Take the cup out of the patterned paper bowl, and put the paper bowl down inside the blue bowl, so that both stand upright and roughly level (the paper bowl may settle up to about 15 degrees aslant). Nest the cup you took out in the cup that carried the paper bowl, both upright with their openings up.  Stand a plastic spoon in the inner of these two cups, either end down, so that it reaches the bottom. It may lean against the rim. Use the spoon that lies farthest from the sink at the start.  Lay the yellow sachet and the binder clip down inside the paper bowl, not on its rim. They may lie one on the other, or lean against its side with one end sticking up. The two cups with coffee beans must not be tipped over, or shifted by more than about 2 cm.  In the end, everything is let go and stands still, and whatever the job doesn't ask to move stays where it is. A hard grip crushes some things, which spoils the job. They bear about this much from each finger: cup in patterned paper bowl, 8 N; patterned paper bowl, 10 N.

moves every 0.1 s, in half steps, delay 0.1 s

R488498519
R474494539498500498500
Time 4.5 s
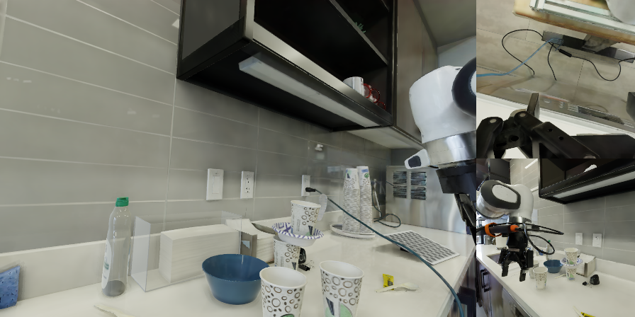C496 R616534356524597491446506416088e662440266

R446488582494498499500
R422484617490498497500
R403482647486494503500
R393486664483492508500
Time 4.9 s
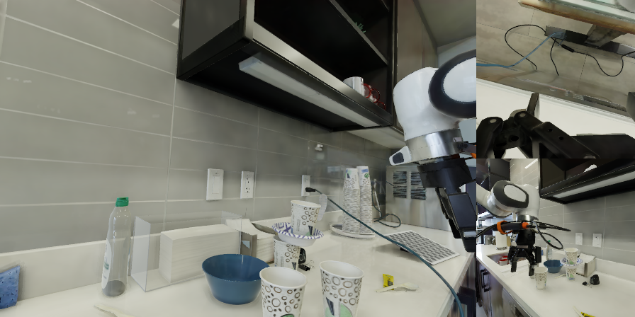C496 R608530368524597491447505416088e655436276

R396490672484488522500
R402490672485484532500
R411488666489478543500
R417482660491476551500
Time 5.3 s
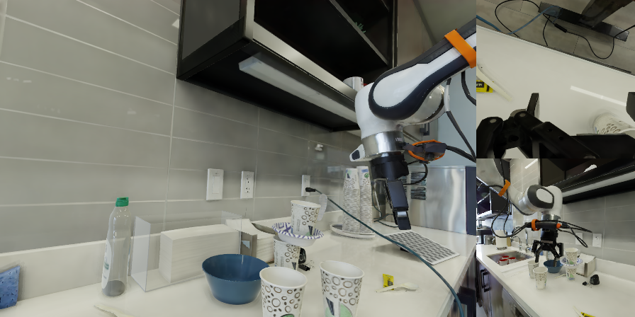C496 R593529390510598486453492412088e642431297

R422478649500474558500
R423476641509472563500
R425472627522474570500
R430468614532476573500
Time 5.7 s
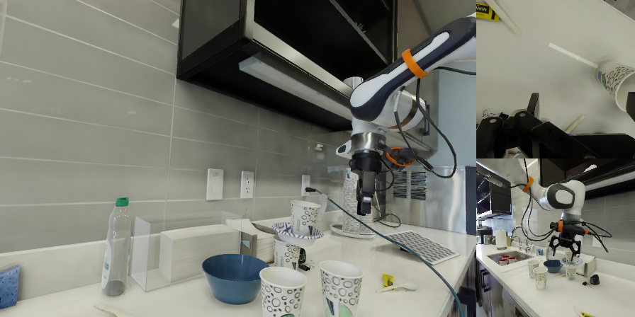C496 R581525411478597487469481407088e635431309

R440464595542480574500
R448460578548484573500
R464468554543488560500
R476478535537492548500
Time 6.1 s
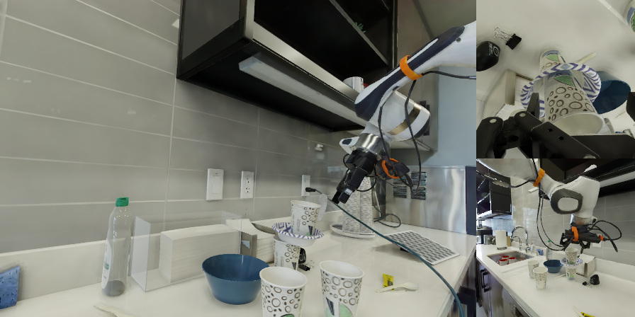C496 R571519425444582502483491402088e635432311

R487488513525494527500
R496492500516496514500
R499494494509498507500
R499492494507500505500
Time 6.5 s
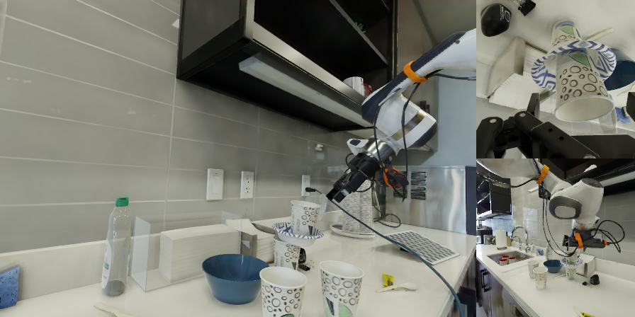C496 R570518428435576507486498401088e635432311

R501494494504500504500
R501496492
R501498492
R501498494
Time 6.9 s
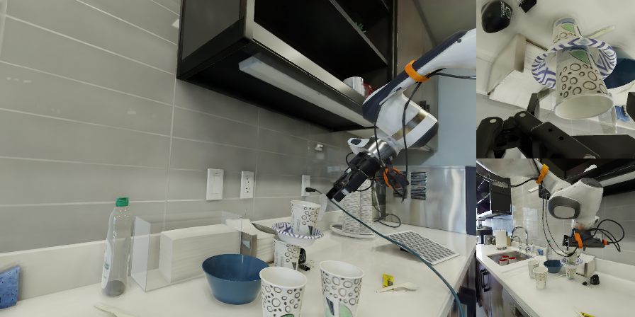C496 R570518427434575509486499401088e636431311

R502498496
hold
hold
hold
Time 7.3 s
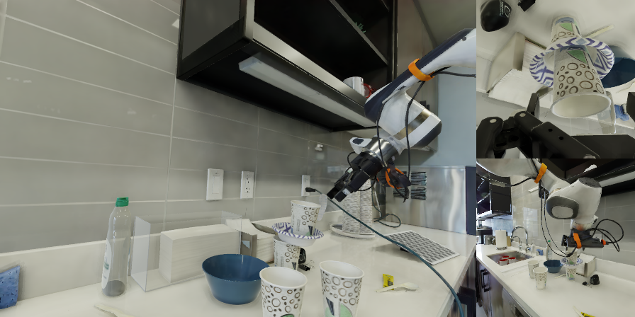C496 R570517426434574509486500401088e637431310

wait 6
R488514503501500508500
R478526502501500514500
R464548500505500524500
R454568499505500532500
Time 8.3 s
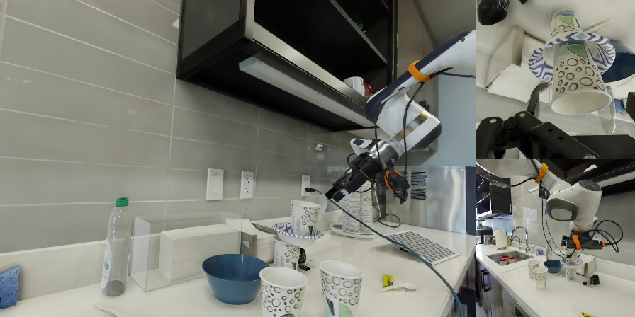C496 R567519426428569510486500401088e635432311

R446574500506500534500
R442574502505500530500
R436556507504498520500
R431536509501498514500
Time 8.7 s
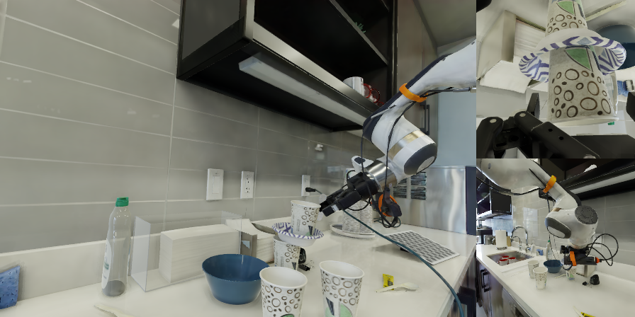C496 R559530426418556513484500401088e631433316

R431516509501496508500
R433504513501496506500
R451498515
R469498515
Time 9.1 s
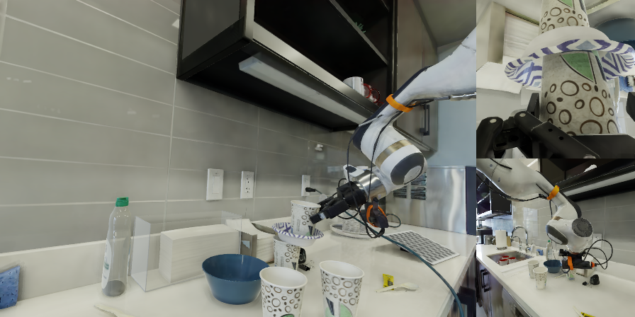C496 R550532426416553512485499401088e626434320

R483498514
R489498513
R491498511500498500495
R493498509500498500495
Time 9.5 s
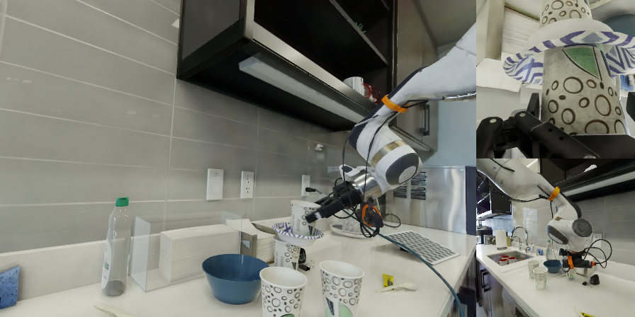C496 R549532427416553512485500401087e625435321

R494500505
hold
hold
hold
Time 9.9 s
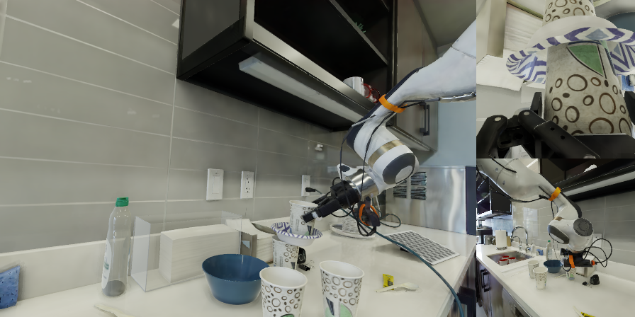C496 R548532428416553512486500401083e624435321

hold
R500498496
R500498496
hold
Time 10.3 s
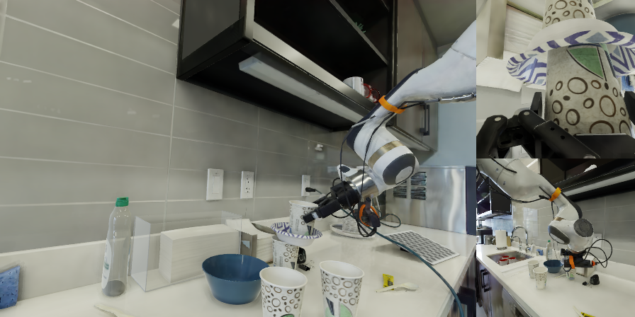C496 R548532428416553512486500401083e624435322

R500476498
R502454498
R502418498
R503388494
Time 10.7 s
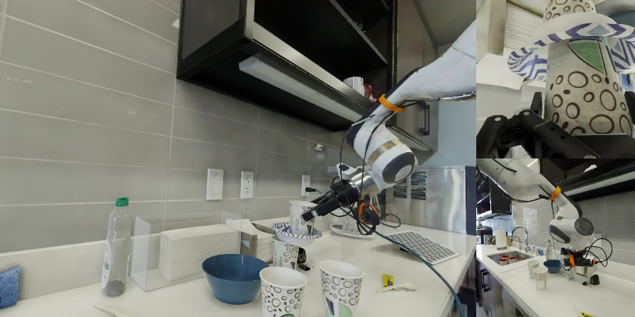C496 R548529429416553512486499401083e625435320

R503384492
R505392487
R506430485
R506464485
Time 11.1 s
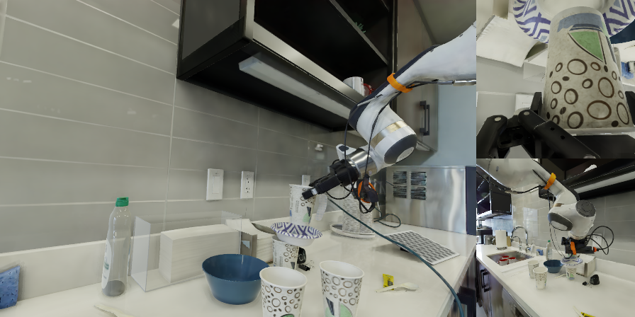C496 R547513429416553512486500401083e629433316

R505490487
R505502489
R503502490
R503500492
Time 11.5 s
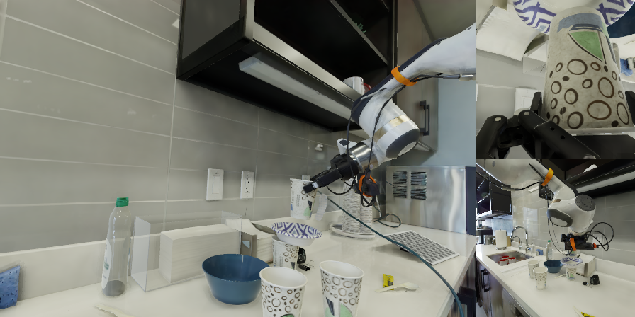C496 R548512428416553512486500401083e631432314

R503498492
R501496494
R502496496
R500498498
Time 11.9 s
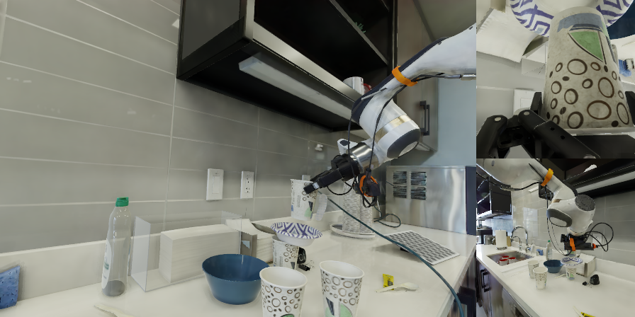C496 R548512428416553511486499401083e631432314

R500498498
hold
hold
hold
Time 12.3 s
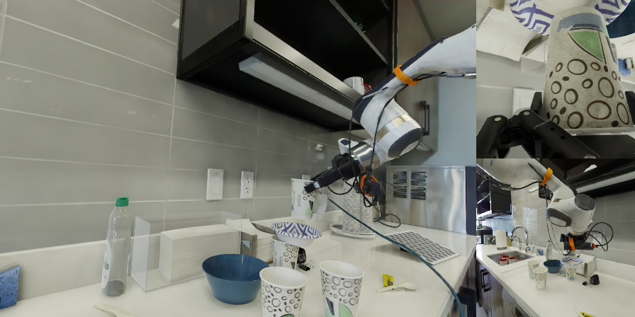C496 R548511427416553511486499401083e632432313

hold
R519494504
R539488506
R585478509
R626470509
R658488507
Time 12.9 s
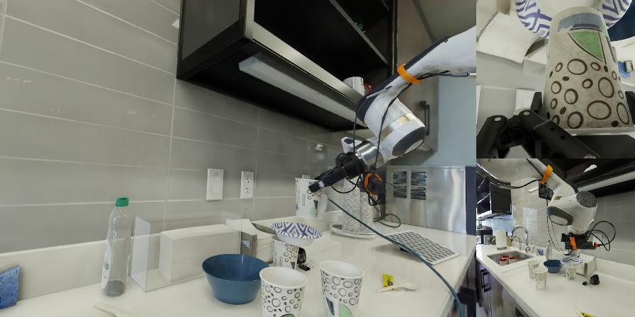C496 R556510429417554511486500401083e634432312

R669508502
R648552490
R619586483
R567626473
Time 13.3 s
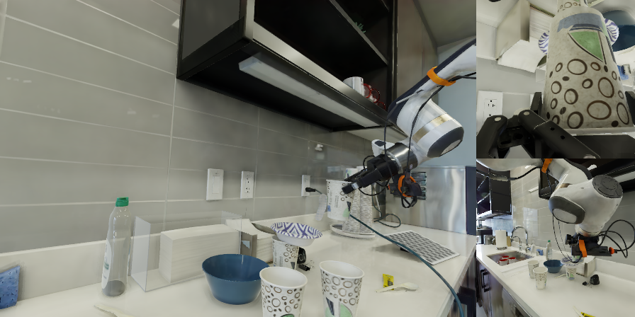C496 R581514428416554512484498401083e639432311

R527652469
R495666472
R484670478
R487650493506502499500
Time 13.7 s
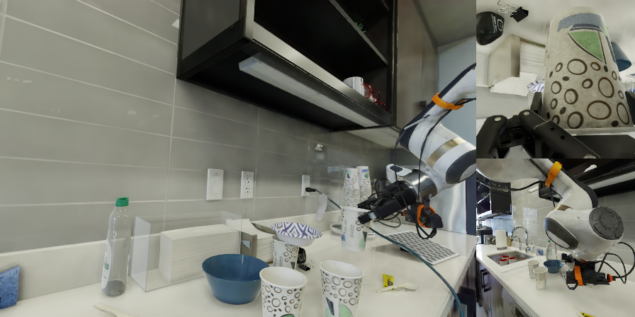C496 R584536420416553510487497401083e636433316

R490628505506502499500
R496592519508502499500
R499566524508502499500
R499546526508502501500
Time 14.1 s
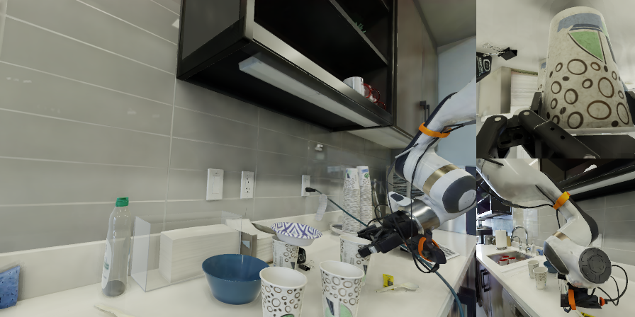C496 R582553418416554509487496401083e630436325

R499536526508502501500
R499532524508502501500
R500532520506502501500
R500526520506502501500
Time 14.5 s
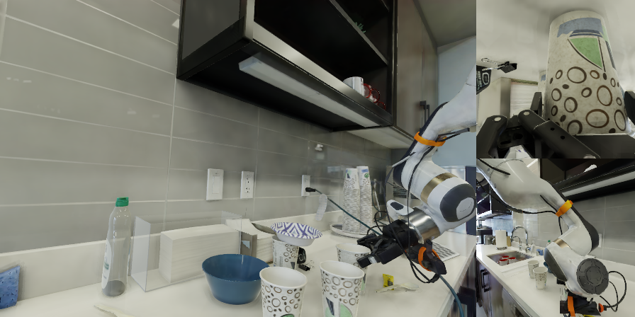C496 R582558417416554510487497401083e628437328

R500516522506502501500
R500508522506502503505
R501504524506502503505
R503502524508502503500
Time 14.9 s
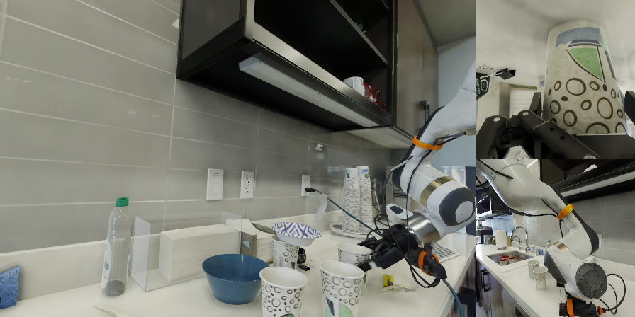C496 R582560417416554510487497401088e627438329

R503502524508502503500
R504504522506502501500
R504504516
R503502510
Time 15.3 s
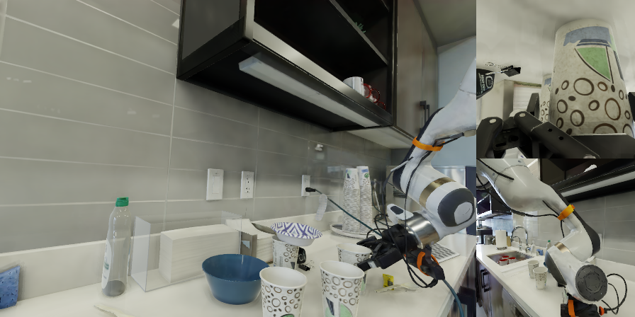C496 R582560419416553512486500401088e626438330

R501500506
hold
hold
hold
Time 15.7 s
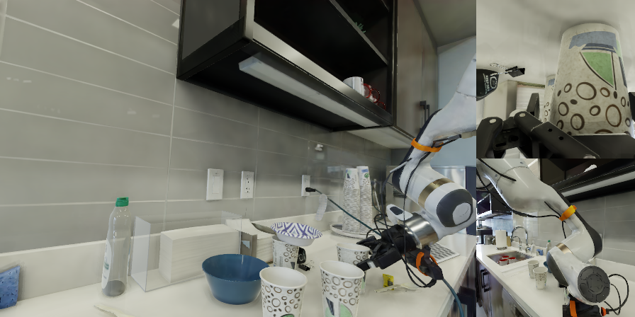C496 R582560420416553512486500401088e626439331

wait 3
R513500487
R525500475
R557494470500498498500
R585486467
R595458470502492478500
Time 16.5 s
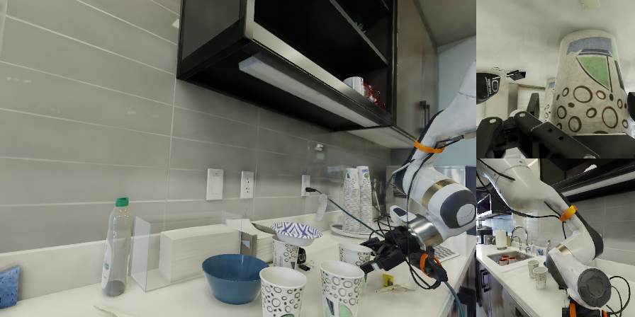C496 R588562419417554512486500401088e628438329

R594434474504488461500
R578406480506486443500
R563388485509486431500
R521384488512492428495
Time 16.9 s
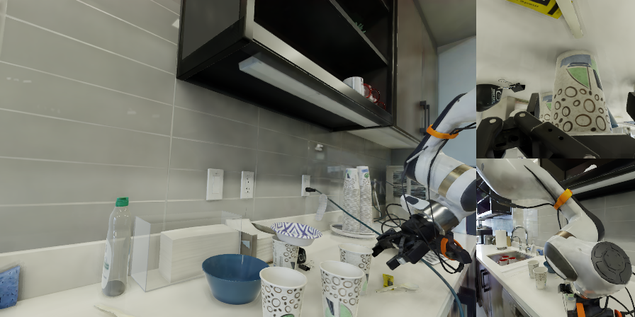C496 R603554417432573505496503400088e635434320

R485388488514498428495
R428408482515510438487
R389426478516518444491
R361448477517524456484
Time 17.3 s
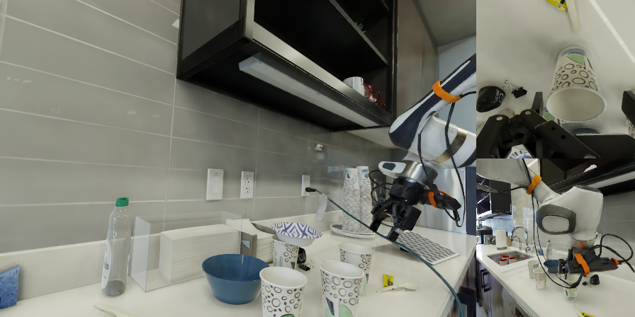C496 R597537416462592509498509400074e640431304

R349462478516528464491
R345472482517530472484
R344476489516530476491
R341476495518532480484
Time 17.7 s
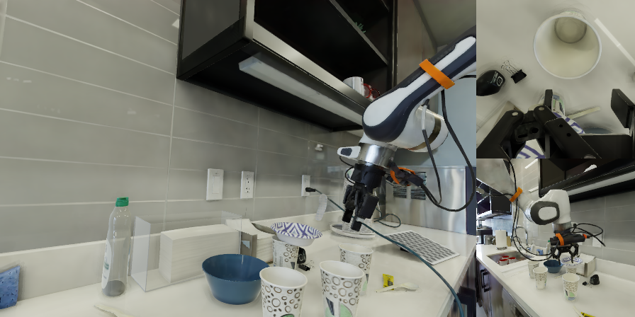C496 R570532411483597520487517402055e635430301

R335478504518532480491
R333486504524532479478
R333490502526532477485
R357500497533530474487
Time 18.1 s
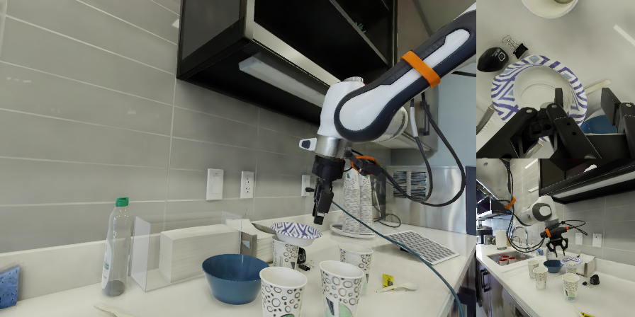C496 R549529409496595531477529407034e628431304

R379506495541528473500
R433522495553520472500
R479534492563514473500
R507534491558508476500
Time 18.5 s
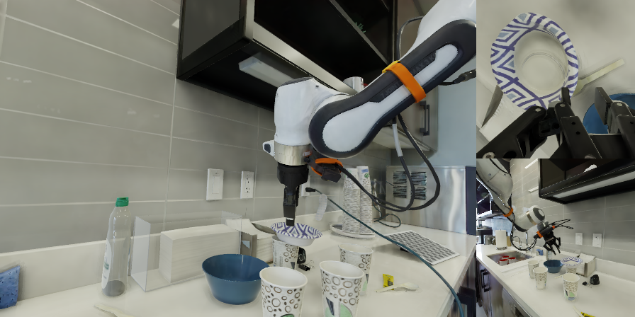C496 R537532407515584553475555420031e620433310

R517528488548504481500
R513514489531502491500
R505502491518500496500
R501494494510500501500
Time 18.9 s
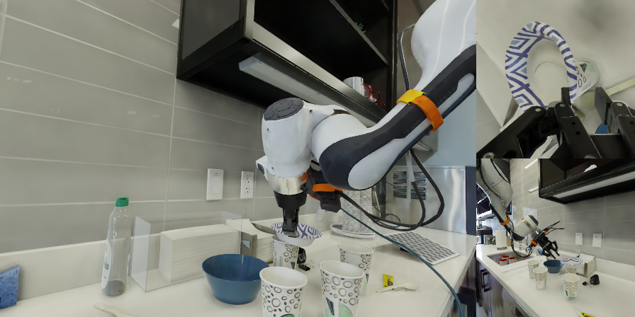C496 R539537406522572566478570432031e617434311

R498492496508500501500
R497492494506500501500
R497492494506500501500
R497494492
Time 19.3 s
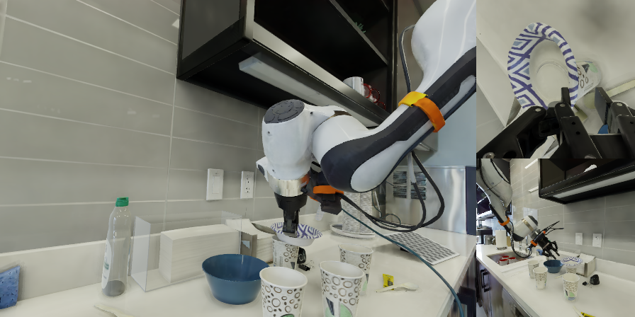C496 R539536406522571567478571433031e617434311

R499496494
R504496496
R506498499
R506498501
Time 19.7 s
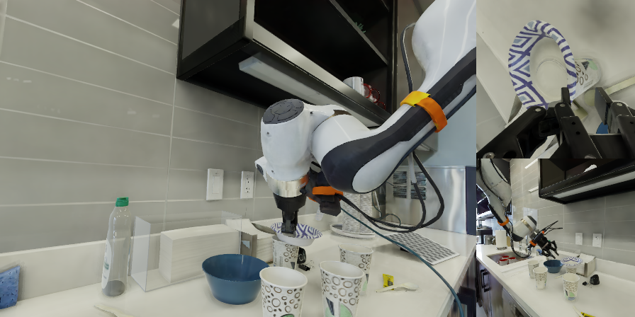C496 R538536405522570568478572434031e617434311

R504498500
hold
hold
hold
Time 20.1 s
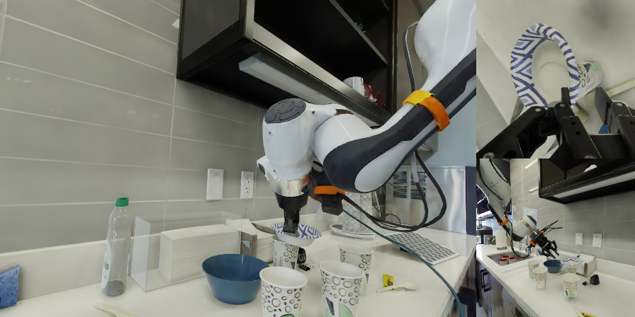C496 R539535405522569568478572434031e617434310

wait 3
R497512512
R497524525
R500536538498498500500
R499546546
R497552551
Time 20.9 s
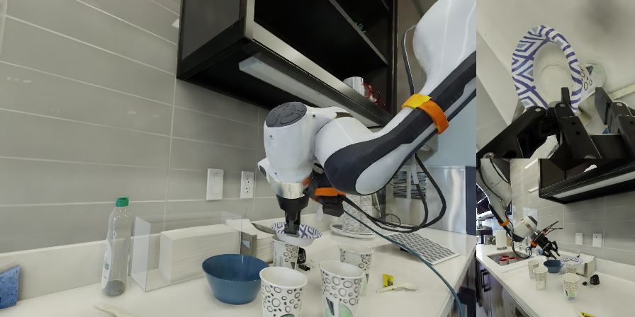C496 R541538408523569569479572434031e616434312

R498554555
R496550553
R494546553
R488532541
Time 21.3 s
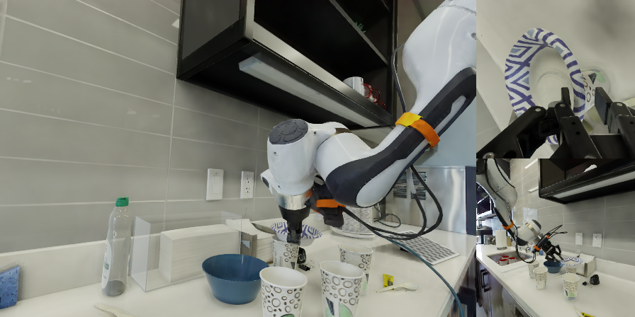C496 R543544414523569568479572434031e614436315

R483522532
R480514522
R482508518
R482508516498498504482
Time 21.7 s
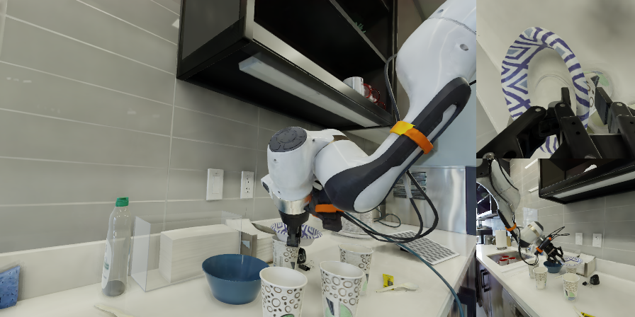C496 R543546416523569568479572434031e613437318

R484508516498498504482
R487510513498500502484
R491508511498500502494
R492506505
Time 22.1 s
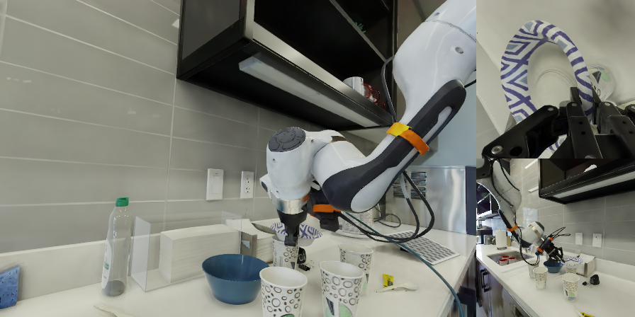C496 R542546418522570568478571433013e612437319

R496502500
R498498496
R500498496
R502498496
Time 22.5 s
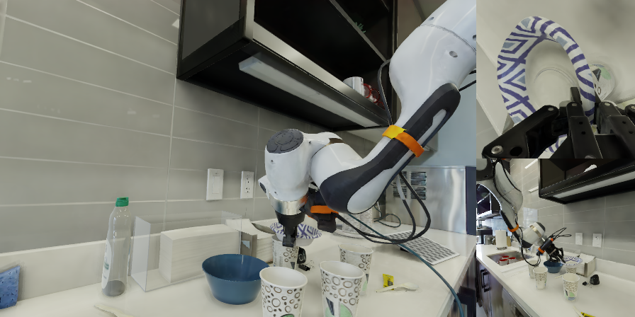C496 R541547418521571568478571433013e612438320

R504498498
R504498498
R506494499510500495500
R506492501519500492500
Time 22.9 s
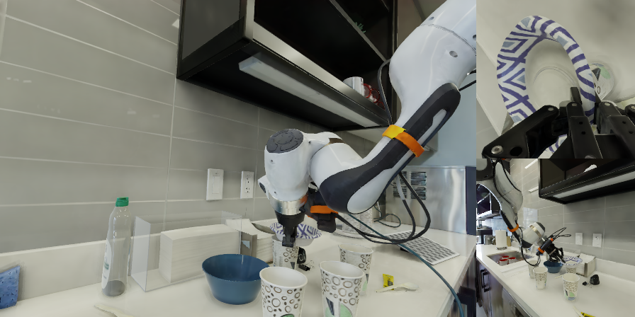C496 R541547418521570568479571433013e612438320

R506478499523502491500
R508470495523504491500
R494450485515506492500
R484434478508508495500
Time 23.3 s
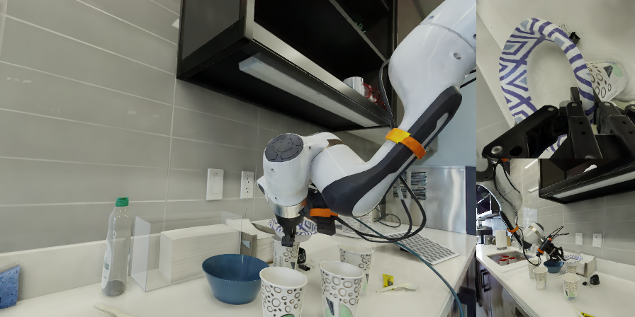C496 R540544419523562575481578441013e611438319

R447436457500512498500
R417448439494516501500
R391478421490516499500
R376508417488516497500
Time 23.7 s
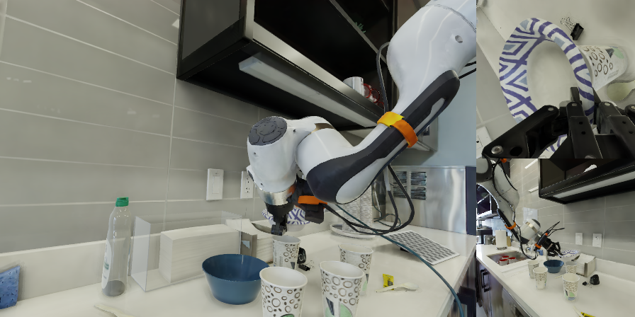C496 R530535412525562574476578442013e608439318

R373540419488516497500
R371560427488516497500
R376578435488518497500
R381588436488520499500
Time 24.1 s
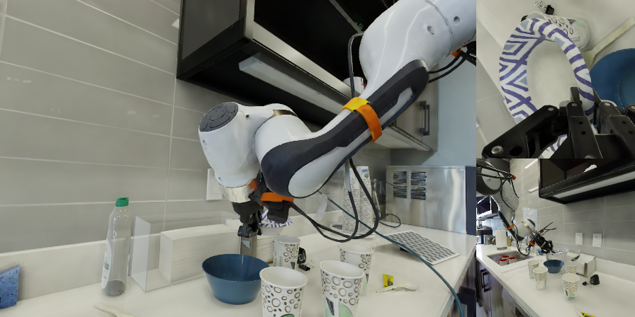C496 R511540400527566570472575440013e597445320

R400580446488518499500
R417570455490516497500
R449544471494514497500
R474524483496510496500
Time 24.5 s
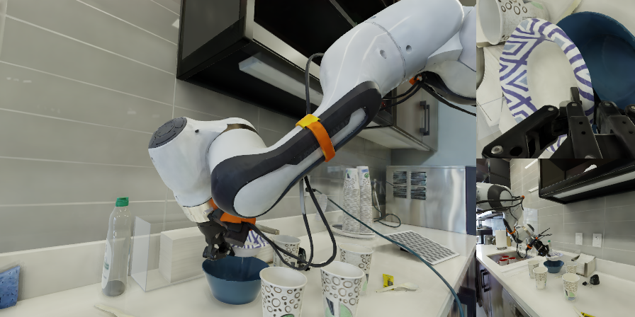C496 R497550394530569566468572438013e586454324

R491510487498508496500
R501502488498508496500
R504500485497506494500
R506502483497506494500
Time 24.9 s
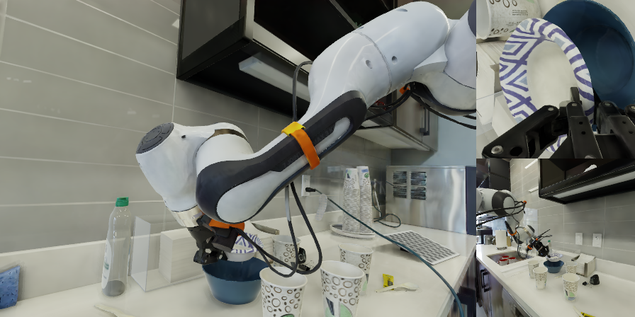C496 R496551394531570565467572439013e583457325

R504504485497504494500
R503504490
hold
R502500504
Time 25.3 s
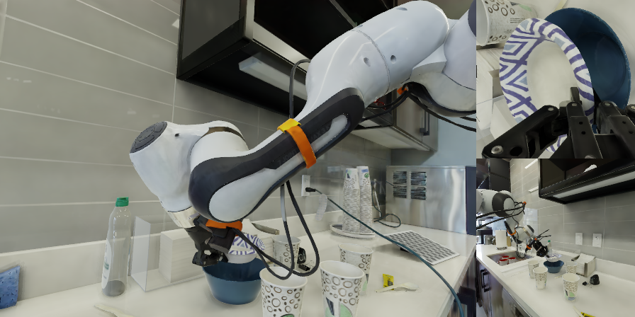C496 R496552392534570563467572439013e582458324

R503498506
R503498506
hold
hold
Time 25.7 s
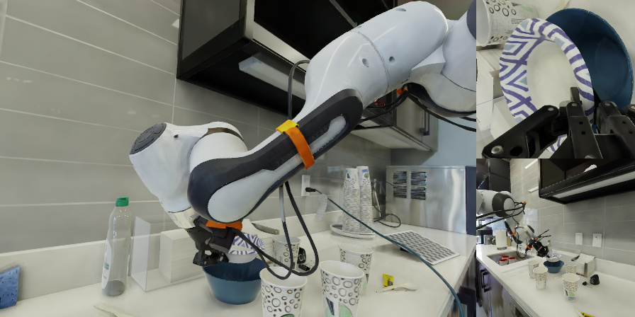C496 R497551393534569563467572439013e581458324

hold
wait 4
R502514502497500506500
R506528503491500511500
R507546507489500513500
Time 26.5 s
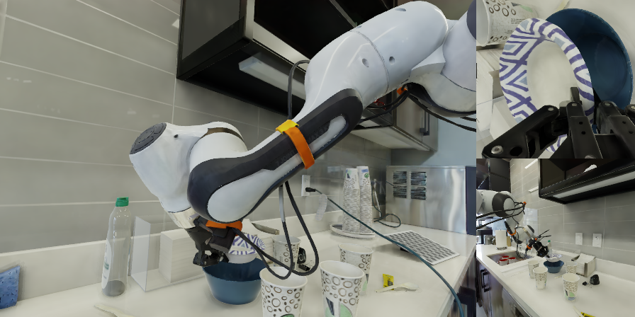C496 R496552392534571562467571438013e582458324

R511560509490500515500
R513562507493500511500
R510560503495500509500
R506544497497500506500
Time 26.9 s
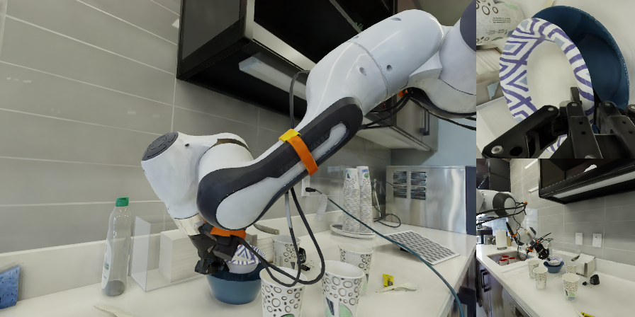C496 R498560394531574559465567435013e582459326

R502528496499500506500
R500514498501500508509
R500508498501500508509
R500506500501500508507
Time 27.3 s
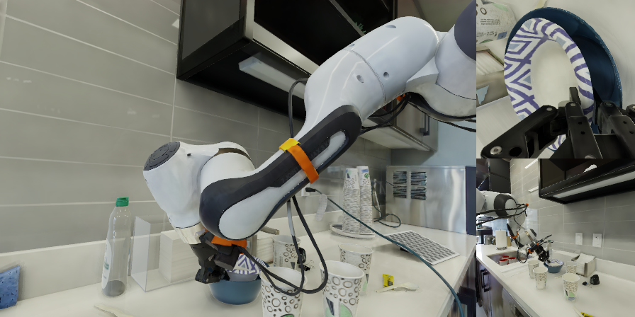C496 R497562393531575559465566434022e582460327

R502506500501500506500
R504504500
R506502499
R506500499
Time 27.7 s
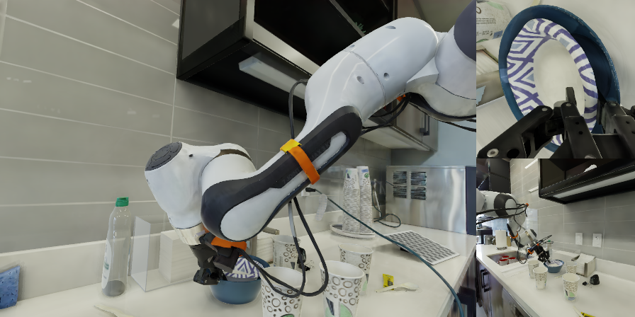C496 R497563393529576558463565434022e582459327

R506500499
hold
hold
R498500498488500505500
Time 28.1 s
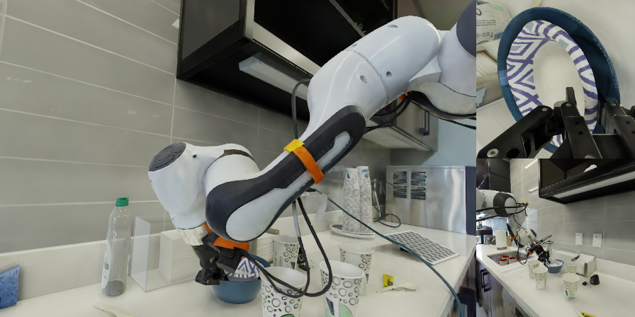C496 R498563393529576559463565434022e583458327

R496502496479500510500
R495502494465500514500
R497500492456498517500
R497484490452498517500
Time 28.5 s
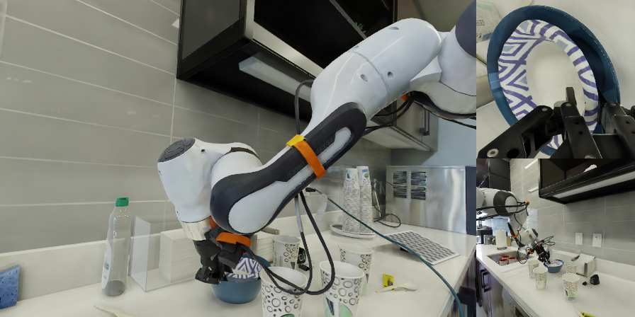C496 R497564393524584549458554427022e586457330

R495472487452496519500
R492458485454496519500
R490448481454496521500
R488448481458496519500
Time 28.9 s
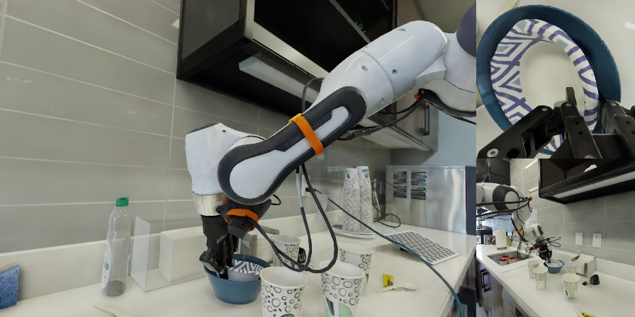C496 R497560392514595528453531417022e592454334

R488452483462496518500
R487468487475496513500
R487482491485496508500
R485492492490496505500
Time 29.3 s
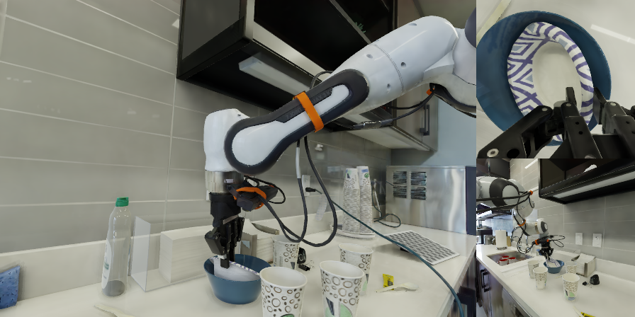C496 R498554391508598515452517414022e597452335

R485496492492496503500
R485496494492496503500
R487496495492496503500
R488496499494496503500
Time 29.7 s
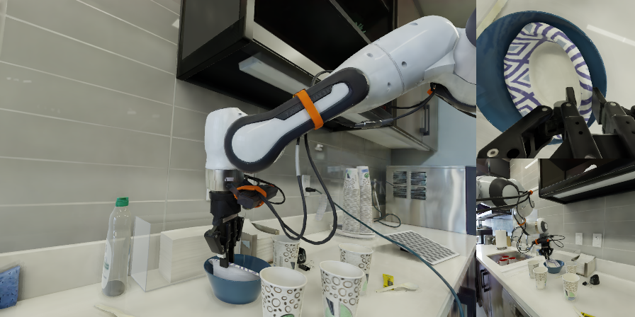C496 R497554390507599513453515413022e597452335

R490496503
R492496505
R494500505
R498502504
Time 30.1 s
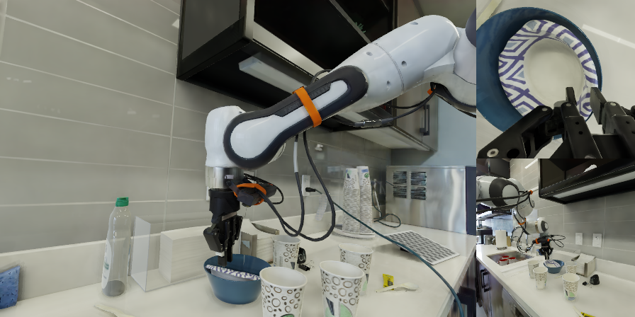C496 R496553390506599512454513412022e597452335

R498506502
R500506502
hold
hold
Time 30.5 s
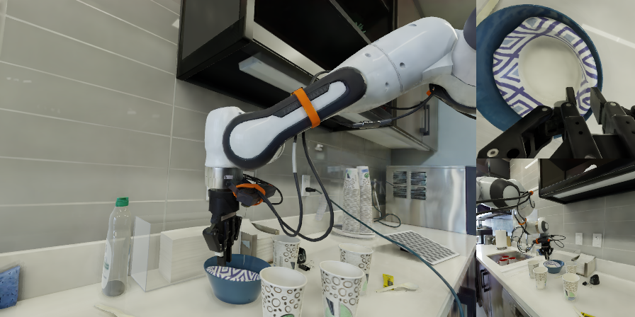C496 R495554390506599512454513412022e597452336

hold
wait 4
R510502497502492498500
R516508498502484498500
R520516498502480498500
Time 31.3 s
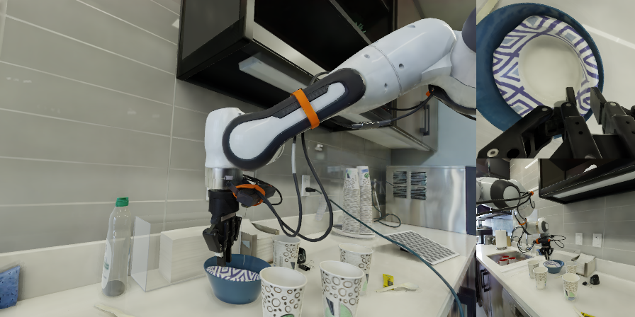C496 R495554390506599512456513411022e597453336

R524526499502480498500
R520530500502486500500
R517532504504492502500
R511530505504496504500
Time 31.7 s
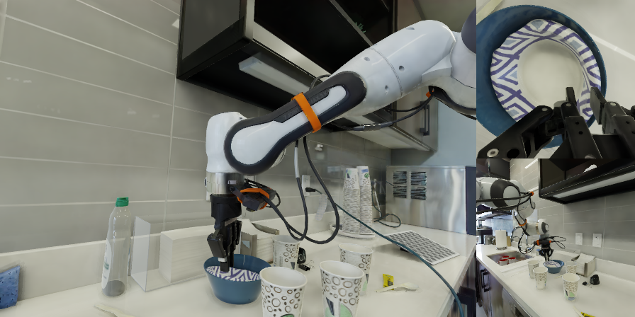C496 R498558390507599511463513408022e597453336

R507530507504498504500
R505524506504498504500
R503516506504498504500
R502486504504498504500
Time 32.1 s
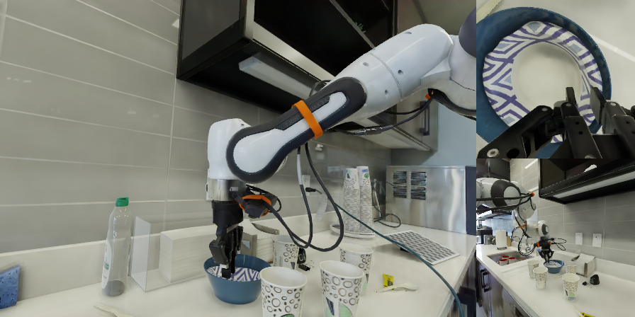C496 R498561390507599511463512408022e597453336

R502458504504498504500
R502434504504498504500
R504416502
R508434497
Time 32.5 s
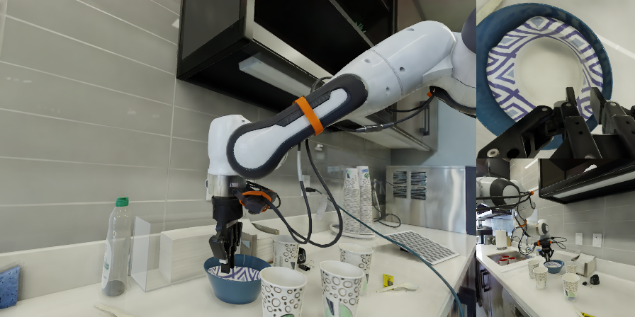C496 R498555391505599513464514408022e598452335

R509456493
R509482491
R509496489
R507498489
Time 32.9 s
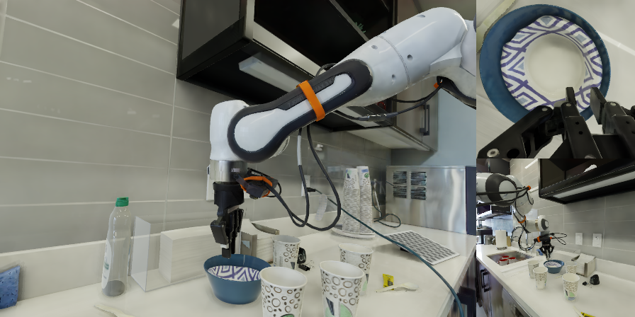C496 R498550392505599514464514408022e599450334

R507498489
R507498491
R507498493
R508500497
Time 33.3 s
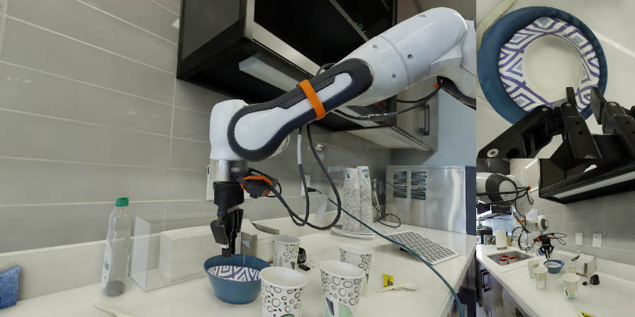C496 R498549391505599512464513408022e599450334

R506500497
R504498498
R502496498
hold
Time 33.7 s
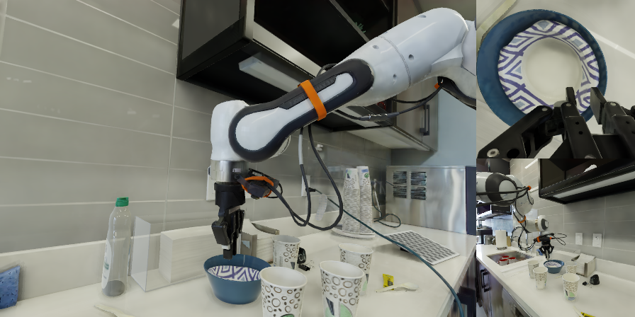C496 R499550390505599512464513408022e600449334

hold
hold
hold
hold
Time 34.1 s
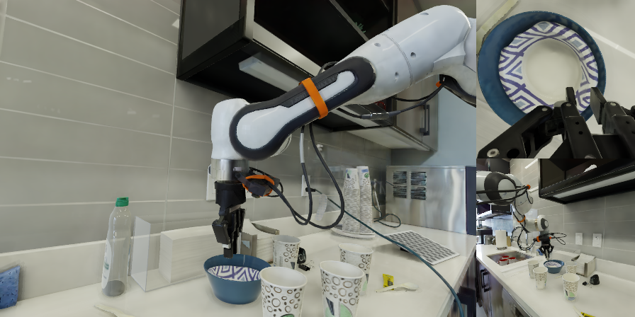C496 R499549390505599512464513408022e601448333

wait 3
R500482502
R502462504
R539450512501496508500
R575444520499494512500
R624448531498490520500
R659456537499486526500
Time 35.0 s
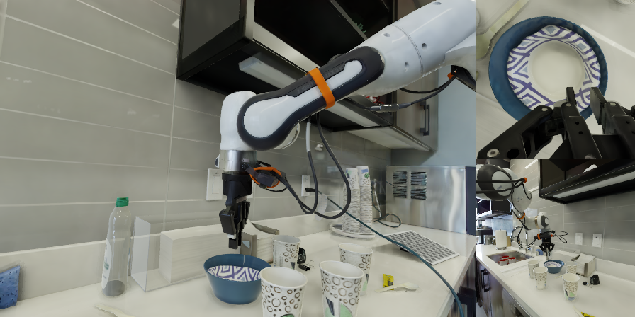C496 R505542393499599510465509407022e607443328

R683462537503486530512
R692464532505486532512
R692466528511488531527
R688464526513490531518
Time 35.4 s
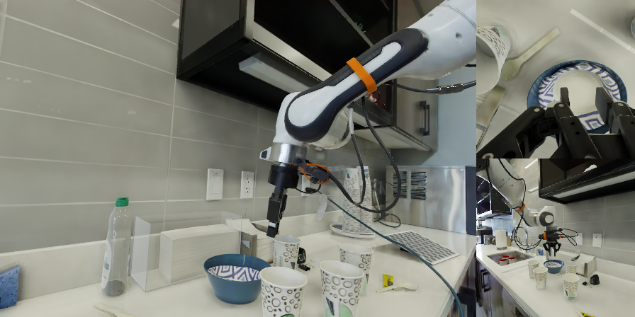C496 R531537401481598506471500404034e621434315

R684466526516490533537
R678470529518490532528
R674484532516488535537
R668498532516488535528
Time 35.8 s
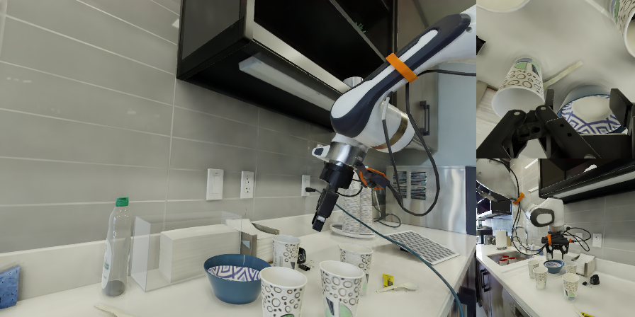C496 R560534406463593510474500403069e629431301

R662522533514486535519
R654540534510486535510
R644556531508484535500
R634564532504482536500
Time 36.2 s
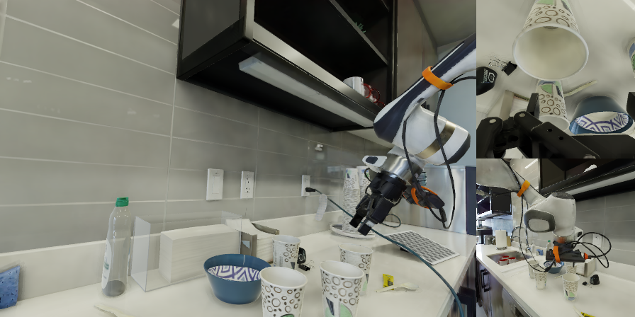C496 R587539410446583513478501402089e635430299

R602556533503484528500
R576548534502486522500
R534528533501488514500
R505510530501490508500
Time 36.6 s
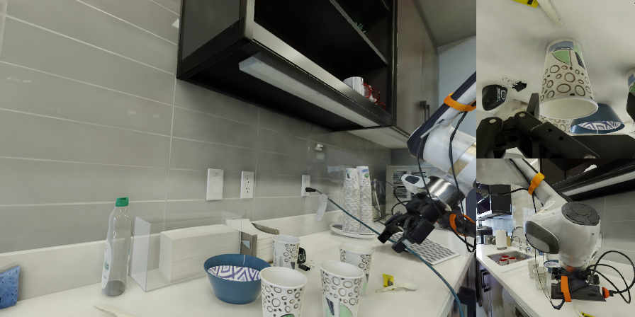C496 R603547412435575512482500402089e638431305

R491498527500492504500
R488492523500492502500
R488490519500494502500
R490492517500494502500
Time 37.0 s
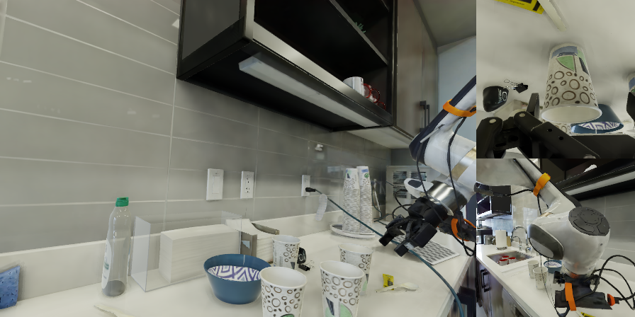C496 R603547413434574511484500401089e638431309

R492498515
R495502511
R497504506
R498504502
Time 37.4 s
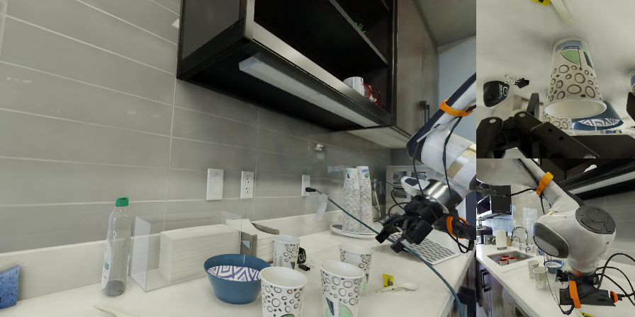C496 R602547415433574510486500401089e638431310

hold
R502498496
R504498496
R504498496
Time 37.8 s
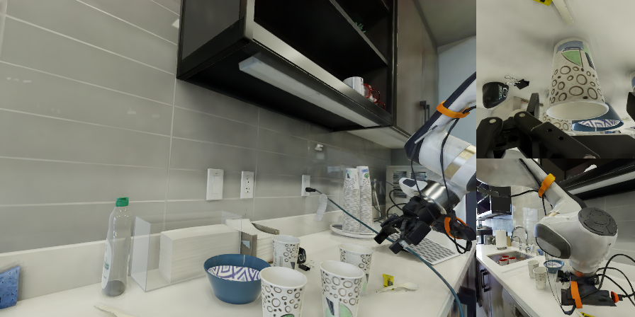C496 R602547416433574509486500401089e637432312

R504498496
R502498496
R502498496
R502498496
R502498496
R492508497501500506500
R482518498501500514500
R464538500505500528500
R452558505506502536500
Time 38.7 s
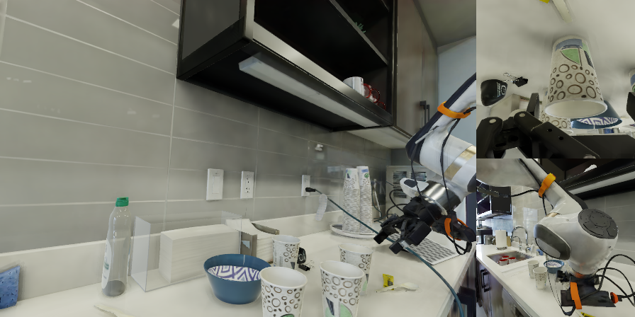C496 R600547415429570510487500401089e637432314

R445572510504502538500
R441576514504502534500
R438562519503502524500
R434546523502502516500
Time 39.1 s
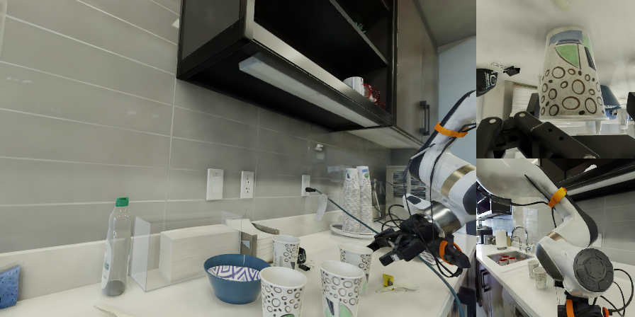C496 R592556414418556511487500401089e636434322

R435528527501502508500
R437516527
R456512523
R476512521
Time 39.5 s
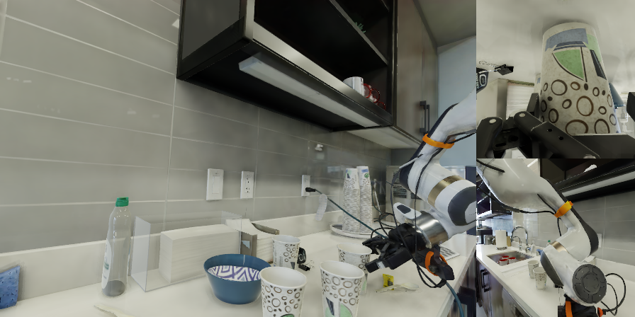C496 R583558415416553510488500401089e633436327

R492516519
R498516518500506498500
R498516518500506498495
R498516518500506498495
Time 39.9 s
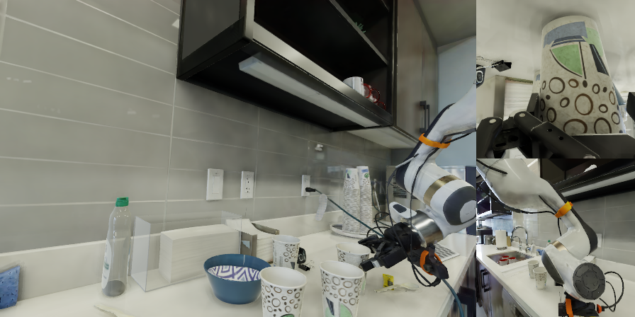C496 R582558416415552510488500401088e633437328

R498516514
R499512510
R501508506
R502502504
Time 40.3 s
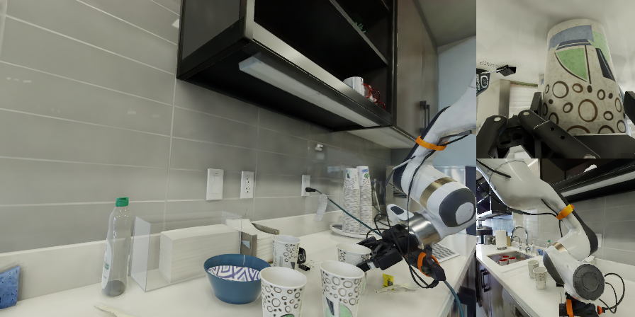C496 R581560417416553511486499401084e632437329

R504498502
R502496500
R502496498
R500496498
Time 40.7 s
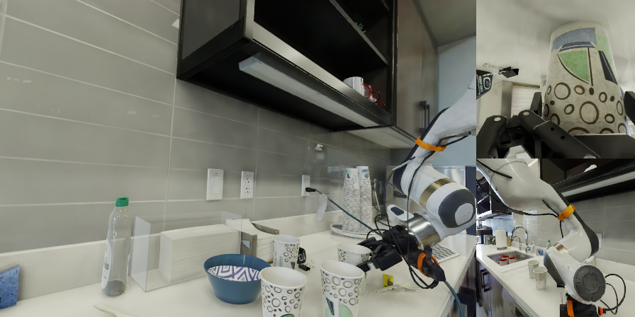C496 R582561418416553512486500401084e632437330

R498476496
R500456496
R492414499
R484380498
R462350498
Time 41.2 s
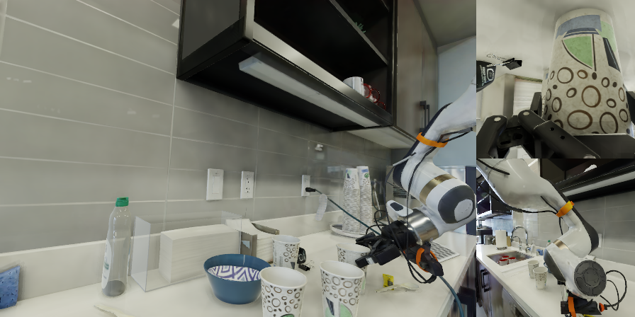C496 R581553420416553513486501401084e633436325

R444334500
R420338503
R406348508
R387380516496500496500
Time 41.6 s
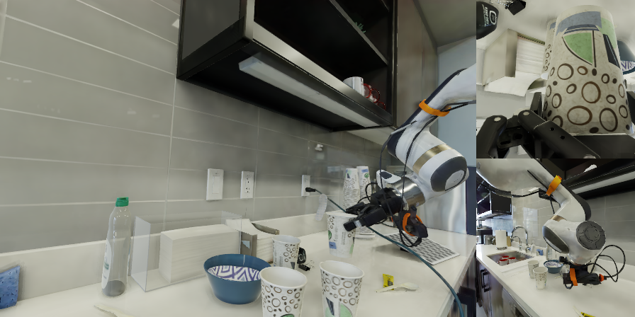C496 R570528423415551513486502401084e634432315

R376408525494500497500
R371462532493500495500
R369506538493500495500
R391538538494500497500
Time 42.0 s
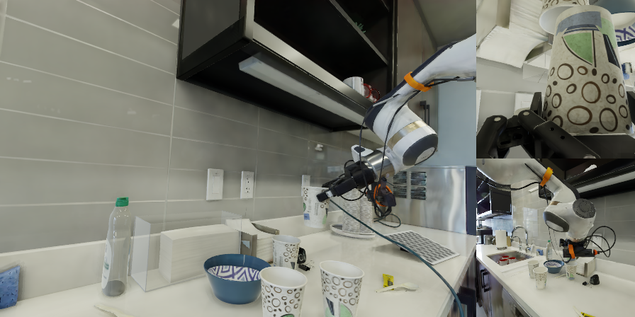C496 R552516426415552513486503401084e631432313

R412550538494500499500
R449542532494502499500
R475524525
R490508517
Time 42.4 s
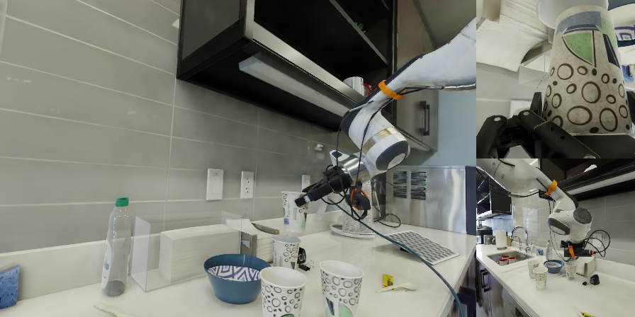C496 R541522429416553512487501401084e627434320

R493500509
R494498505
R496500502
R496502500
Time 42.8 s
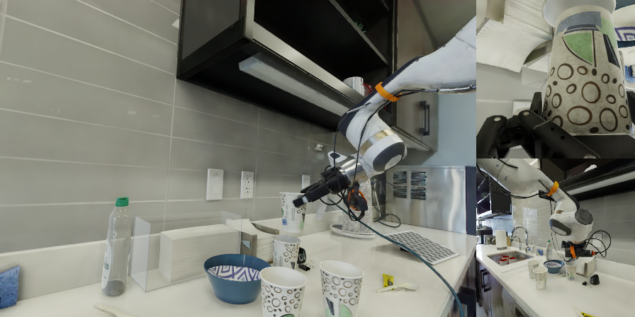C496 R541522431416553512486501401084e626435321

R496504500
R498504500
hold
hold
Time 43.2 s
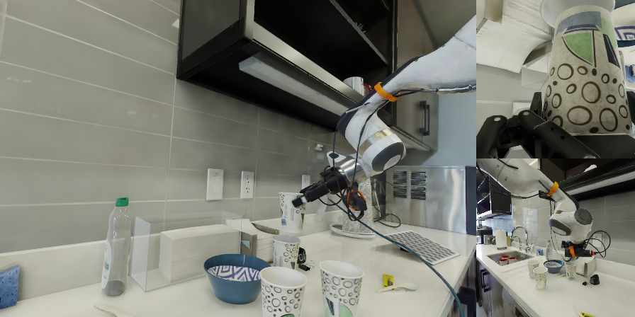C496 R540522430416553512486500401084e626435321

hold
hold
hold
hold
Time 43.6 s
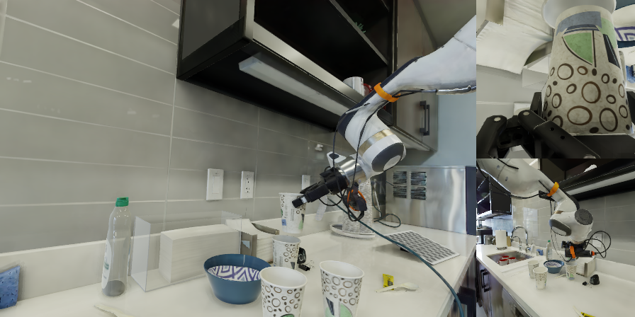C496 R540522431416553512486500401084e625435322

hold
R482508504
R467516508
R465538508
R469558507
R485578506
R496588502
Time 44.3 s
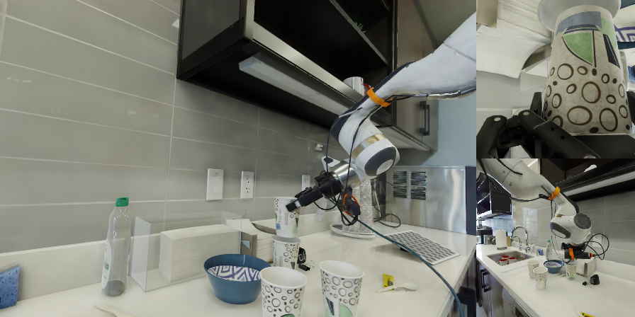C496 R536529431416553512485498401084e623437326

R502588502
R504584500
R504570498
R504558498
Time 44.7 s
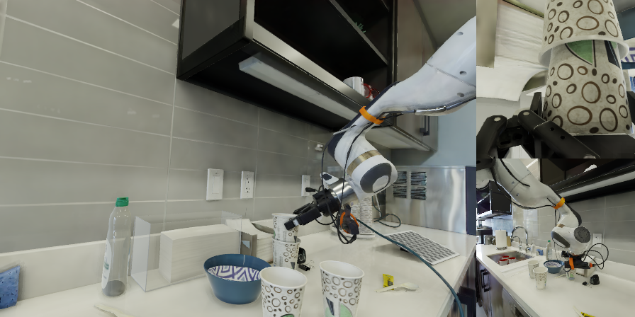C496 R536542431416553512485498401084e621440331

R502534498
R502516500
R502502500504498502505
R500496500504498502505
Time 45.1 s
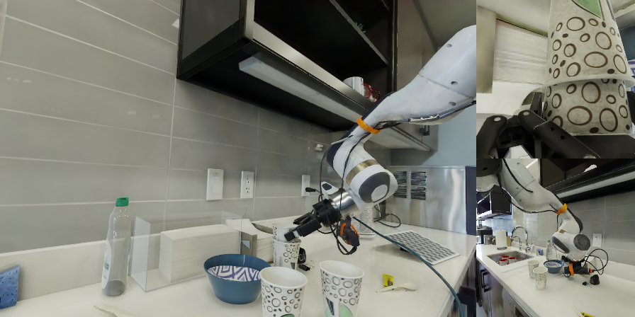C496 R536547431416553511485498401085e619441334

R502496500
hold
hold
hold
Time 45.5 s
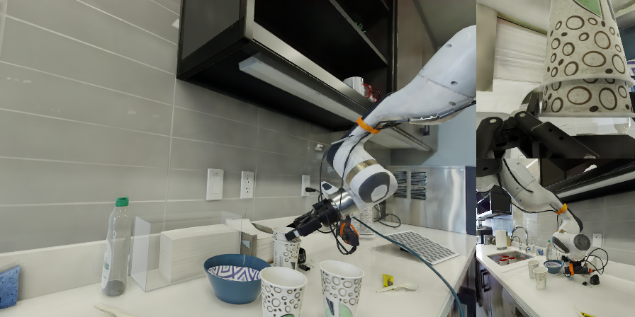C496 R536546431416553512486499401088e620441334

hold
hold
hold
hold
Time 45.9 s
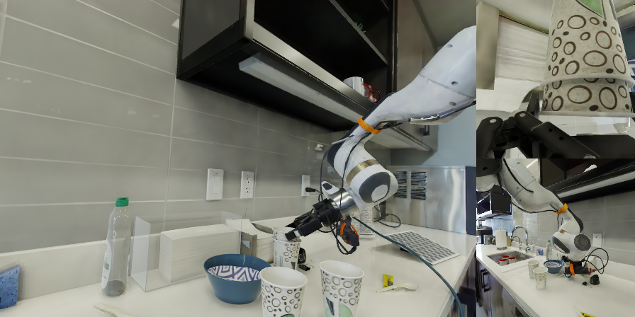C496 R536546431416553512486500401088e620441334

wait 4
R510504495
R518510496
R536510494
R549508493
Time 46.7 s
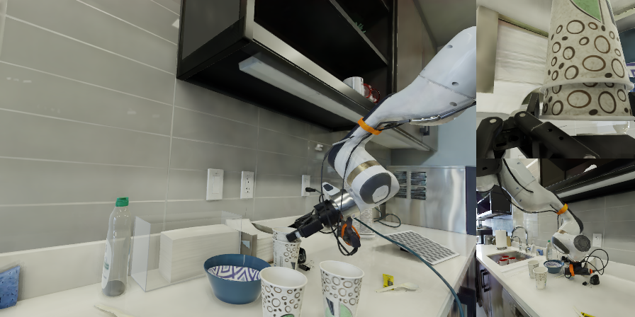C496 R538548431416553512486500401088e621441334

R571500490502496496500
R589490488503492494500
R594490496507478475500
R593494506512464459500
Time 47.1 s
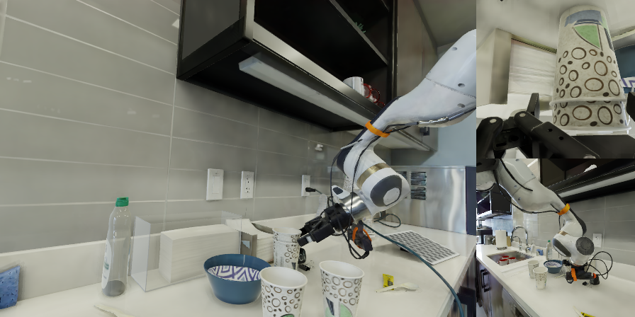C496 R549550432419557511488503401088e623441334

R569506525516454442479
R543514544519450436479
R517522561523448429460
R500536574524448425471
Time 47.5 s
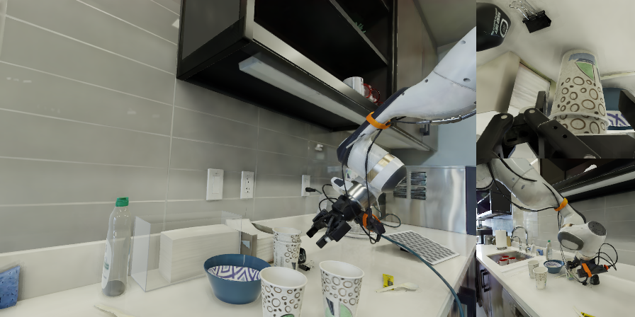C496 R560550434438579500517513402067e623441334

R494540577524452421480
R494538579523458419490
R497530569519468432500
R500522558516476444500
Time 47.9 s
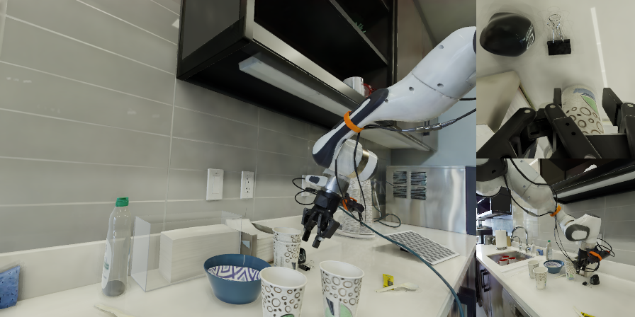C496 R559555442472596500546513412047e616445338

R507512544508488463500
R514506533504496477500
R515502525500502486500
R514500519501504490500
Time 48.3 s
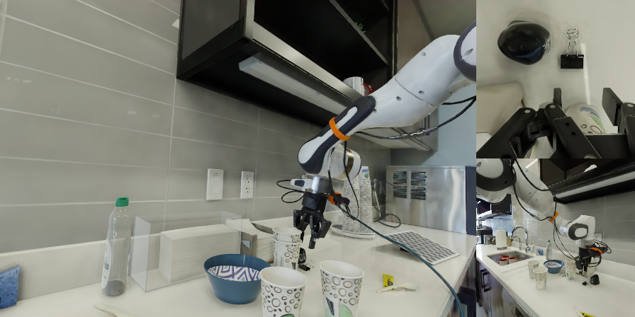C496 R559557445484599502553511416047e611448341

R509498513499502490500
R505500512499502490500
R501500510499502492500
R499502508
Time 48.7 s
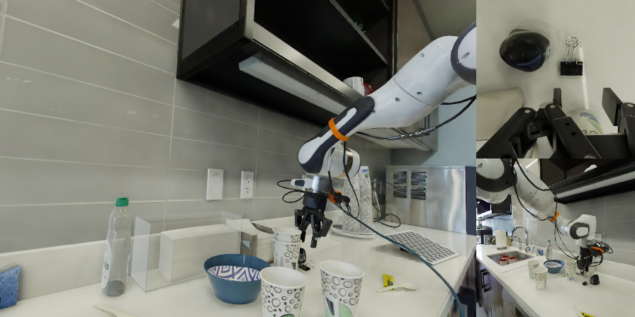C496 R560556447487599502553509416047e611449341

R500502504
hold
hold
hold
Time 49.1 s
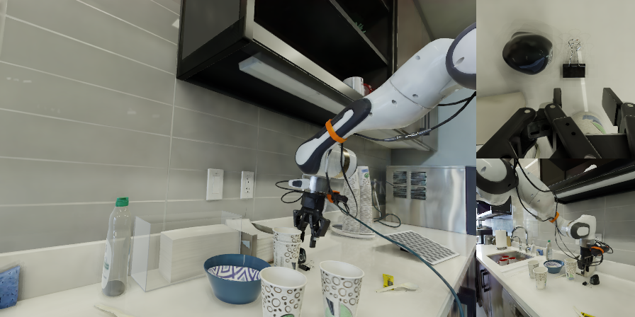C496 R560557447489599502553508415047e610450342

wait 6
R498520498498498500500
R494542499496494498500
R492564499496494498500
R488582501498494498500
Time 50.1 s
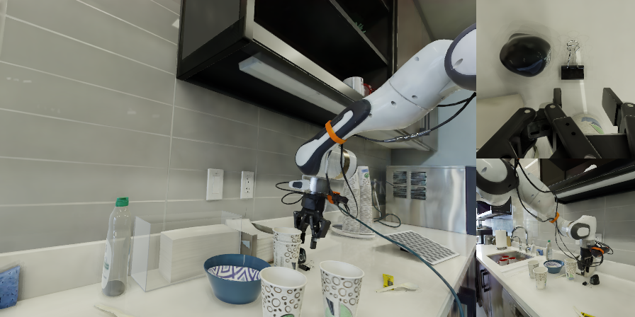C496 R560560446490599500553506415047e609451343

R487580505500494500500
R483574514502494502500
R484558516504496504500
R484546518505496506500
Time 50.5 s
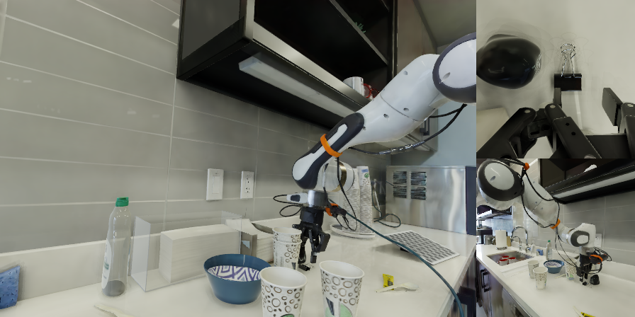C496 R560571445492600498554503416047e607454346

R486534518505496506500
R486526516505498506500
R486518516505498508500
R486512516505498508500
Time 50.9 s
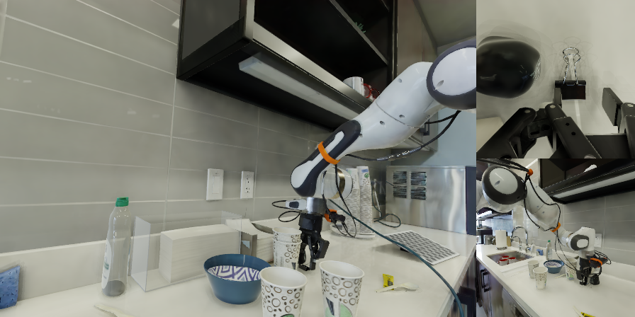C496 R560574446492600499554503416047e606456347

R487510513503498508460
R487510513503498508460
R489512513503498506460
R489514511503498506467
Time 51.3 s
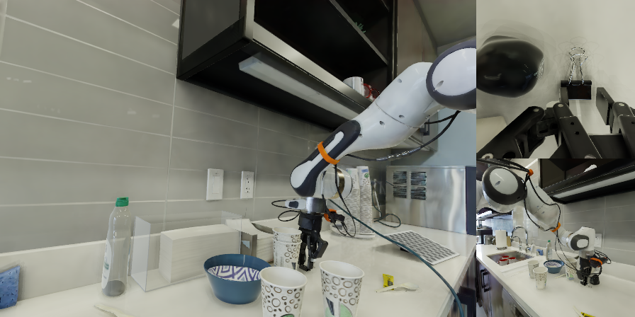C496 R559573446492600499555504416025e606456347

R493516507503498506475
R494516505500500504486
R498516502500500502495
R498516500
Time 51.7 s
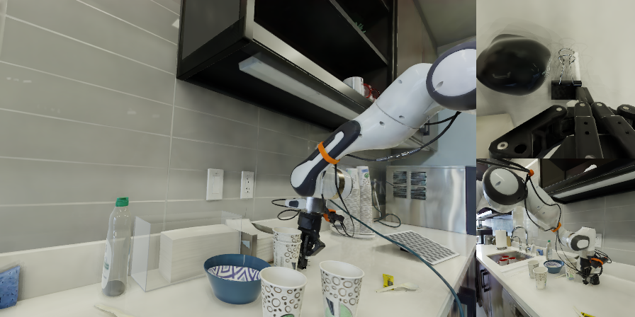C496 R558573447489599500555506417000e606457348

R498516500
R500514498
R500514498
R500514498
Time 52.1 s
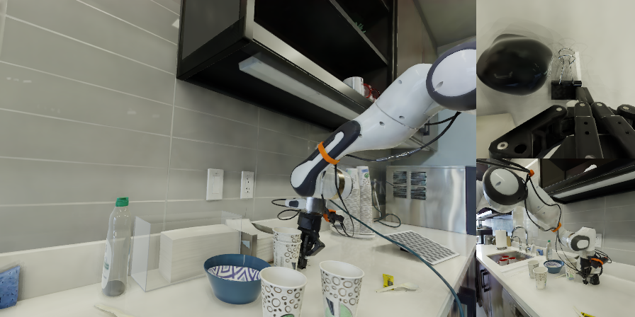C496 R558573448489599501555507417000e606456348

R500514498
R500514498
R502500498
R502486498
R504464498
R504444498
R506430495
R507420493
R511430489
R513444487
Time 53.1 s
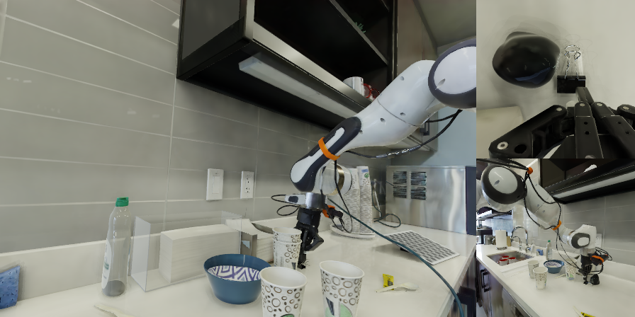C496 R557568449488599502555508417001e607455347

R514460484
R512468485
R512472485
R513472489
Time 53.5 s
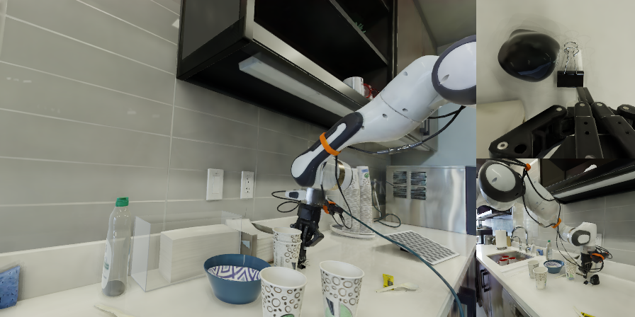C496 R557566448488599500555507417000e608454346

R509478493
R508488495
R506498495
R504506498
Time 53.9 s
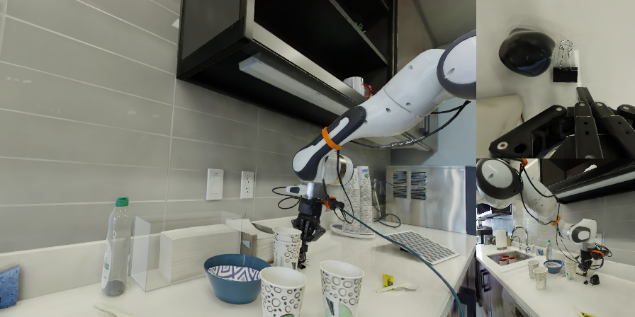C496 R558562448489599500555506417000e608453345

R504508498
R502506498
hold
hold
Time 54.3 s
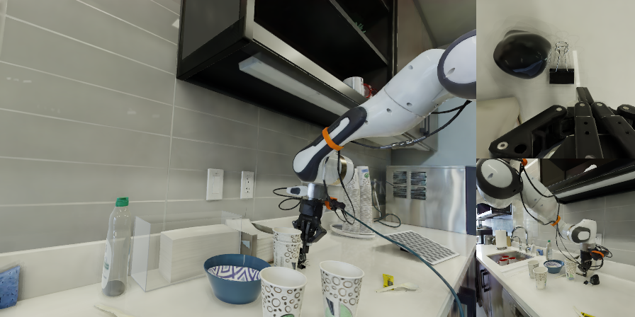C496 R559563447489599499555505417000e609453345

R496500504
R496498504
R496498504
R496498504
R493502507502496498514
R487504509504490498514
R483508514504486496528
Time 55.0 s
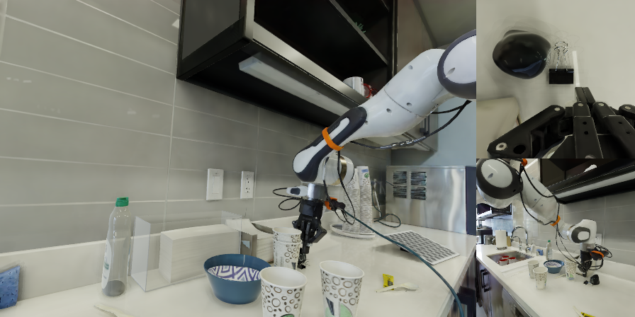C496 R559563447490600500556505417012e608453345

R480512518506482495519
R478520522503482494530
R477528525504482496523
R480542524502486496514
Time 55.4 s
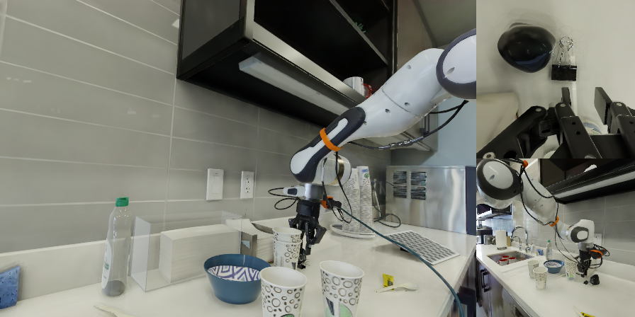C496 R557564447493600501561505421040e607454345

R484554522502490498505
R488556521502492500500
R488556519502494500500
R488548517500494502500
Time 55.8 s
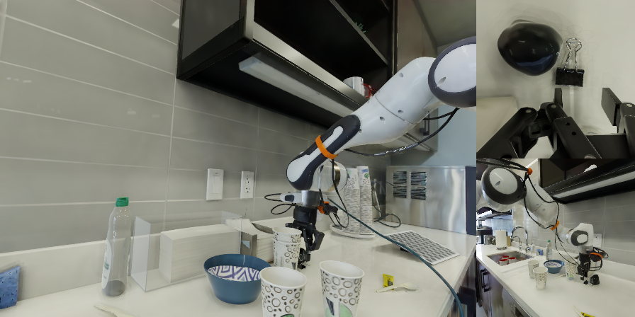C496 R556570448495600502563505422045e605456347

R488542515500494502500
R488534515500494502500
R486528516
R485520514
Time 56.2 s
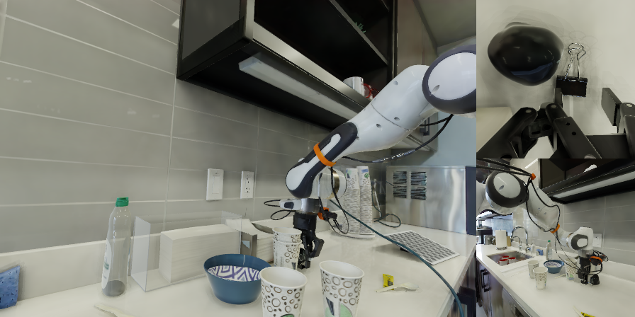C496 R556574448495600502563504423045e604458348

R485518514
R487518511
R487518511
R487518511
R487518511
R489518509
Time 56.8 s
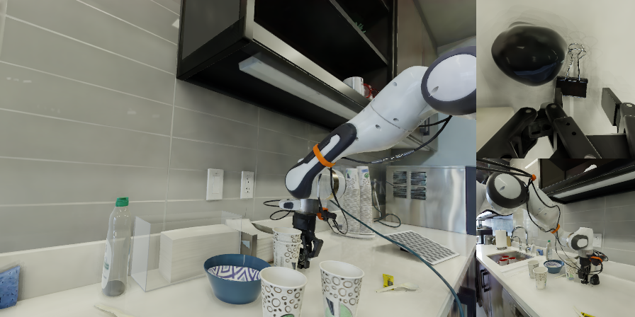C496 R555574449495600502564505423045e604459349

R493518507
R498518502
R502518500
R502518498
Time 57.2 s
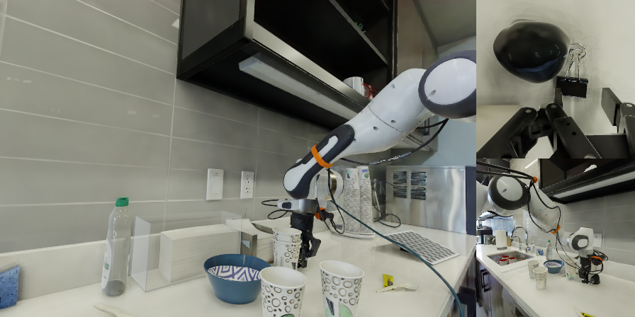C496 R554574450494600503565506424045e603460349

R504516496
R504516496
R504516496
R504516496
R504516496
R504516496
R504516496
R511512491
R516508484
R526508477
R535508470
R544508461
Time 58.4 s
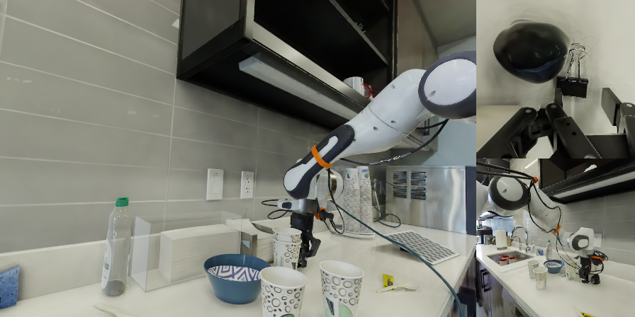C496 R554574451494600503565506425045e604459349

R551508452
R553508446
R552508442
R543492449494502501500
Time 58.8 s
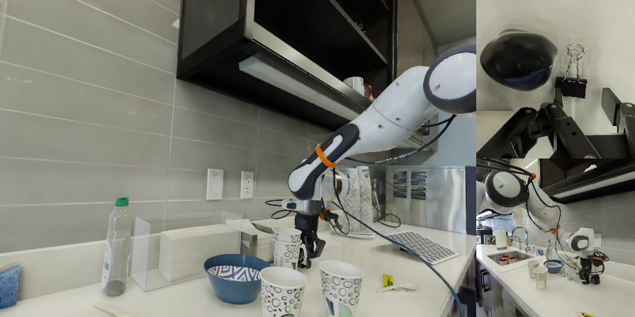C496 R559574449494600504565507424045e606457348

R533476456492504501500
R527464469490510501509
R520452482486516501509
R517444490484522502508
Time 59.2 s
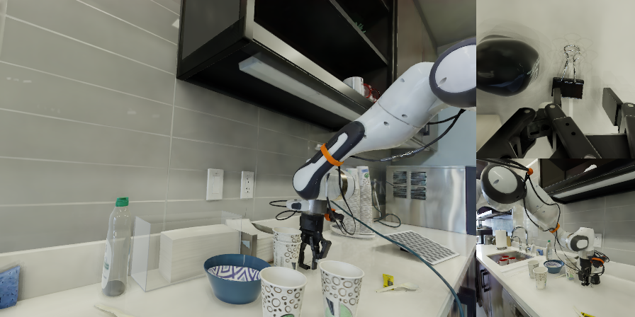C496 R562574447494600502564505423055e607455347

R510436499482524504500
R506444499486518503500
R504458496490514503500
R501472492494510501500
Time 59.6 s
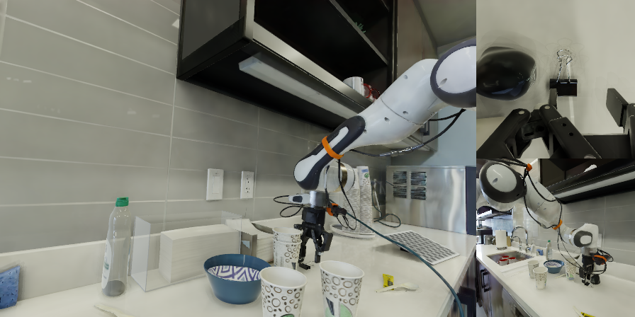C496 R563568448493600497558502418055e608455348

R499480488494508501500
R499480488494506501500
R499480488494506501500
R499482490
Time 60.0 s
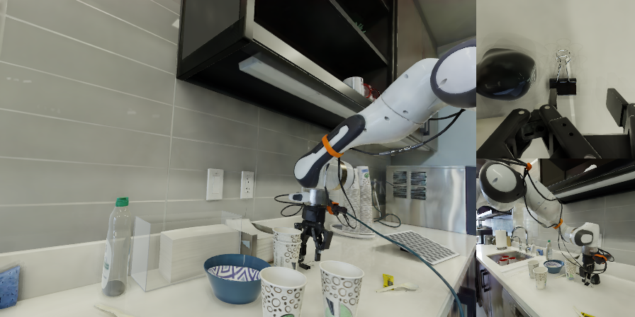C496 R563567448493600496556500417055e609455348

R501484494
R503488494
R504492496
R504496498
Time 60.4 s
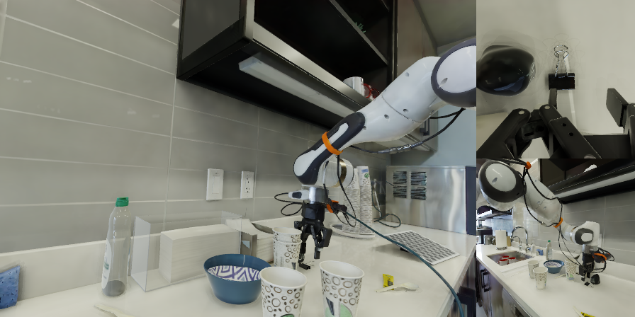C496 R563566447493600495555499416055e609455348

R504500498
R504502498
R502502496
R502502496
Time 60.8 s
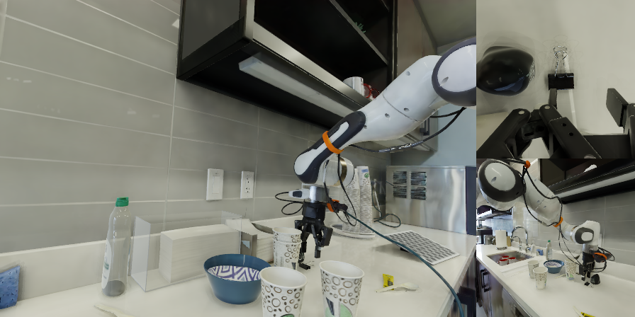C496 R563565447493600494555499416055e609455347

R502502496
R500502496
hold
hold
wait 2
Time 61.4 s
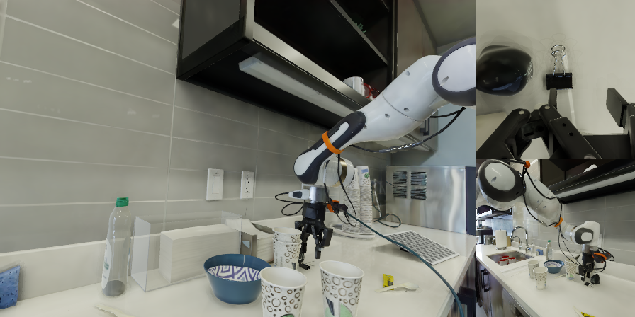C496 R563566447493600494555499416055e609455347

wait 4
R494504505506494499491
R491504507512490497491
R485506510517486494493
R485508510521482492500
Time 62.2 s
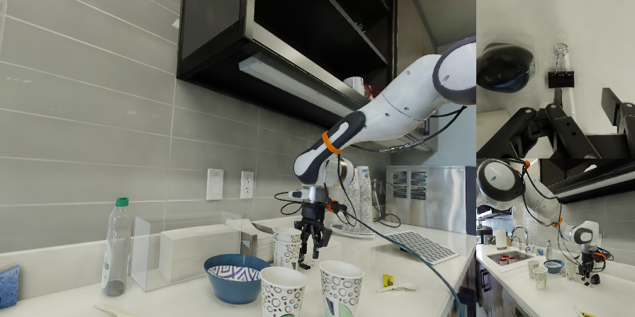C496 R562566447493600497557502418045e608454346

R485508512523480491500
R487508511523480489500
R495512511517484492500
R499518510511488493500
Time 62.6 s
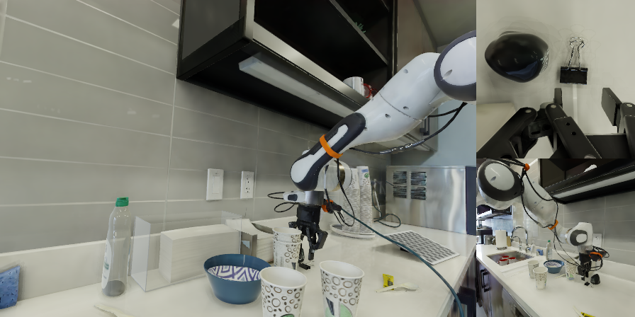C496 R558567448496600507563508423045e606454345

R505524510508492495500
R507526513506494495500
R506532515506494497500
R504534516504494498500
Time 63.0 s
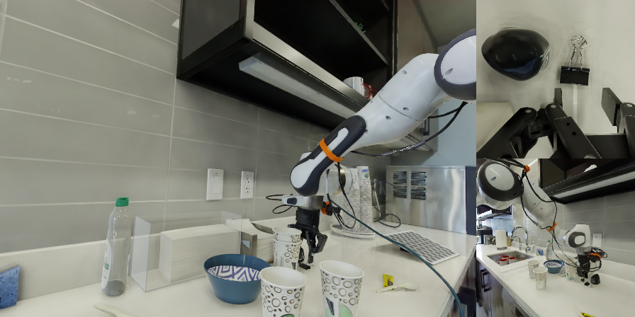C496 R559570448497600508564509424045e606454345

R502536518504496498500
R500534518504496498500
R500532518
R498528518
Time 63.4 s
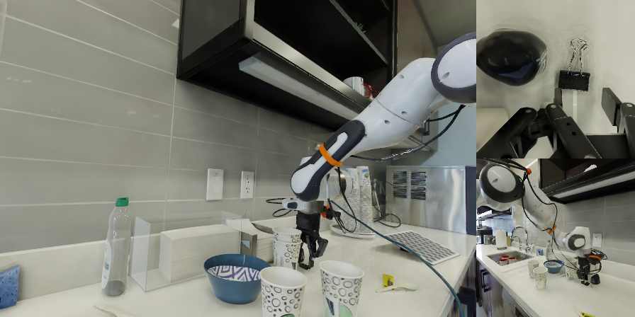C496 R559573448497600509565509424045e605455345

R498522518
R498516518
R498514516
R498514516
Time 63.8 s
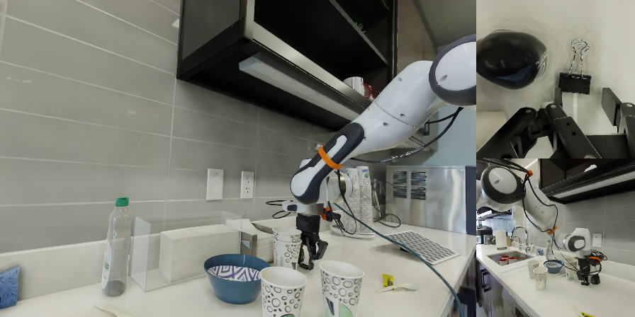C496 R559574448497600509565509424045e605455346

R498514516
R500514514
R499514512
R499512508
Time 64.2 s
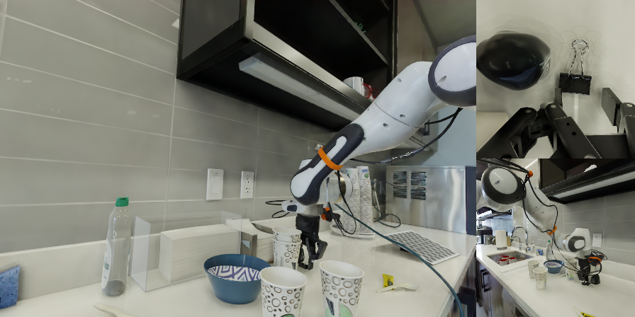C496 R559574449497599511566510425045e605456346

R501512506
R500512502
R500512498
R500512496
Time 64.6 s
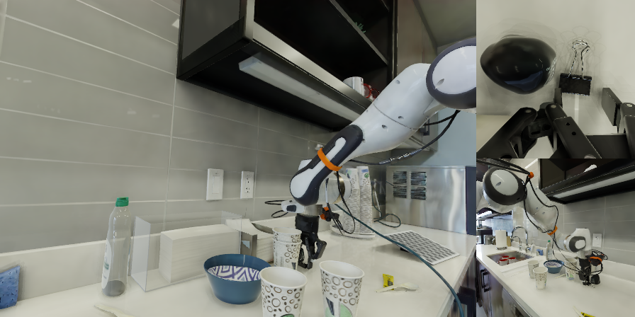C496 R559575451498599511566510425045e604456347

R499512494
R499512494
R499512494
R499512494
R501512494
R501512494
R507512487
R514512480
R521510474
R530510465
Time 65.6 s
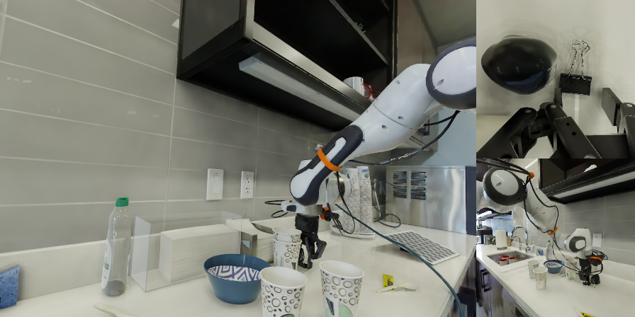C496 R559575451497599511566510426045e605456347

R537510456
R543510447
R546510441494500499500
R545508437494500497500
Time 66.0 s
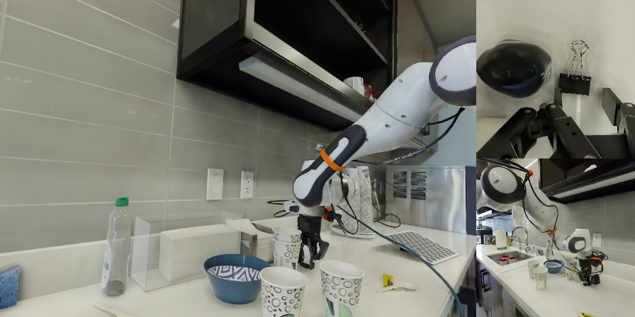C496 R561575450497599513566512426046e606455346

R538508442494500497500
R529508449494500499500
R523508455494502499500
R520508460494502499500
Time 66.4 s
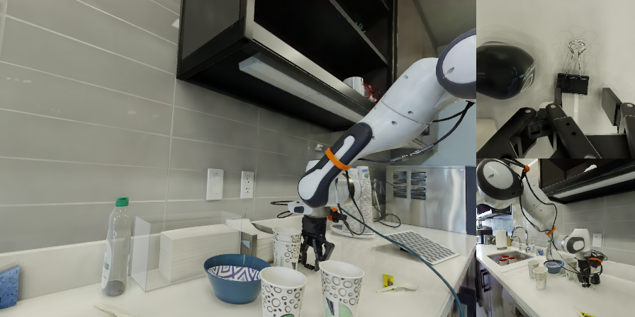C496 R564575447497599513566511426046e607453344

R518508462494500499500
R516508464
R516500464
R516490464
R516490464
R516490464
R514490466494502499521
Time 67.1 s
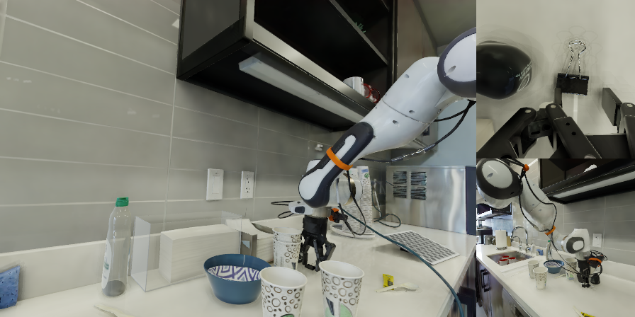C496 R564575447497599512566511426046e608452344

R514492466494502499521
R513490470496502498518
R506488481498502500509
R499484494
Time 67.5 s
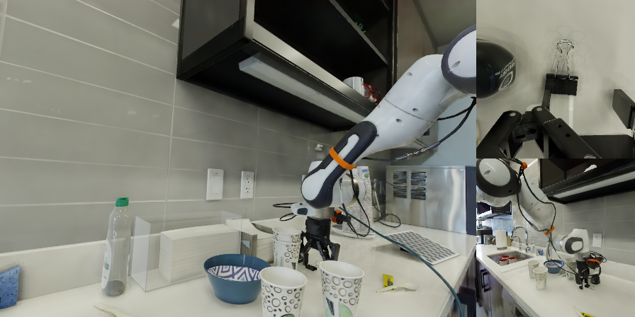C496 R567576442498600510566508426067e608451343

R496484502
R495488507
R497494506
R497500506
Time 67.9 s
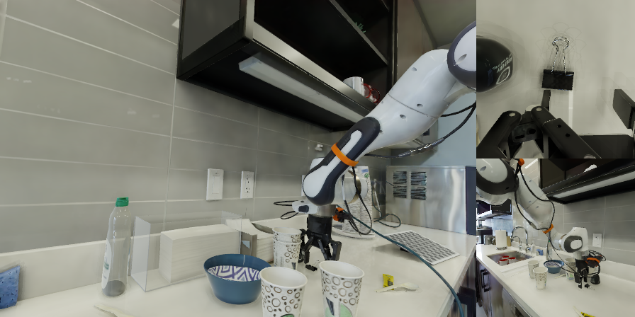C496 R566573442498599510566509426067e609450341

R498502504
R498504504
R498504504
R498504504
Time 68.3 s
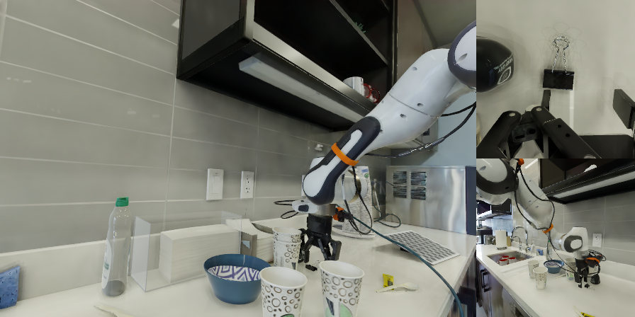C496 R566573442498599510566509425067e609450341

R498504504
R498504504
R498504504
R498504504
R498502504
R499502506
R499500506
R497500506
R499500506
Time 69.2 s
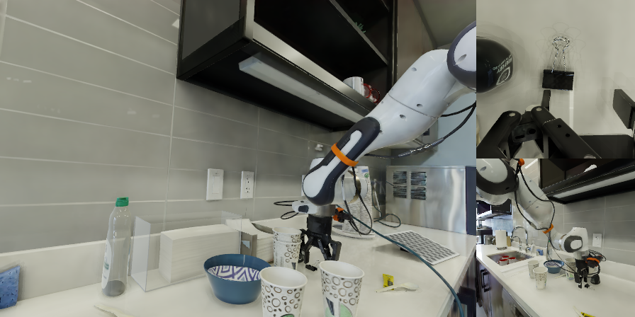C496 R566573442498599510566509425067e609450342

R498500504
hold
hold
hold
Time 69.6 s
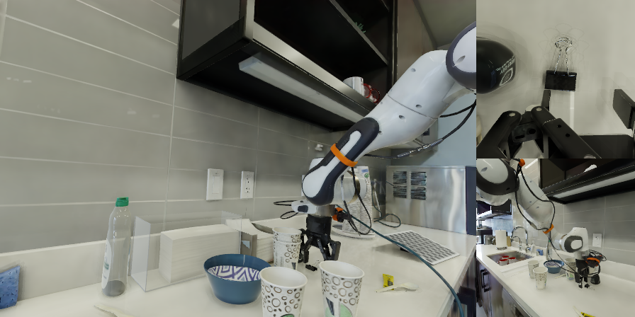C496 R566573443498599510566509425067e609450342

hold
R497498508
R496498517
R493496525
R493498527
R494500519
R495502509
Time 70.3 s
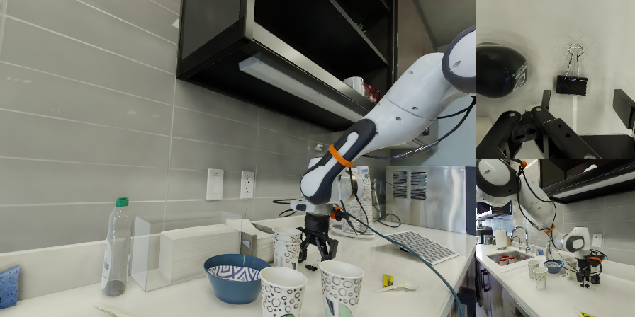C496 R565573447498599512565510425067e608451343

R498502500
hold
R500498496
R500498496
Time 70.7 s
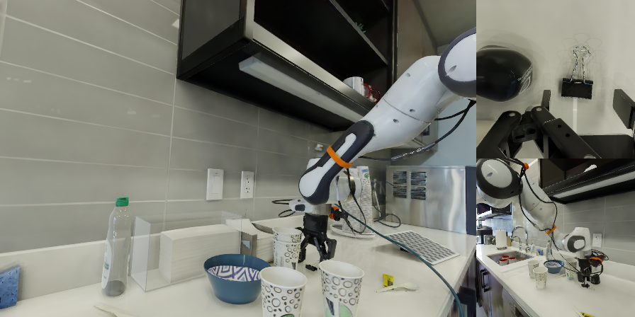C496 R565573447498599511565510425067e608452344

R500502498
R500510498
R500514498
R500518500
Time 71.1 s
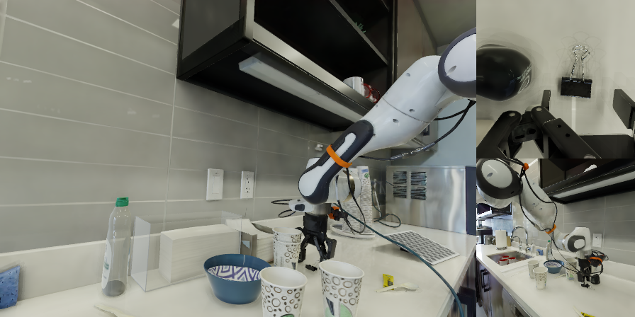C496 R565574447498599510565509425067e608453344

R500518502
R498516502
R498512504
R496506504
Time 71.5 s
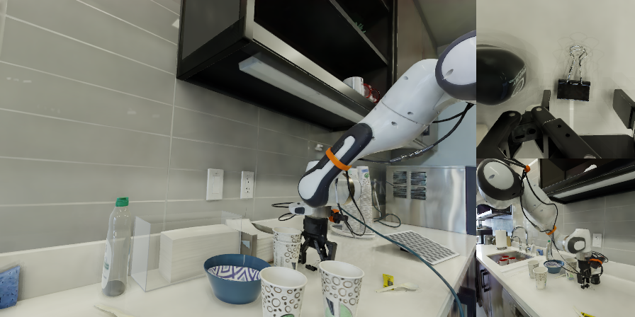C496 R565576446499600509565508425067e607453345

R497504506
R497502506
R497502506
R496502504
R496502504
R496502504
hold
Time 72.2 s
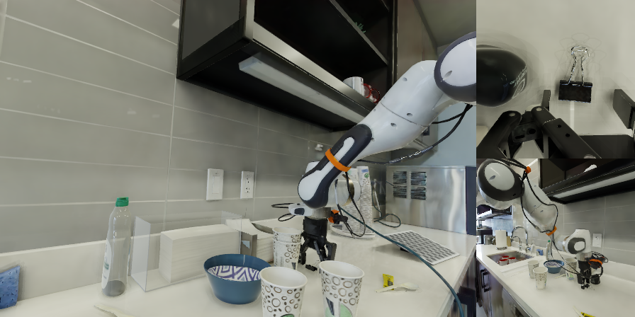C496 R565576447498599510565509425067e607454346

hold
hold
hold
hold
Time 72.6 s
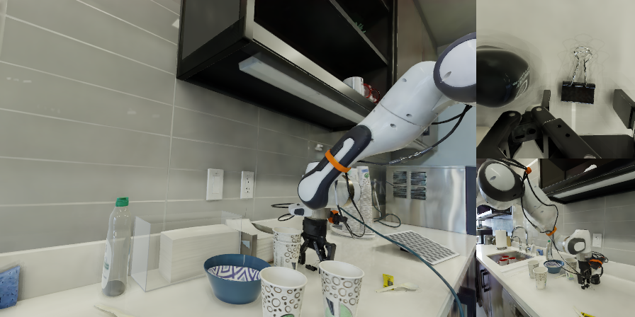C496 R565577447498599511565509425067e607454346

R502500496498498500460
R502500496498498500460
R502500496498500500460
R502500496498500500460
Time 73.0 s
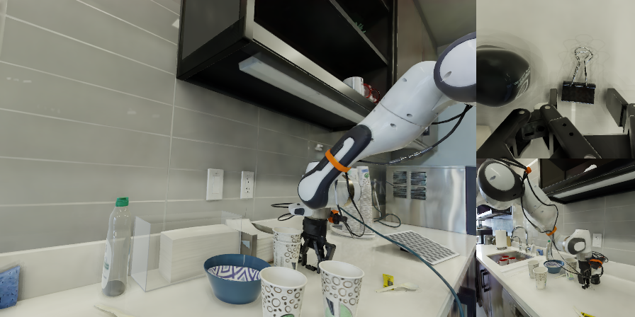C496 R565576448498599511566509425045e607454346

R501502494498500500460
R503498492498500500466
R503498492498500500468
R503498492498500500468
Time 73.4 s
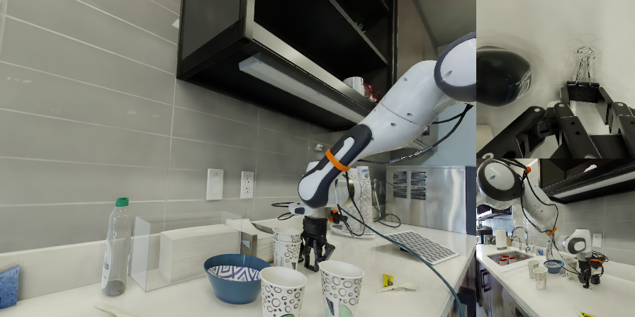C496 R565576448498599511566510425033e608453345

R503498492498500500468
R503498492
R503498492
R503498492
R503498492
R503474490
R503448490
R501424492
R501408494
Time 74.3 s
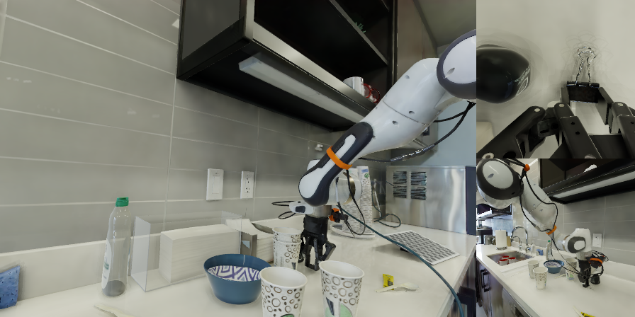C496 R565572447497599510566510425033e609452344

R503428494
R504454498
R506482499
R506498499
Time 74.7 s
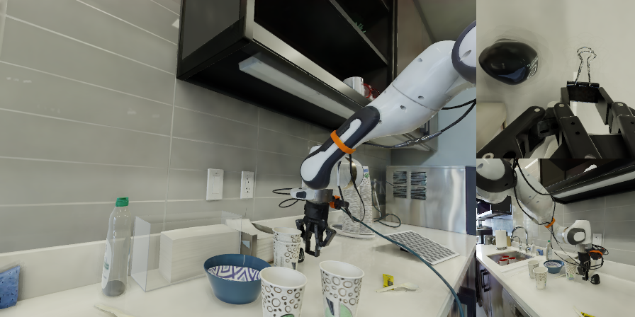C496 R564563446496599510566510425033e611448341

R506502499
R504500502
R504496504
R503496506
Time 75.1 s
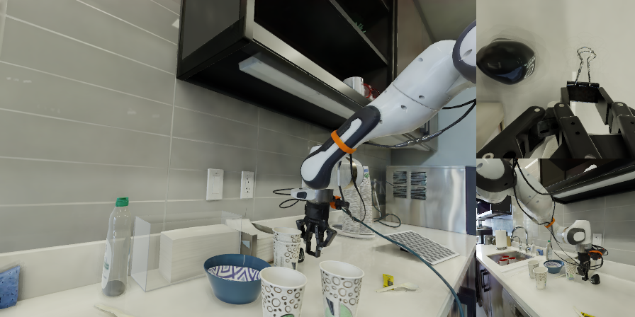C496 R565564446497599510566509425033e611448341

R501496506
R501496506
R499496506
R498496504
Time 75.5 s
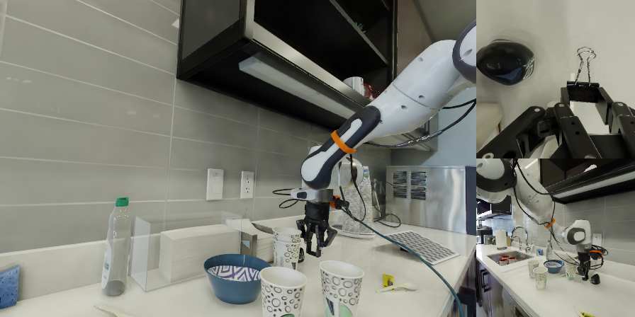C496 R565563446497599510567509426033e611448341

R498498504
hold
hold
hold
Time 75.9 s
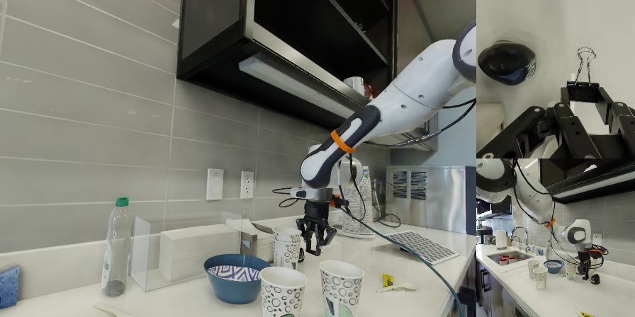C496 R565563446497599510566509425033e611448340

hold
R505486489
R512468477500502498490
R523428449500506498490
R532392424500508498490
R533366396500510498490
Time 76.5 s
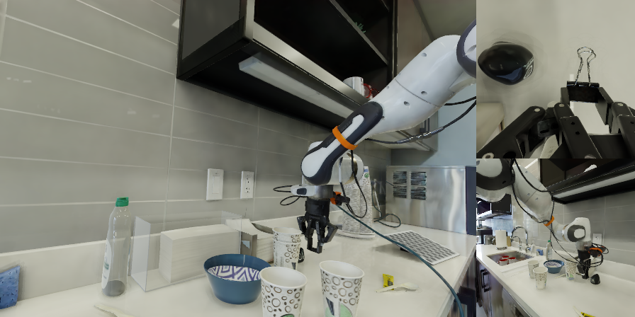C496 R567557444500600509564508424033e613445336

R529354376500510498490
R490374366500510498490
R451400362500510498490
R404442372500510498490
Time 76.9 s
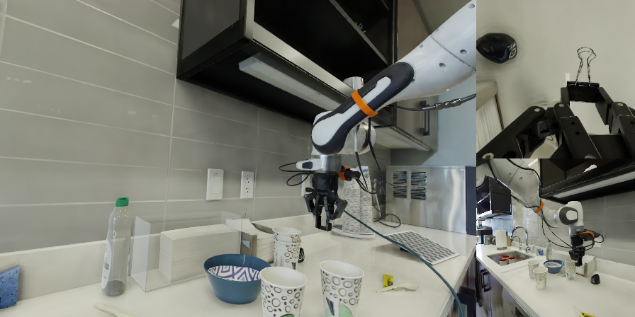C496 R567535429502600509560506420033e619437324

R371474383502508498490
R351502401502506498490
R344518418502506498490
R340526435500506498490
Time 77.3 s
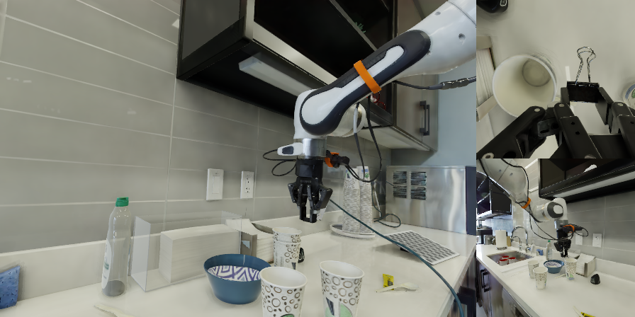C496 R545532412504599510556506418033e618435318

R336530449500506498490
R331536458
R325540463502504498490
R329550466
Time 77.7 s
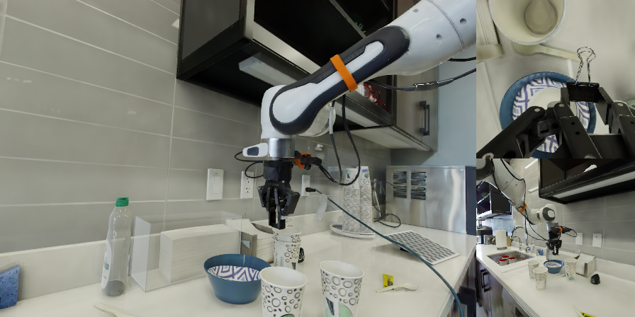C496 R521536402505599510554506416033e608440321

R336556467500504500490
R375566483500502502490
R413572497498502504490
R457590515499500508490
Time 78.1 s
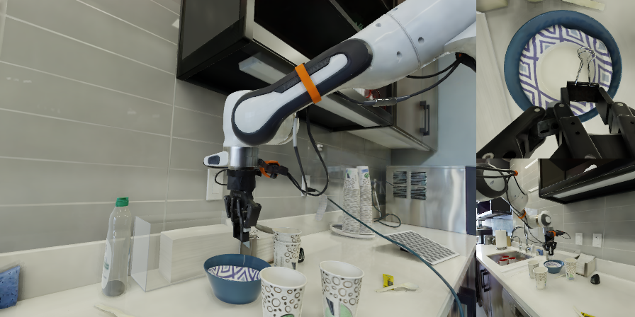C496 R502544396505599510553506415033e596447325

R482604524499498512490
R492610519501498512490
R497614510499498510490
R496596500499496508490
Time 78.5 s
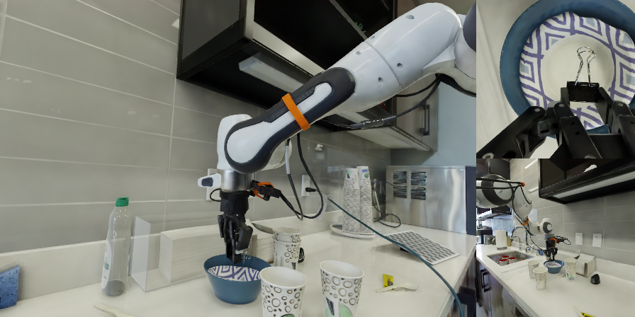C496 R501559400503599510552507415033e592452329

R494578497501496506490
R492558497501496506490
R492546497501496506490
R494530499503498506490
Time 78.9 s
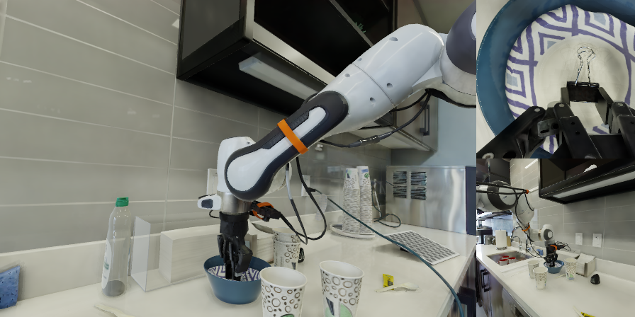C496 R501570400503600509552507415033e589455332

R494518499503498506490
R496510498503498506514
R496506498503498506511
R496506498501498506511
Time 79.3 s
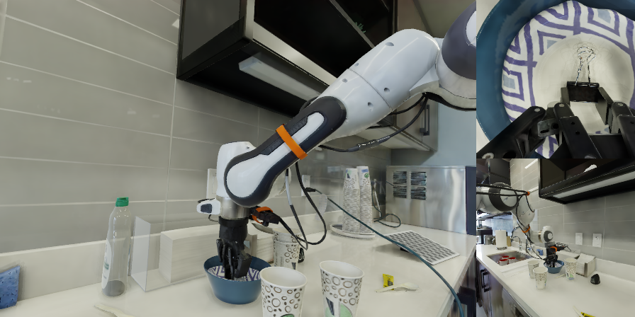C496 R500571400503599510553507415039e589456332

R496506496501498506500
R500506496
R502506496
R503504494
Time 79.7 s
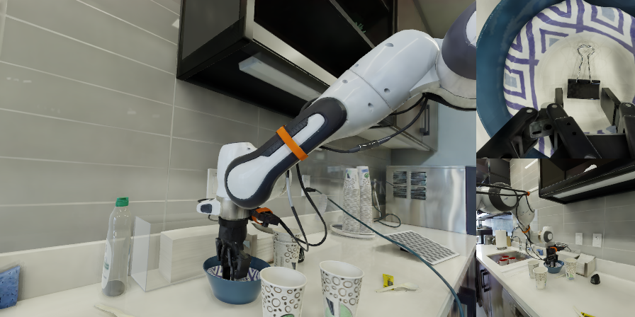C496 R500571400500599511553509415044e589456332

R503504494
R503504494
R503504494
R503504494
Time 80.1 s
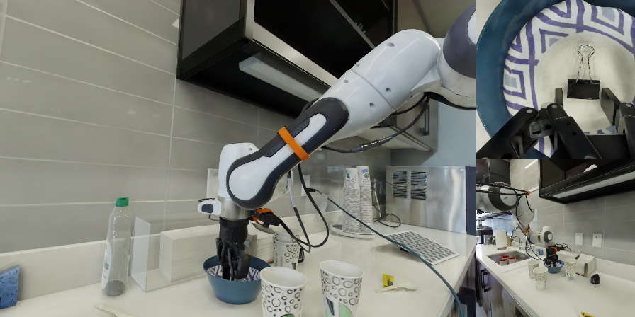C496 R500571400499599511553510416044e589456332

R503504494
R503504494
R502504496
R502502496
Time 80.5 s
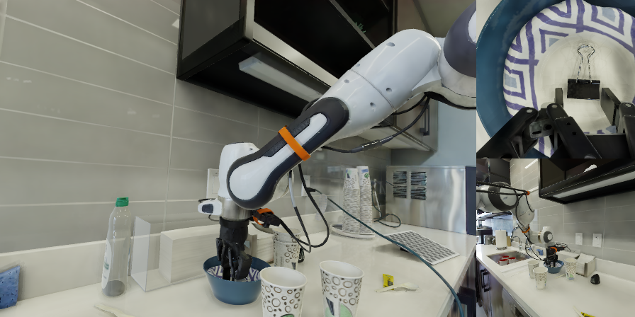C496 R500572400499599510553509416044e589455332

R502502498
R502502498
R502502498
R502502498
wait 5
R502480498
R502456498
R502416498
R502378502
R525342507
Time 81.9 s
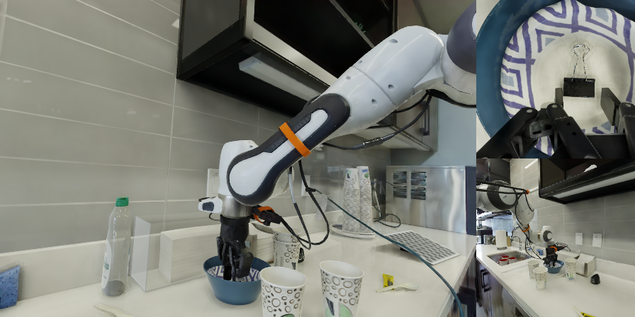C496 R501567398500600509553507416044e592453330

R548320513500504502500
R584328517498506502500
R615344518496506502500
R649390518494508503500
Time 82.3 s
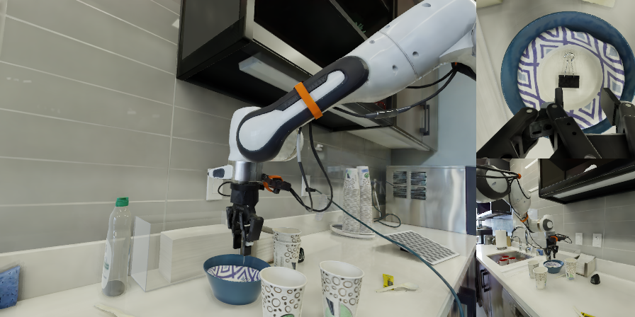C496 R510545400500600507552506415044e601445326

R669428520494510503500
R683468522496512502505
R688494524496512502505
R682510527498512504513
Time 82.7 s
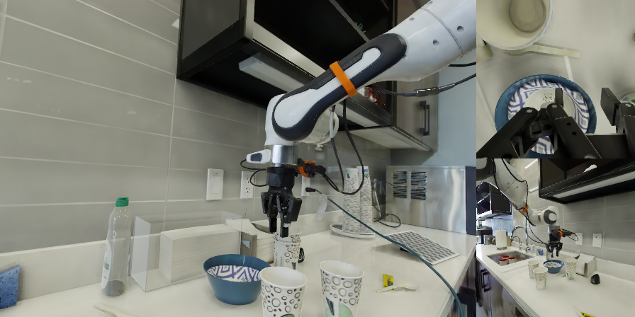C496 R536540403502600502547501412048e614437320

R674518532503512508509
R669520536503510508507
R667520536505510508500
R664516543505512508500
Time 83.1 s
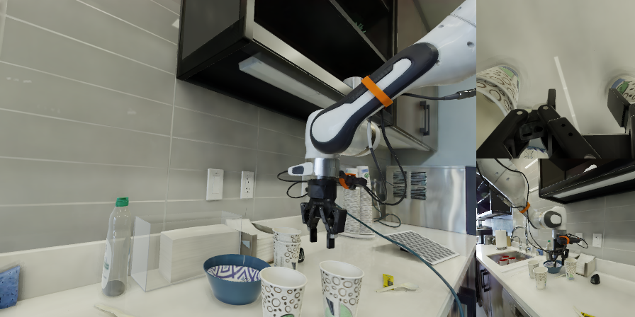C496 R565547407502600498542498409057e623434316

R662514547507512507500
R662510551507512507500
R663510557507512505500
R661506561507512505500
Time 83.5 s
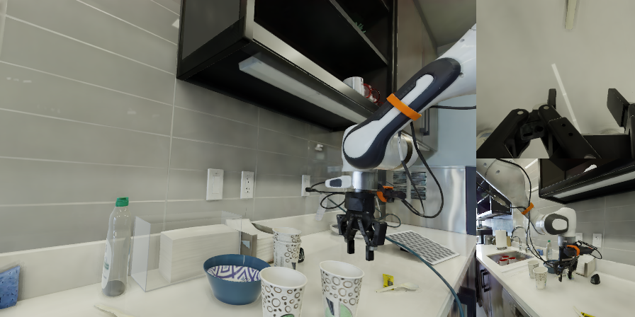C496 R592554411501600497536497407056e629433315

R662504567508512503500
R659502571508510501500
R655504576508510501500
R625502573508508499500
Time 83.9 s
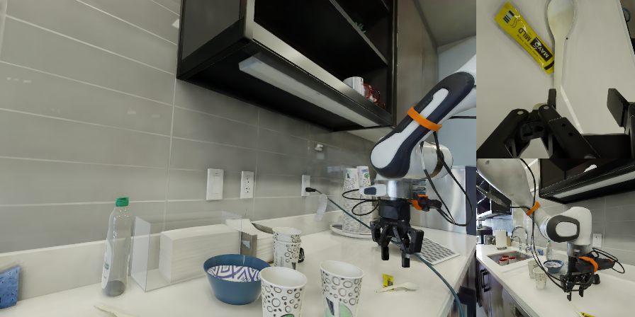C496 R618558416500600496530497405056e633433316

R598500570508508499500
R555492562508504499500
R524484558508502499500
R508478553508500499500
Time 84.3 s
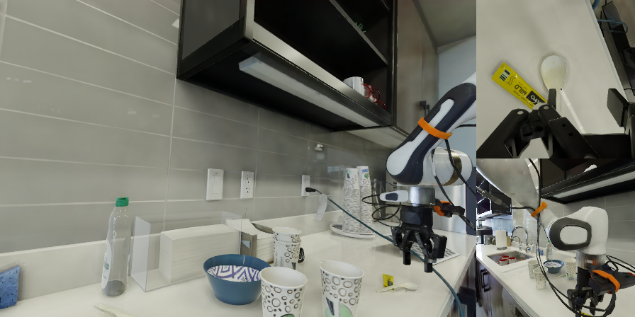C496 R630561418499600496527496404056e634433319

R503476550508500497500
R503476548508500497500
R503476548508500497500
R503478542508500497500
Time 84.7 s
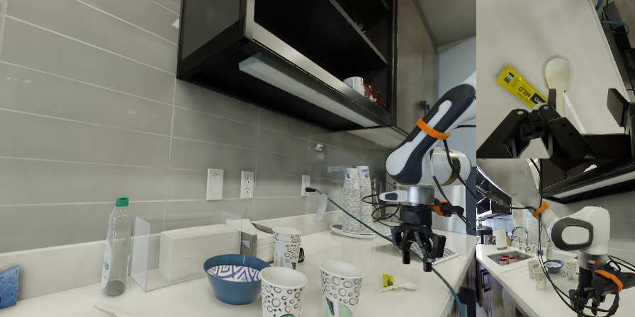C496 R629560421499600498528498404056e634434320

R503486528
R503494514
R502500504
hold
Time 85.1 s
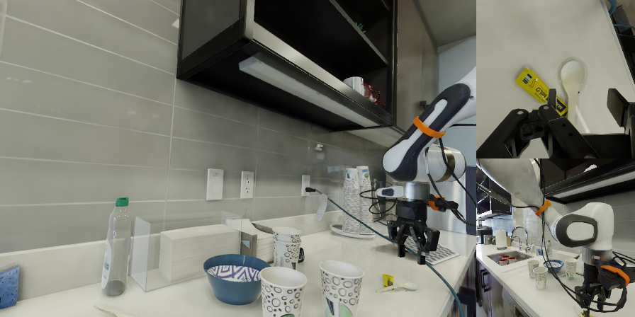C496 R630558425500600500527500404056e634434321

hold
hold
hold
hold
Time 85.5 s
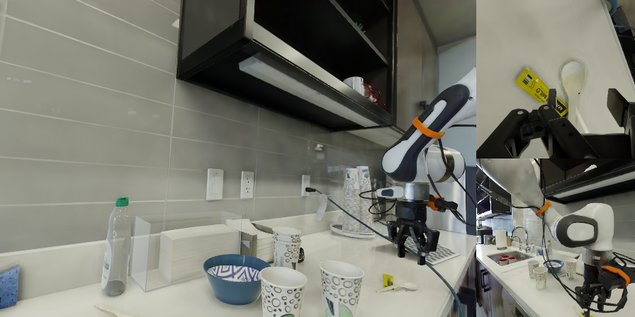C496 R630558425500600500528500404056e633434321

hold
hold
hold
hold
R500518496500504502500
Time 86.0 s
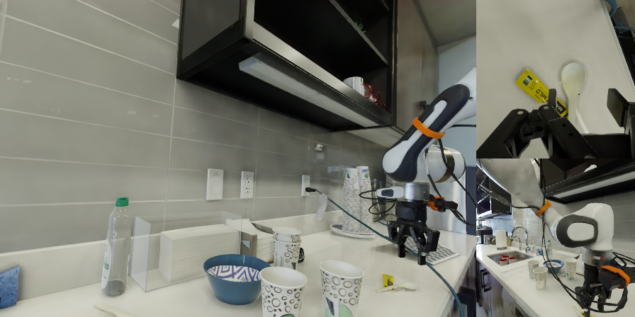C496 R630558425501600500528500404056e633434322

R498538498
R498560498500506502500
R498578498
R496576498
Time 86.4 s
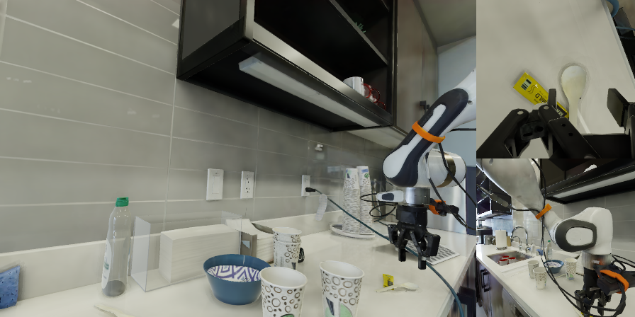C496 R630563425501600501526500403056e632435324

R496568500
R494552501
R492540501
R490532501
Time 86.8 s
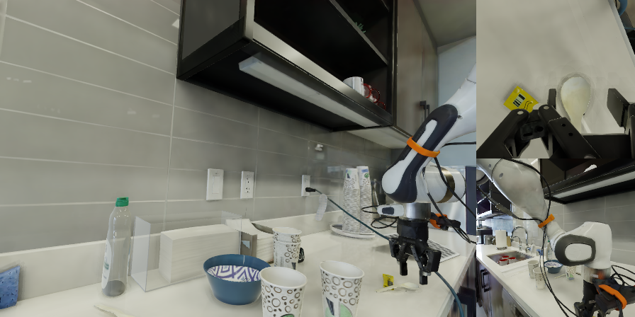C496 R631572425502600500524500403056e630437329

R488526501499498506500
R488524499499496506500
R488522499499496506500
R490516501
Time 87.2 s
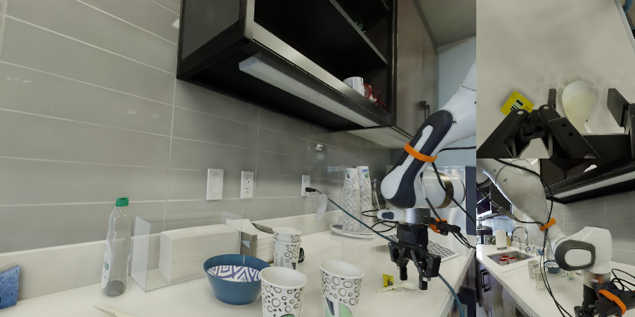C496 R631575425502600500524500403056e629438331

R490512501
R492508501
R490508501
R490506501500498504460
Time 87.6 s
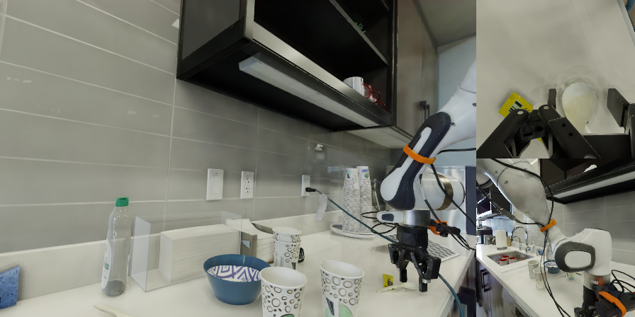C496 R630576425501600500524500403056e629439331

R494506501500498504460
R498504500500500502460
R502504500500500502460
R504502500500500500466
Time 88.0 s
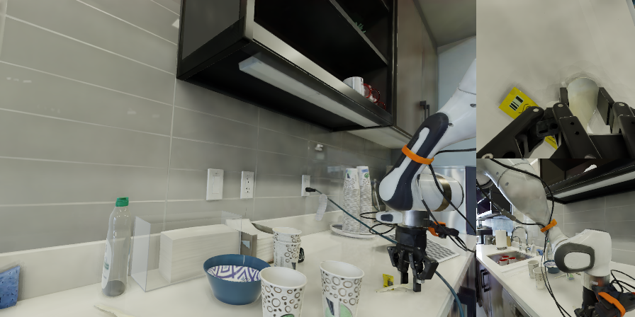C496 R629576425500600500525500403034e629439332

R504502500500500500467
R502502498498500500467
hold
hold
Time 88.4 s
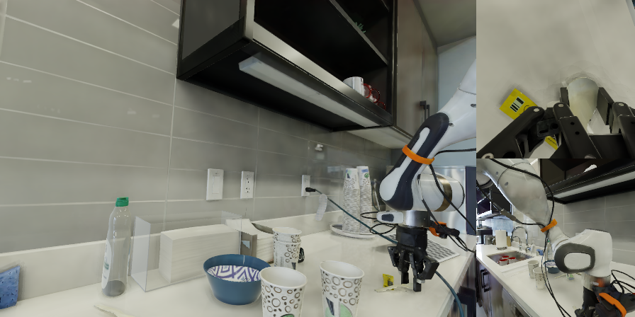C496 R630576425499600500525500403034e629438331

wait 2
R500476498
R500452498
R500426498
R502404498
R504416498
R505438493
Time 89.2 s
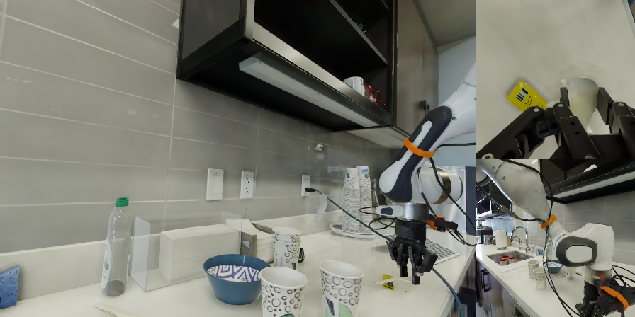C496 R629569426498600500526500404034e630437329

R507462491
R507478491500504496490
R507484491499504494490
R507484491499504494490
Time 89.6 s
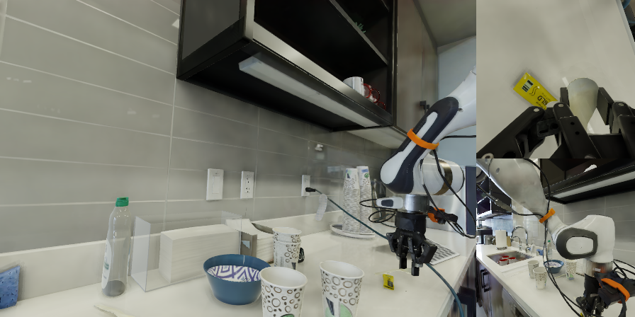C496 R629566426498600500526501403034e632436326

R505484491
R501486494
R497490494
R495496494
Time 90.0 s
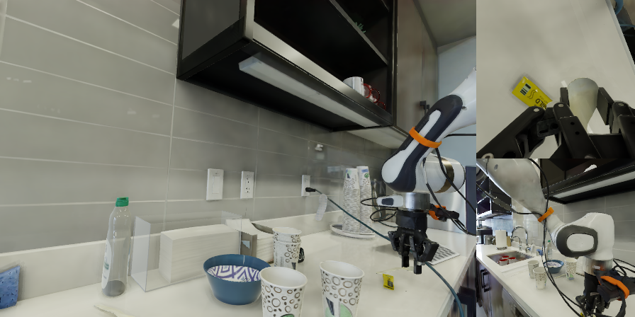C496 R630564425500600500525500403034e632435325

R496502496
R498504498
hold
hold
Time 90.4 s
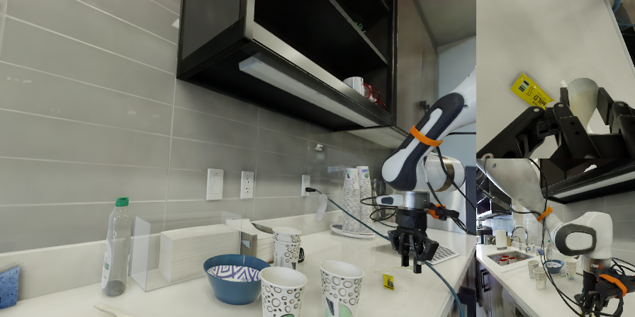C496 R630564425500600500525500403034e632435324

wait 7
R487486505502496500490
R471470507506494497490
R439436513510490495490
R409404516515486492490
R383384517519484490490
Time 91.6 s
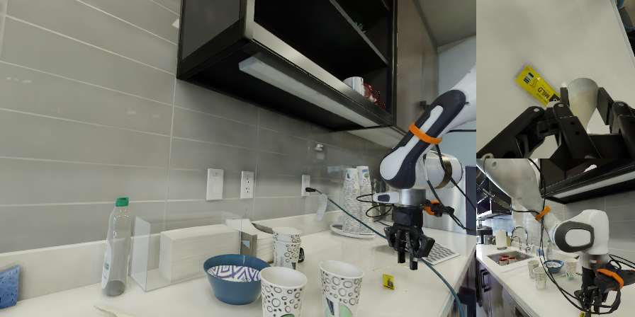C496 R624559427503600504529503404034e632434321

R370374510521484490490
R366380506523484489490
R366388504523486487490
R366400504525488487490
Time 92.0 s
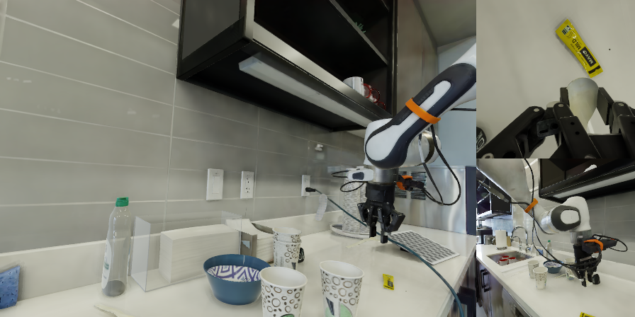C496 R603541429507598519539514409034e632432313

R364408507527490487490
R360416507529492487490
R358420509531492487490
R356424511533492484490
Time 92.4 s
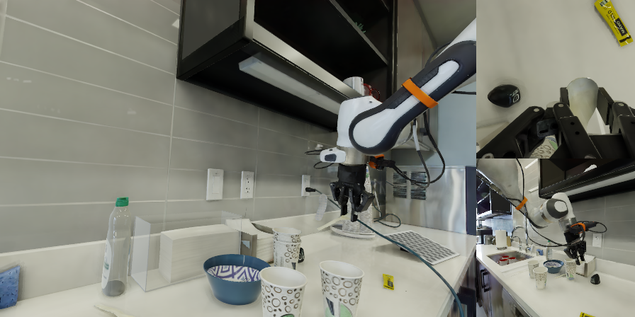C496 R581527430511593535546527416034e631431309

R357426513532492482490
R361428517532492476490
R362432523533492468490
R376438527533492452490
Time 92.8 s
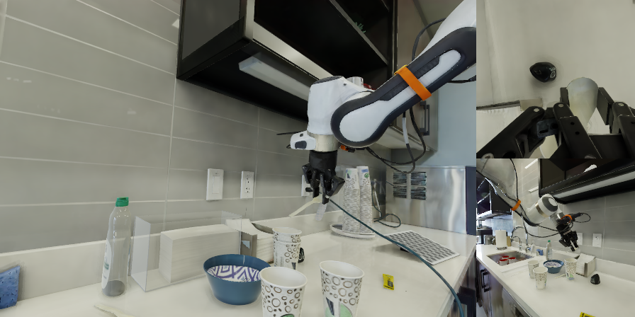C496 R560515430517583553556537425034e625432310

R387444532532492438490
R417456533528492423490
R441466534527494411490
R463480534523496413490
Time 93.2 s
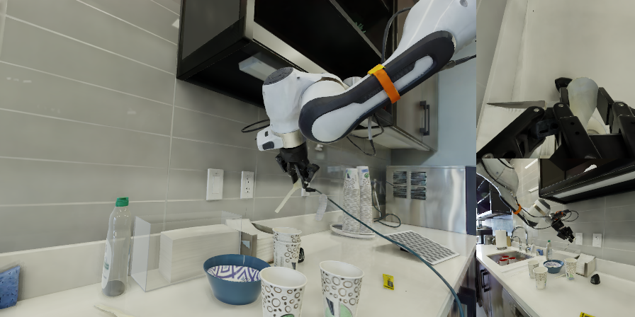C496 R548505432540561569572526436034e614436316

R475490531517496418490
R483518526510498441490
R490540519504500459490
R494556515499502476490
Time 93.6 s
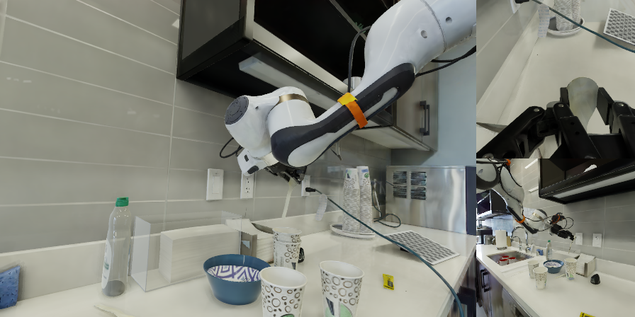C496 R545506435554538575579506439034e603442321

R497560510499502486490
R497572506499504492490
R498586504500504496490
R498602502
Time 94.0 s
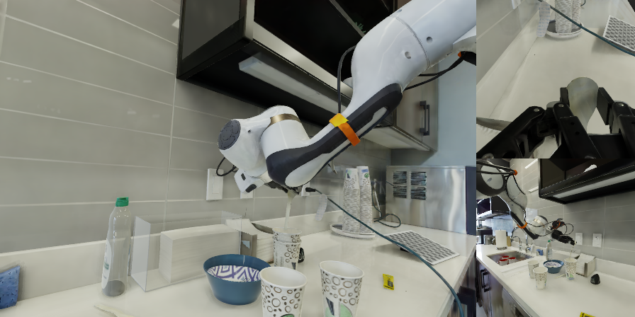C496 R545515436556535575579502439034e598445325

R498616502
R498612502
R498602502
R498580502
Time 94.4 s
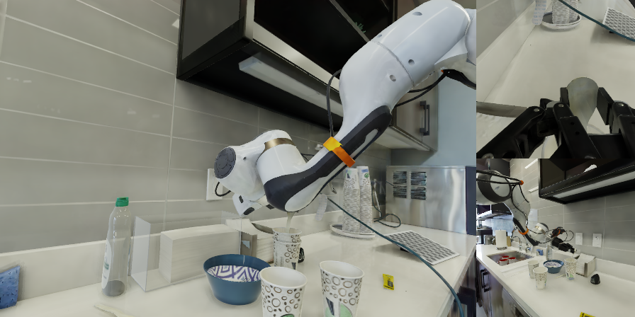C496 R545530436558534574579501438034e594450328

R498564502
R498542502
R498526502
R498518502498500500517
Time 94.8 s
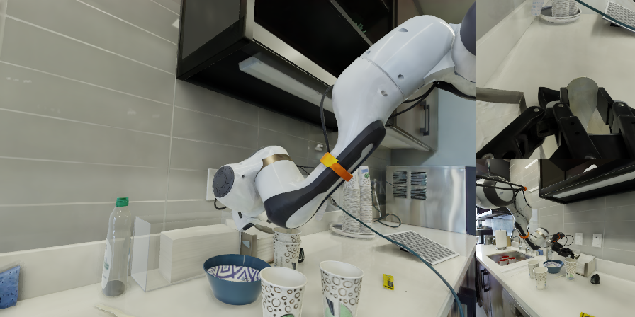C496 R545536436558534574578501438034e592452330

R498514502498500500517
R498514500498500500517
R498512500498500500510
R498508500
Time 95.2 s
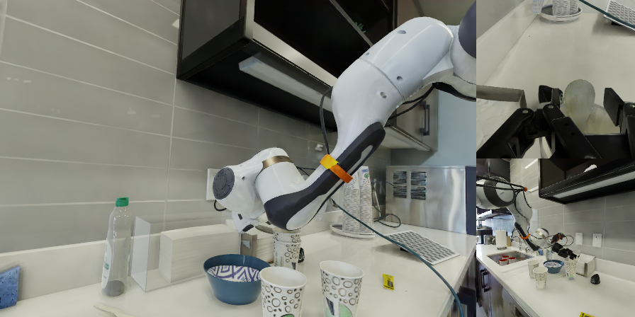C496 R545537436558534574579500438051e592452330

R500504500
hold
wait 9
R488492485
R479482470
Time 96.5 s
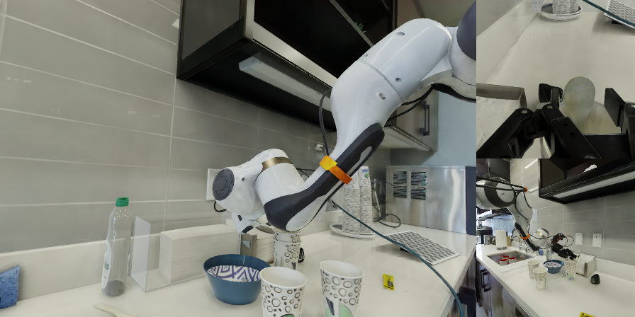C496 R544538436558535574579501438051e591452330

R479466450496500502500
R487450431490500505500
R519436417481500510500
R551426410471500515500
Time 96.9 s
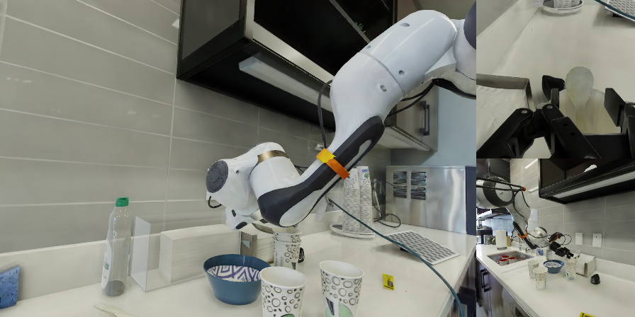C496 R539535429556540572579502438051e594449326

R584440419456496525500
R603462433443488534500
R626492460440486537500
R645516480442486536500
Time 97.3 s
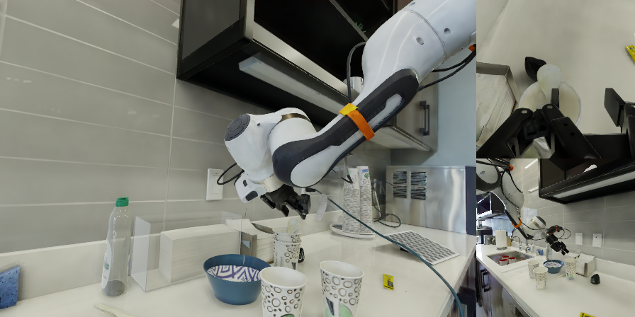C496 R548528421547566559579499438051e607440319

R655540499449488532500
R658558509455488529500
R655568516461490526500
R649572518462492524500
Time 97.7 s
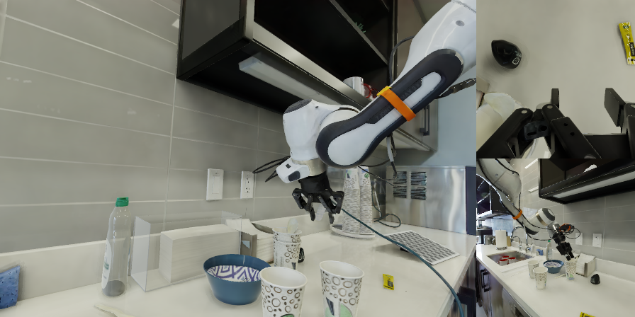C496 R571535425531586541581499441051e622434315

R645572517464492524500
R640570515464490524500
R638570509465490526500
R636572508463490526500
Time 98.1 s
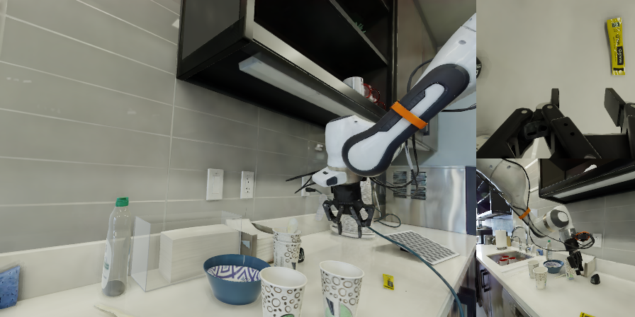C496 R593545430518596523581499442051e627434317

R629574506465490526500
R623576507465490526500
R597564506472490521500
R573552506475490515500
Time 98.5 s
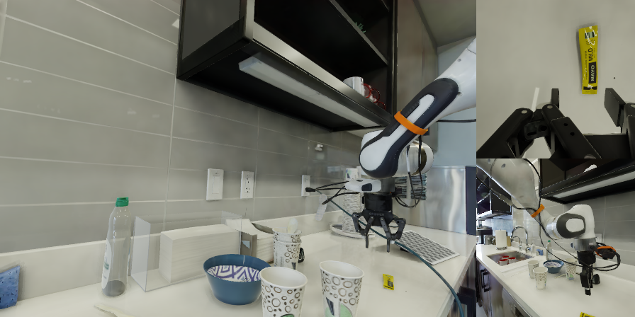C496 R614555432503600507582501442051e629435323

R536532500483490508500
R510516495488490503500
R495506490490492501500
R493502487492492501500
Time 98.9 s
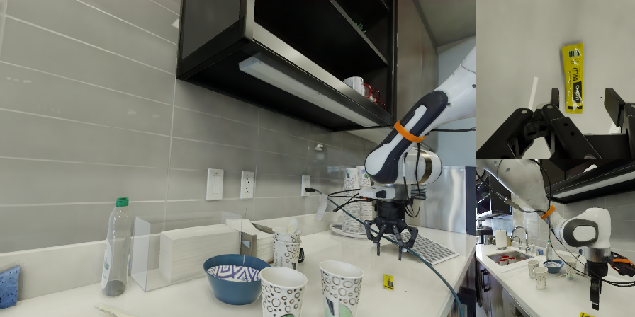C496 R619559434500600503582501443051e630437327

R492500485492494501500
R492502485492494501500
R493502487494494501500
R495502492
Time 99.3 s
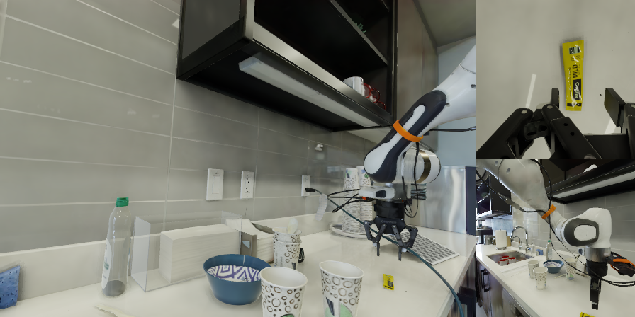C496 R618559432500600501584500445051e629437327

R500502496
hold
R504500500
hold
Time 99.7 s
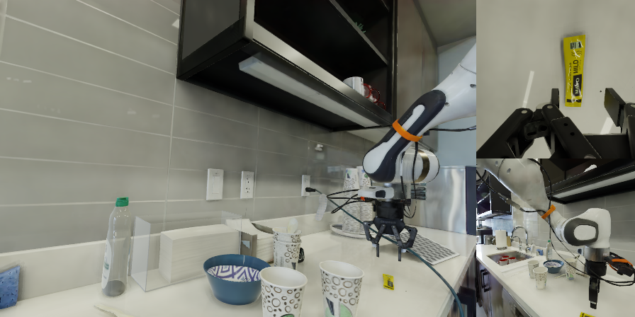C496 R618559432500600500584500446051e629437327

hold
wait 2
R500520500
R500538498
R500562500
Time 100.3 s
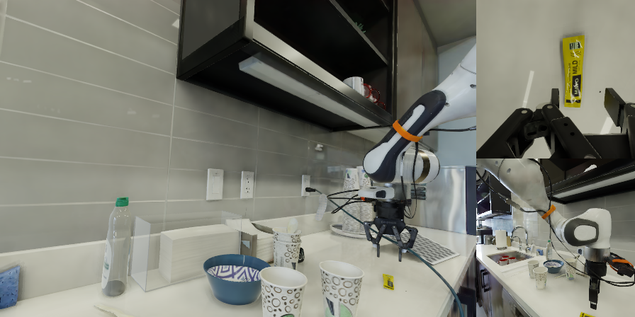C496 R618560431500600499584499446051e629437329

R500578502
R502578504
R502568502
R502552502
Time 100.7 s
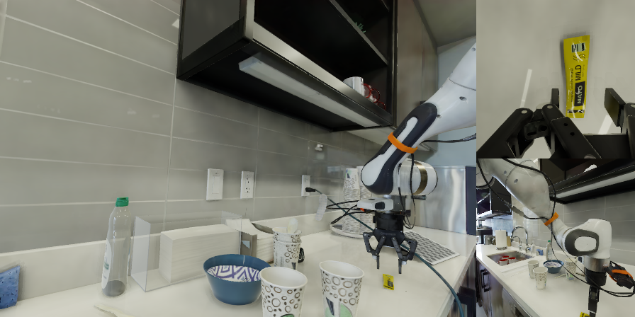C496 R618571431500600497584498446051e627440333

R500540502
R500530502
R502524502
R502520502
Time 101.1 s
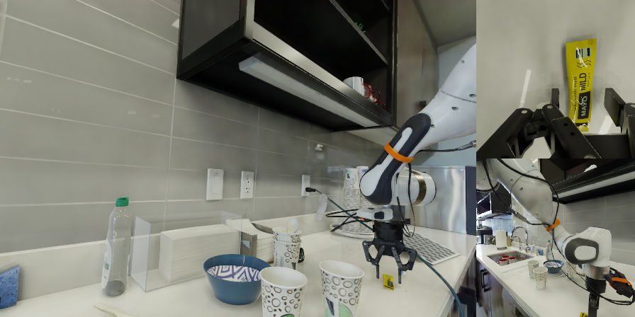C496 R618576431500600497584498446051e626442337

R502520500
R502514500
R502510500
R502508500
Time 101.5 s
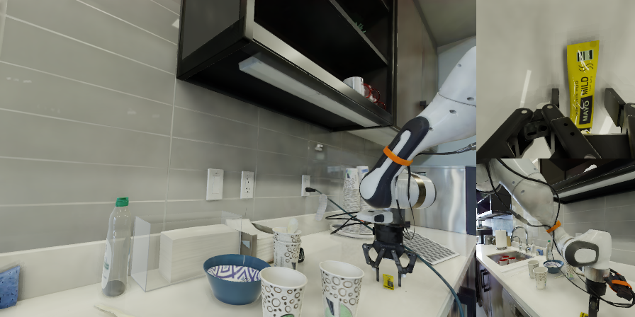C496 R618577431500600497584498446051e626442338

R502508500
R502508500506498499460
R502508496504498500460
R503508492502498500460
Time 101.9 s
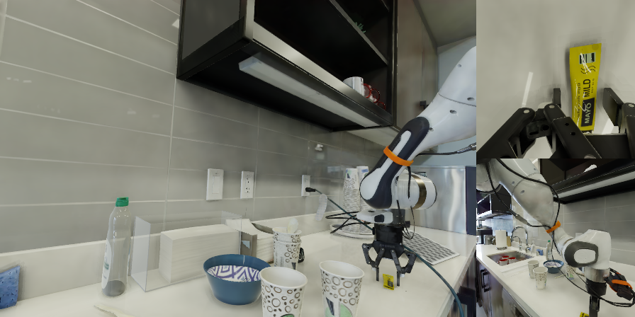C496 R617577433500600500584500446038e626442337

R507508487500500500462
R505510487498500500472
R505510487498500500473
R505510487498500500473
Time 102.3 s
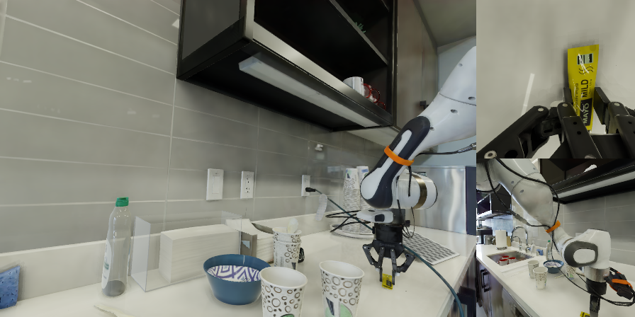C496 R618576433499600500584501446027e627441336

R503510488498500498473
R505510487
R505510487
R505510487
R505510487
R503486488
R505460487
R505436487
R504412485
R505420487
R507440487
R509464489
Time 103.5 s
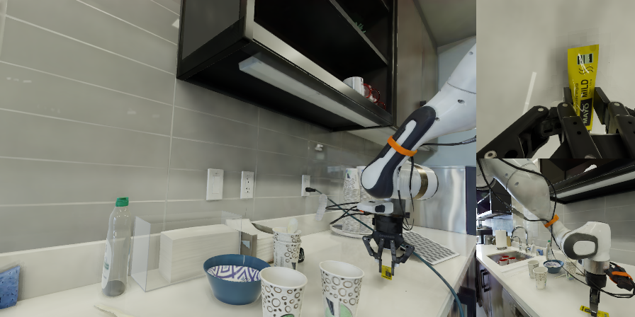C496 R617568433498600501585502447027e628439333

R511480489496502496490
R513486489495502494490
R513488489495502494490
R509486493
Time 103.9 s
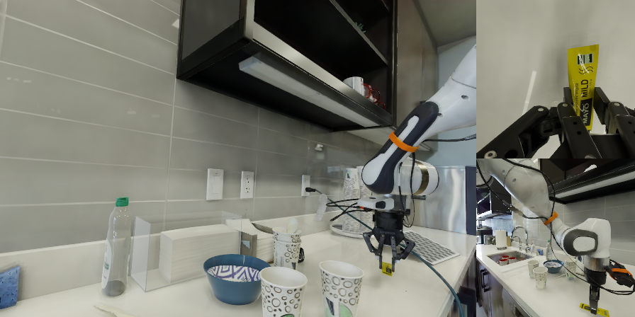C496 R618567432499600500585501447027e628439331

R506486495
R502488500
R500494500
hold
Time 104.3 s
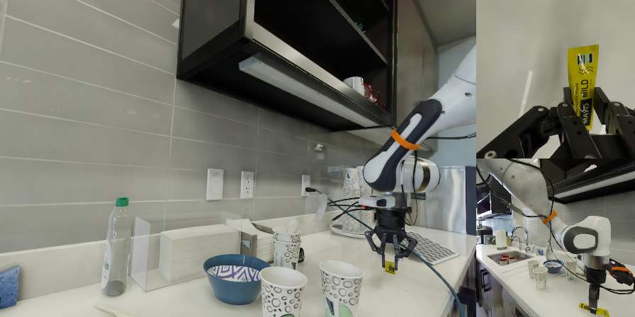C496 R619565431500600499584500446027e629438330

R496502502
R496504502
R496504502
R498504502
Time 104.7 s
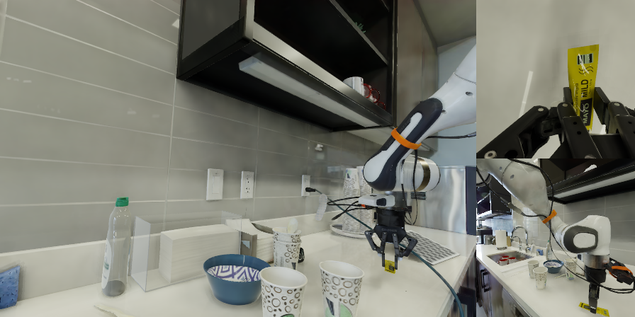C496 R618565431500600499584500446027e629438330

R500504502
R500504502
R500504502
R500504502
R500504502
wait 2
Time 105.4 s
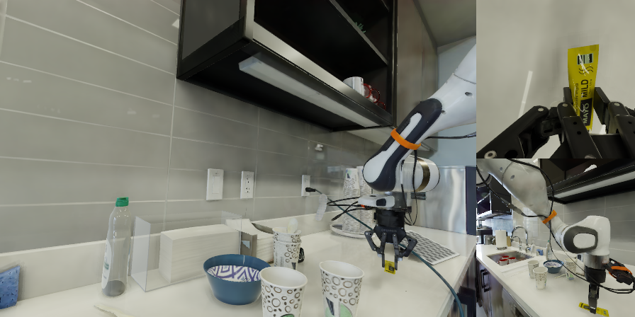C496 R618565431500600499584499446027e629438330

hold
R500498504
R500498504
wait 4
R481488492502502502490
R462476484502506504490
R422450466503512508490
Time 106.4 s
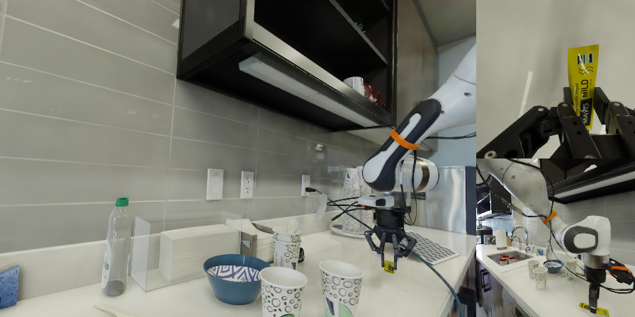C496 R617565431500600499584499446027e628438329

R390424449505518510490
R364406430505522512490
R352398415505524513490
R349402408505524513490
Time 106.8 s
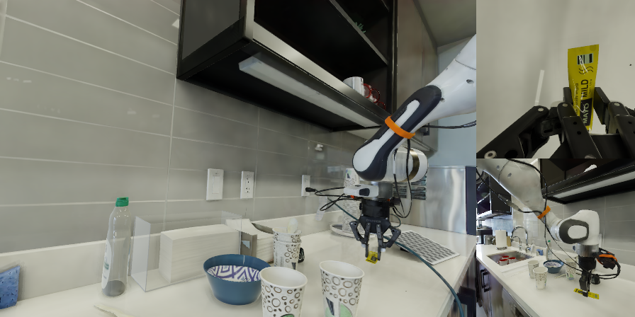C496 R598554427497600503578504438027e628435323

R351412407503526514490
R350426414503526514490
R348436418503526514490
R343446424503526514490
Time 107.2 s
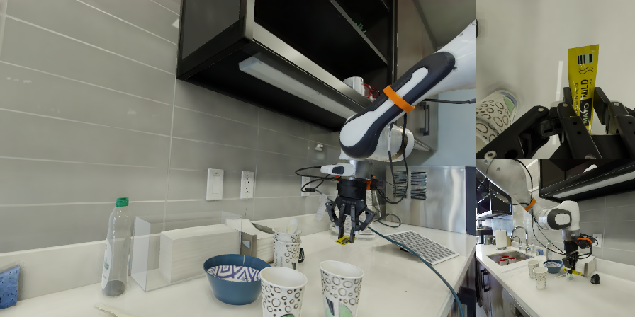C496 R574542417491599507570511429027e628432314

R339452429503526514490
R336454437504526516490
R331456446504524516490
R328462454506524515490
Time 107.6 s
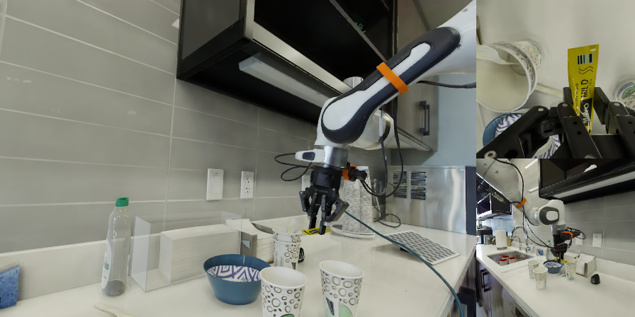C496 R549535406487599510560516421027e625432311

R323472461503526514490
R320490469501526510490
R319506477499526508490
R338538493492524503490
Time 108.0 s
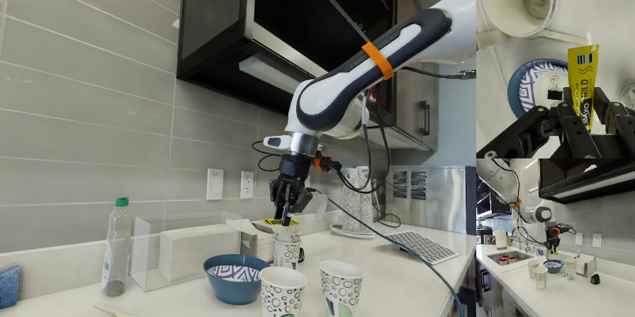C496 R523531398483598512548519415027e618434313

R360564505486522500490
R402604525475518493490
R436632539466516488490
R460638539471510489490
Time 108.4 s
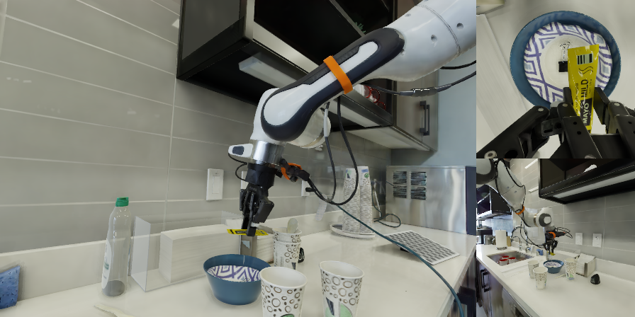C496 R507543398486599505540510409027e606442324

R469634531477508494490
R478606518486504498490
R483578508490502501490
R482550504494502505490
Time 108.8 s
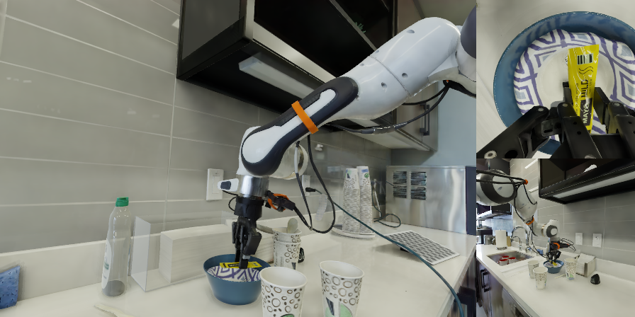C496 R505563402492600496538500407027e597451334

R484534504497502506490
R486518501499502506490
R488506501499502506490
R488500501499502506514
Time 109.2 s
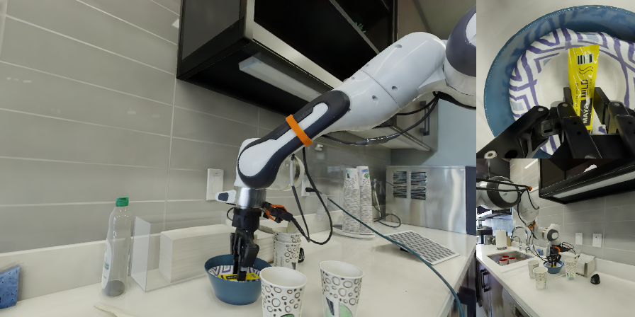C496 R505567402492600496538499407027e595454336

R490498501499502506514
R490498499499502506514
R490500499499502506507
R492500499
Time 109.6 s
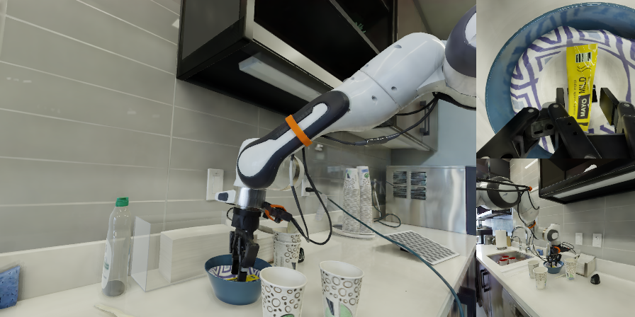C496 R504567402491599496537500407042e595454336

R496502498
hold
hold
hold
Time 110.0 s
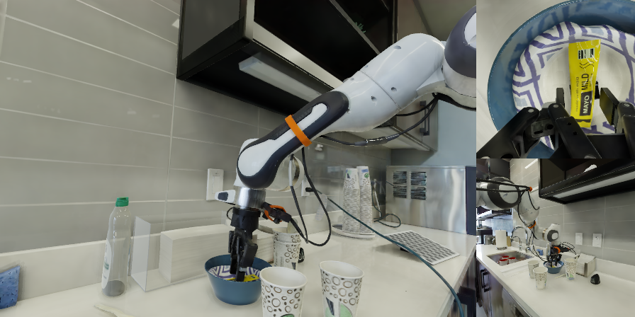C496 R503567402489599496536500407042e595454337

hold
hold
hold
hold
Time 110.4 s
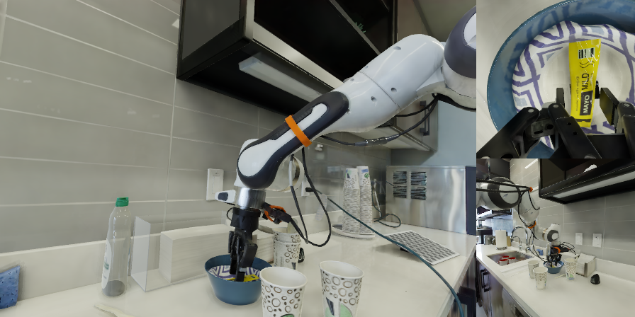C496 R503567402489599495536500407042e595454337

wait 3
R502496500
R502496500
R502496500
R502496498
R502496498
R502496498
hold
hold
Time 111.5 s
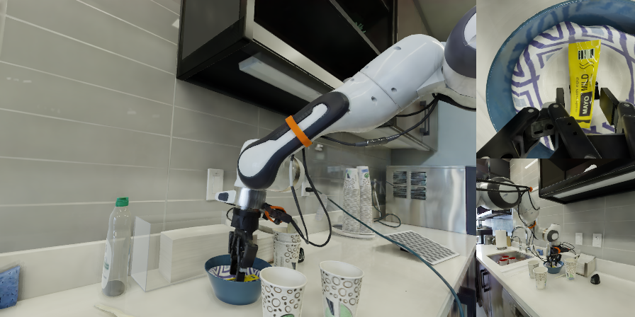C496 R503567402489599495537500407042e596454337

hold
hold
hold
hold
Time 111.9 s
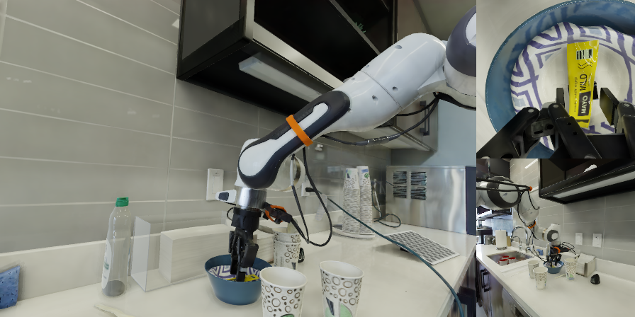C496 R503567402489599495537500407042e596453336

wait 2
R498476500
R498450500
R504414496500500500507
R511388489498500498507
R525370473498500496531
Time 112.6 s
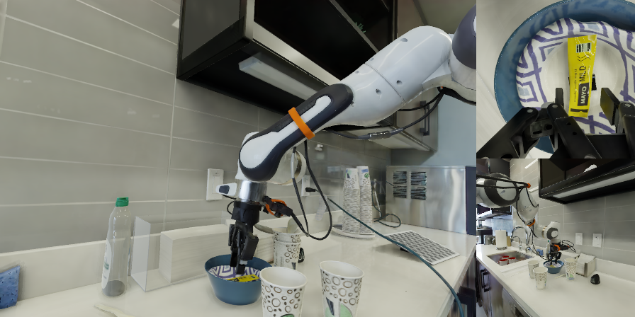C496 R503558402488599497537501407049e598450333

R538362460498500496525
R542380457498500496538
R546402457498500496529
R537444468498502496519
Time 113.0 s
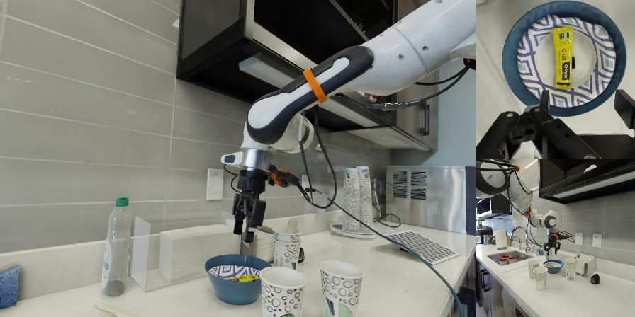C496 R506539397488599497538502407078e604443327

R528478479498502496510
R517500490
R512508495496502496500
R506506499
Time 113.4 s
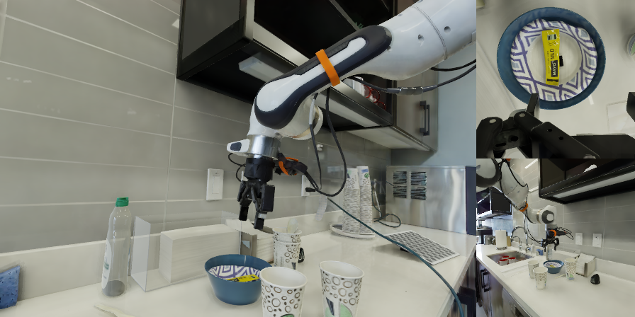C496 R509535394488599497538502407089e608440323

R504502502
hold
hold
hold
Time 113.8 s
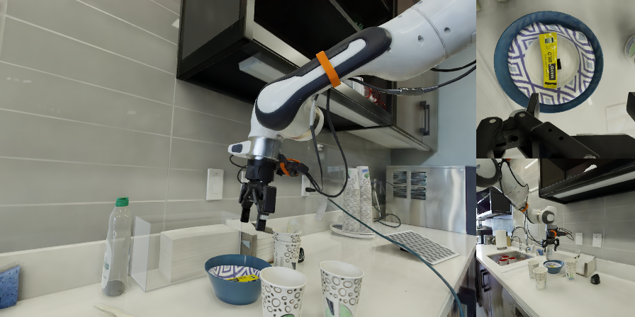C496 R510536394489599496537500407089e608440324

R496498500
R494498503
R494498503
R494498505
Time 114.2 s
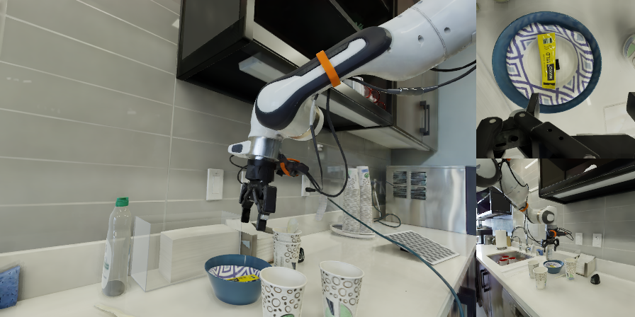C496 R510536394489599495538500407089e608440324

R496500502
R496502502
R498504502
hold
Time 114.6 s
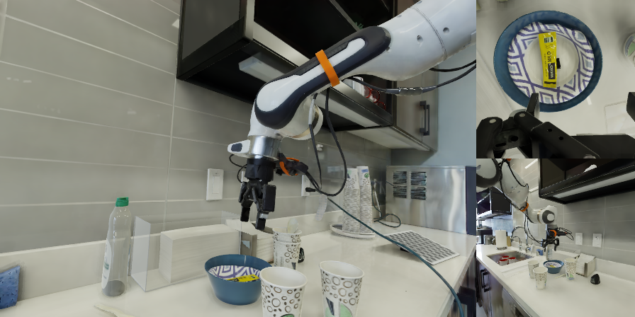C496 R510535394489599495537500407089e608441324

hold
hold
hold
hold
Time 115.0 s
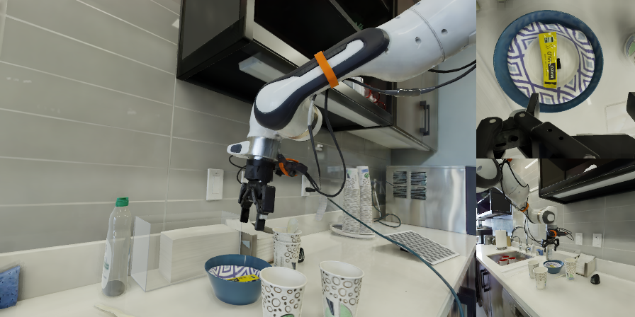C496 R510536395489599495537500407089e607441324

hold
hold
hold
hold
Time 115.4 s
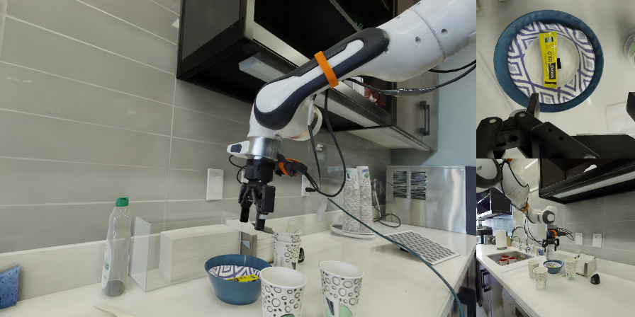C496 R510536395489599495537500407089e607441324

hold
hold
hold
hold
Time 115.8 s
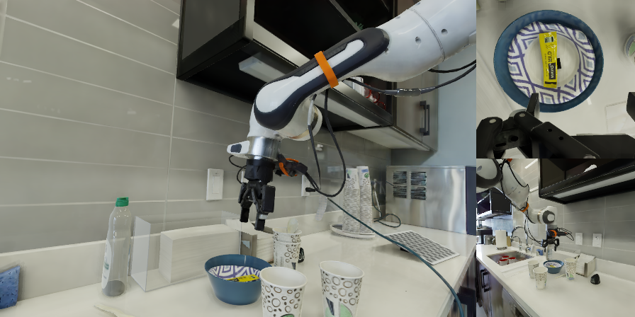C496 R510536395489599495537500407089e607441324

hold
hold
hold
hold
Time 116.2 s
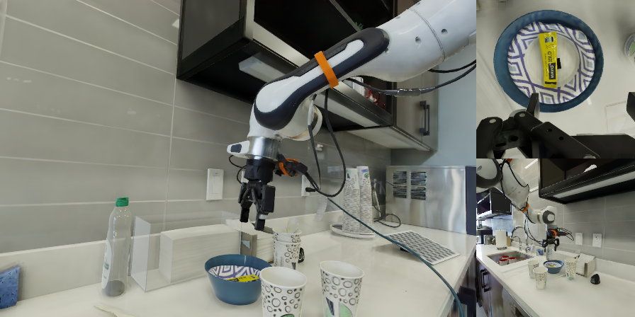C496 R510536395489599495537500407089e607441324

done
